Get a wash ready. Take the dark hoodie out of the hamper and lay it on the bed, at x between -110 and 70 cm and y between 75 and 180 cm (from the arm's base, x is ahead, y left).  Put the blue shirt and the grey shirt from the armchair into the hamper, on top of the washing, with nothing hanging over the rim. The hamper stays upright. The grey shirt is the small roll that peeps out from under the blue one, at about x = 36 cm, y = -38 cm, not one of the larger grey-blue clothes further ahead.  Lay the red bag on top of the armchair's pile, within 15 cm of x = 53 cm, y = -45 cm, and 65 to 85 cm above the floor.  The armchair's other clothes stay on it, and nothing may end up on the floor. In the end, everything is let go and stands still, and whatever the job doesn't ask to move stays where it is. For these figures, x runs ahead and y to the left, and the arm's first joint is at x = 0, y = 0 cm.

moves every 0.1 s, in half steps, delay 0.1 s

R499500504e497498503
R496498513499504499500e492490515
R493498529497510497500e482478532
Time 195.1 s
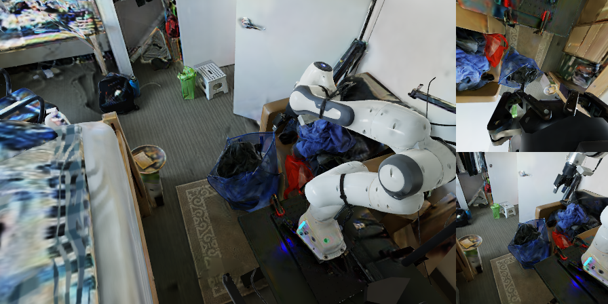C548 R553721480473596508419482445089e618641366

R486494552497516494500e470466554
R478494575494522492500e455454580
R470498596494528489500e439444607
R458506615491532486500e423440633
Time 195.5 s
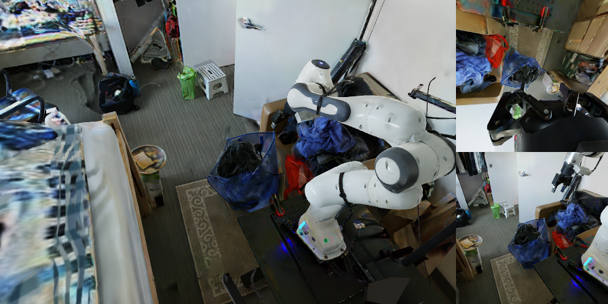C548 R551720486475596508414481453089e614637373

R447518630491534483500e410442653
R438534643489536482500e399450672
R429550654489538482500e389464688
R419570659489540482500e380482699
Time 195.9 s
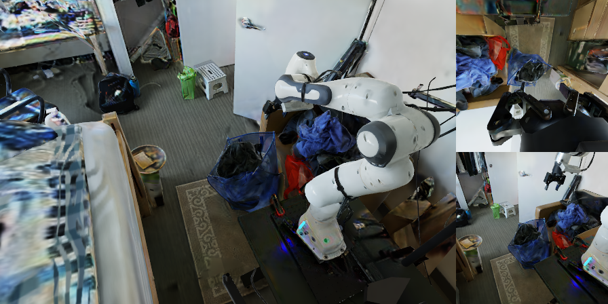C548 R544724503482598508406485470089e603631392

R412590660489540482500e375504705
R405610659491542483500e373526706
R402630654491542483500e373550703
R403648647491540486500e379572697
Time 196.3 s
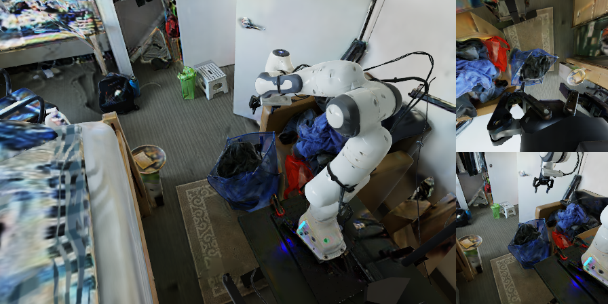C548 R532738522490599506401490491089e587632417

R405660635492540488500e382592685
R407670621494538489500e390608670
R411674605495536490500e399620651
R415674588495534490500e409626634
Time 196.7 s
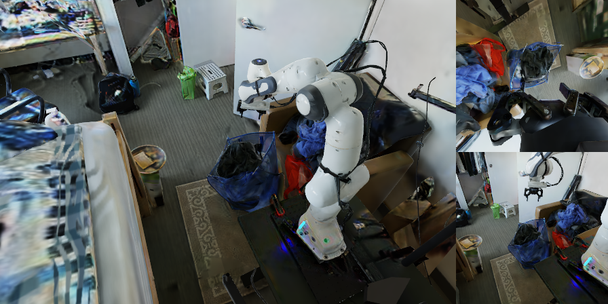C548 R519763537496600503401495510089e572643441

R423668573497532492500e421628615
R432656560498530493500e433624596
R442638550498526496500e446614578
R453616541500522497500e458600562
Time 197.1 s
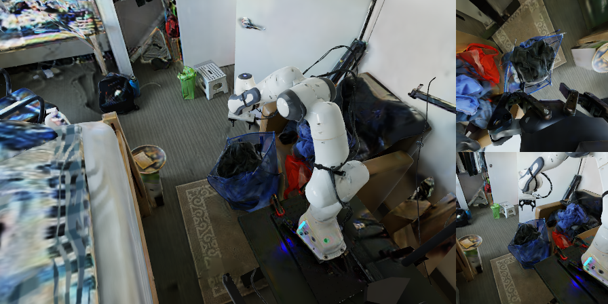C548 R510788543499600500403499525089e562659456

R462588533500516497500e470582545
R473556527501512499500e480558531
R480528522501508499500e488536519
R485508519
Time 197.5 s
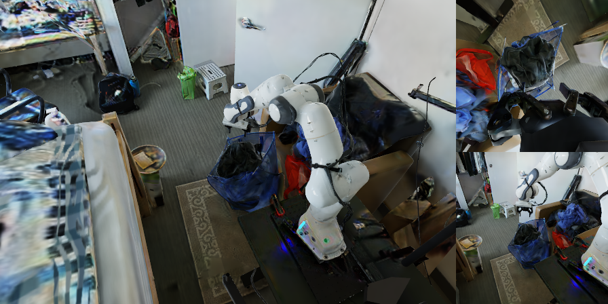C548 R506800546500600499405500531089e558669462

R491496516
R492494512
R495496509
R497498506
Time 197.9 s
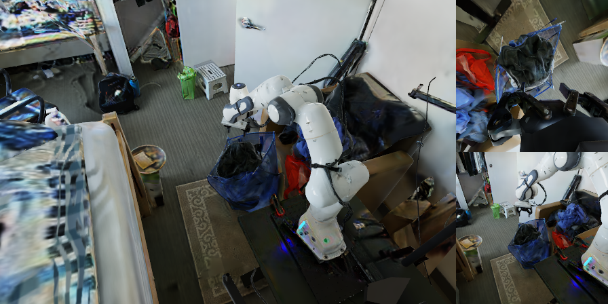C548 R505800547499600500405500532089e557670462

R497500503
hold
hold
hold
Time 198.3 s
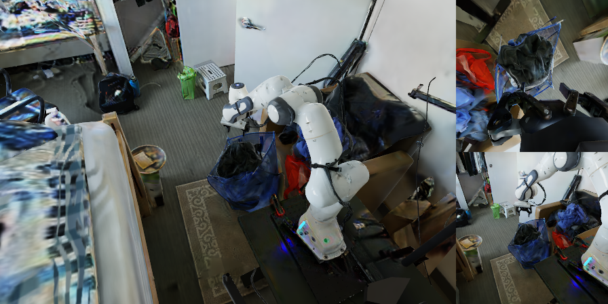C548 R505800548500600500405500532089e557670462

hold
hold
hold
hold
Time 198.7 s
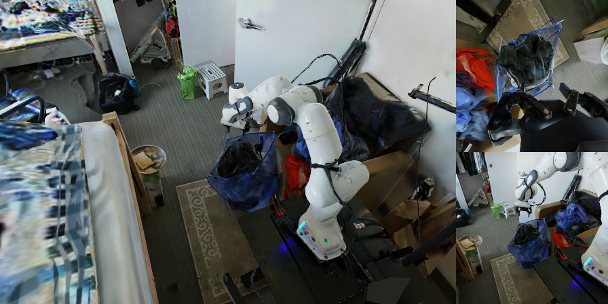C548 R505800548500600500405501532089e557671463

R503530500
R501560499
R501586499
R497572503
R496578507
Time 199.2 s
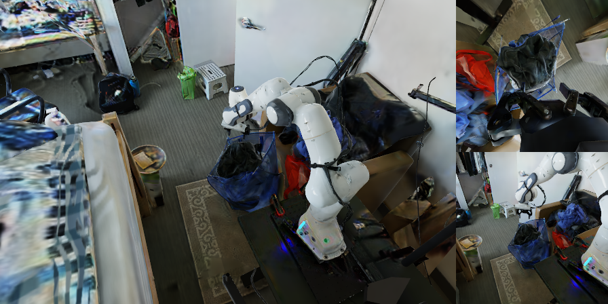C548 R506809546502600498405502532089e556675464

R493578510
R493588510506500503500
R492566512506500503500
R493572510
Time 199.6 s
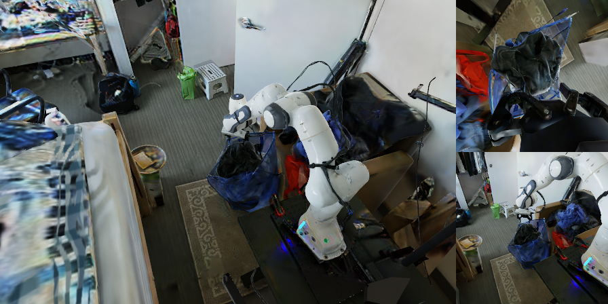C548 R506821545502600498405502532089e554683467

R494576513
R494588513
R494568513
R494574513
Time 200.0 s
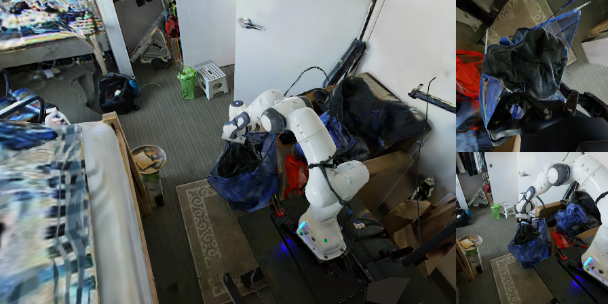C548 R506832545502600498405502532089e553691469

R494578513
R495582514
R495570514504500504500
R494564516504500504500
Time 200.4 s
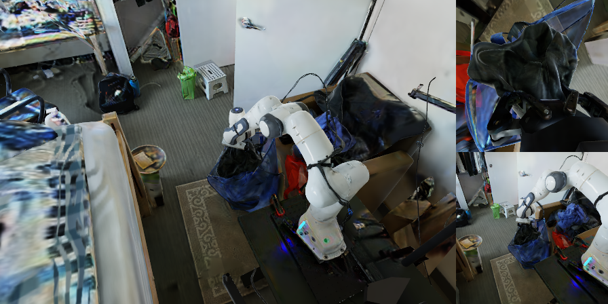C548 R507842545502600498405502533089e552699471

R494556516504500504500
R494554513506498503500
R495556509
R499558501
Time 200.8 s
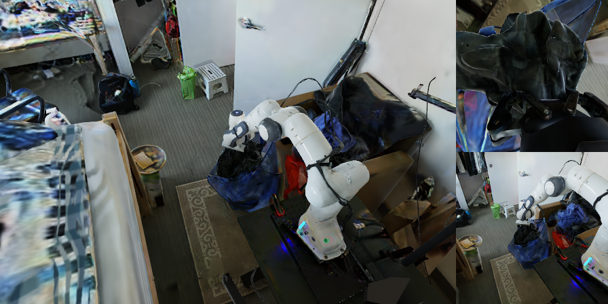C548 R505846546501600498406501533089e552705471

R504560501
R510560501
R514562499
R518564498
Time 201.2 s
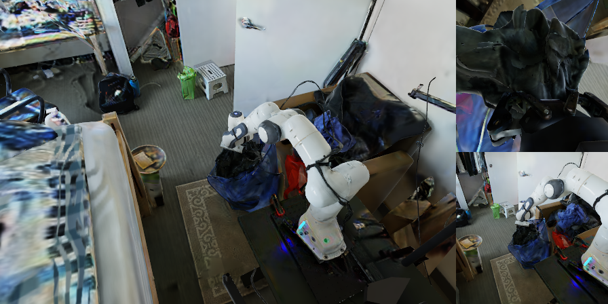C548 R503848547499600499406500534089e552708471

R522564496
R517548502504496498460
R512532505504496498460
R512530505503496500460
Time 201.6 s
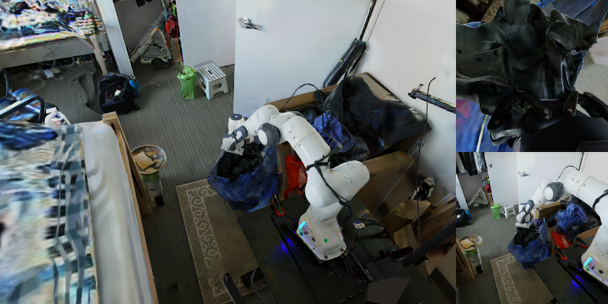C548 R505852546501600498406501534083e552711471

R509532502504496501460
R507532504504496501460
R506532503504496501460
R506532503504496501490
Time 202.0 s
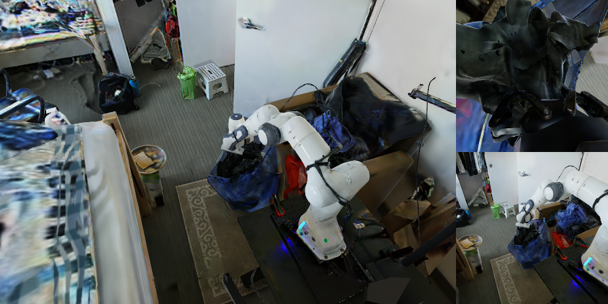C548 R505852546501600498406501534082e552711471

R506532503504496501490
R506532503504496501490
R506532503504496501490
R506532503504496501490
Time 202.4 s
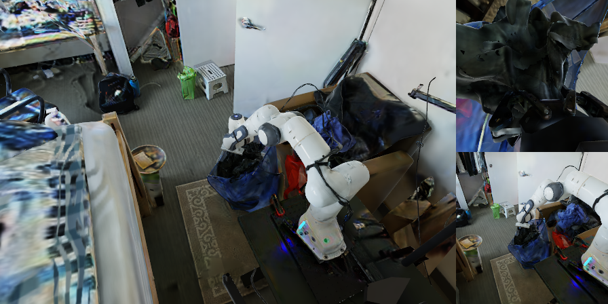C548 R505852546501600498406501534082e552711471

R506532503504496501490
R506532503504496501490
R506532503504496501490
R506532503504496501490
R506532503504496501490
R506532503504496501490
R506532503504496501490
R506512503504496501490
R506492503504496501490
R506472503504496501490
R506452503504496501490
R506428503504496501490
R504406501504496501490
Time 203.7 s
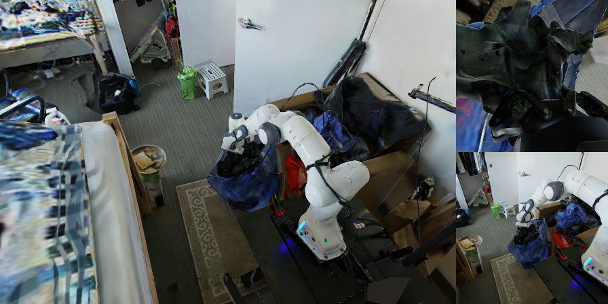C548 R505850547501600498406501534081e552708471

R503368500504494501490
R503338497504494501460
R504316493503494500460
R508354485503494500460
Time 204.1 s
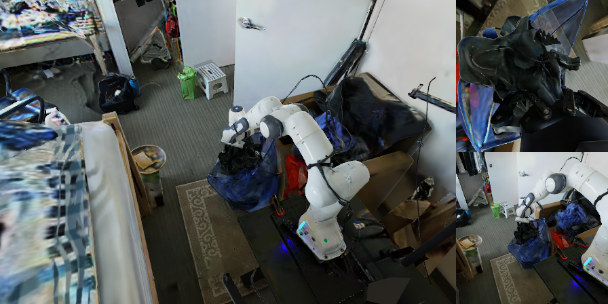C548 R504833550499600500406499534067e553696470

R514354475500496497460
R515348471499496499460
R515332471499496499460
R514362472
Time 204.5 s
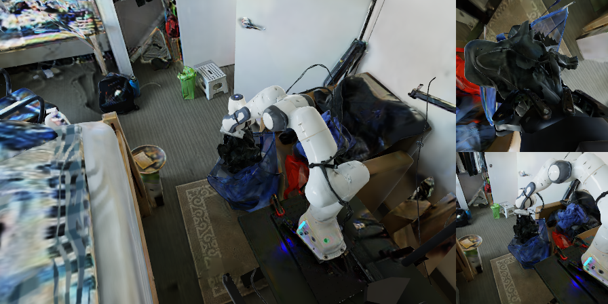C548 R504815550500600500406500534065e555682467

R513352471
R513346471
R513330474
R511314475
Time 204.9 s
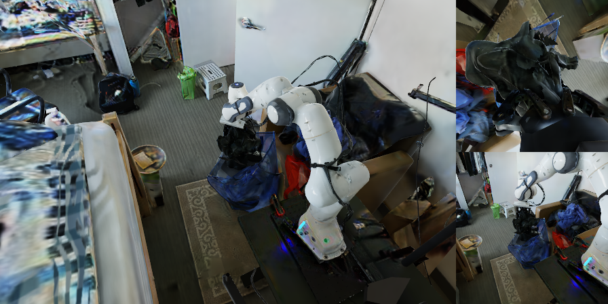C548 R504796550500600500406500534065e558670463

R510356474
R511356473
R510354471
R505340467
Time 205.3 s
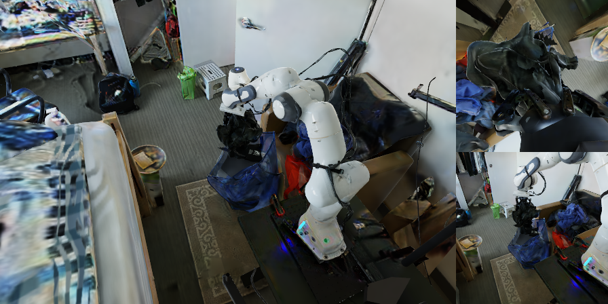C548 R505776550500600500406501534065e562660457

R498322463
R497362468
R485366457503492503490
R476372446503488503490
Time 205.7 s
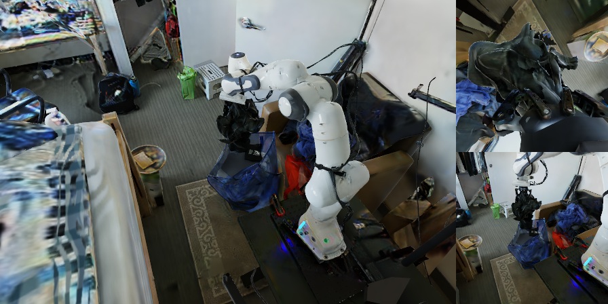C548 R504755548501600500406501534065e565652450

R464378432512476505490
R459380423519462509490
R456390409523452510490
R457402399526448513490
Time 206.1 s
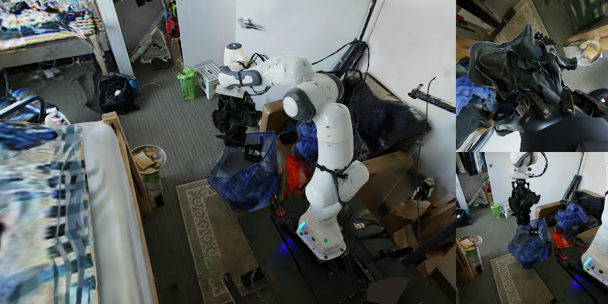C548 R496740540498600505402497521065e567645442

R461418397526450513490
R466430400526454513490
R473440411522460512490
R474444415522460512490
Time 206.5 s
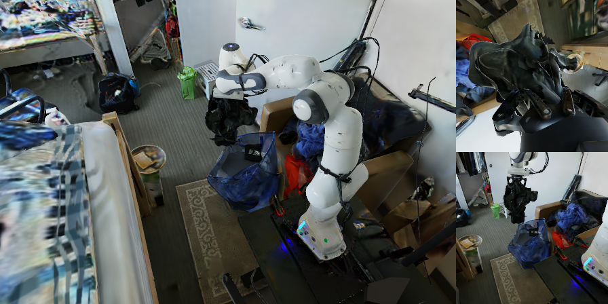C548 R488731527491599514400491498065e571638432

R472442418523460513490
R470442422523462513490
R467440420523462513490
R466438418523462513490
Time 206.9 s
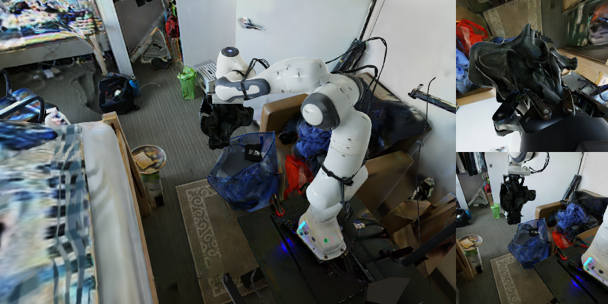C548 R481725517484597519403488480065e575634423

R468440422523464513490
R468438422523462513490
R468436422523462513490
R469438427522464514490
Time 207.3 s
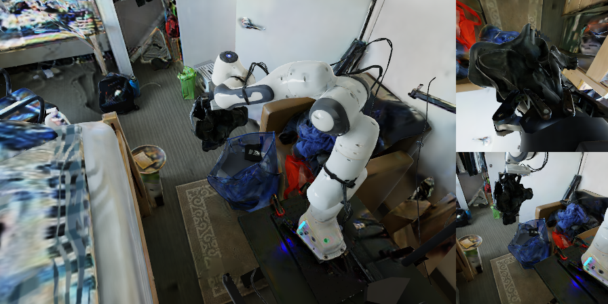C548 R474719506477594524408487463065e578632416

R466436424523462516490
R465434423523462516490
R466436424521464516490
R466434421521464516490
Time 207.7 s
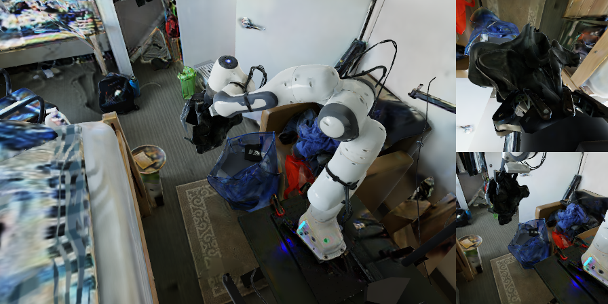C548 R468714496469591528417488446065e581630410

R466432421521462519490
R469434427519464517490
R471432425521462519490
R469430424522462517490
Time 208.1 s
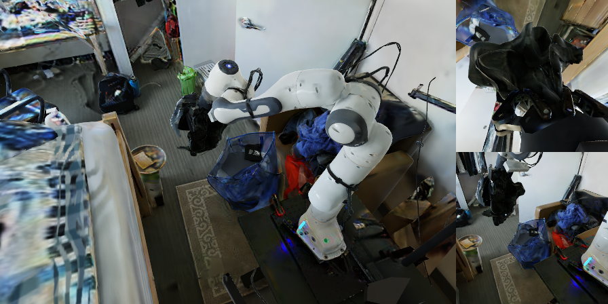C548 R461708485461588528428490432065e585629405

R472432429521464519490
R471428428521464519490
R472426426521462519490
R475428432519464517490
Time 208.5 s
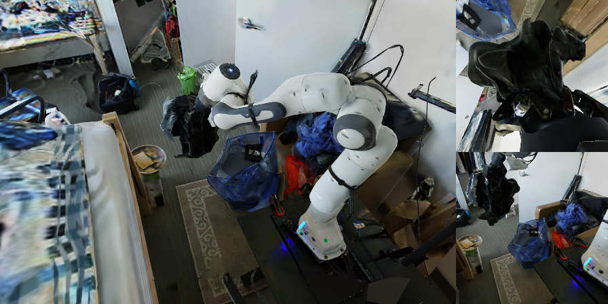C548 R455701475452584527442493419065e588629402

R472420424522460520490
R467412414525456520490
R462400399523460526490
R459388387516466530490
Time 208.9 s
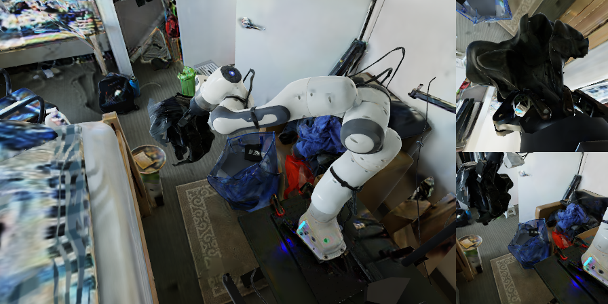C548 R448693462443579524459498409065e591629399

R461380382512472532490
R463376380509474535490
R464372381509474535490
R464368381508476536490
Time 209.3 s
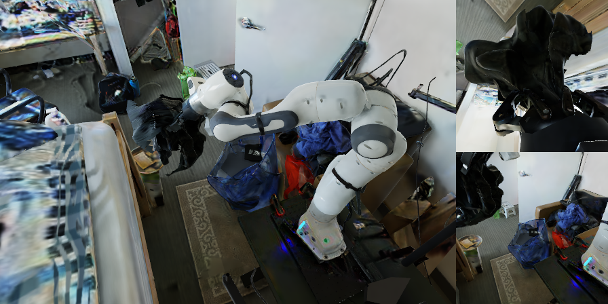C548 R441680442432571518472497404065e595629396

R467366384506476535490
R469362386506476535490
R469358386506476535490
R467356387508476536490
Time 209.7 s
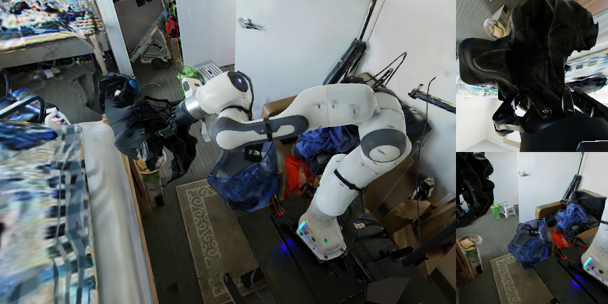C548 R435666423423562510484496401065e598629394

R463358389506476538490
R459360387506476538490
R449364389506474538490
R438368390505474539490
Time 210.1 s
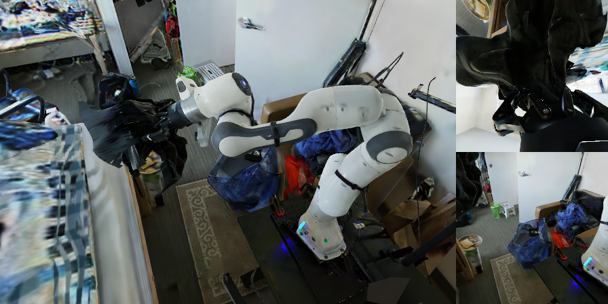C548 R430651404415552501497498400065e598629394

R430384407502478534490
R427400423501484528490
R426410439500488524490
R438422461501492523490
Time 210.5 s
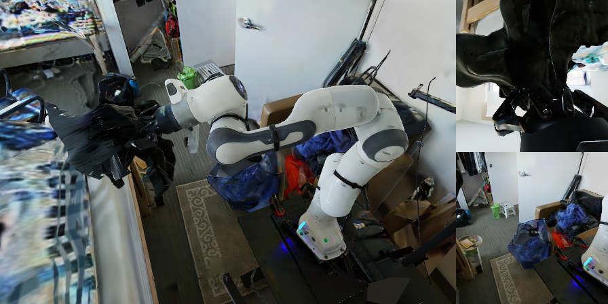C548 R423641388411544492508498400065e593629395

R436422464501494520490
R431422462500496518490
R425420454500496518490
R434426465498496517490
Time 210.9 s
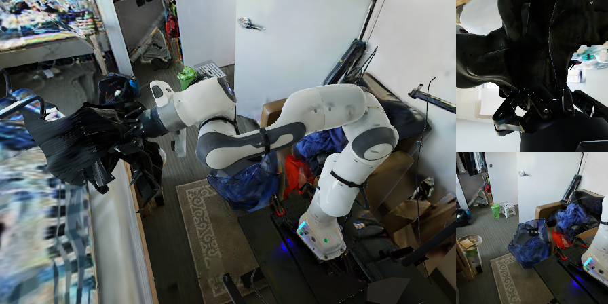C548 R415636380410541490511500401064e585629396

R429430465498496517490
R422432464497496516490
R416432459497494516490
R427438464497494516490
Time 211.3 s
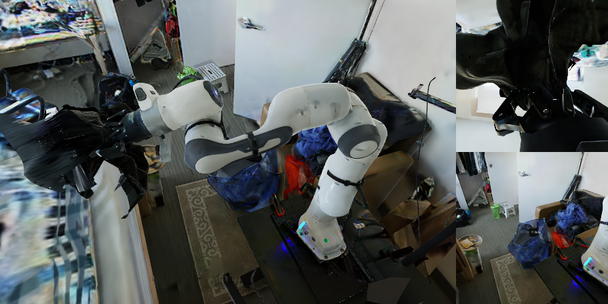C548 R406633373409539488513500401064e575631398

R423438463497494516490
R420438457498494514490
R414436446498492514490
R425440451496492513490
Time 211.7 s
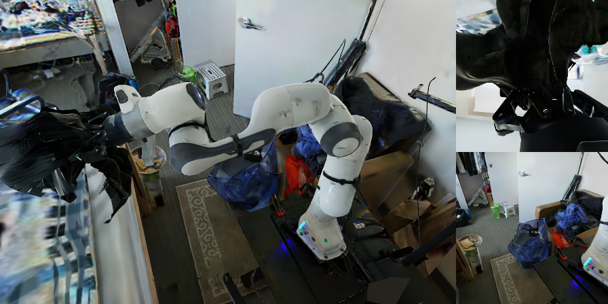C548 R396630368408537486515500401064e564635401

R421446447495492514490
R416454446498492514490
R411456441499492516490
R422458449498492514490
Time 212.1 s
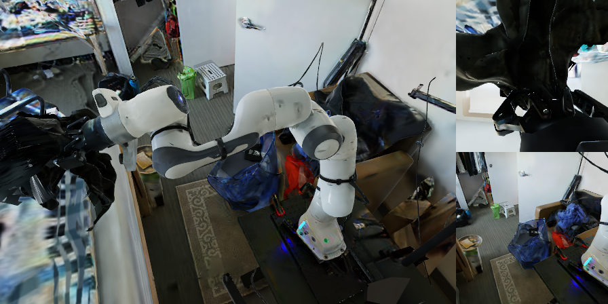C548 R386629361408536483518499402064e551641401

R428478449499492513490
R431494448500494508490
R432508444502494507490
R445502448502494507490
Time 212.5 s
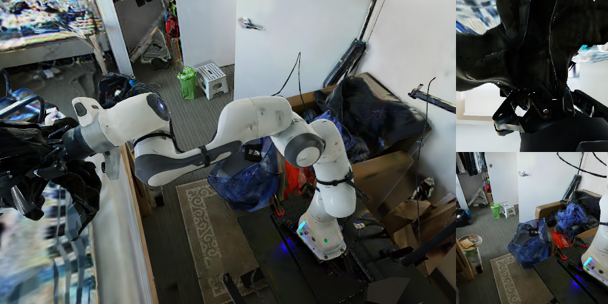C548 R377633355409537480520498402064e540649398

R452512449503494508490
R459522453505494507490
R462532455506494505490
R471522460506494505490
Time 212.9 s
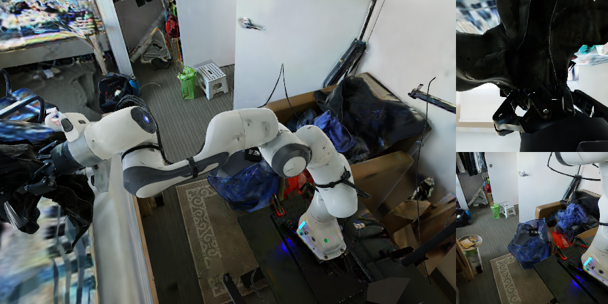C548 R370643350411540479522496402064e533657396

R474526460506494505490
R474532460507494507490
R474540457509494505490
R478528461507494507490
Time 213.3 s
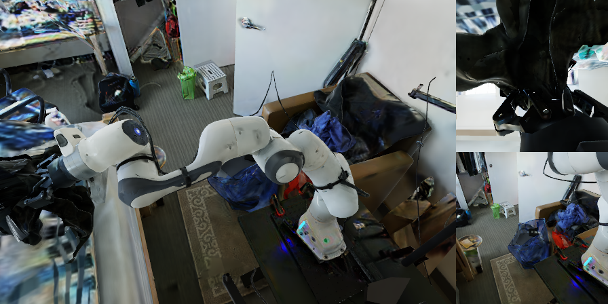C548 R366653347413543478522496403064e528662394

R480538463507494504490
R481564461508494500490
R478584459510492495490
R482582460510492495490
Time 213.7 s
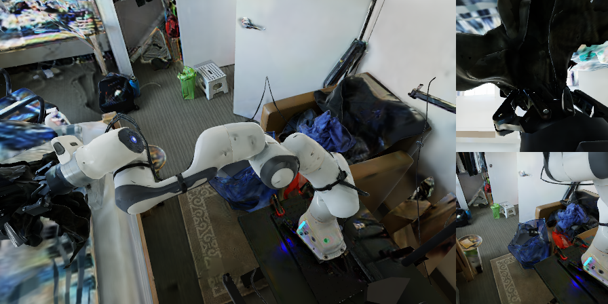C548 R364658346413544478523496403064e526666392

R484582461510494495490
R487576464510494495490
R491572462510494495490
R492566464510494495490
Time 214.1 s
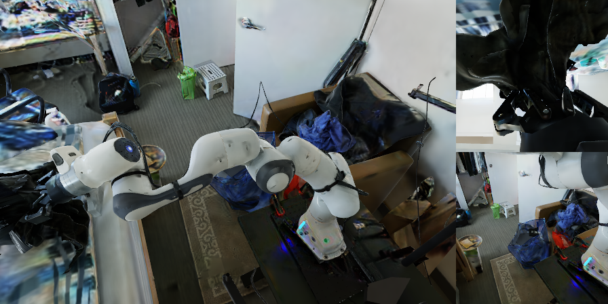C548 R361667345414546478523497403064e523670391

R494558462508494497490
R497550462508494497490
R498542460508494497490
R501536460507494498490
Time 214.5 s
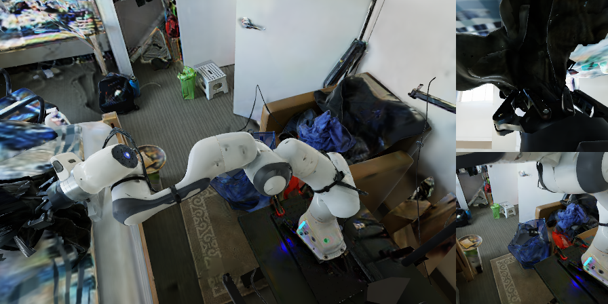C548 R360675344416549479523497403064e522673391

R501520463507494501490
R501506469506494503490
R500492473506494505490
R500486473506494505490
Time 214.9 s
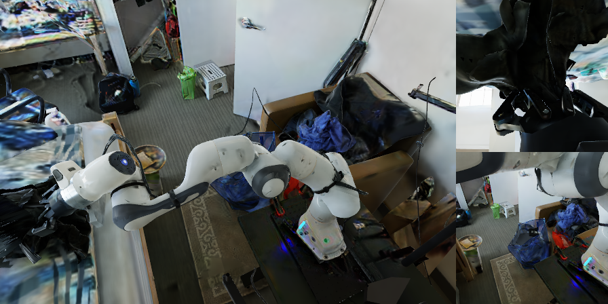C548 R359680343417552479523497403064e521675390

R501484472505494507490
R501482472505494507490
R501482472505494507490
R501482472505494507490
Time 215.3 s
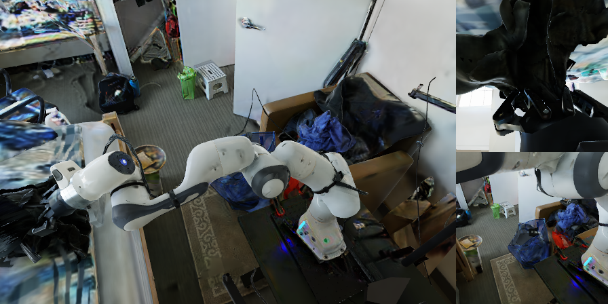C548 R359680343418552479523497403064e521676389

R502484474505494507490
R500486482503496506490
R500488492
R497490500
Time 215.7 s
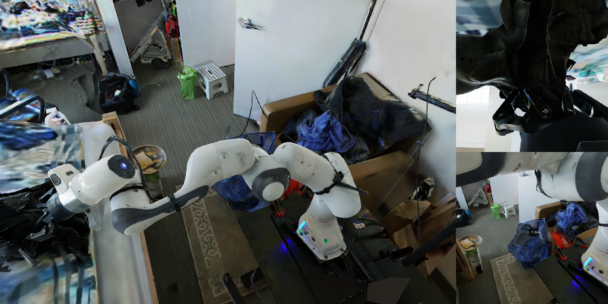C548 R360679339417551478526500403063e521676388

R497494503
R497498506
R499500504
hold
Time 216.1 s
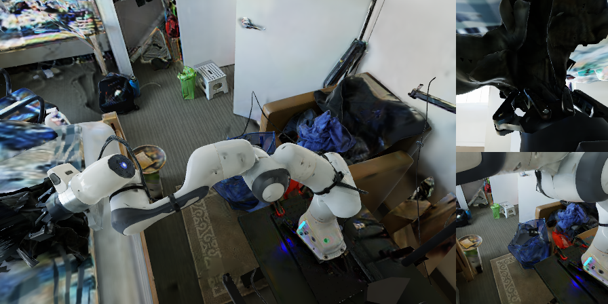C548 R360678339417551478526500403063e521676388

R500502503500500500525
R500502503500500500525
R501500501500500500525
R501504501499500499519
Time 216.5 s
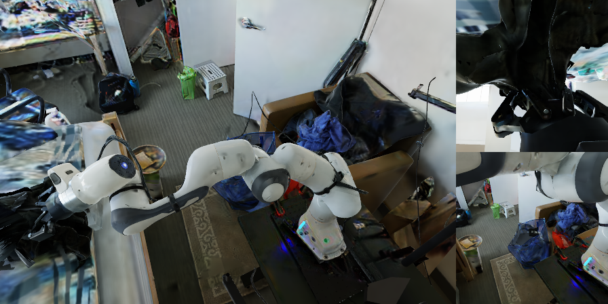C548 R359677340416549478526500403079e521676388

R503512500500500497510
R503514500
R503514500
R503514500
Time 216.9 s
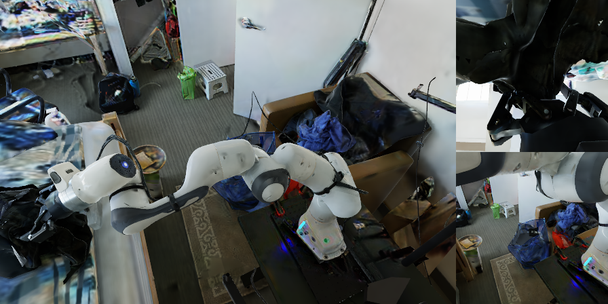C548 R359676340416549478526500403089e521676388

R504514501
R504510501
R503506500
R504500498
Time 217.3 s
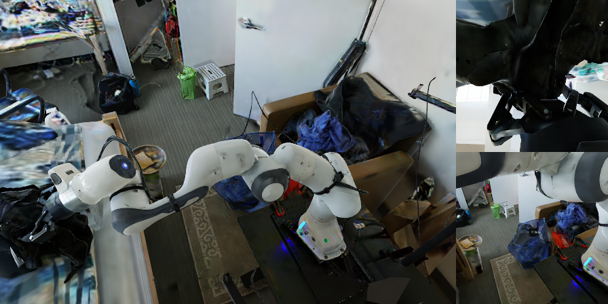C548 R359678340416550478526500403089e521676388

R520456502500500494500
R537414507501500490500
R562382515503500484500
R580360521506500481500
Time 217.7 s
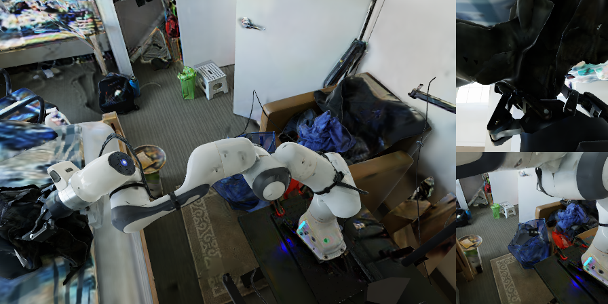C548 R362672341418552478525499403089e523672389

R602372530507500474500
R615396536508498470500
R602434533507498471500
R582468528509498475500
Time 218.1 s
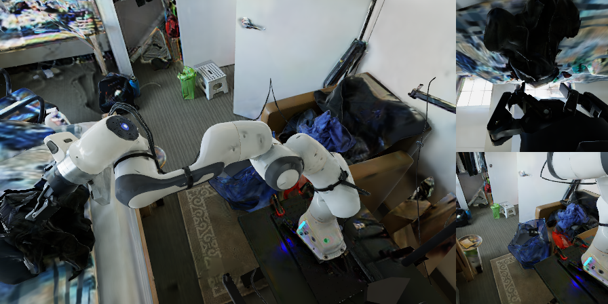C548 R377652345424562480525499403089e530661390

R561490522506498481500
R543502515505498486500
R535504512504498487500
R529502513502498489500
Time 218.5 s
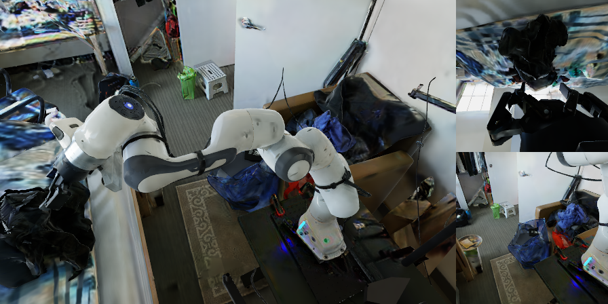C548 R384650348429568482524500403089e535655392

R527496511502498491500
R526494510502498491500
R526492510502498491500
R525492509501498493500
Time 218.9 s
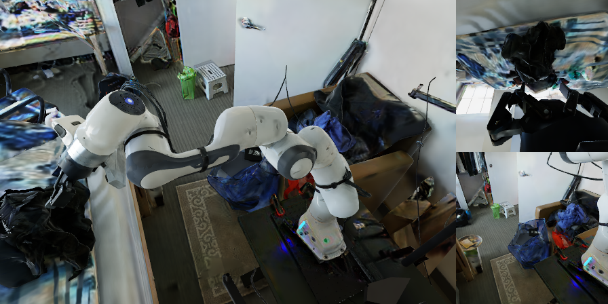C548 R387649349431570483524500403089e536653393

R519492506500498494500
R513496506
R510500507
R509500505
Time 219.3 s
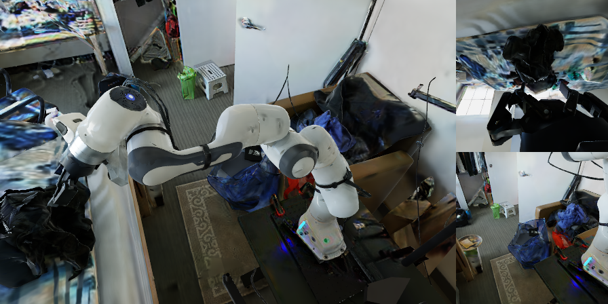C548 R388648349432571483524500403089e537652393

R507500504
R507498504
R506498503
R504498501
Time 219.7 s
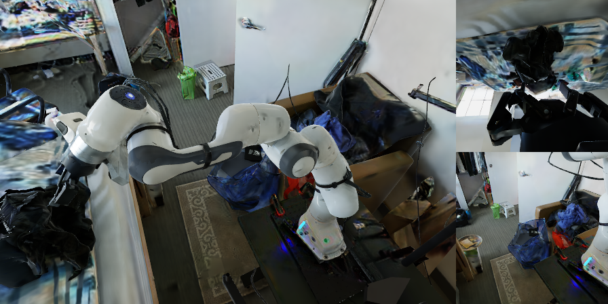C548 R389648350433572482525499403089e537652393

hold
hold
hold
hold
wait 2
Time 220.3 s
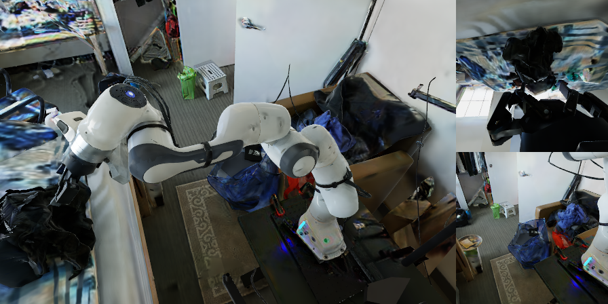C548 R389648350433572482525499403089e537652393

hold
hold
hold
hold
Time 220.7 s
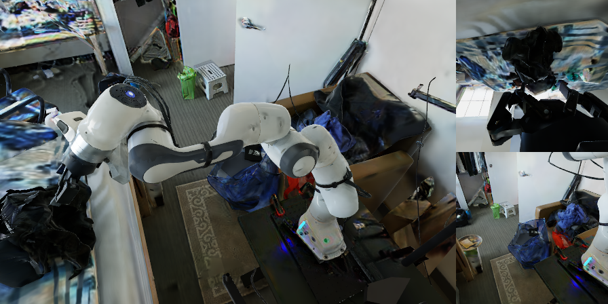C548 R389648350433572482525499403089e537652393

hold
hold
hold
hold
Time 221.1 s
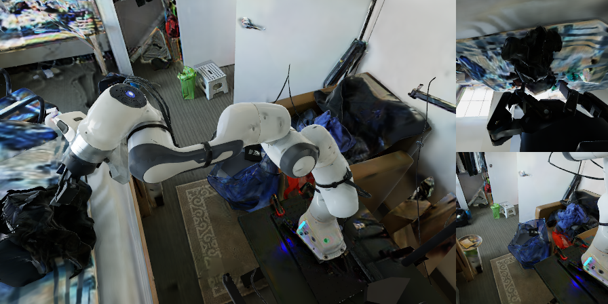C548 R389648350433572482525499403089e537652393

hold
hold
hold
hold
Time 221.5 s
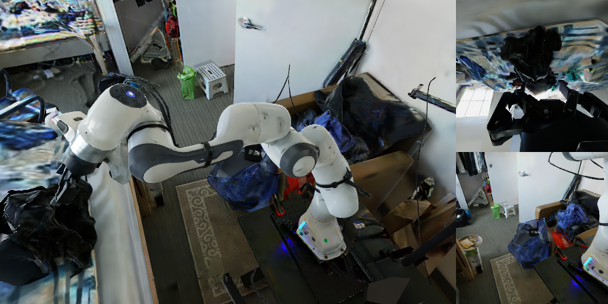C548 R389648350433572482525499403089e537652393

hold
hold
hold
hold
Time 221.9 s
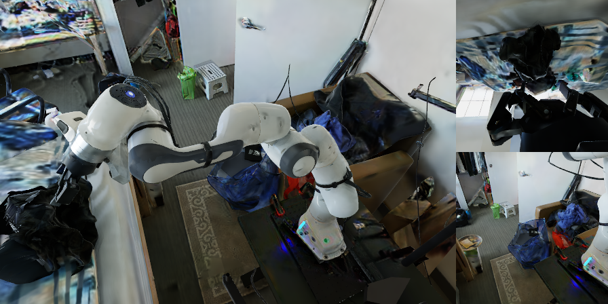C548 R389648350433572482525499403089e537652393

hold
hold
hold
hold
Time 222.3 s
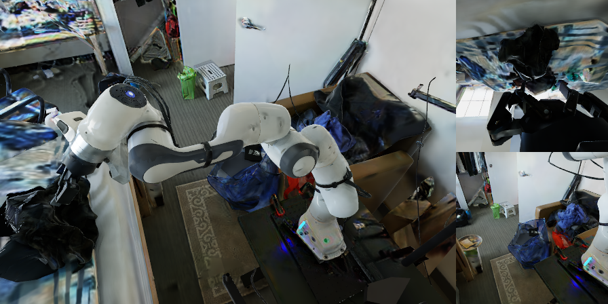C548 R389648350433572482525499403089e537652393

hold
hold
hold
hold
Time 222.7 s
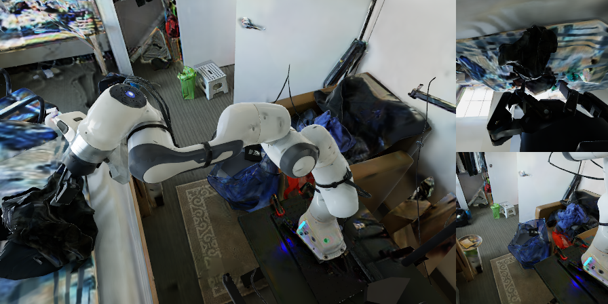C548 R389648350433572482525499403089e537652393

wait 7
R494506524501504499500e500498506
R488524591503516494500e507490525
R482554696502534489500e518478551
R491586818500556482500e537464582
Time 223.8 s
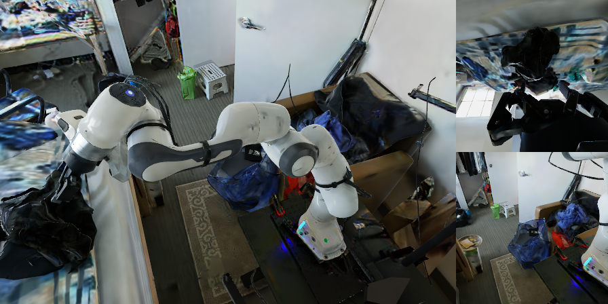C548 R387651359433573486520500402089e537652397

R503574766499546483500e538464569
R540588832496560480500e564450579
R548558718496544486500e559454548
R595582809495562482500e584442559
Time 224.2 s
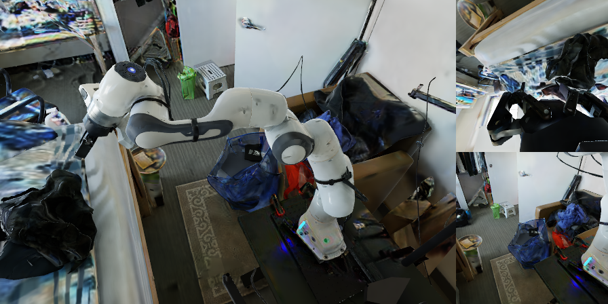C548 R385664407439579503494498400089e540650408

R585560719495548488500e573450539
R646588822489568482500e596440552
R622564729489552488500e580450531
R693588809485570487500e601444537
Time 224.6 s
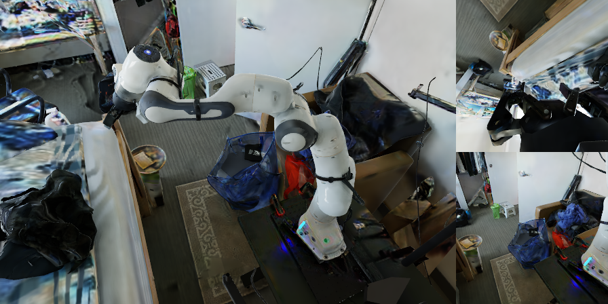C548 R398675451449584516466497406089e547645416

R654562709488552492500e583454518
R723582763484570491500e603450520
R672558671487550494500e581458506
R731572703483564495500e595456505
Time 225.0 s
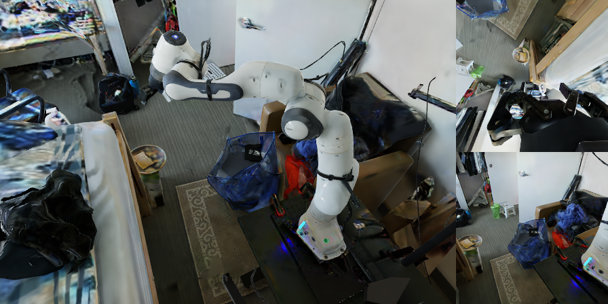C548 R424686492460589524439494421089e556641423

R671550627487546499500e573466493
R711560642484556499500e582464493
R715558626484556499500e579466487
R689550598486548501500e570472485
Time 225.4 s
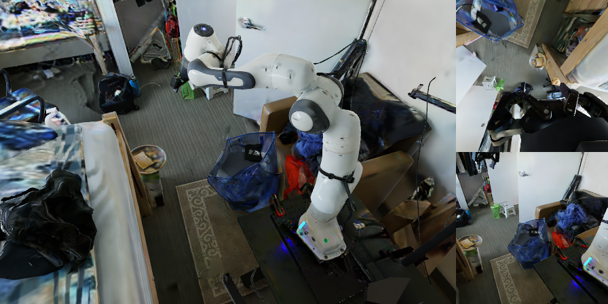C548 R452695519470591527420491441089e565638426

R624530550492530503500e551478482
R561512504496516504500
R519502479499508504500
R507498474499506504500
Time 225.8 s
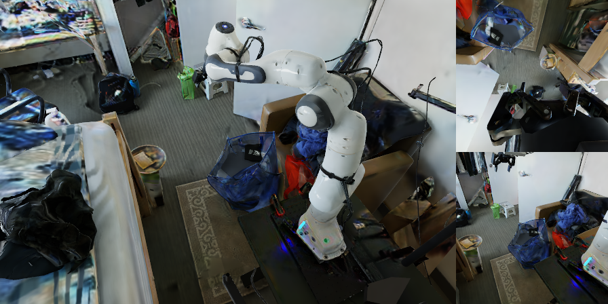C548 R467699527473592527414489451089e570636426

R506498478
R506498484
R508498488
R505498491
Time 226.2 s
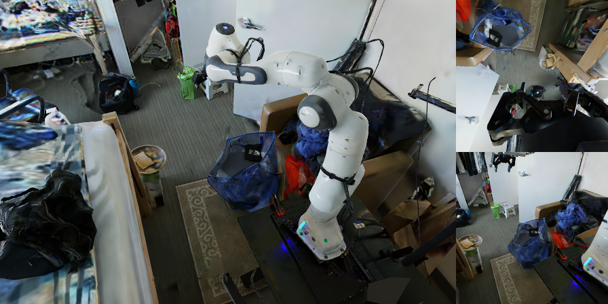C548 R468699526472592527413488452089e572635424

R504498496
hold
hold
hold
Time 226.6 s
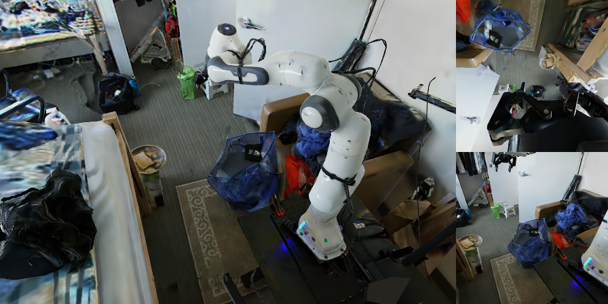C548 R468698525472592528413488453089e573635424

R497502503
R497502503
R497502503
R497500503
R497500503
R497500503
R497500503
R497500503
R497500503
R497500503
R497500503
R497500503
R497500503
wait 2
R508504515499502499500e496502507
R542518549497510497500e497506519
R594538598493522493500e499512537
R661564653490536491500e506520559
R728588692484548488500e514528580
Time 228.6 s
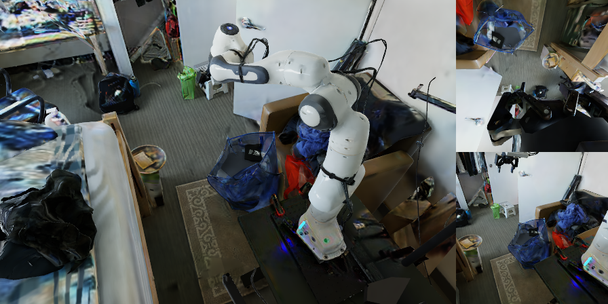C548 R478703535476593528409488460089e573636427

R680568644487536491500e512522565
R716580646482542490500e521528575
R761590641480548490500e535534583
R705568601483538492500e530528565
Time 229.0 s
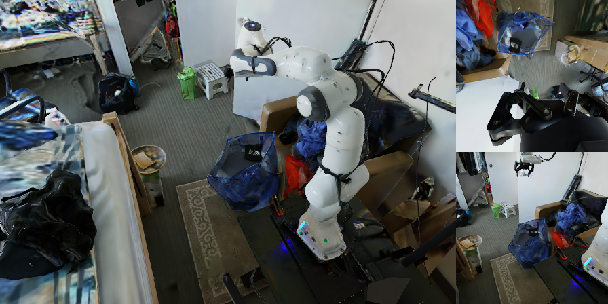C548 R513716561487596526402491484089e577640438

R765584607480548493500e548534575
R812600593476554494500e565542583
R741576564480542495500e553534564
R785588552479548497500e571542567
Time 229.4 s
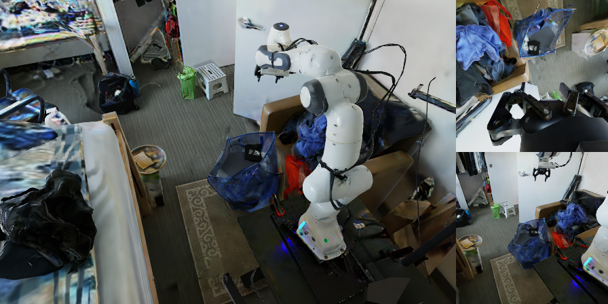C548 R557730577496598519401494511089e585644448

R807596527476552500500e585546564
R728570509480540501500e566536546
R752576493480544501500e579540544
R746576474479542503500e583542537
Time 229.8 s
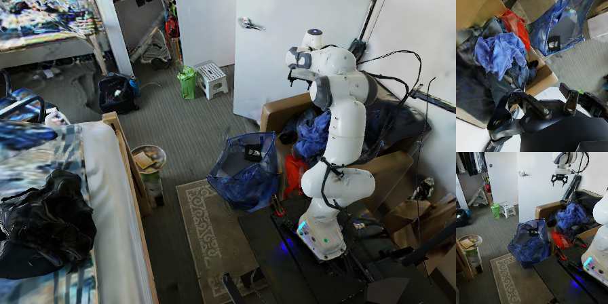C548 R600744580501599511406497534089e597650456

R747576459479544503500e588542531
R720566453483540504500e581538524
R652546462486528504500e559528515
R572522476492516503500e530518508
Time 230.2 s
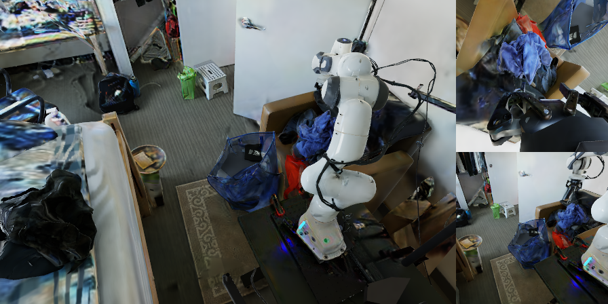C548 R637755574501600503415500553089e607655460

R514502491493506502500
R487492496
R486490495
R493492493
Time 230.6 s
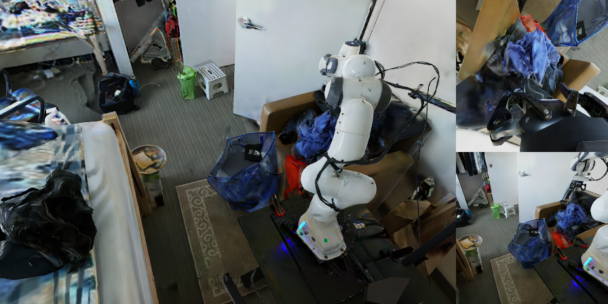C548 R639756574501600502416500554089e610656461

R498494490
R500496492
R501496496
R501498496
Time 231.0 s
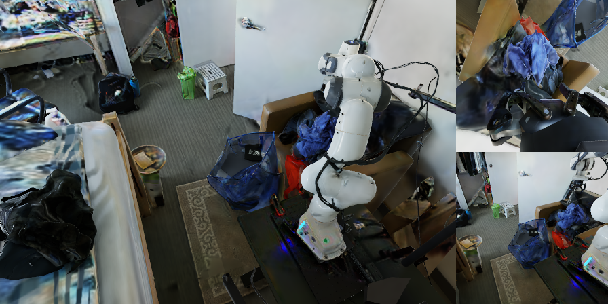C548 R638756573500600500417500555089e609656461

hold
hold
hold
R497530492499496501500
R491558483496492504500
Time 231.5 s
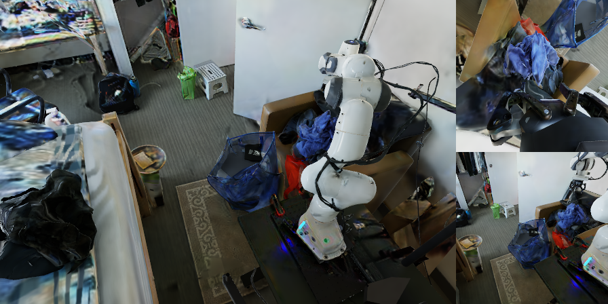C548 R638756573500600499417501555089e610657461

R486584477493488505500
R489574479496490504500
R488576481496488504500
R488578481499486504500
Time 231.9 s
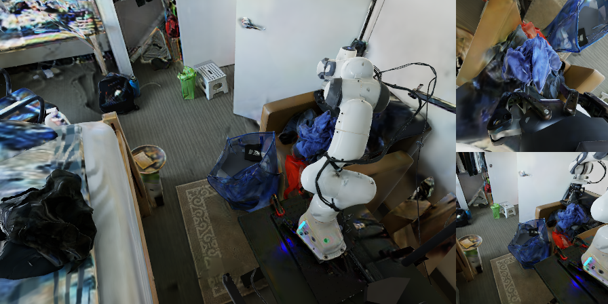C548 R636767569498600494415502553089e610660463

R485586478497484506500
R488568484499486504500
R489572485502488504500
R489578485502488504500
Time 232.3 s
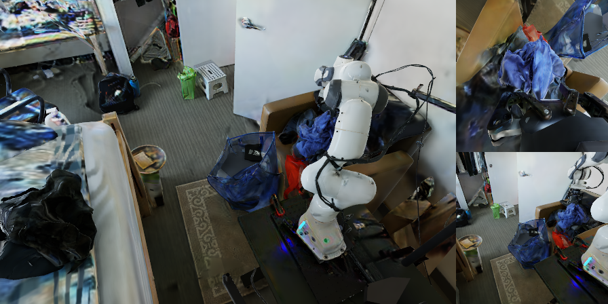C548 R634778566497599491413502549089e611663466

R489588482502488504500
R491570486502490504500
R494574489503492503500
R494578492504492501500
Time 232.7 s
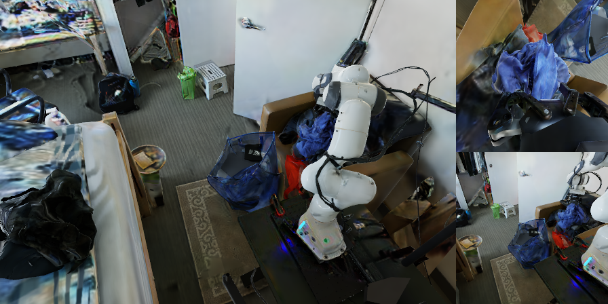C548 R633789564495599489412501547089e612667468

R494584492504494501500
R494572492504494501500
R495566493504494501500
R495558493504494501500
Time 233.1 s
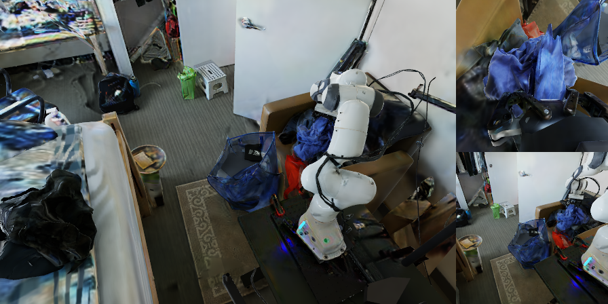C548 R632799563495599489412501547089e612672471

R495552493504494501500
R495550493504494501500
R494546492504494501500
R493544493503494500500
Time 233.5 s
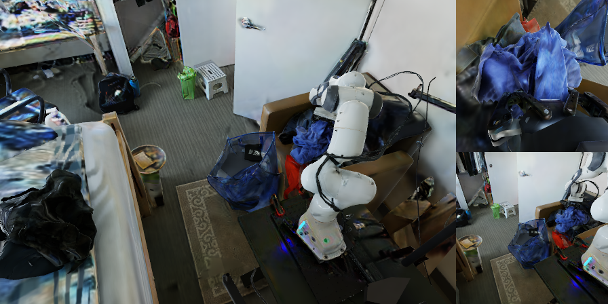C548 R633804563495599490412501547089e613674472

R491544492
R490548491
R490552491
R490556491
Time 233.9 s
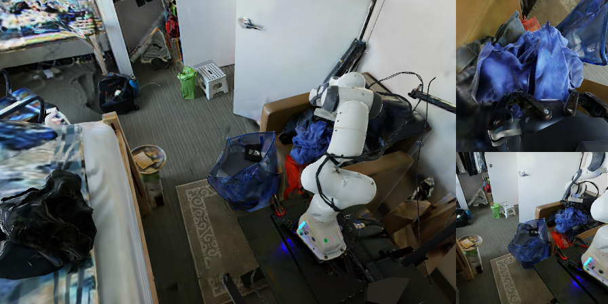C548 R633805563495599490412501547089e613675472

R490554491
R490550491501494501460
R490548491501494501460
R490546491501494501460
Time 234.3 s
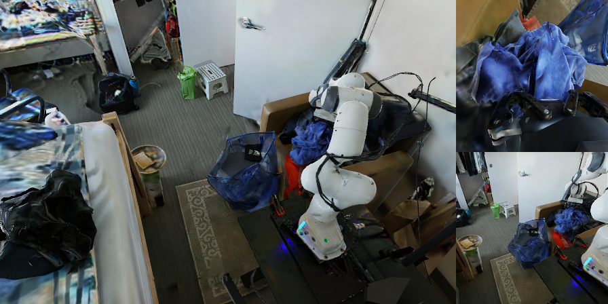C548 R633806563495599490412501547085e613675472

R488546489501494501460
R487546491501494501460
R487546491501494501460
R487546491
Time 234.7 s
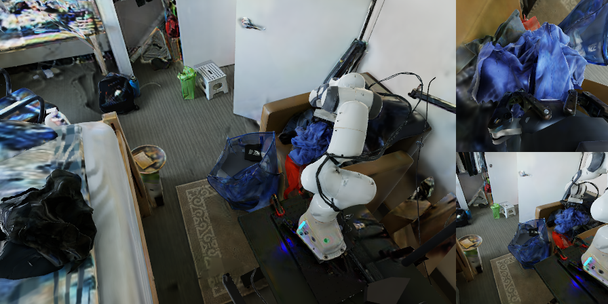C548 R633806563495599490412501547085e613675472

R487546491501494501490
R487546491501494501490
R487546491501494501490
R487546491501494501490
R487544491501494501490
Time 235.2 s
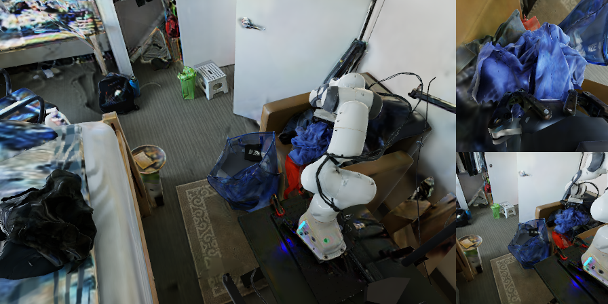C548 R633806563495599490412501547085e613675472

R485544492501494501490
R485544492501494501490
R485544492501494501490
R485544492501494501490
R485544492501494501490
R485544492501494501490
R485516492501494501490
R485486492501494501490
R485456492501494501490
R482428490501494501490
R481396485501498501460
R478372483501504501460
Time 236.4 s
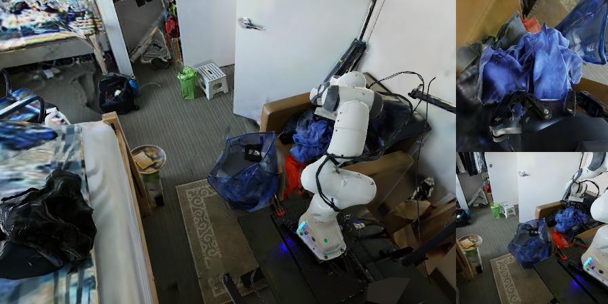C548 R633800564495599490412500547080e613671470

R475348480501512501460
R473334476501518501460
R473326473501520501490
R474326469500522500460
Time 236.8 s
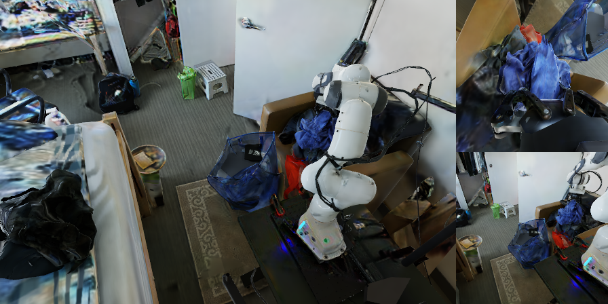C548 R632778565494599491415500553063e611662464

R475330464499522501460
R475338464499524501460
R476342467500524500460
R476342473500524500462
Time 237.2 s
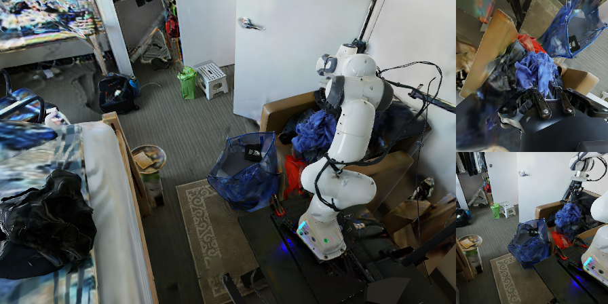C548 R629752562493599492422500562028e608652456

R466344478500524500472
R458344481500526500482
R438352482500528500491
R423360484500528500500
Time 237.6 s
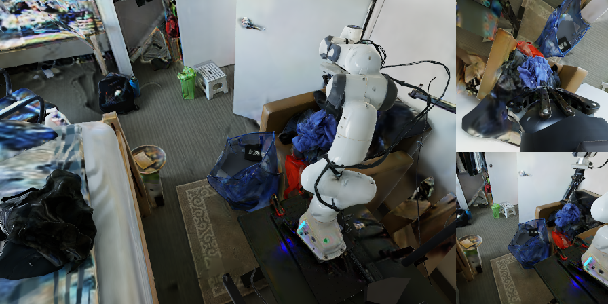C548 R624729560493599492431500572000e605645449

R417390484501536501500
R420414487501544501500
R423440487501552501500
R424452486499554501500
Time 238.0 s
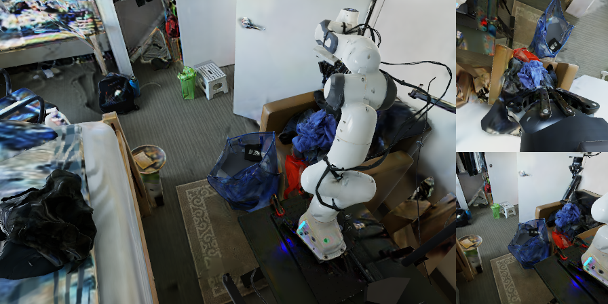C548 R611713559492600495447500585000e601641444

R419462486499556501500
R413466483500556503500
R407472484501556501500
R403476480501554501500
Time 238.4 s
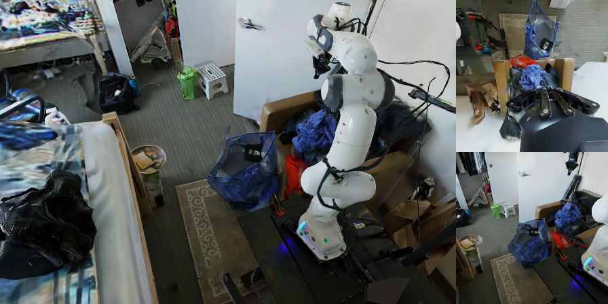C548 R599707559491600497472501596000e598639442

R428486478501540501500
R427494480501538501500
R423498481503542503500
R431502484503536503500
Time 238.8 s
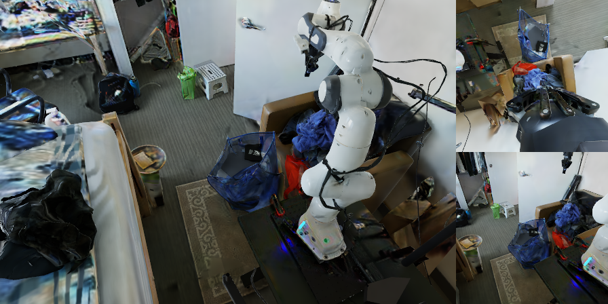C548 R587704558491600498494502600000e595638439

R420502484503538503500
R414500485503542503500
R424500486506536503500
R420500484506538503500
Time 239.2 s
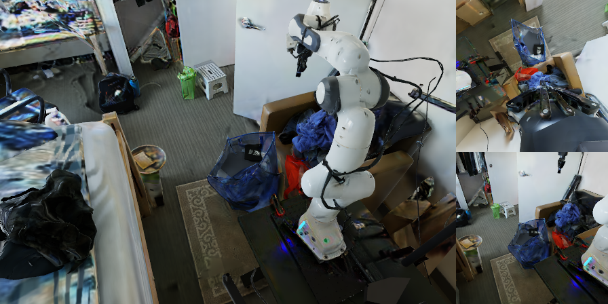C548 R575704557491600499513502599000e592637438

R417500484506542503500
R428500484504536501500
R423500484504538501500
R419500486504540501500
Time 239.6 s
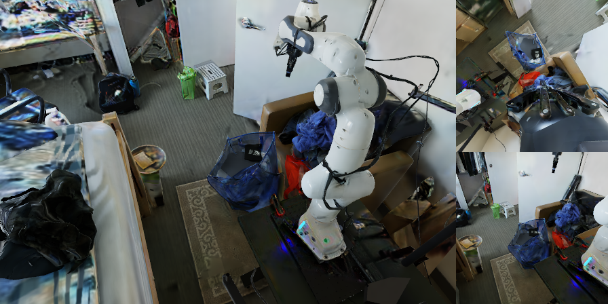C548 R563703556490599501532502595000e590637437

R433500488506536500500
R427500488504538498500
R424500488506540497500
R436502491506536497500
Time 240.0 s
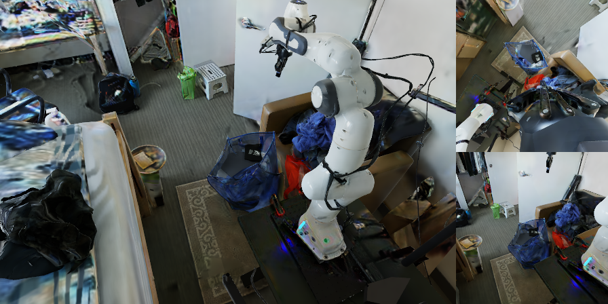C548 R551703554490599502550503587000e587637436

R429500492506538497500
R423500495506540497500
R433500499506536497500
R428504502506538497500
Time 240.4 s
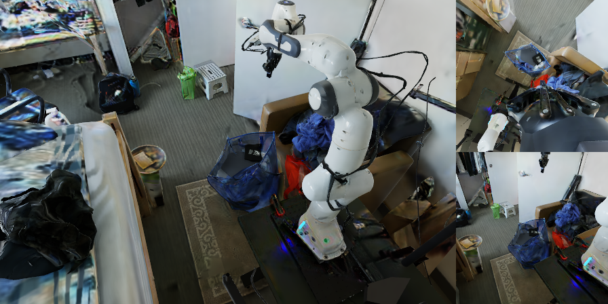C548 R539702552492600504566502575000e585637436

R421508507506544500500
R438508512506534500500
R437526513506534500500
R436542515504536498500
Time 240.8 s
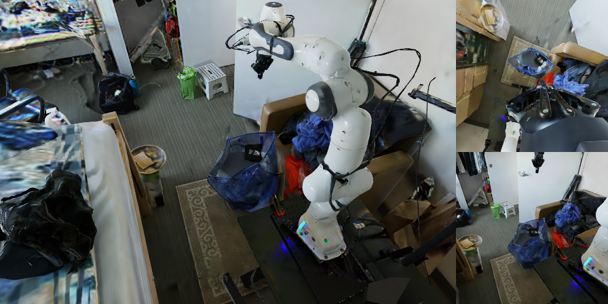C548 R530703550493600506578502562000e581637436

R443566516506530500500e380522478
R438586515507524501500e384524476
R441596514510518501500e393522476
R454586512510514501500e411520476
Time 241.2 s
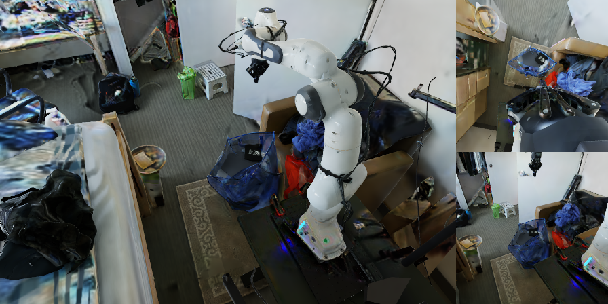C548 R524712551494600504583502555000e572640435

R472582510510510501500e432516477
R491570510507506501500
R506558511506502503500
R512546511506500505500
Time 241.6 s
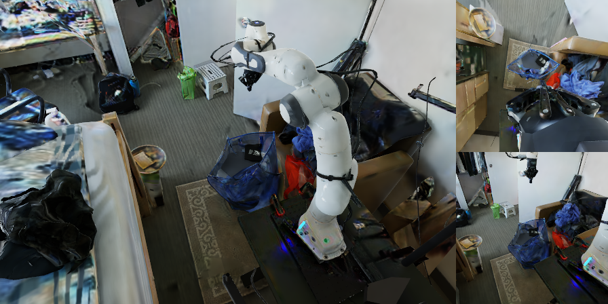C548 R520723551497600507586499552000e562642434

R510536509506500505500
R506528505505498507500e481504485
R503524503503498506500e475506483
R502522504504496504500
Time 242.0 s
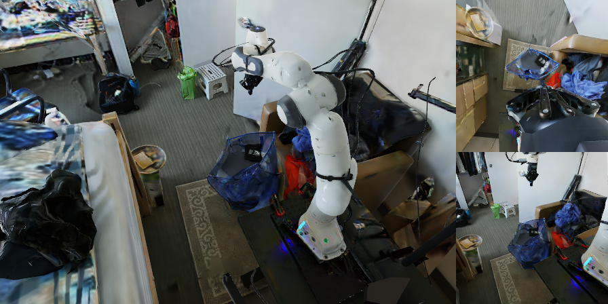C548 R521728551496600507586500551000e560643434

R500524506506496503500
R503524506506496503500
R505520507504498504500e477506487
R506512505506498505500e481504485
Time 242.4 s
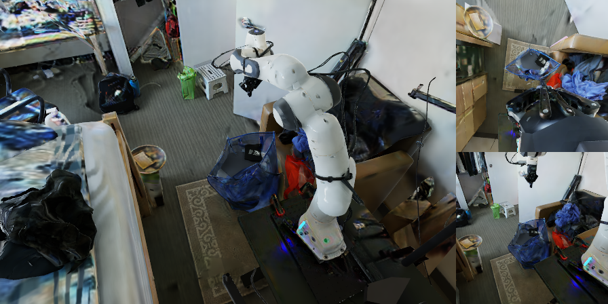C548 R520731551497600507586499551000e557645433

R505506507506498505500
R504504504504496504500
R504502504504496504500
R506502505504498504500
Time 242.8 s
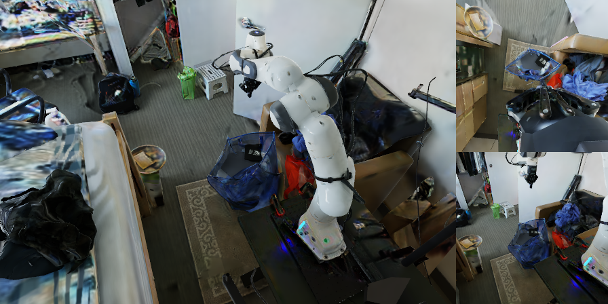C548 R520731551496600507586500551000e555645432

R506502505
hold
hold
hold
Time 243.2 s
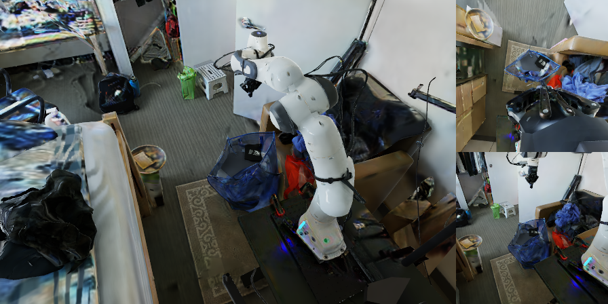C548 R521732552495599509586500552000e555645432

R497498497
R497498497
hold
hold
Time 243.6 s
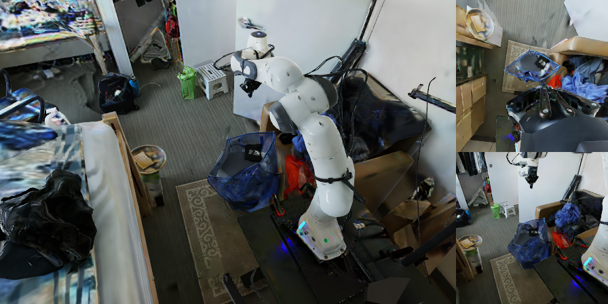C548 R521732552495599509586500552000e555645432

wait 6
R503498500e504498501
R509502502500496500500e504500504
R519506509500490497500e505502510
R532512515498484496500e509504517
R544516523498476493500e513506525
R555522531498470493500e516508533
R566526535498464490500e519510539
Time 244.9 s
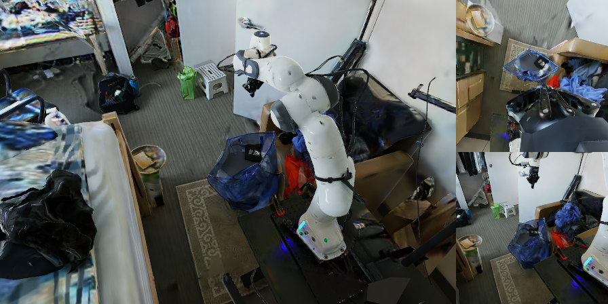C548 R526733554495600508580500559000e557645434

R574528540498458487500e521512543
R582528544498454487500e525514547
R589528548498450487500e528516552
R595528550498446487500e531518555
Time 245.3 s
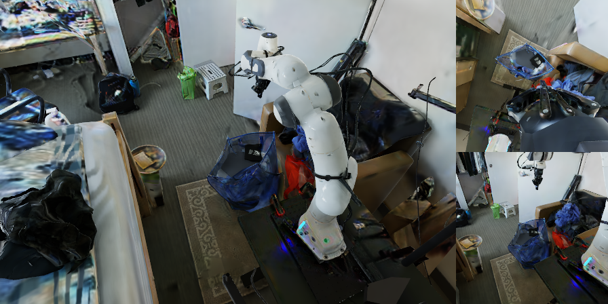C548 R537738558497600506566498575000e560646439

R602530551496442486500e537520558
R609532552495440488500e540522560
R613534551494438489500e544522561
R622534550494436489500e550524561
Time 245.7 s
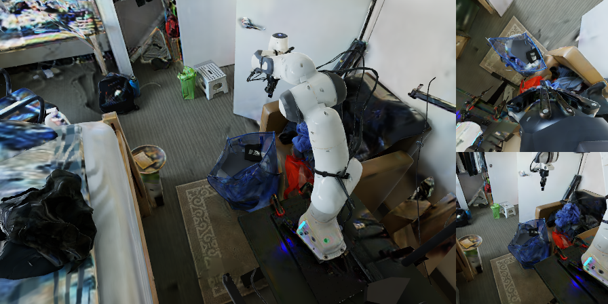C548 R553742564499600504542497591000e566647445

R626536549494434489500e553526561
R628536546492432490500e555528558
R630536544494432492500e558530558
R632536541493432493500e561530555
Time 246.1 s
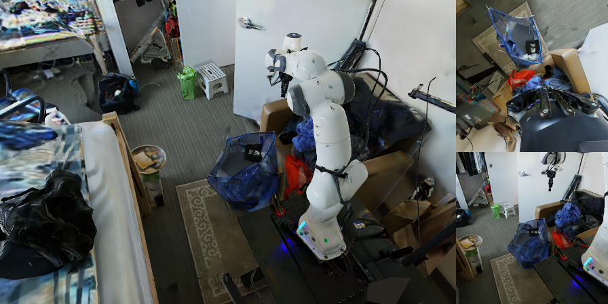C548 R572745569500600502510498600000e575648451

R634536537493434493500e564532552
R633536534494434495500e566532549
R633534531494436495500e569532546
R632530527496438496500e569532543
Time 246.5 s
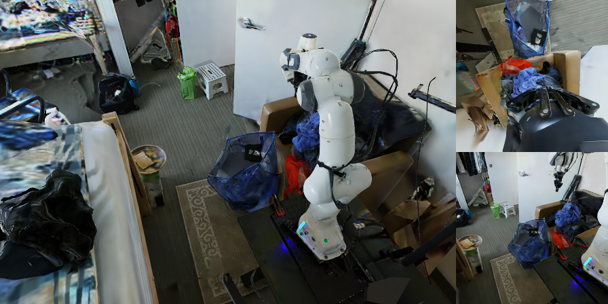C548 R591748572500600500477500597000e585650455

R629528524494440497500e569532538
R626524522496442499500e568530535
R620524519497446497500e567530531
R615522515497450497500e564530528
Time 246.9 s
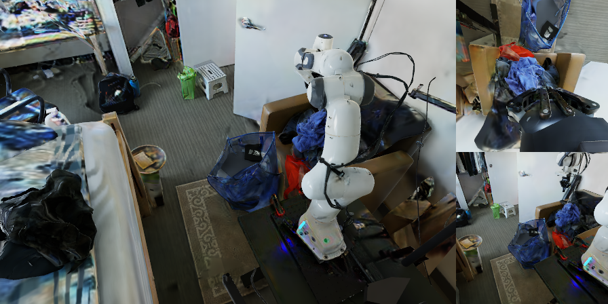C548 R609749573500600500450499586000e594651457

R608520511497454497500e561528525
R600520512497458497500e556528521
R591520509497462497500e552528520
R580520510497468497500e546528520
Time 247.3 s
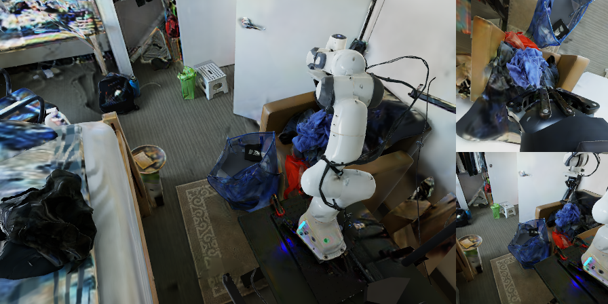C548 R623748573499600501432499574000e602652458

R568520508497472497500e541526518
R557520508497478497500e534526519
R544520508497486497500e526524518
R532520510496492496500e519524520
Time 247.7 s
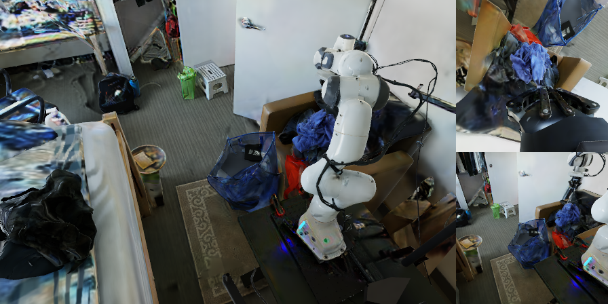C548 R630748573499600502424498565000e606652458

R525522509496494496500
R519522509494496497500
R520522507494498497500
R523522507
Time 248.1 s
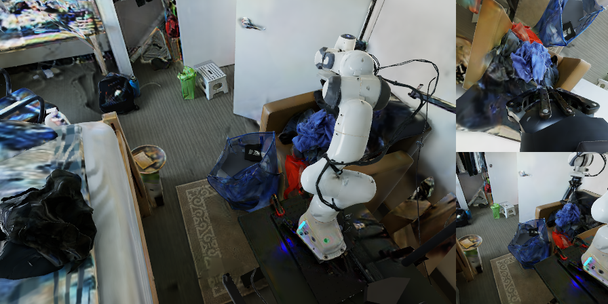C548 R630748574499600502423498564000e607653458

R520520505
R514514502
R504506501
R500498500
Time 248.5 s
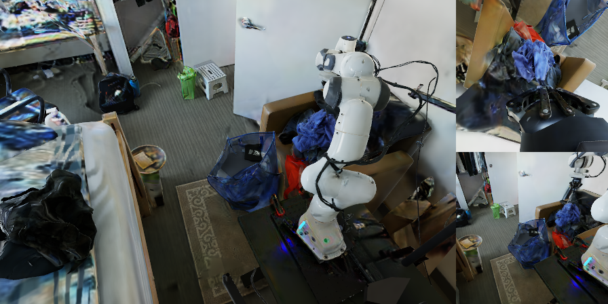C548 R633751574500600500423500564000e608656460

R496494499
R497494497
R498496496
R498498496
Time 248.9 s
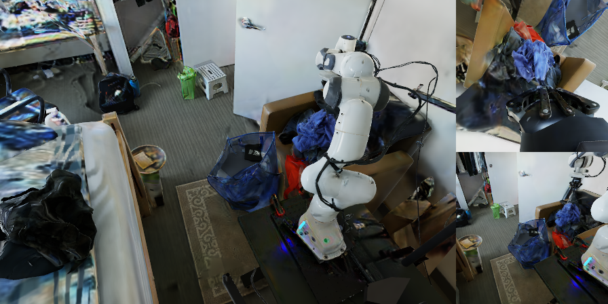C548 R633751575500600500423500564000e608656461

R500500494
R500500494
R500500494
R498500496
R500500494
R500500494
R500500494
R500500494
R498498496
R500498497
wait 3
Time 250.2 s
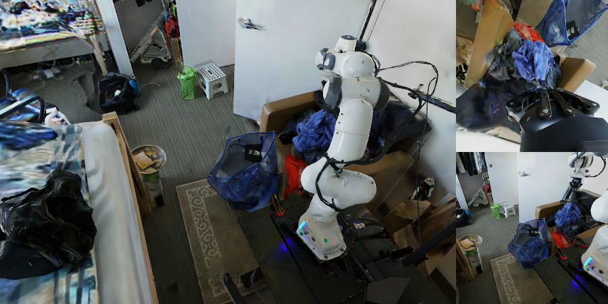C548 R633751574500600499423500564000e608656460

hold
hold
hold
R496522502501498499540
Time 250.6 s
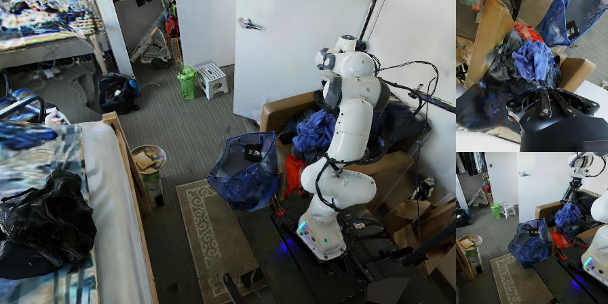C548 R633751574500600499423500564000e608656460

R489542503503498500540
R485560505503496500540
R483572507501494499540
R482576511501494499540
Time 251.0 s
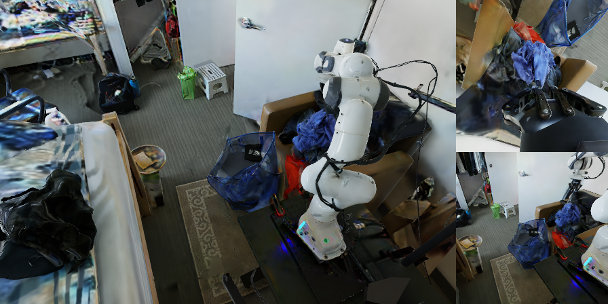C548 R631756573500600499422500563030e608656461

R482580514503494500540
R484580515503494500540
R485580516503494500540
R485578516503494500531
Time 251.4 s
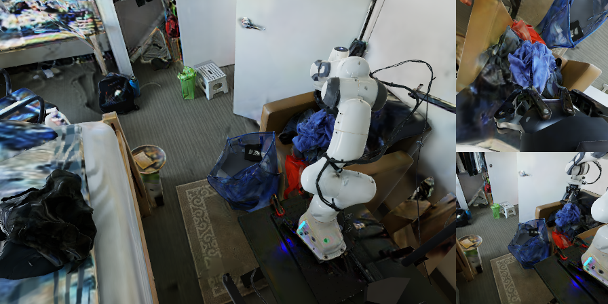C548 R628767573500600499421501561066e607658463

R484578518503494500522
R485578516501494501513
R487580518501492501500
R490582518501494501500
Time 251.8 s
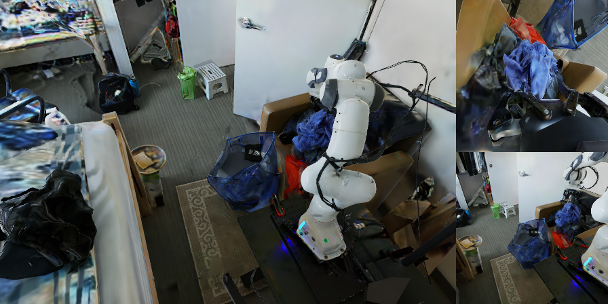C548 R626777573501600499420501560089e607662466

R491586519
R494588519
R495588520
R498588520
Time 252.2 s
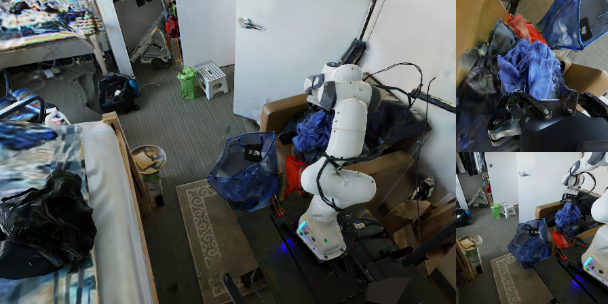C548 R625789572500600499419501559089e607667469

R500588521
R500584524
R501576525
R501566528
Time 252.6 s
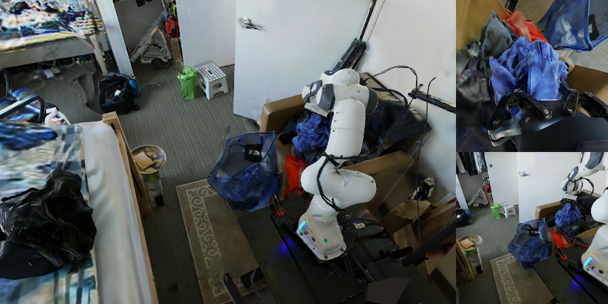C548 R624800572500600499419501559089e608672472

R501548528
R503544527
R503542527
R503542527
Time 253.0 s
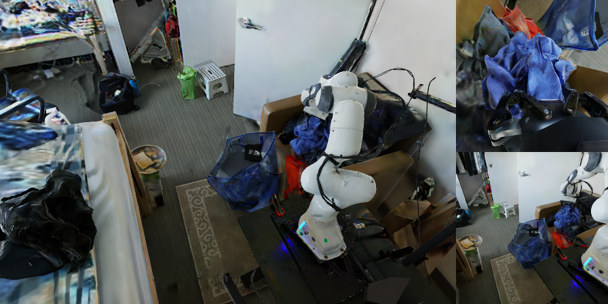C548 R624804572500600499419501559089e608675474

R503542524
R503542524
R503542524
R503542524
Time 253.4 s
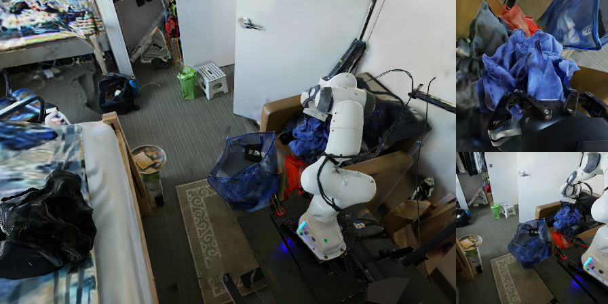C548 R624807572500600499419501559089e608677475

R503538524
R504532522503498500460
R503528521503498500460
R503524521504498501460
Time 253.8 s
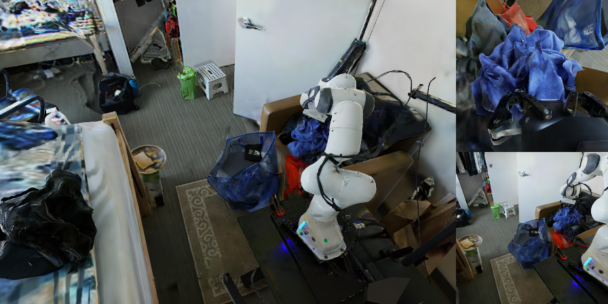C548 R625809572501600499419501558077e608678475

R501524523504500501460
R501524520503500503460
R499526516501500501460
R499524513501500501460
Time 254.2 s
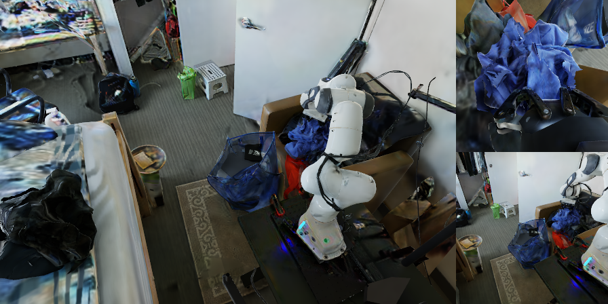C548 R625809574501600500419501558058e608679475

R498522509501500501460
R497522506
R497522506
R497522506
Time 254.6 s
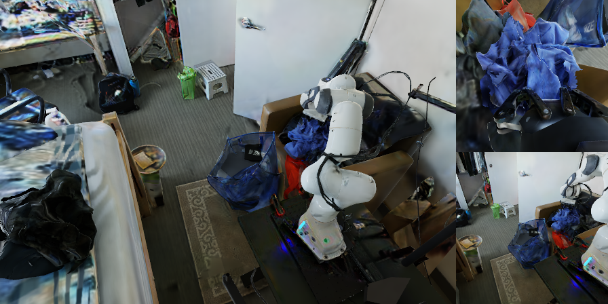C548 R625809574501600500419501558058e608680476

R497522506
R497522506
R497522506
R497522506
R497520506
R497520506
R497520506
R497520506
R497520506
R496498504
R497474503
R497450503
R496428502
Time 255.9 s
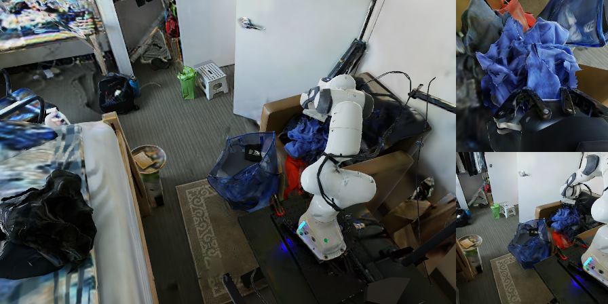C548 R625808575501600501419501558058e608679475

R494410500
R493398496
R488372492
R485350487
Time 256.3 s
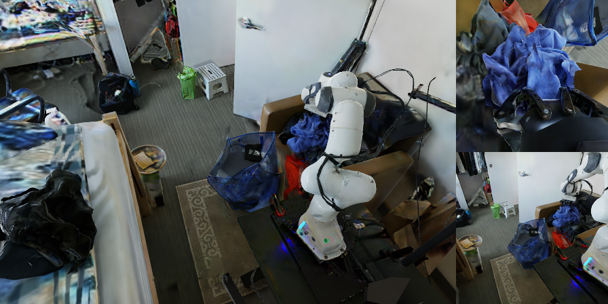C548 R626798576501600501419501558058e608674473

R479330484
R476316481
R478358480
R476360476
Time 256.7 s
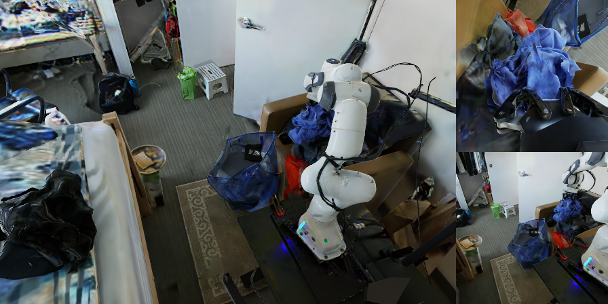C548 R625776577502600502419500558058e606664467

R476358470
R477344469
R476326470
R470316470
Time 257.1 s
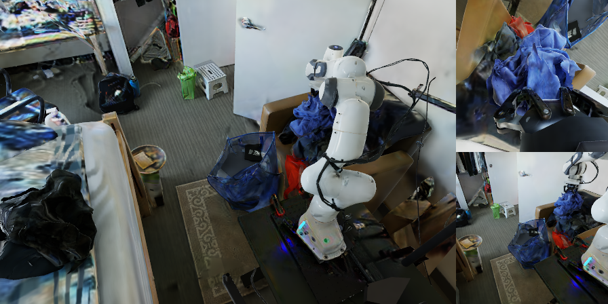C548 R623758576502600501418501558058e605656461

R475362477
R471366479
R458366478
R445352477
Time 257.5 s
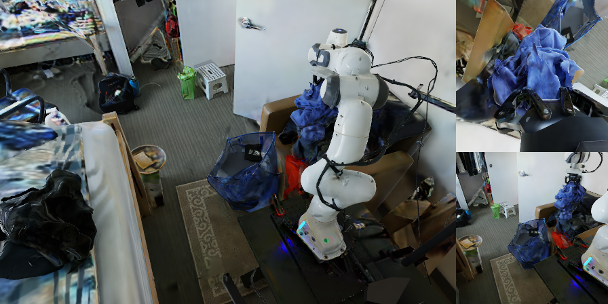C548 R621738574502600501418501557058e603650455

R425348476499506504490
R412352472499510504490
R415380472499526504490
R422408473499540504490
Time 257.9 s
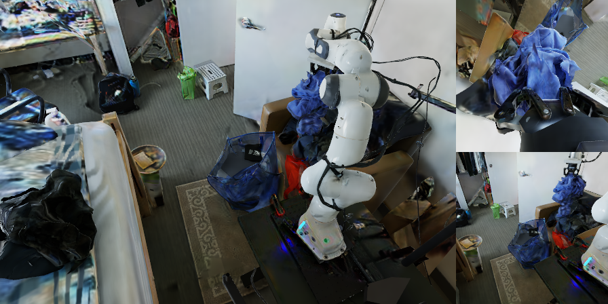C548 R610719572502600501420501561058e600646451

R431430475499550504490
R435442474499554504490
R432446474499556504490
R429446471499558504490
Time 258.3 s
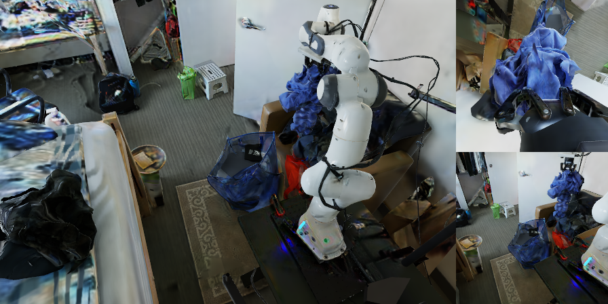C548 R600713570502600501438500579058e597644449

R423448469499558504490
R420450469499558504490
R418456466499558504490
R416460465497558503490
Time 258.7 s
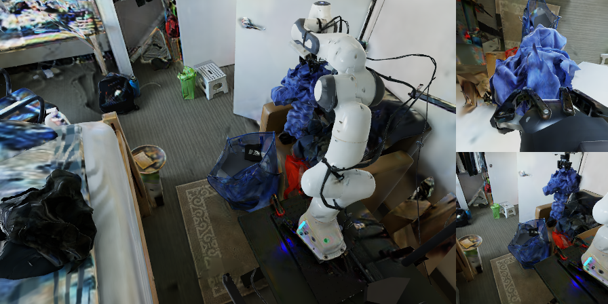C548 R589709568502600502463499593058e593643447

R413466462497558503490
R412468461497558503490
R410470459499558504490
R410472459499558504490
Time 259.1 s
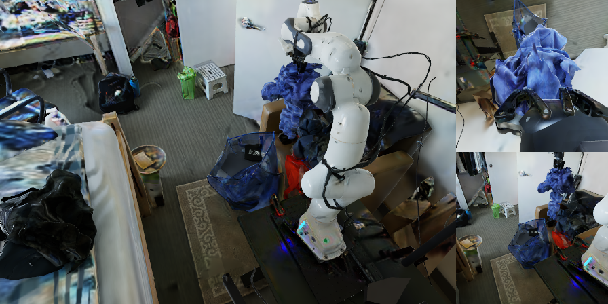C548 R575707566502600501490499600058e590642446

R411474458499558504490
R411474455497558503490
R410476454496560504490
R410474454496560504490
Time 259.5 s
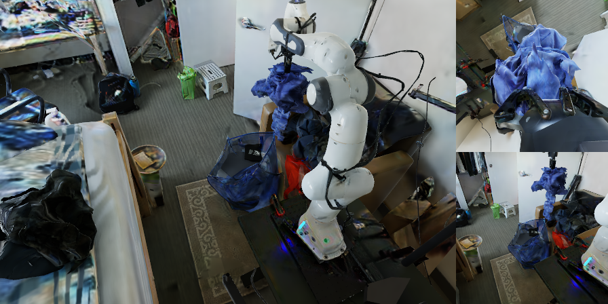C548 R562707563502600501519498598058e586642445

R411474455499558504490
R410472457499558504490
R410472459499558504490
R410472459499558504490
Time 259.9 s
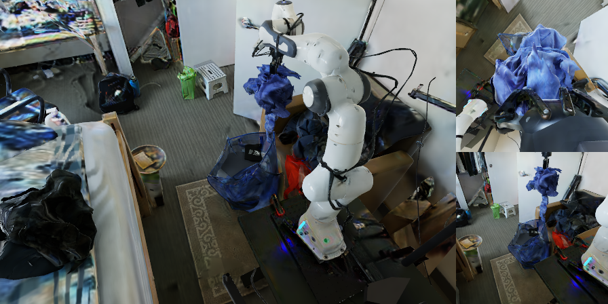C548 R548706560502600502546498589058e582642444

R410472462497558506490
R409470464496558504490
R413476468496558504490
R416482473497558506490
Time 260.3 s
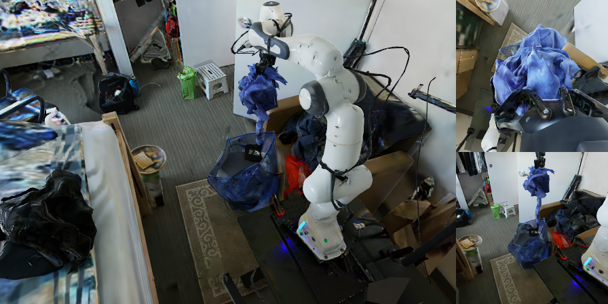C548 R535705555502600502570497572058e578642443

R421504480497554506490
R424520483497552506490e367528466
R434544486499540504490e375530465
R441562490500530503490e388528466
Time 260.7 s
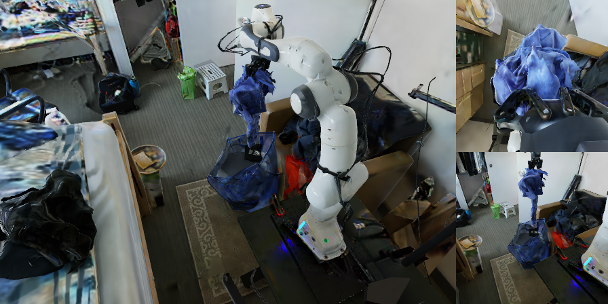C548 R527709553501600499583499556058e569644441

R447574493503520503490e405526468
R460564496504514501490e428520473
R477560498503508503490
R493548502502506507490
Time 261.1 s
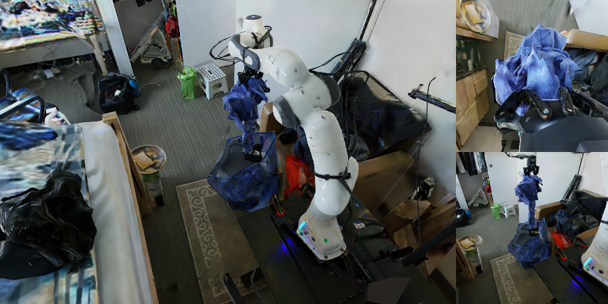C548 R521721552504600500586496550058e557647438

R499536501500504508490
R499526499499502510490e479506487
R494518495499502510490e477506484
R490514496500500508490
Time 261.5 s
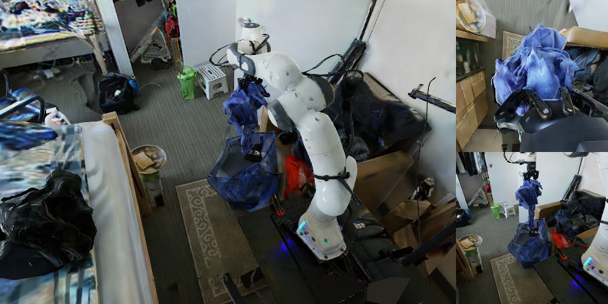C548 R522728552504600500588497548058e554649438

R487512496500498508490
R489512498500498508490
R491510498500498508490e478508488
R491510498500500508490e475510486
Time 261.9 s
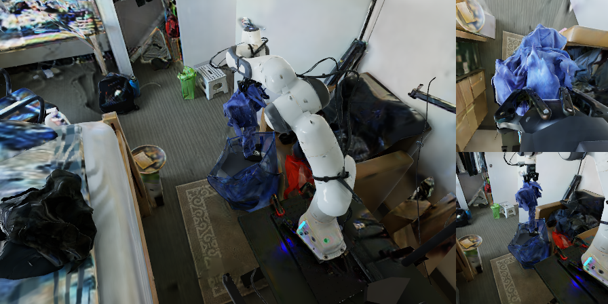C548 R522731552504600500587496548058e550651437

R491504498500498508490
R489500498500498508490
R490496496500498508490
R491492498499498510490e495500493
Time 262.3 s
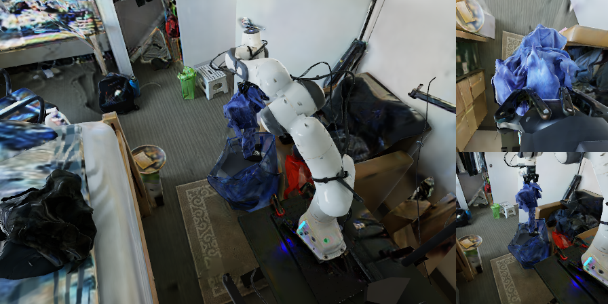C548 R522733552505600500587496548057e548652436

R490490496499500510490e498498493
R490490496499500510490
R491490495499500507490
R494494495
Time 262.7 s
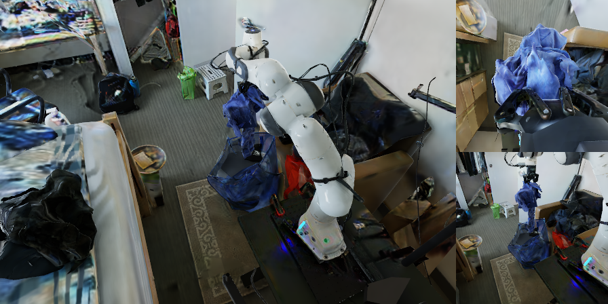C548 R521732553502600501588498548057e547653435

R497496494
R498498493
R500498494
R500498494
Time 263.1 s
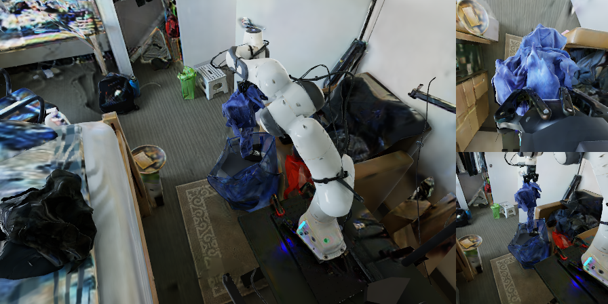C548 R521732552501600500588499548057e547652435

R500498494
R501496496
R500496497
R500496497
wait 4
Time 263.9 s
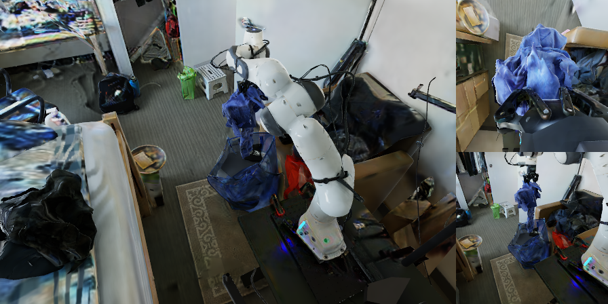C548 R521732552500600500588500548057e547652435

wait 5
R493530502
R487560502499502499490
R479586505
R475602513500504497490e451554515
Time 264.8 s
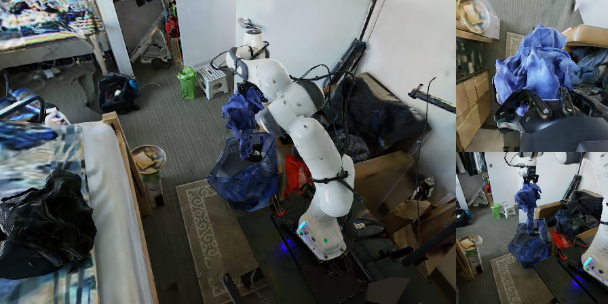C548 R519736550500600498588501548057e546654435

R477612520501504496490e443566519
R480614525503504494490
R485612529505504494490
R483610528505504494490
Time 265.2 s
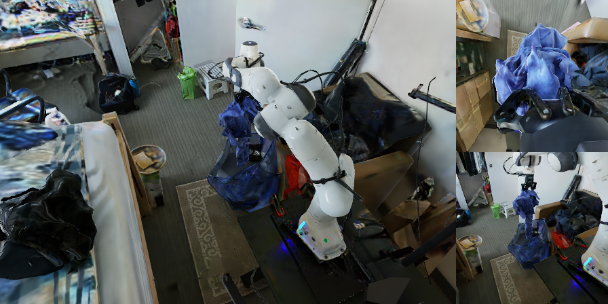C548 R516751549500600496589502546057e541660437

R482608526504504496490e453576522
R486610525501504496490e457580526
R492610527
R494606530500500494490
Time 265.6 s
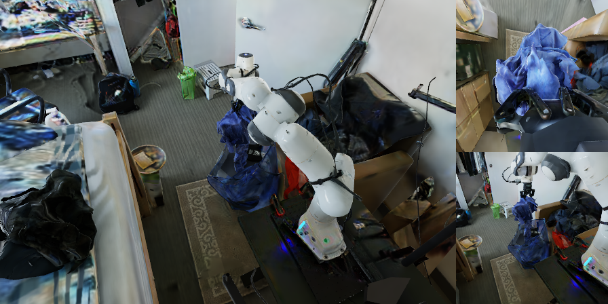C548 R513765549500600495590502544057e535667438

R494586530
R496576531e476572530
R497566533500500497490e480568528
R499560531
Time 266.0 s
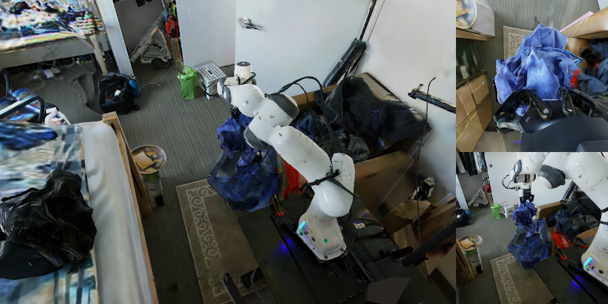C548 R512776549501600493590502544057e532674440

R503554530
R504548528
R506542527500498494490
R506538527e488556522
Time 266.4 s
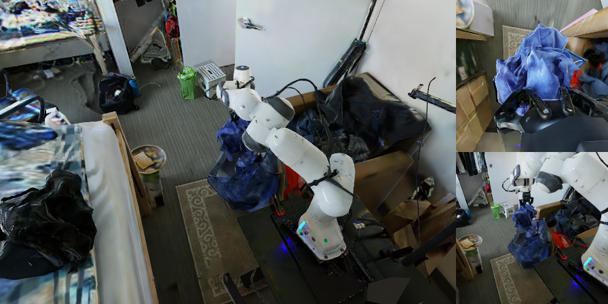C548 R512781549502600493590501543057e530678441

R504538525e488556522
R505540524
R507538522
R507532519
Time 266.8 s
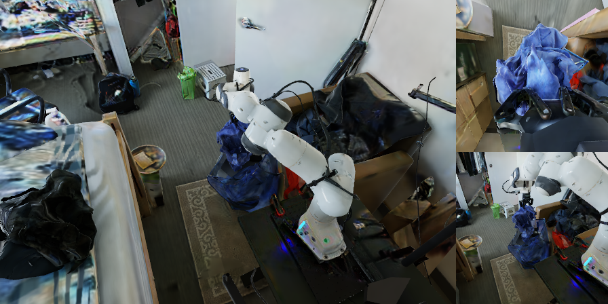C548 R511784550502600493590501543057e529681442

R508524521
R508518521
R508516521
R510514519
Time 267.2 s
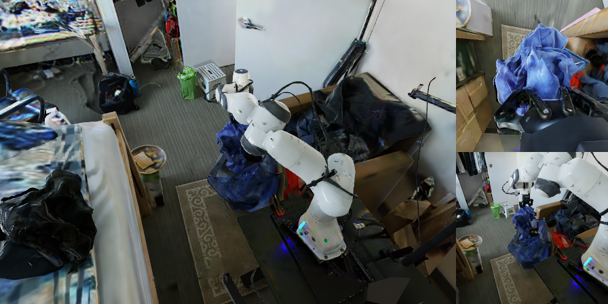C548 R511785550502600493590501544057e529682442

R510516519
R509516517
R506512514
R503508508
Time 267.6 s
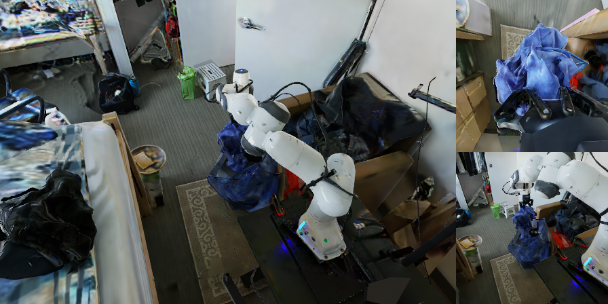C548 R512787552504600493590500544057e529684443

R500502503
hold
R497494497
R500494497
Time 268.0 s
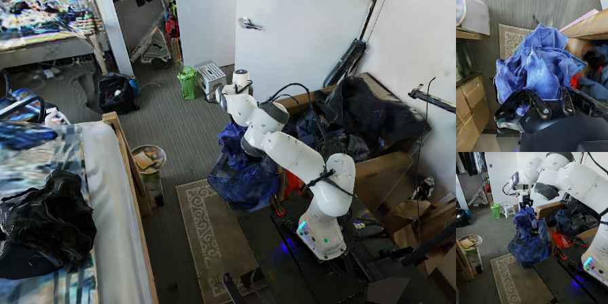C548 R512788553504600493590499544057e529686444

R500496497
R500498494
R500498494
R500498494
R500498494
R498498496
R498498496
R498498496
R498498496
R498498496
R498498496
R498498496
R500500494
R500500494
R501502496
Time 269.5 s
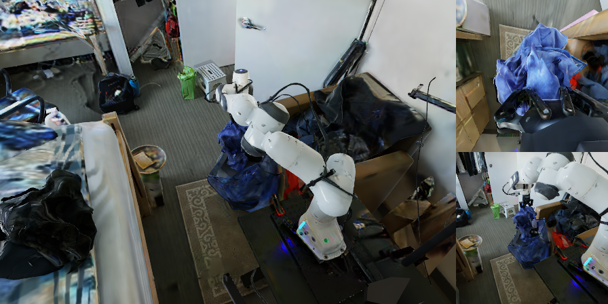C548 R512787553504600493590499544057e529686444

hold
hold
hold
hold
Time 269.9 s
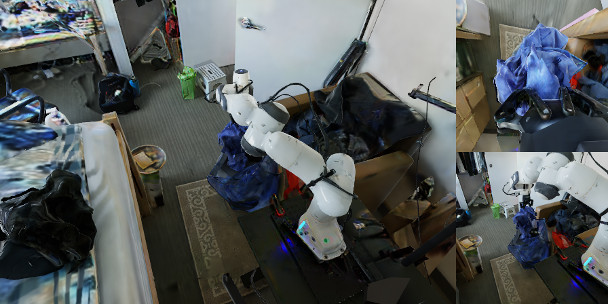C548 R513787552504600493590499544057e529685444

hold
R505516491484500494490
R510530480471500487490
R517546478459500482490
R524556492458500475490
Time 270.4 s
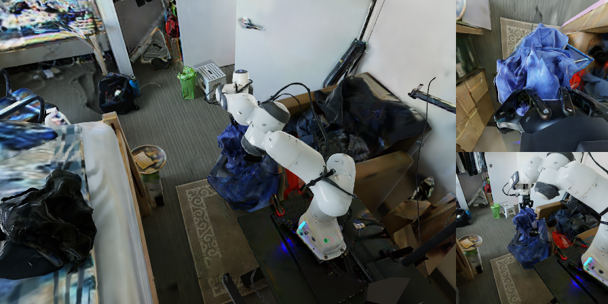C548 R512789547505598481590504544057e531688447

R525572509471498479490
R522586517484498482490
R518596516495496485490e515602540
R511598512498496485490e506598527
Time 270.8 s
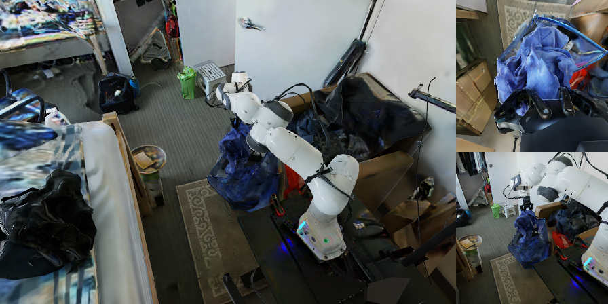C548 R515797546509595469590506542057e535696456

R505598510499496489490
R505596512499496489490
R509594517504498493490
R511592521508498494490
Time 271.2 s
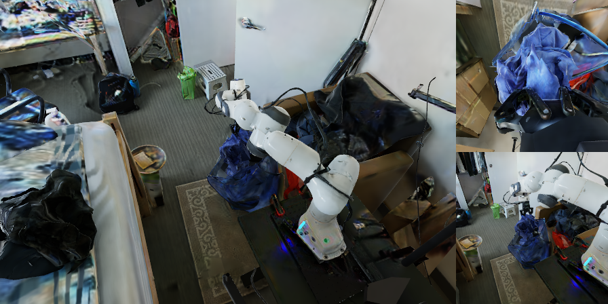C548 R514807545511594468590504543057e535703457

R510590522513498498490
R510590522517498499490
R512592522520496499490
R519596517520496499490
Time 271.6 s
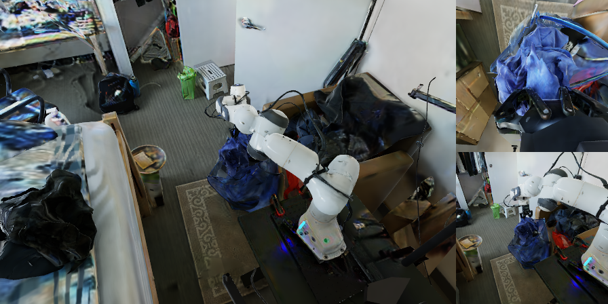C548 R512816547508596473591505542057e534708457

R525596514520496499490
R527596511520494499490
R532576510517494496490
R532572510514494496490
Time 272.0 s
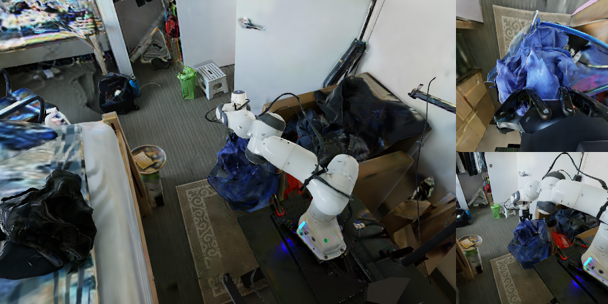C548 R511825548505598481591504542057e532710454

R532568510514494496490
R532566510514494496490
R533560508511494497490
R533556505510494495490
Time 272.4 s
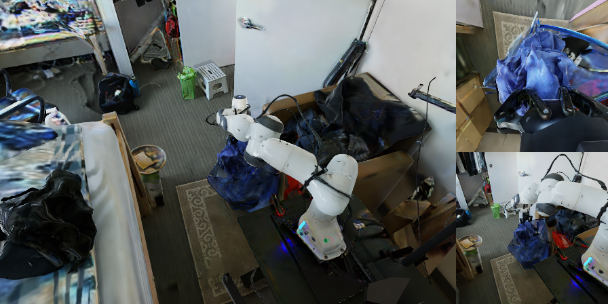C548 R512830549503599486591503542057e530712453

R531554504508496497490
R530554503507494495490
R530556503507494495490
R526558504508496497490
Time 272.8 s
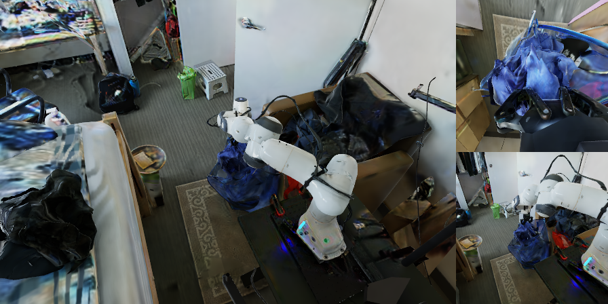C548 R513832549502599488591503542057e530712452

R522560506511496497490e501526501
R520556507510496495490e503526503
R519552506510496495490
R516546506507496495490
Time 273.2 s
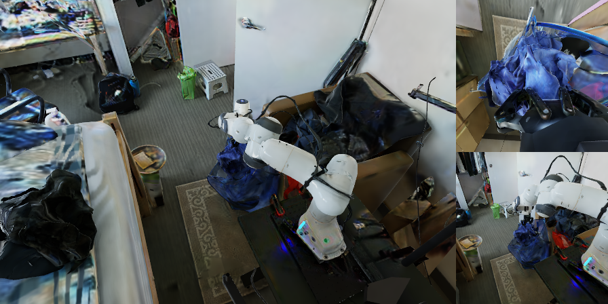C548 R514834549501599490591503542055e530712452

R516544506507494495490
R514542505505494494490
R514542505505494494490
R514542505505496494490
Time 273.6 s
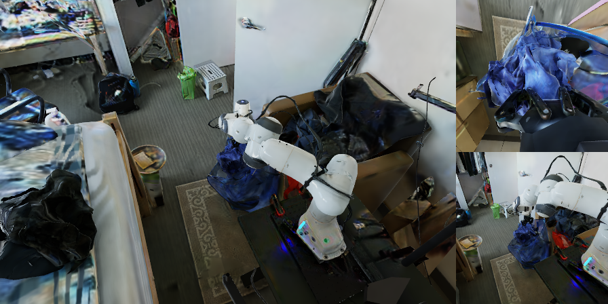C548 R514834549501599490591503542055e529712452

R514542505505496494490
R514542505505496494490
R514540505505496494490
R514540505505496494490
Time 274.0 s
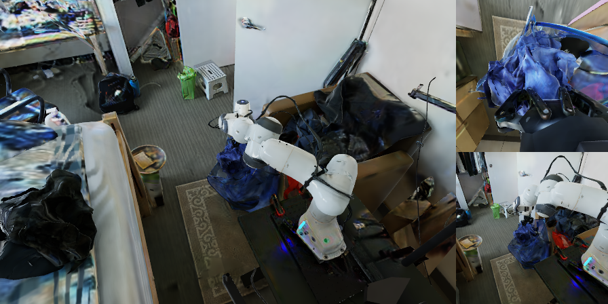C548 R514834549501599490591503542055e529712452

R514540505505496494490
R514540505505496494490
R519534506505492494490
R525526509505490494490
R530520511505488494490
R535514512505486494490
R539516516505486494490
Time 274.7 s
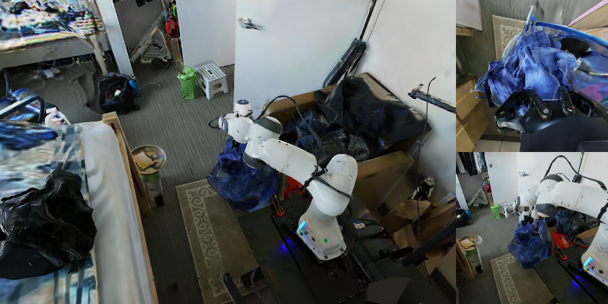C548 R514834549501600490590503544055e529712452

R542516516505486494490
R542516516503486494490
R542520519503486494490
R541522521504486496490
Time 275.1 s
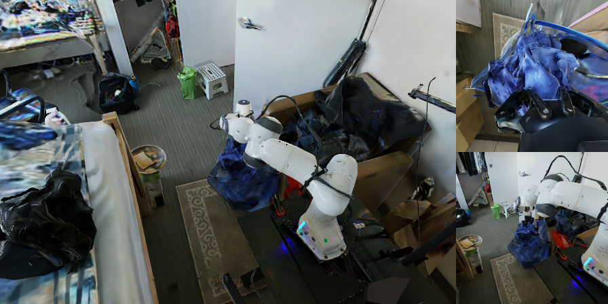C548 R516835550502600491588503548054e530712452

R539526519504488496490
R535526518504490496490e517508520
R529524515503492494490e515508519
R522520514504494496490
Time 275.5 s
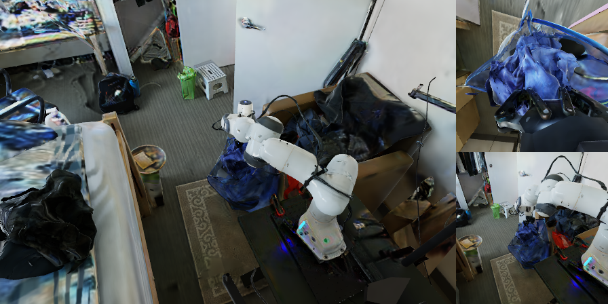C548 R520836551503600491586501551054e530712453

R515514513503494497490
R511510512501494499490
R512510511
R512508511
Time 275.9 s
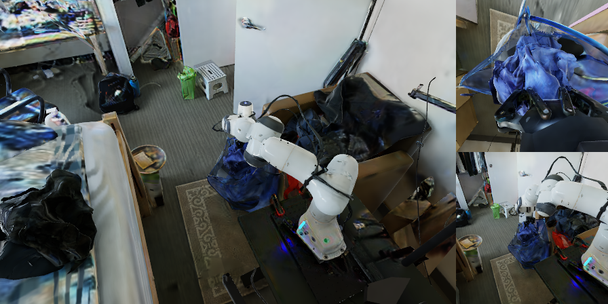C548 R520837551504600492585501552054e531712454

R510506509
R507504507
R502504504
hold
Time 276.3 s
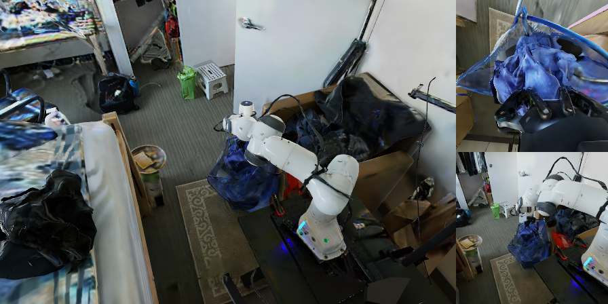C548 R522838553504600492585501553054e532712455

R497504497
R499504499
R500504497
R500504497
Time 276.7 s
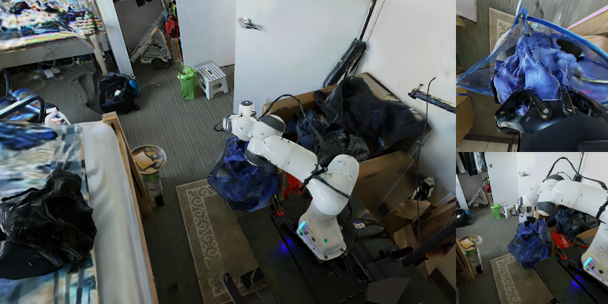C548 R522838553504600492584501553054e532712455

R500504497
R500504497
R500504497
hold
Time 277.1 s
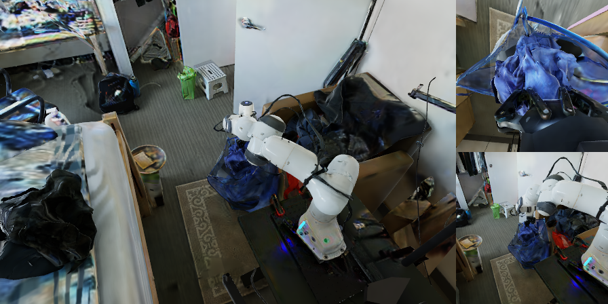C548 R522838553504600492584501554054e532713455

hold
hold
hold
hold
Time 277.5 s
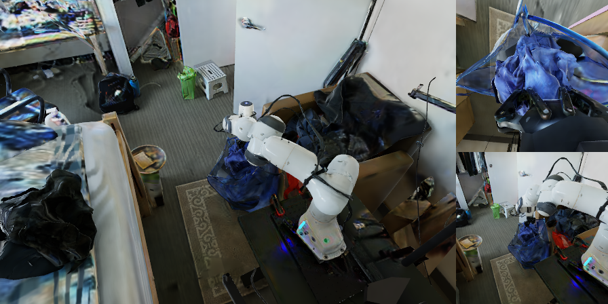C548 R521838552504600492584501554054e532713455

hold
hold
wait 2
R500510503
R500520503
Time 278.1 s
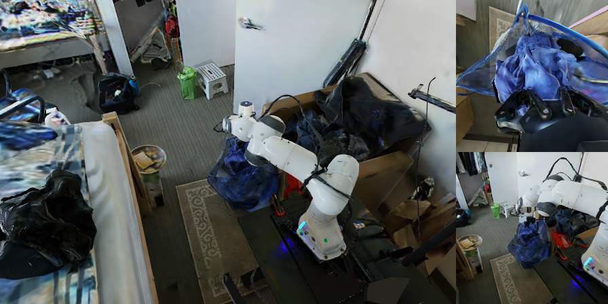C548 R521838552504600492584500554054e532713455

R500530503
R500538503
R502532504501502501535
R500524506501502501535
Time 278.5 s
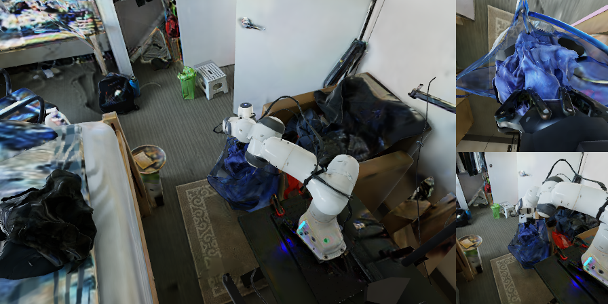C548 R521841552505600492584500554054e532715455

R500518506501502501535
R497512506500502503527
R496510504500502503518
R496508504500502503509
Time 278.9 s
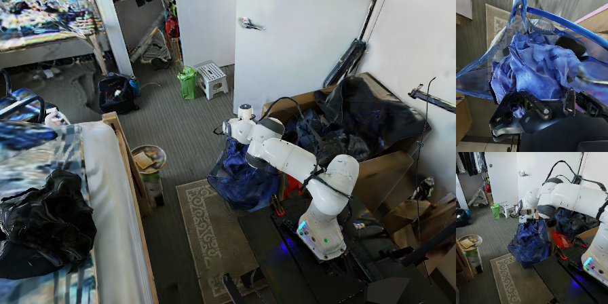C548 R522843552506600493584499554088e533716455

R497506506
R497506503
R499504501
R499504499
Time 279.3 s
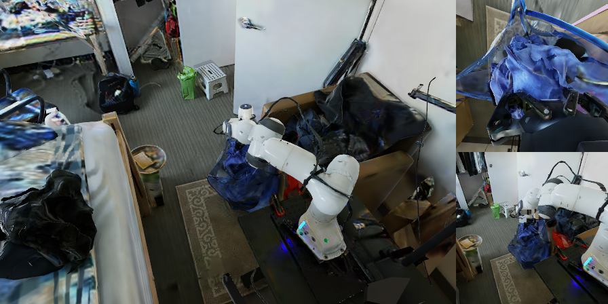C548 R522843553505600493585500553089e533717455

hold
hold
hold
R497452503
R495404506
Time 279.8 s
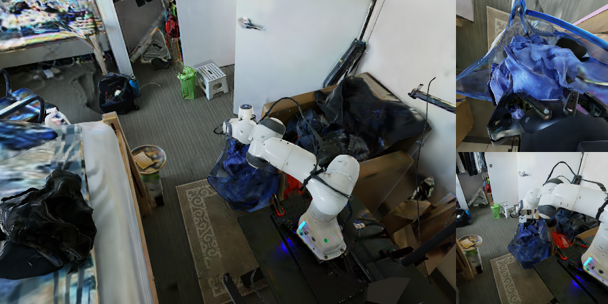C548 R521843553505600493585500553089e533716456

R495358506e485394484
R500326497e483370474
R507358480494500497500
R515362468494488497500
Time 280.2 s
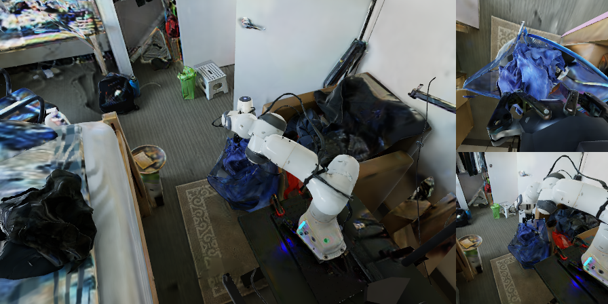C548 R518826559503600496585500553089e533707455

R522368461496474499500
R527358455499460499500
R527346452500450500500
R528336448500446503500
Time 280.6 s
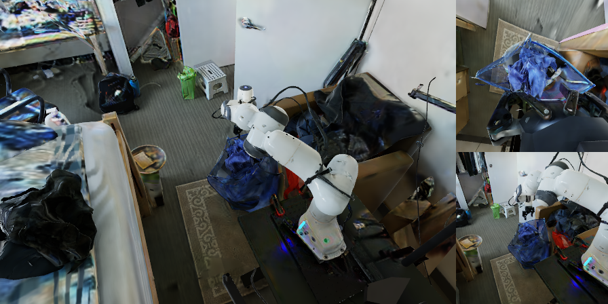C548 R518808559502600500576499565089e531694451

R528332445502444504500
R528378445497460503500
R527426446496476502500e516410461
R526468451493488499500e514442475
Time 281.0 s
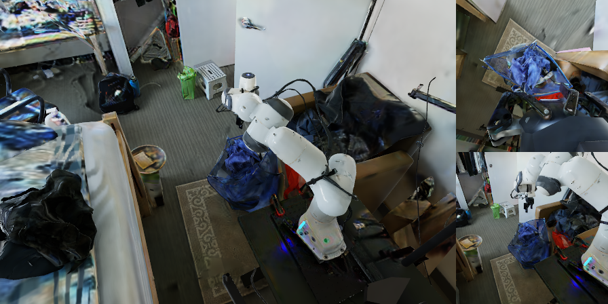C548 R518788558499600503561498579089e532681445

R525492458494492497500
R519498464494494497500
R517496467496494499500
R513492474
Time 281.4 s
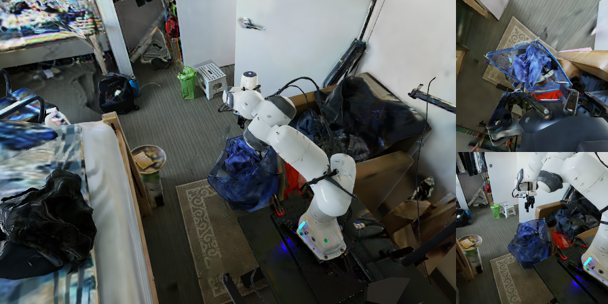C548 R520788555501600501559499581089e533677444

R510490480
R508492488
R504496496
hold
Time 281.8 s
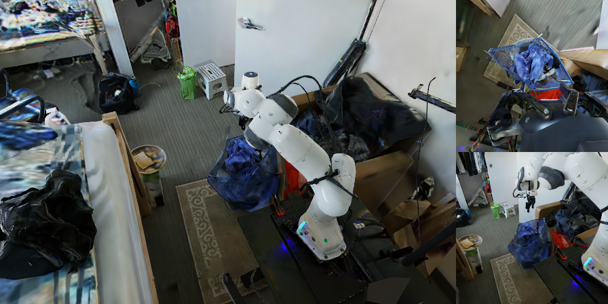C548 R521787552500600500558500582089e533674442

R502504504
R500504506
R500504506
R500502506
R502502507
R500502506
R500502506
R500502506
R500502506
R500502506
R500502506
R500502506
R500502506
R500502506
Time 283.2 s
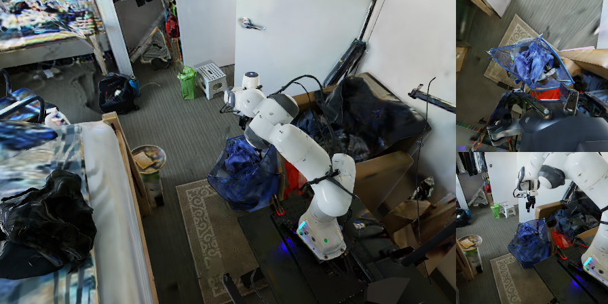C548 R521787552500600500558500582089e533674442

R500500503
R500500503
hold
hold
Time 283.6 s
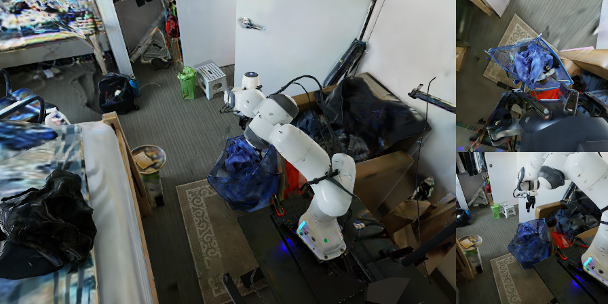C548 R521787553500600501558500582089e533675443

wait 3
R508502500e501500501
R533508503497500497500e511496512
R570516506494498497500e525490526
R615528507493494496500e543482542
R653538503490490499500e564472555
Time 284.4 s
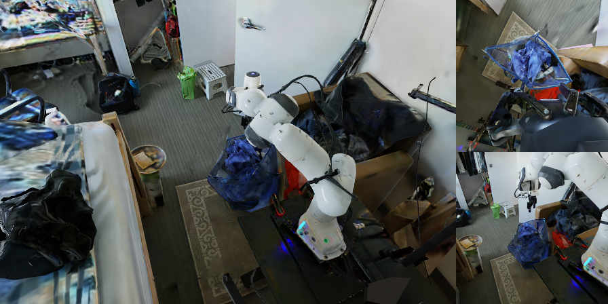C548 R529789555503600499558499581089e536675446

R682544495487484502500e585460564
R697542478486480506500e605446565
R702534461485476511500e625434559
R698524444485470514500e639422549
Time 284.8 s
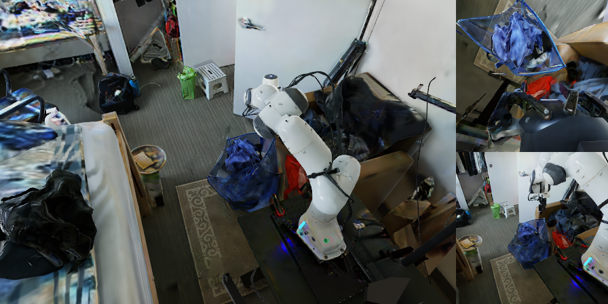C548 R562798556507600493554502584089e548673457

R690514429488466516500e651416536
R678506418491460519500e657412520
R664498411495456520500e662410503
R649488406498452520500e661410486
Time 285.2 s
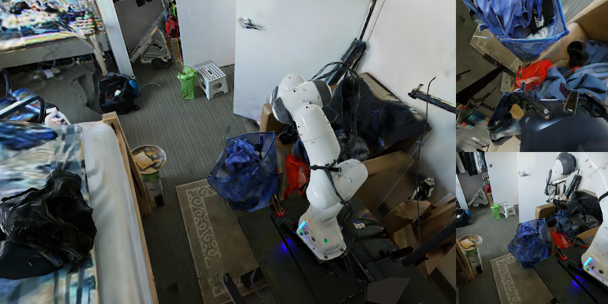C548 R596803550504599487540510591089e569667465

R635480404501448520500e656412468
R620470406505446518500e646414451
R606462410509444517500e634418438
R592456413512442514500e619422427
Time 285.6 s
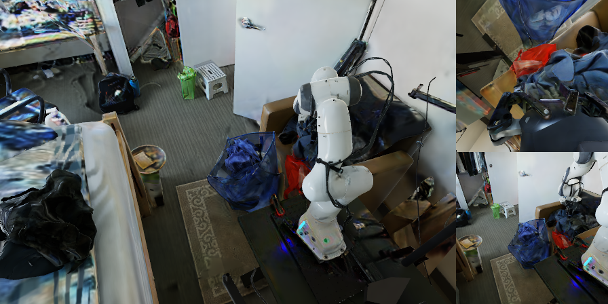C548 R621802540500599488517512598089e591658464

R579454415513444512500e602426420
R567452420515446508500e583432416
R554454425513450504500e565438419
R540458431513454501500e550446424
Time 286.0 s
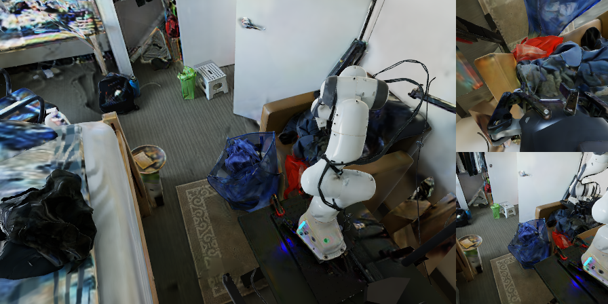C548 R637797532499600495494505600089e606651456

R527462438511458499500e535454432
R513470447508466500500e522462442
R499478456506474500500e510470456
R485486465503480500500e501476469
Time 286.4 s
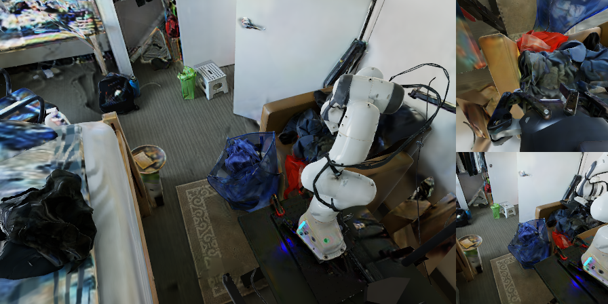C548 R645793527500600499480501598089e612647450

R479492473500486500500
R476494476500488500500
R478496477500490500500
R480496477500490500500
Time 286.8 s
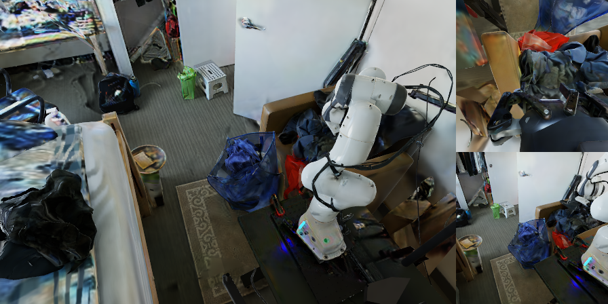C548 R644792526500600500477500597089e613646448

R483496477500492500500
R489494482
R495496490
R500498497
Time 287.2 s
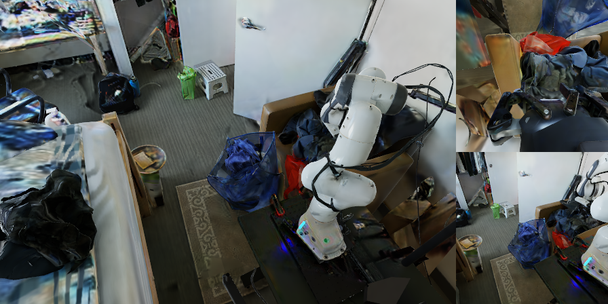C548 R642792523500600500473500596089e612645446

hold
R503502503
R502504504
R502504504
R502504504
R502504504
R502504504
R502504504
R502504504
R502504504
R502504504
R502504504
R502502504
R502502504
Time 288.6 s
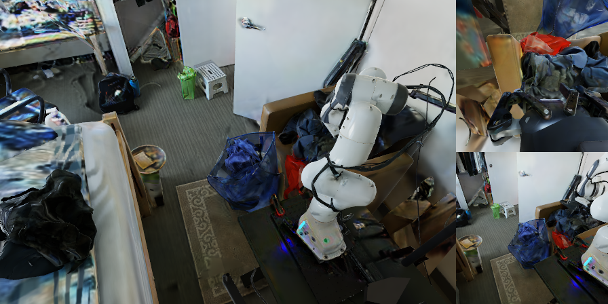C548 R642792523500600500473500596089e612644446

hold
hold
hold
hold
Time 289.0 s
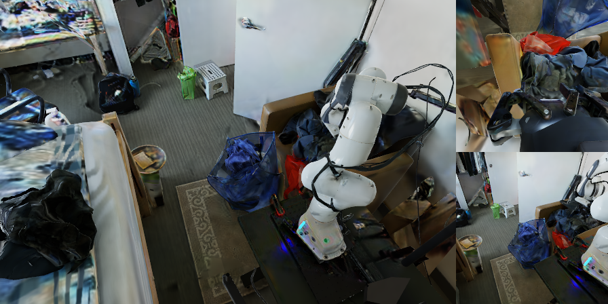C548 R642792523500600500473500596089e613645447

hold
R499528499
R499558499
R497586500
R499576501
R500582503
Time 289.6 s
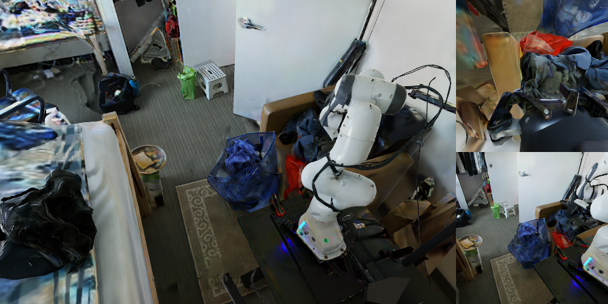C548 R642800522500600500473500596089e614649451

R500582506
R502590507
R500570506
R502574507
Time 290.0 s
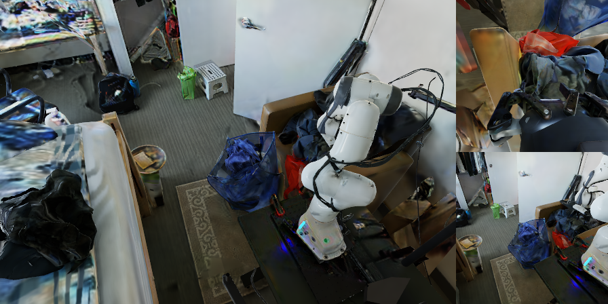C548 R641812522500600499473500596089e617656458

R502578507
R502584507
R502572507
R503566506
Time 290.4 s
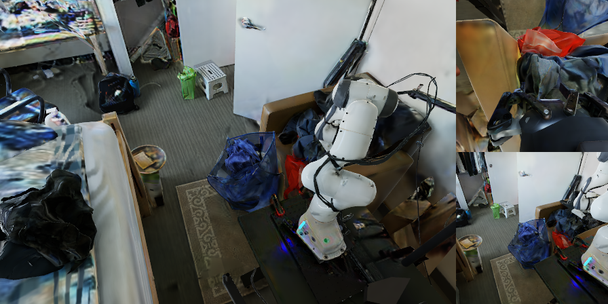C548 R641824522500600499472501596089e619664463

R502556507
R505548507
R503542506
R503534506
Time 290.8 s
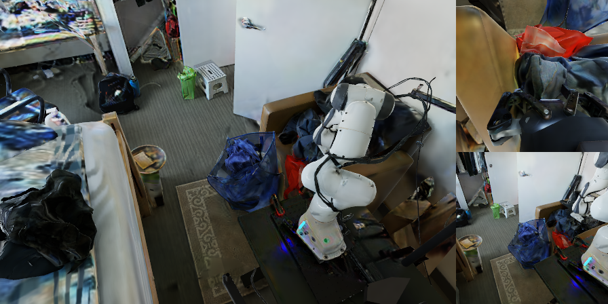C548 R641831522500600499472501596089e620670467

R503528506
R503524506
R503520503
R503522503
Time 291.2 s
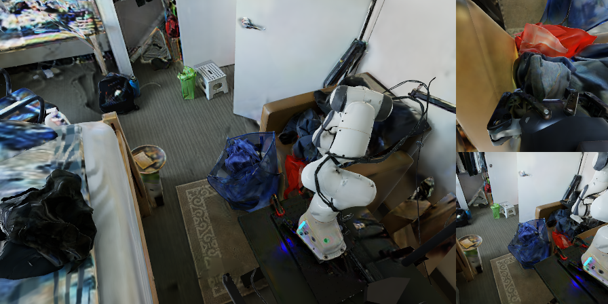C548 R641834523500600499472500596089e621673469

R503528503
R501526501
R501524501500504500460
R503522500500504500460
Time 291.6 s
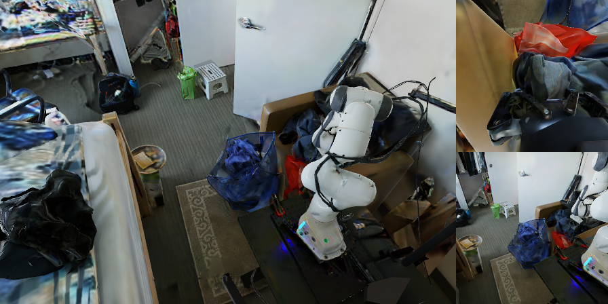C548 R641835523500600500472500596087e621674469

R501522499500504500460
R505528488497504500460
R505530486497504500460
R505530486497504500460
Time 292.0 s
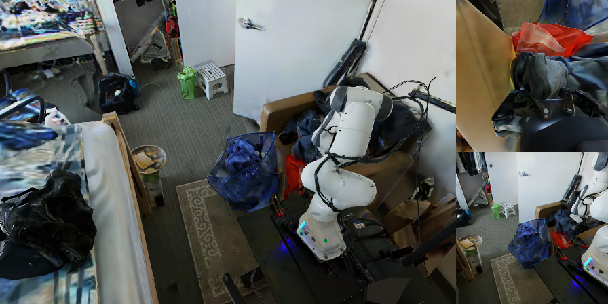C548 R641834525500600501472499596067e621673469

R504528487497504500460
R504528487497504500460
R504528487
R504528487
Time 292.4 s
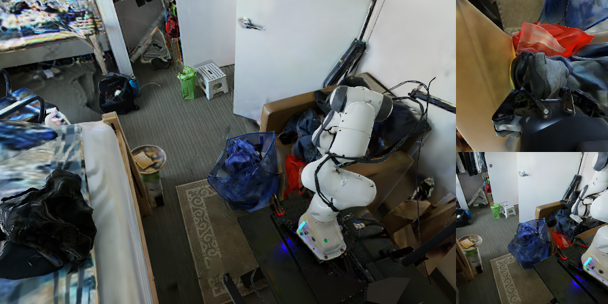C548 R641835525500600501472499596066e621673469

R504528487
R504526487
R504526487
R504526487
R504526487
R504526487
R504526487
R504526487
R504526487
R504526487
R504498487
R504468487
R504440487
R501412487
R494378486
R485352487
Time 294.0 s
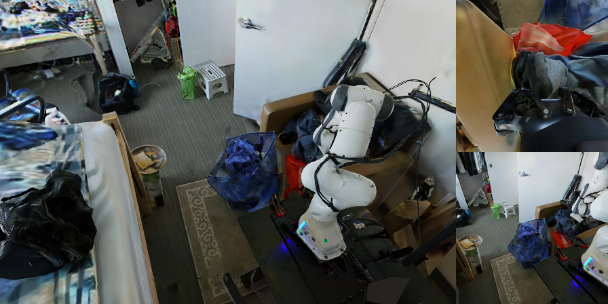C548 R642829525500600501473499596064e620669466

R475328483
R472362477
R465358474
R438366479
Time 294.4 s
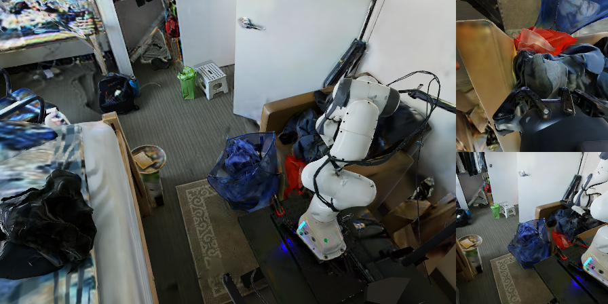C548 R641810527500600502472498596064e616657458

R415364490
R398386502496498499490
R394412507496492499490
R397438507496490499490
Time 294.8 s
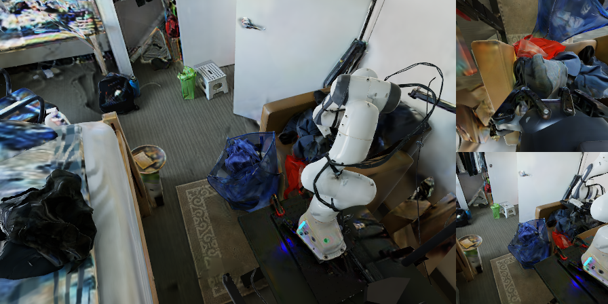C548 R629795531500600501470499596064e610648452

R428460497496492499490
R432474501496494499490
R431478508497494497490
R422480518497494497490
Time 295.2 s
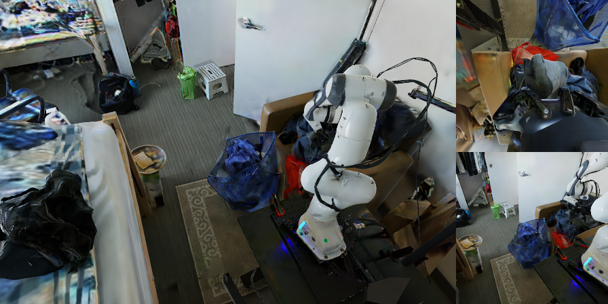C548 R617792534499600501465499594063e605646451

R433480518497494497490
R429482522496494499490
R428488526496494499490
R421492534497494497490
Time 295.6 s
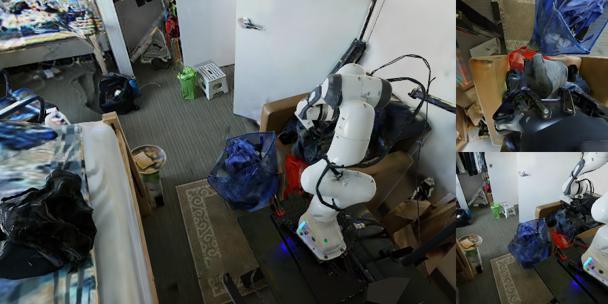C548 R606791537499600501461499592063e602646452

R436496529
R432498530497494497490
R429498531497494497490
R421498537497492497490
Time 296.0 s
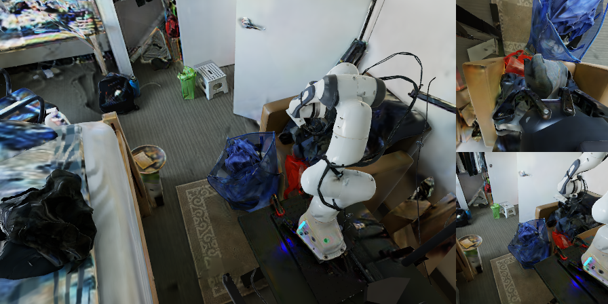C548 R596791542499600501457499590063e598648454

R435496530497494497490
R431498532496494499490
R428498532497494497490
R420498538497494497490
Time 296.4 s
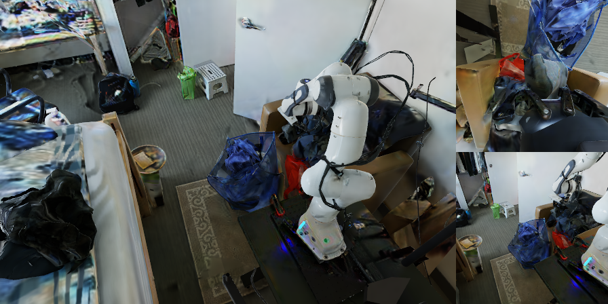C548 R585791547499600501453499588063e595651457

R435498530497496497490
R431498532497494497490
R428498535497494497490
R420498538496492496490
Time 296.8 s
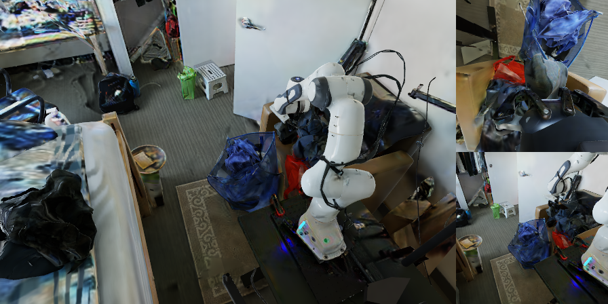C548 R574791552498600501449498586063e592654460

R434498532496494496490
R430506533497494497490
R428514535498492496490
R420520538498492496490
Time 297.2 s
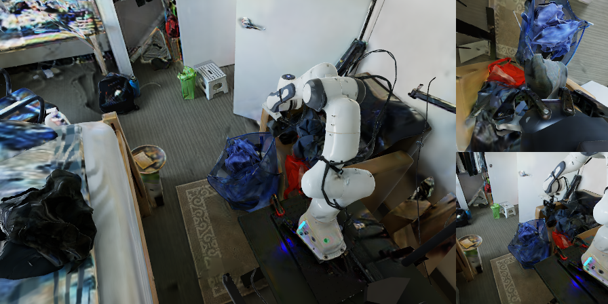C548 R564792557498600501445498583063e588658464

R435516530498494496490
R438532530497494497490
R443544530496494496490
R442558531496494496490
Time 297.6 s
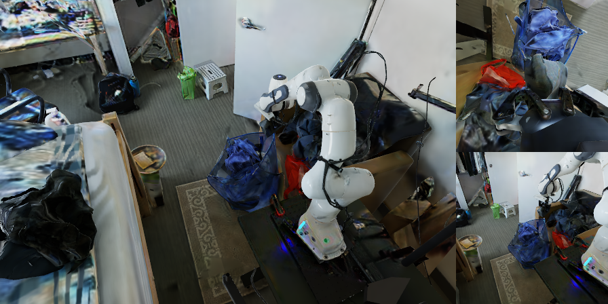C548 R554797561498600501441498581063e584664468

R452548527498496496490
R460560520
R470570519
R473580518
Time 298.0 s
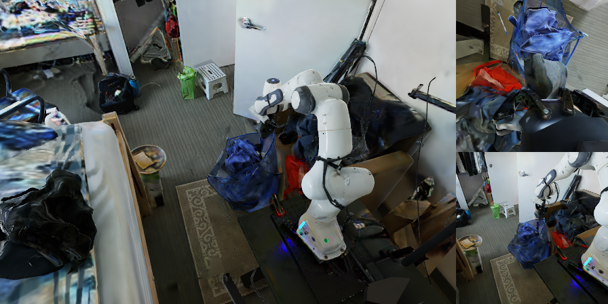C548 R548806563498600499439500580063e582672472

R480566519
R485572516
R491576516
R494584516
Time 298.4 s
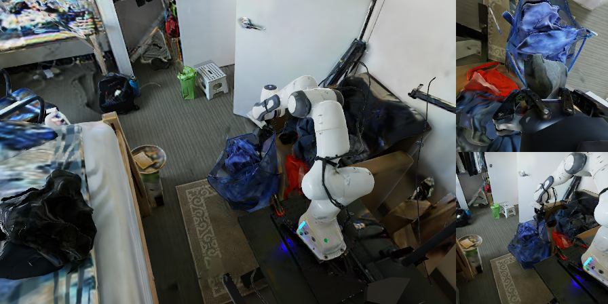C548 R546818564498600498440500580063e580681476

R495568514503502494490
R495572514503500494490
R495578514503500494490
R499598510503500494490
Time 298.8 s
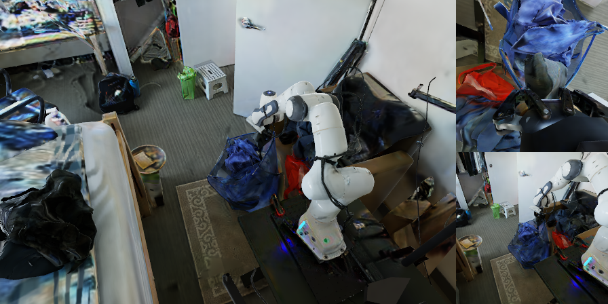C548 R546826565497600498440500580063e579689479

R503594506503500494490
R507600504503500494490
R509596505503500494490
R515586508502500491490
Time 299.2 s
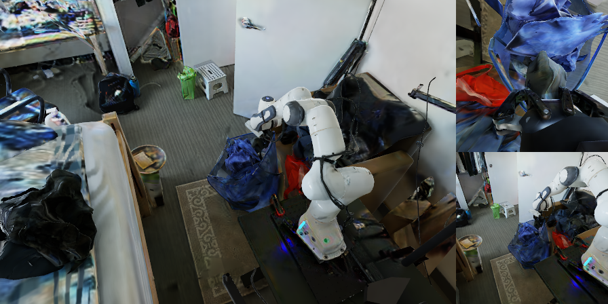C548 R544838564497600498440500580063e578698480

R516574512504500493490
R522570514504500493490
R525568517505500491490
R525562520505500491490
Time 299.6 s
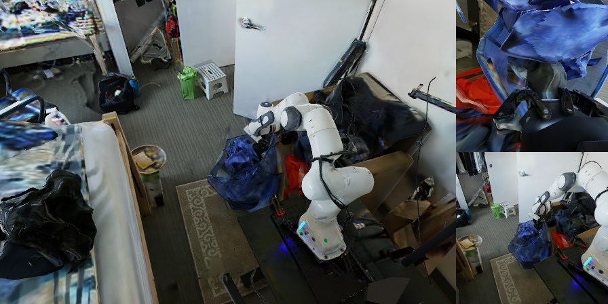C548 R543846563497600497440501580060e577704481

R524554521507500493490
R524554521507498493490
R525552517507498493490
R525556514505496491490
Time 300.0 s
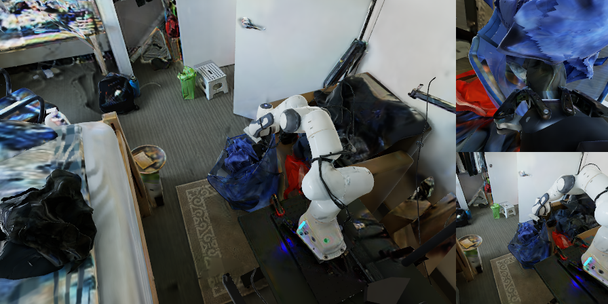C548 R543848564497600497441500581060e577708481

R525562511505496491490
R525566511507496493490
R526568510507496493490
R527564511507496493490
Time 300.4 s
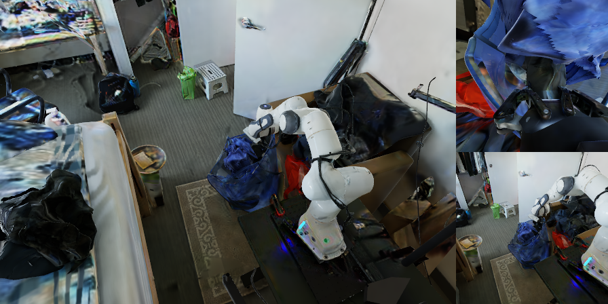C548 R542850564497600497442501581059e576710481

R529558513507496493490
R530556511507494493490
R529554510507494493490
R530554508507494493490
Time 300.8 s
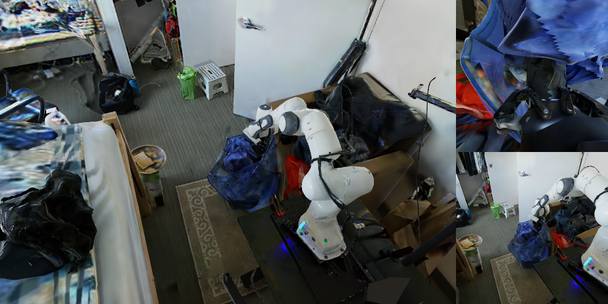C548 R542851565497600497442500581059e576711481

R530554508507494493490
R530554508505494491490
R530554508505494491490
R529554507507494493490
R530554506507494493490
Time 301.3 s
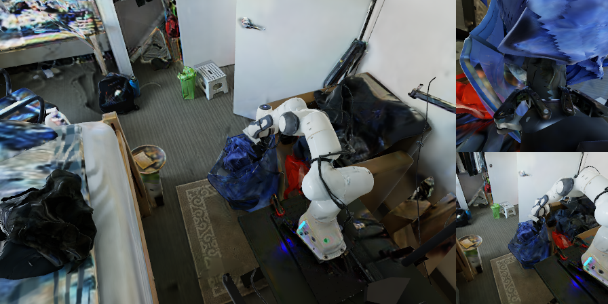C548 R542851565497600497442500581059e576711481

R530554506507494493490
R530554506507494493490
R524544506507494493490
R519534503507494493490
R514524502507494493490
R510514501507494493490
R504504501505494494490
R501496499505494494490
R501496499505494494530
R501496499505494494530
R501496501505496494530
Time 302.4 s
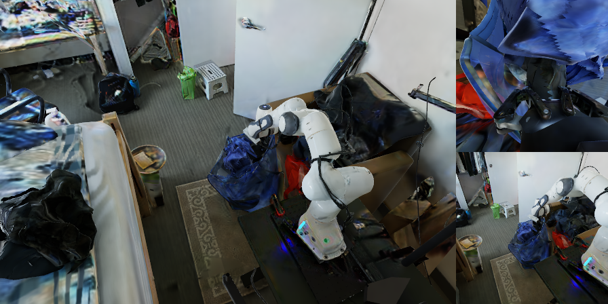C548 R542851565497600497442501581066e576711481

R501496501505496494522
R500494503505496494513
R503492508507496493505
R509490511505496494500
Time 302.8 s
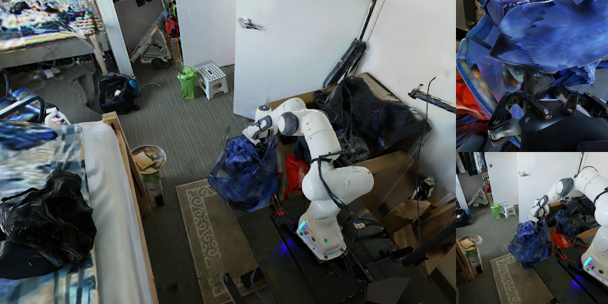C548 R541852563497600497441501581089e575711481

R508490510505498494500
R508490510505498494500
R508490510505498494500
R508490510505498494500
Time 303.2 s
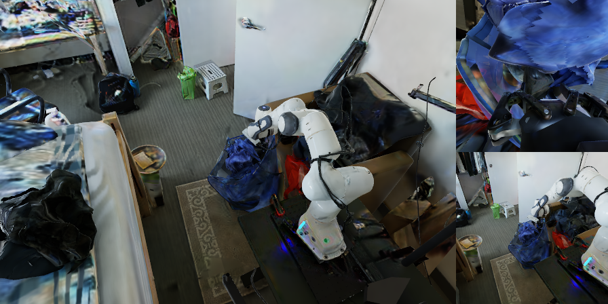C548 R541852563497600497441501581089e575710481

R508490510505498494500
R508490510505498494500
R509448511505498494500
R509406511505498494500
R508366510505498494500
R506336505505498494500
R502328483503498494500
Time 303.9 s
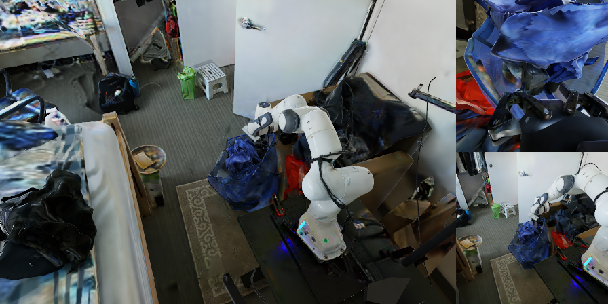C548 R541840568497600501441498580088e576702480

R500336452498498493500
R490350424495500490500
R480360406497500489500
R468368393498502487500
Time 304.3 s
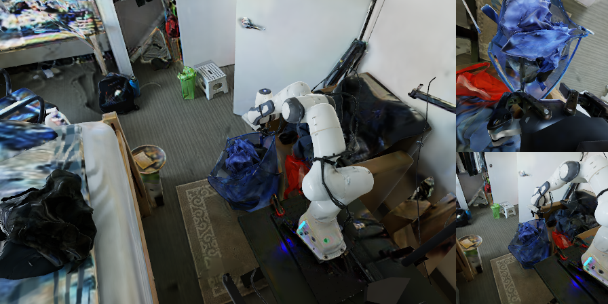C548 R538818568498600503440496580088e575685476

R463372386499502486500
R466374383499502486500
R473376384501502484500
R494408408499502486500
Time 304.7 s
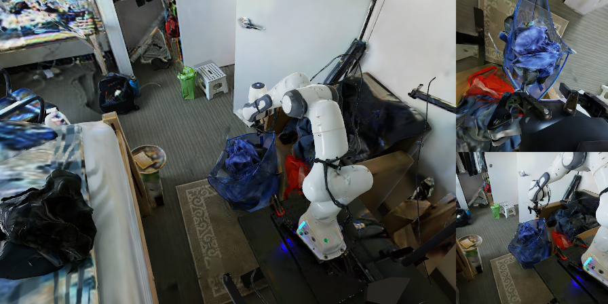C548 R528802556500600504439497579088e572670469

R512440433499502489500
R525470455498502490500
R529488467497504492500
R524494473498504493500
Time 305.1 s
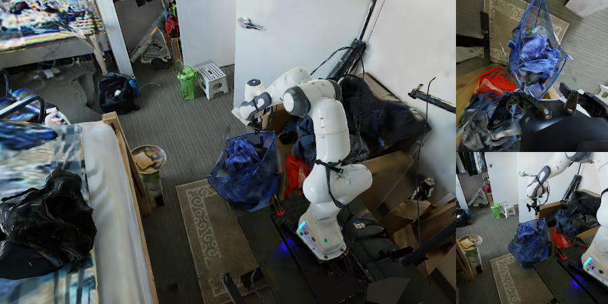C548 R528795551503600504439498579088e571662463

R517492475498502493500
R510490480
R503488484
R501490490
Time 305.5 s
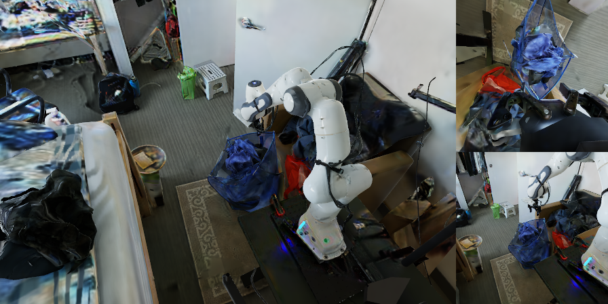C548 R530795548505600504440500580088e571660462

R501494496
hold
R502504504
R500504506
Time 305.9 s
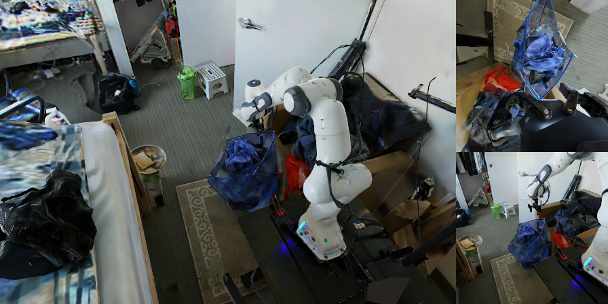C548 R530794548506600504440501580088e571659460

R499504504
R497504503
R497504503
R497504503
R497504503
R497504503
R497504503
R497504503
R496504504
R496504504
R496502504
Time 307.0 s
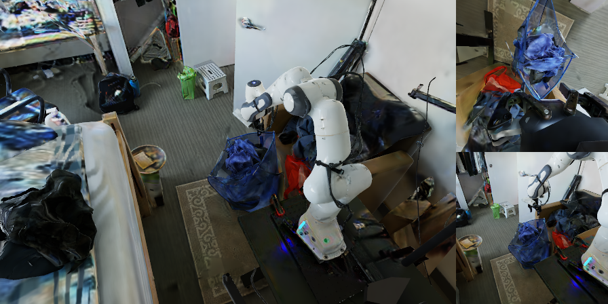C548 R530794547506600503440501580088e571659461

R497500506
R497500506
R496500504
hold
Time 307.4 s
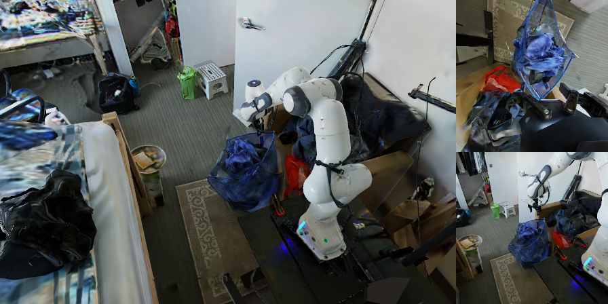C548 R530794548506600504440501580088e571659461

hold
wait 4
R506504500e500500500
R517516493500492497500e499502501
R535536488500482494500e497506503
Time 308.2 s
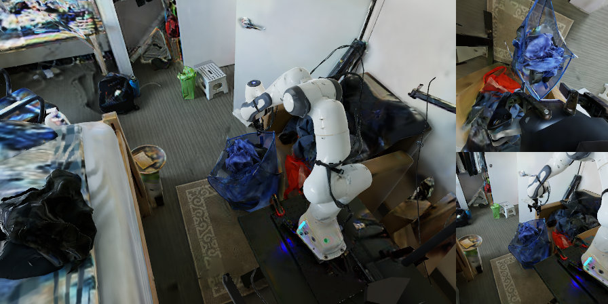C548 R530795548506600503439501580088e571660462

R556558480500470492500e493510505
R579578472498460490500e489512506
R600590461496450486500e486514506
R614594452496442483500e482516505
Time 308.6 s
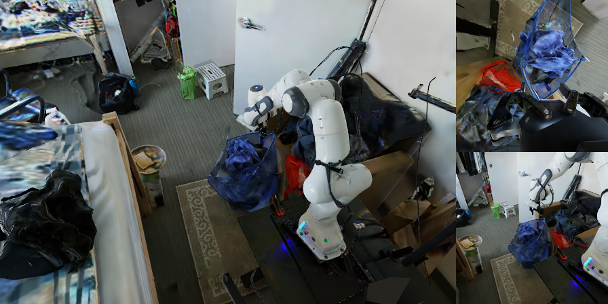C548 R539805545510600502426506567088e570663463

R622592443495436482500e477514501
R628586435495432482500e476514500
R635578431493430481500e473512497
R638568428492430479500e473512497
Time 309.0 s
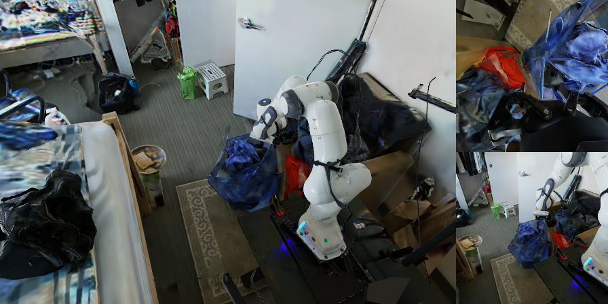C548 R558820537518598502409516538088e569667466

R636554426490430481500e471510496
R629542428489432482500e473508494
R620528433489438485500e474506493
R607516438491444486500e475504491
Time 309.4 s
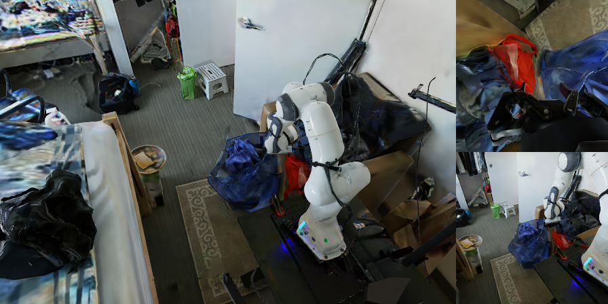C548 R578831527525597502403525504088e566670467

R591506447492452488500e477500490
R572496459495462490500e480498490
R548490473498474493500e481494488
R529484486501484496500e485490487
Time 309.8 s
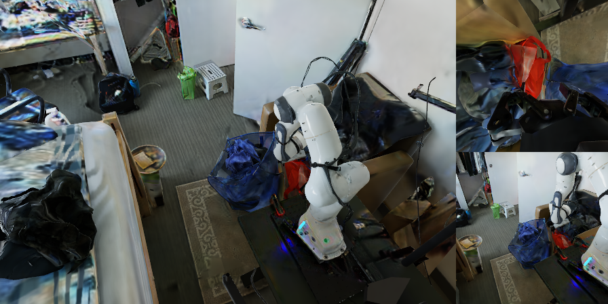C548 R590834520529596503406529482088e565672468

R514482494503492497500
R510482498504496498500
R508482500
R511482499
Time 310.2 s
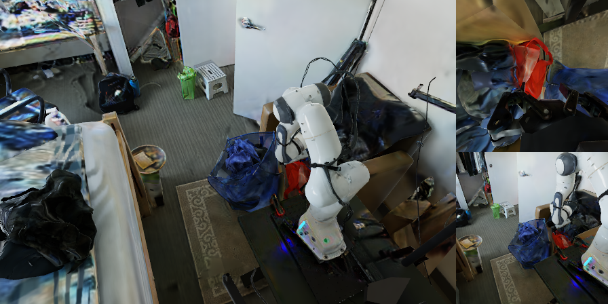C548 R590834519530595503407530479088e564672467

R511482499
R508484497
R503486497
R500488497
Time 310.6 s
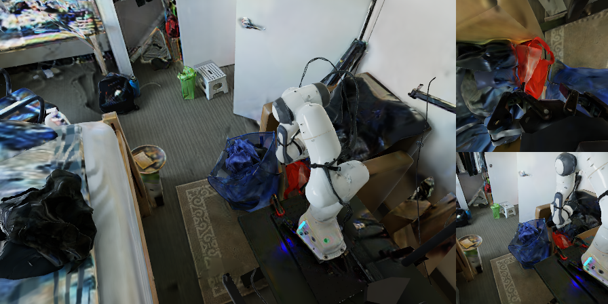C548 R592833519531595505407531479088e563672467

R497490497
R499492499
R499494499
hold
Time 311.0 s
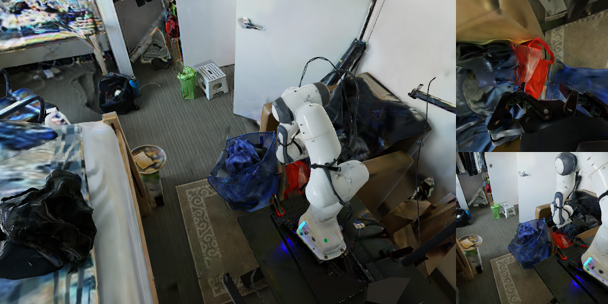C548 R591831519530595505407531479088e563671466

hold
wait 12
R510532504
R520560505
R525578509
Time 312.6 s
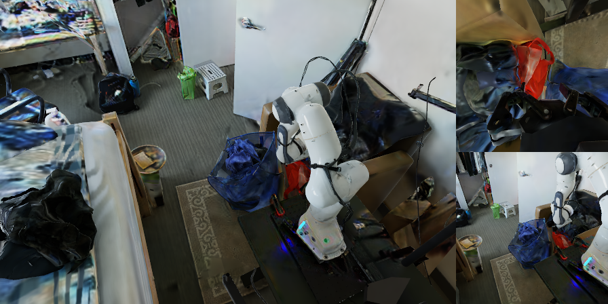C548 R593832518531595504407531479088e563673467

R526598516
R524610521
R522608523
R521610524
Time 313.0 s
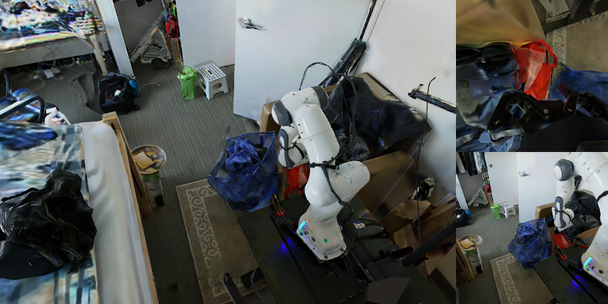C548 R598844518532595503407531480088e564682472

R521612524
R518606525
R518610525
R518610522
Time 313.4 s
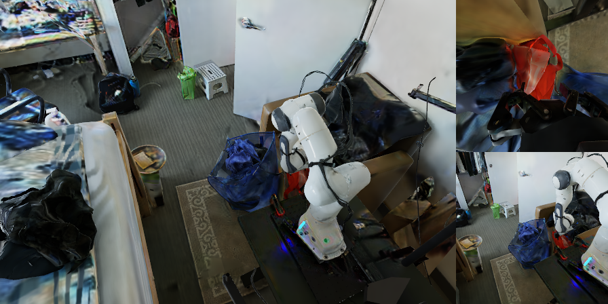C548 R602856519532595503407532480088e566694476

R515604522
R510582519
R507574519
R505564518
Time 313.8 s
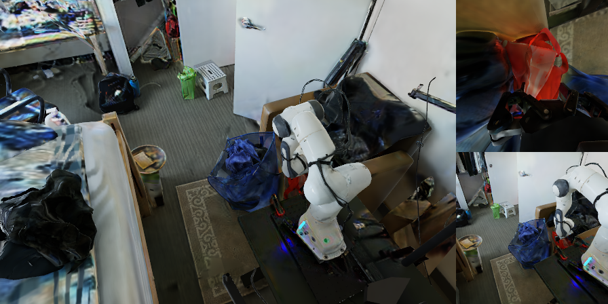C548 R605867520532595503407532480088e568705479

R504560517
R504556514
R502550513
R505546512
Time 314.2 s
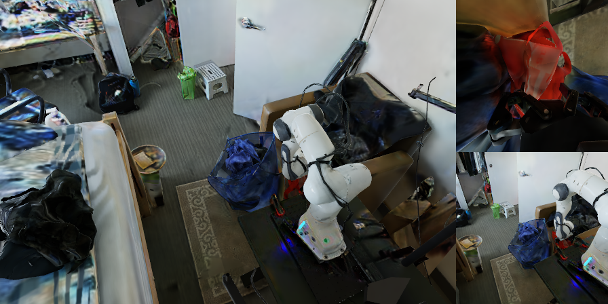C548 R606872520532595503407532479088e570710479

R506542514
R508540512
R511540512
R509536511
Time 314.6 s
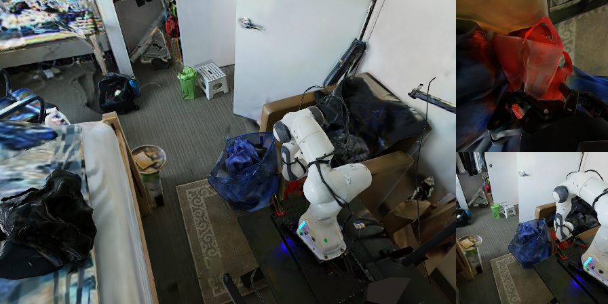C548 R607875521531595503407531479088e570713479

R509532511504498501460
R509526511504498501460
R509522511504498501460
R509522508503498500460
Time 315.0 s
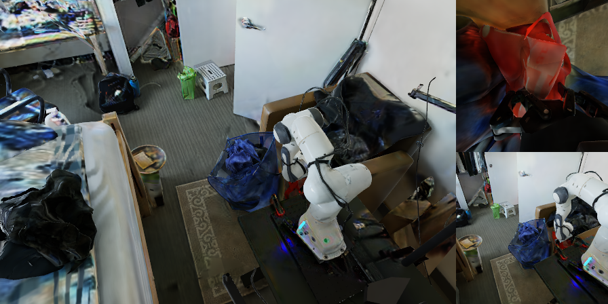C548 R606876521531595503407531479072e571715479

R509524505501498501460
R509524505501498501460
R509522505501498501460
R509522505
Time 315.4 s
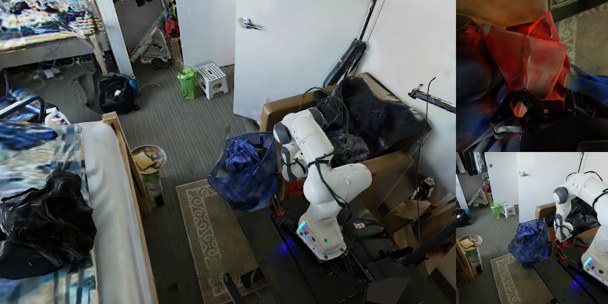C548 R607877522531595503407531480072e571714479

R509522505
R509522505
R509522505
R509522505
R509522505
R509522505
R509522505
R509522505
R509522505
R507522504
R507522504
R503504503
R496486502
R490466502
R484448499
R476420497
R466396493
R455364487
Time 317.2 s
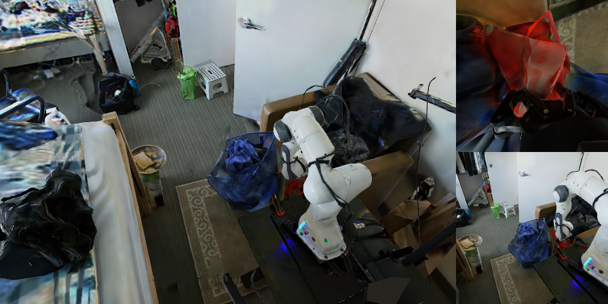C548 R605871523531595504407531481072e569708479

R451340480
R455322475
R469360469
R476356467
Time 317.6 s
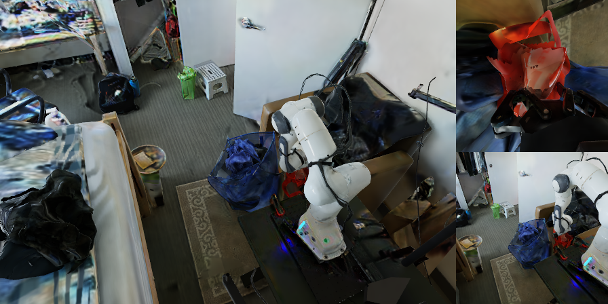C548 R598852525530595506407531481072e566692476

R486350471496496499490
R490334478496496499490
R494320486496496499490
R492360482496496499490
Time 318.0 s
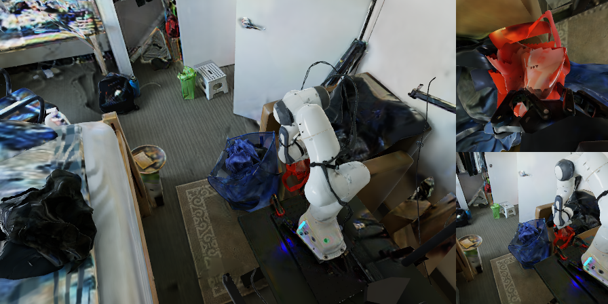C548 R597833526531595506407531482072e567675469

R495358482494494500490
R499356483494494500490
R502340491496494499490
R510328504497494500490
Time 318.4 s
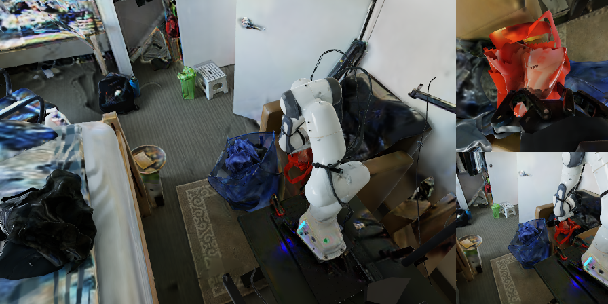C548 R598814528531595505407531482072e572659460

R512324511497494500490
R527334527497494500490
R539346540499494501490
R548382551500492506490
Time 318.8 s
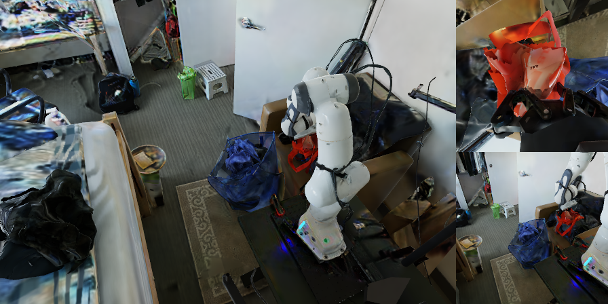C548 R601791533531595505407531482072e579647450

R553414561502492510490
R553440564504492514490
R534464549502494510490
R530476554502494510490
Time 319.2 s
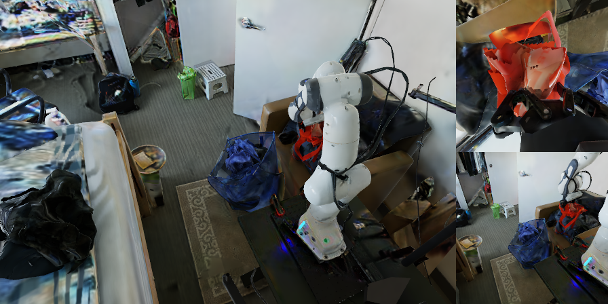C548 R612779542526596508406527481072e586643447

R529484561502492513490
R536488573502492513490
R533494565502494510490
R538504569502494510490
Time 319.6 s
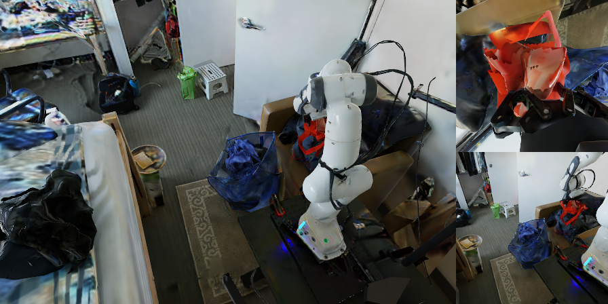C548 R618776550520597510404522480072e590645450

R538510575502494510490
R542514581502492510490
R535512572502492507490
R536518573502492510490
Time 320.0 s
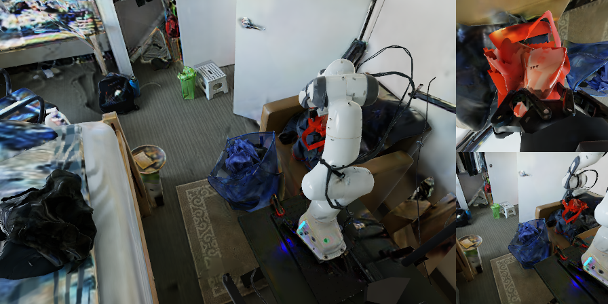C548 R626777559515598512404518480072e594649455

R537522579503492511490
R541524586504492514490
R534522573503494511490
R535532572502494510490
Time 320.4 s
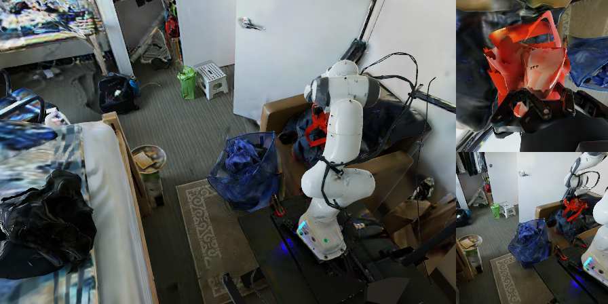C548 R633779567510598515403513479072e599655461

R532542575502494510490
R534552579503494511490
R526546569503494508490
R519562557503494506490
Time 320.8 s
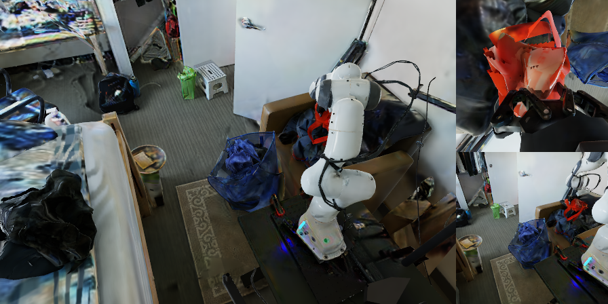C548 R639784575505599516403509478072e604663467

R509576546502494504490
R501586541
R498574536
R497568533
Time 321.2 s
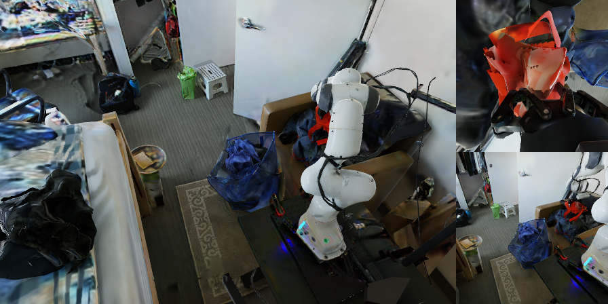C548 R642795578504599515403507477072e607671471

R494558530
R494550527
R494544524
R493538523
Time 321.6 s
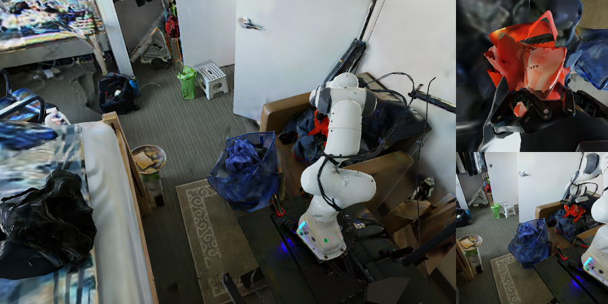C548 R642803579504599515403507477072e608677474

R491532522
R493528520
R491526519
R491524519
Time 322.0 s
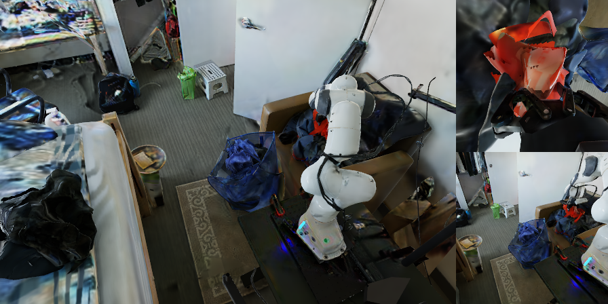C548 R642807579504599515403507477072e609680476

R491524519
R491520519
R490516518
R490512518
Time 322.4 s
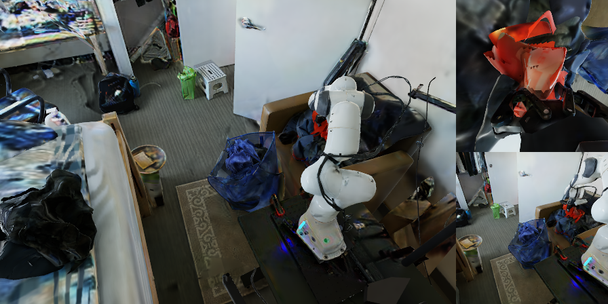C548 R642809579504599515403507477072e609681476

R490508518
R491506516
R491506516
R491506516
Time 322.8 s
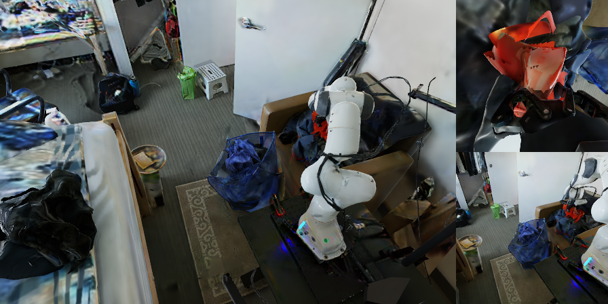C548 R642810580504599515403507477072e609682476

R492506512
R495504509
R499504504
R500502503
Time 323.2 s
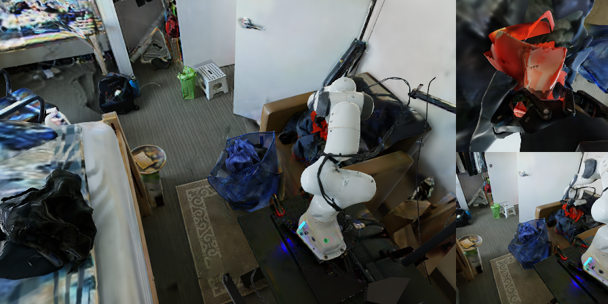C548 R641810582503599517403507476072e609683477

hold
hold
hold
hold
R501500499499500499517
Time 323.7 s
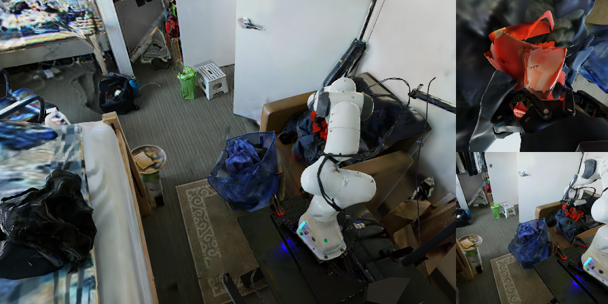C548 R641810582503599517403507475072e609683477

R501500499499500499517
R501500499499500499517
R501500499499500499511
R500498497
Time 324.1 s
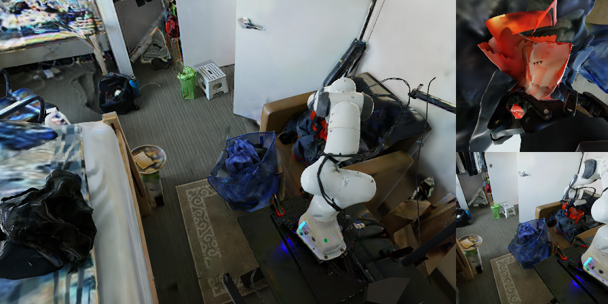C548 R641810582503598517403507475089e609683477

hold
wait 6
R498460490
R498420485
R493382475
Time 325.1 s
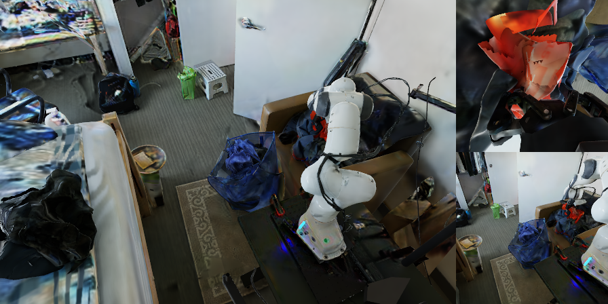C548 R641808583504598517403508475089e609681476

R487360461
R477352445
R471356434
R464362427
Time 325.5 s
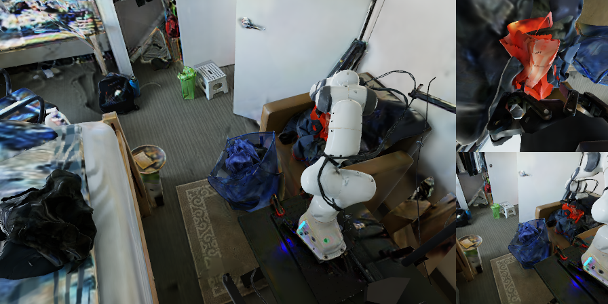C548 R640788582504598518404508474089e607670471

R459368423
R458372421
R458374421
R468410434
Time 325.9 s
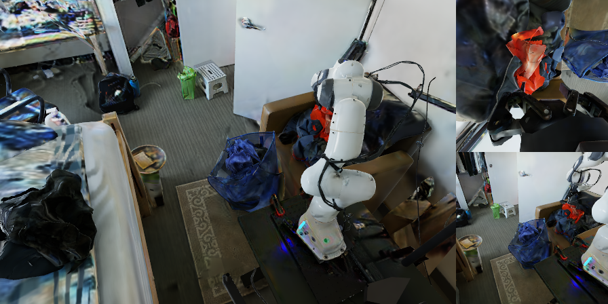C548 R635769576504598518404508474089e604657462

R479448446
R489482458
R494500468
R496506475
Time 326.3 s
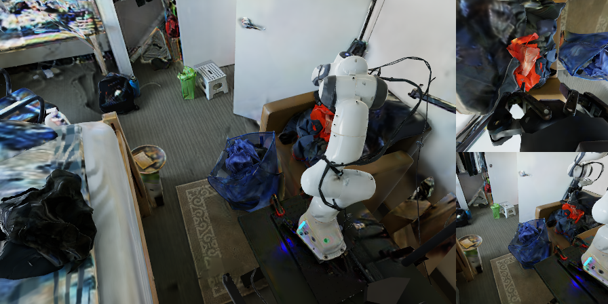C548 R633762572503598517404507475089e602651456

R496502480
R496496486
R497492492
R498492496
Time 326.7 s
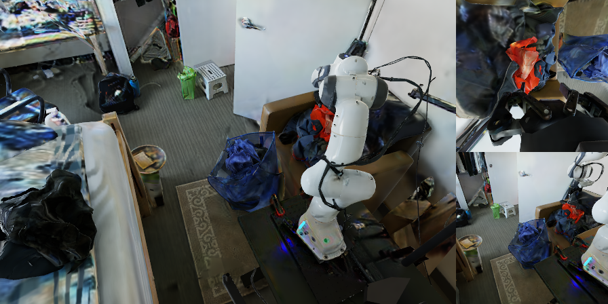C548 R633763570503599515403507475089e602650456

R500494500
hold
R502502504
R502504504
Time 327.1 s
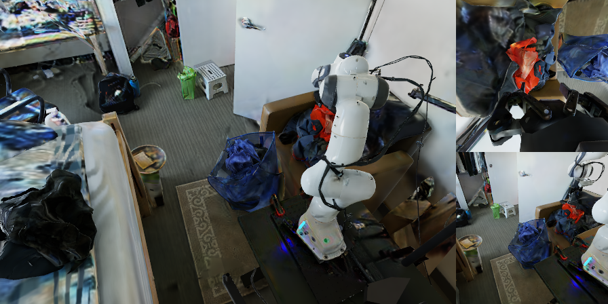C548 R633762569504599516403508475089e602649454

R502504504
R502504504
R500502503
R500502503
R500502503
R500502503
R500502503
R500502503
R500502503
R502502504
R502502504
R502502504
R502502504
hold
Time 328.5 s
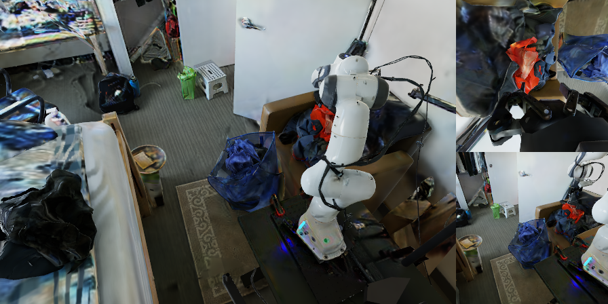C548 R633762569504599516403508475089e602649455

hold
hold
hold
hold
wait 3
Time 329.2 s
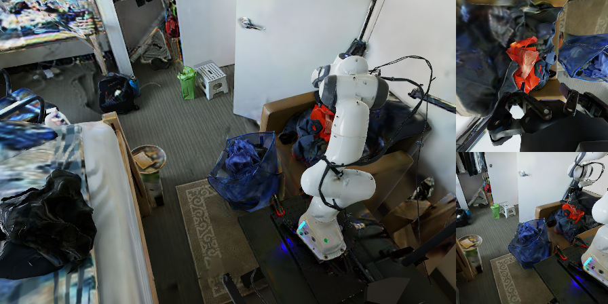C548 R633762570504599517403508475089e602649455

hold
hold
hold
hold
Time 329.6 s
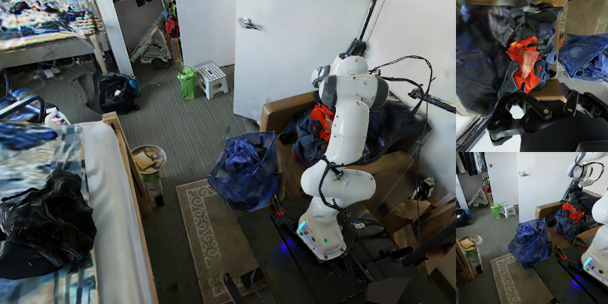C548 R633762570504599517403508475089e602649455

hold
hold
hold
hold
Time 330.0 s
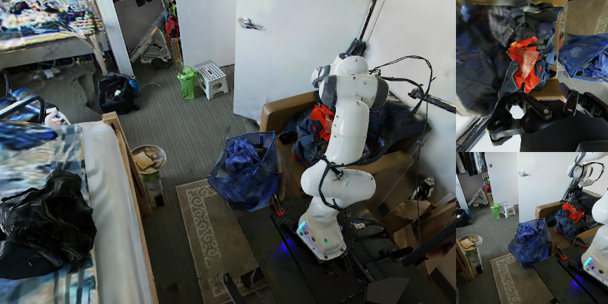C548 R633762570504599517403508475089e602649455

done
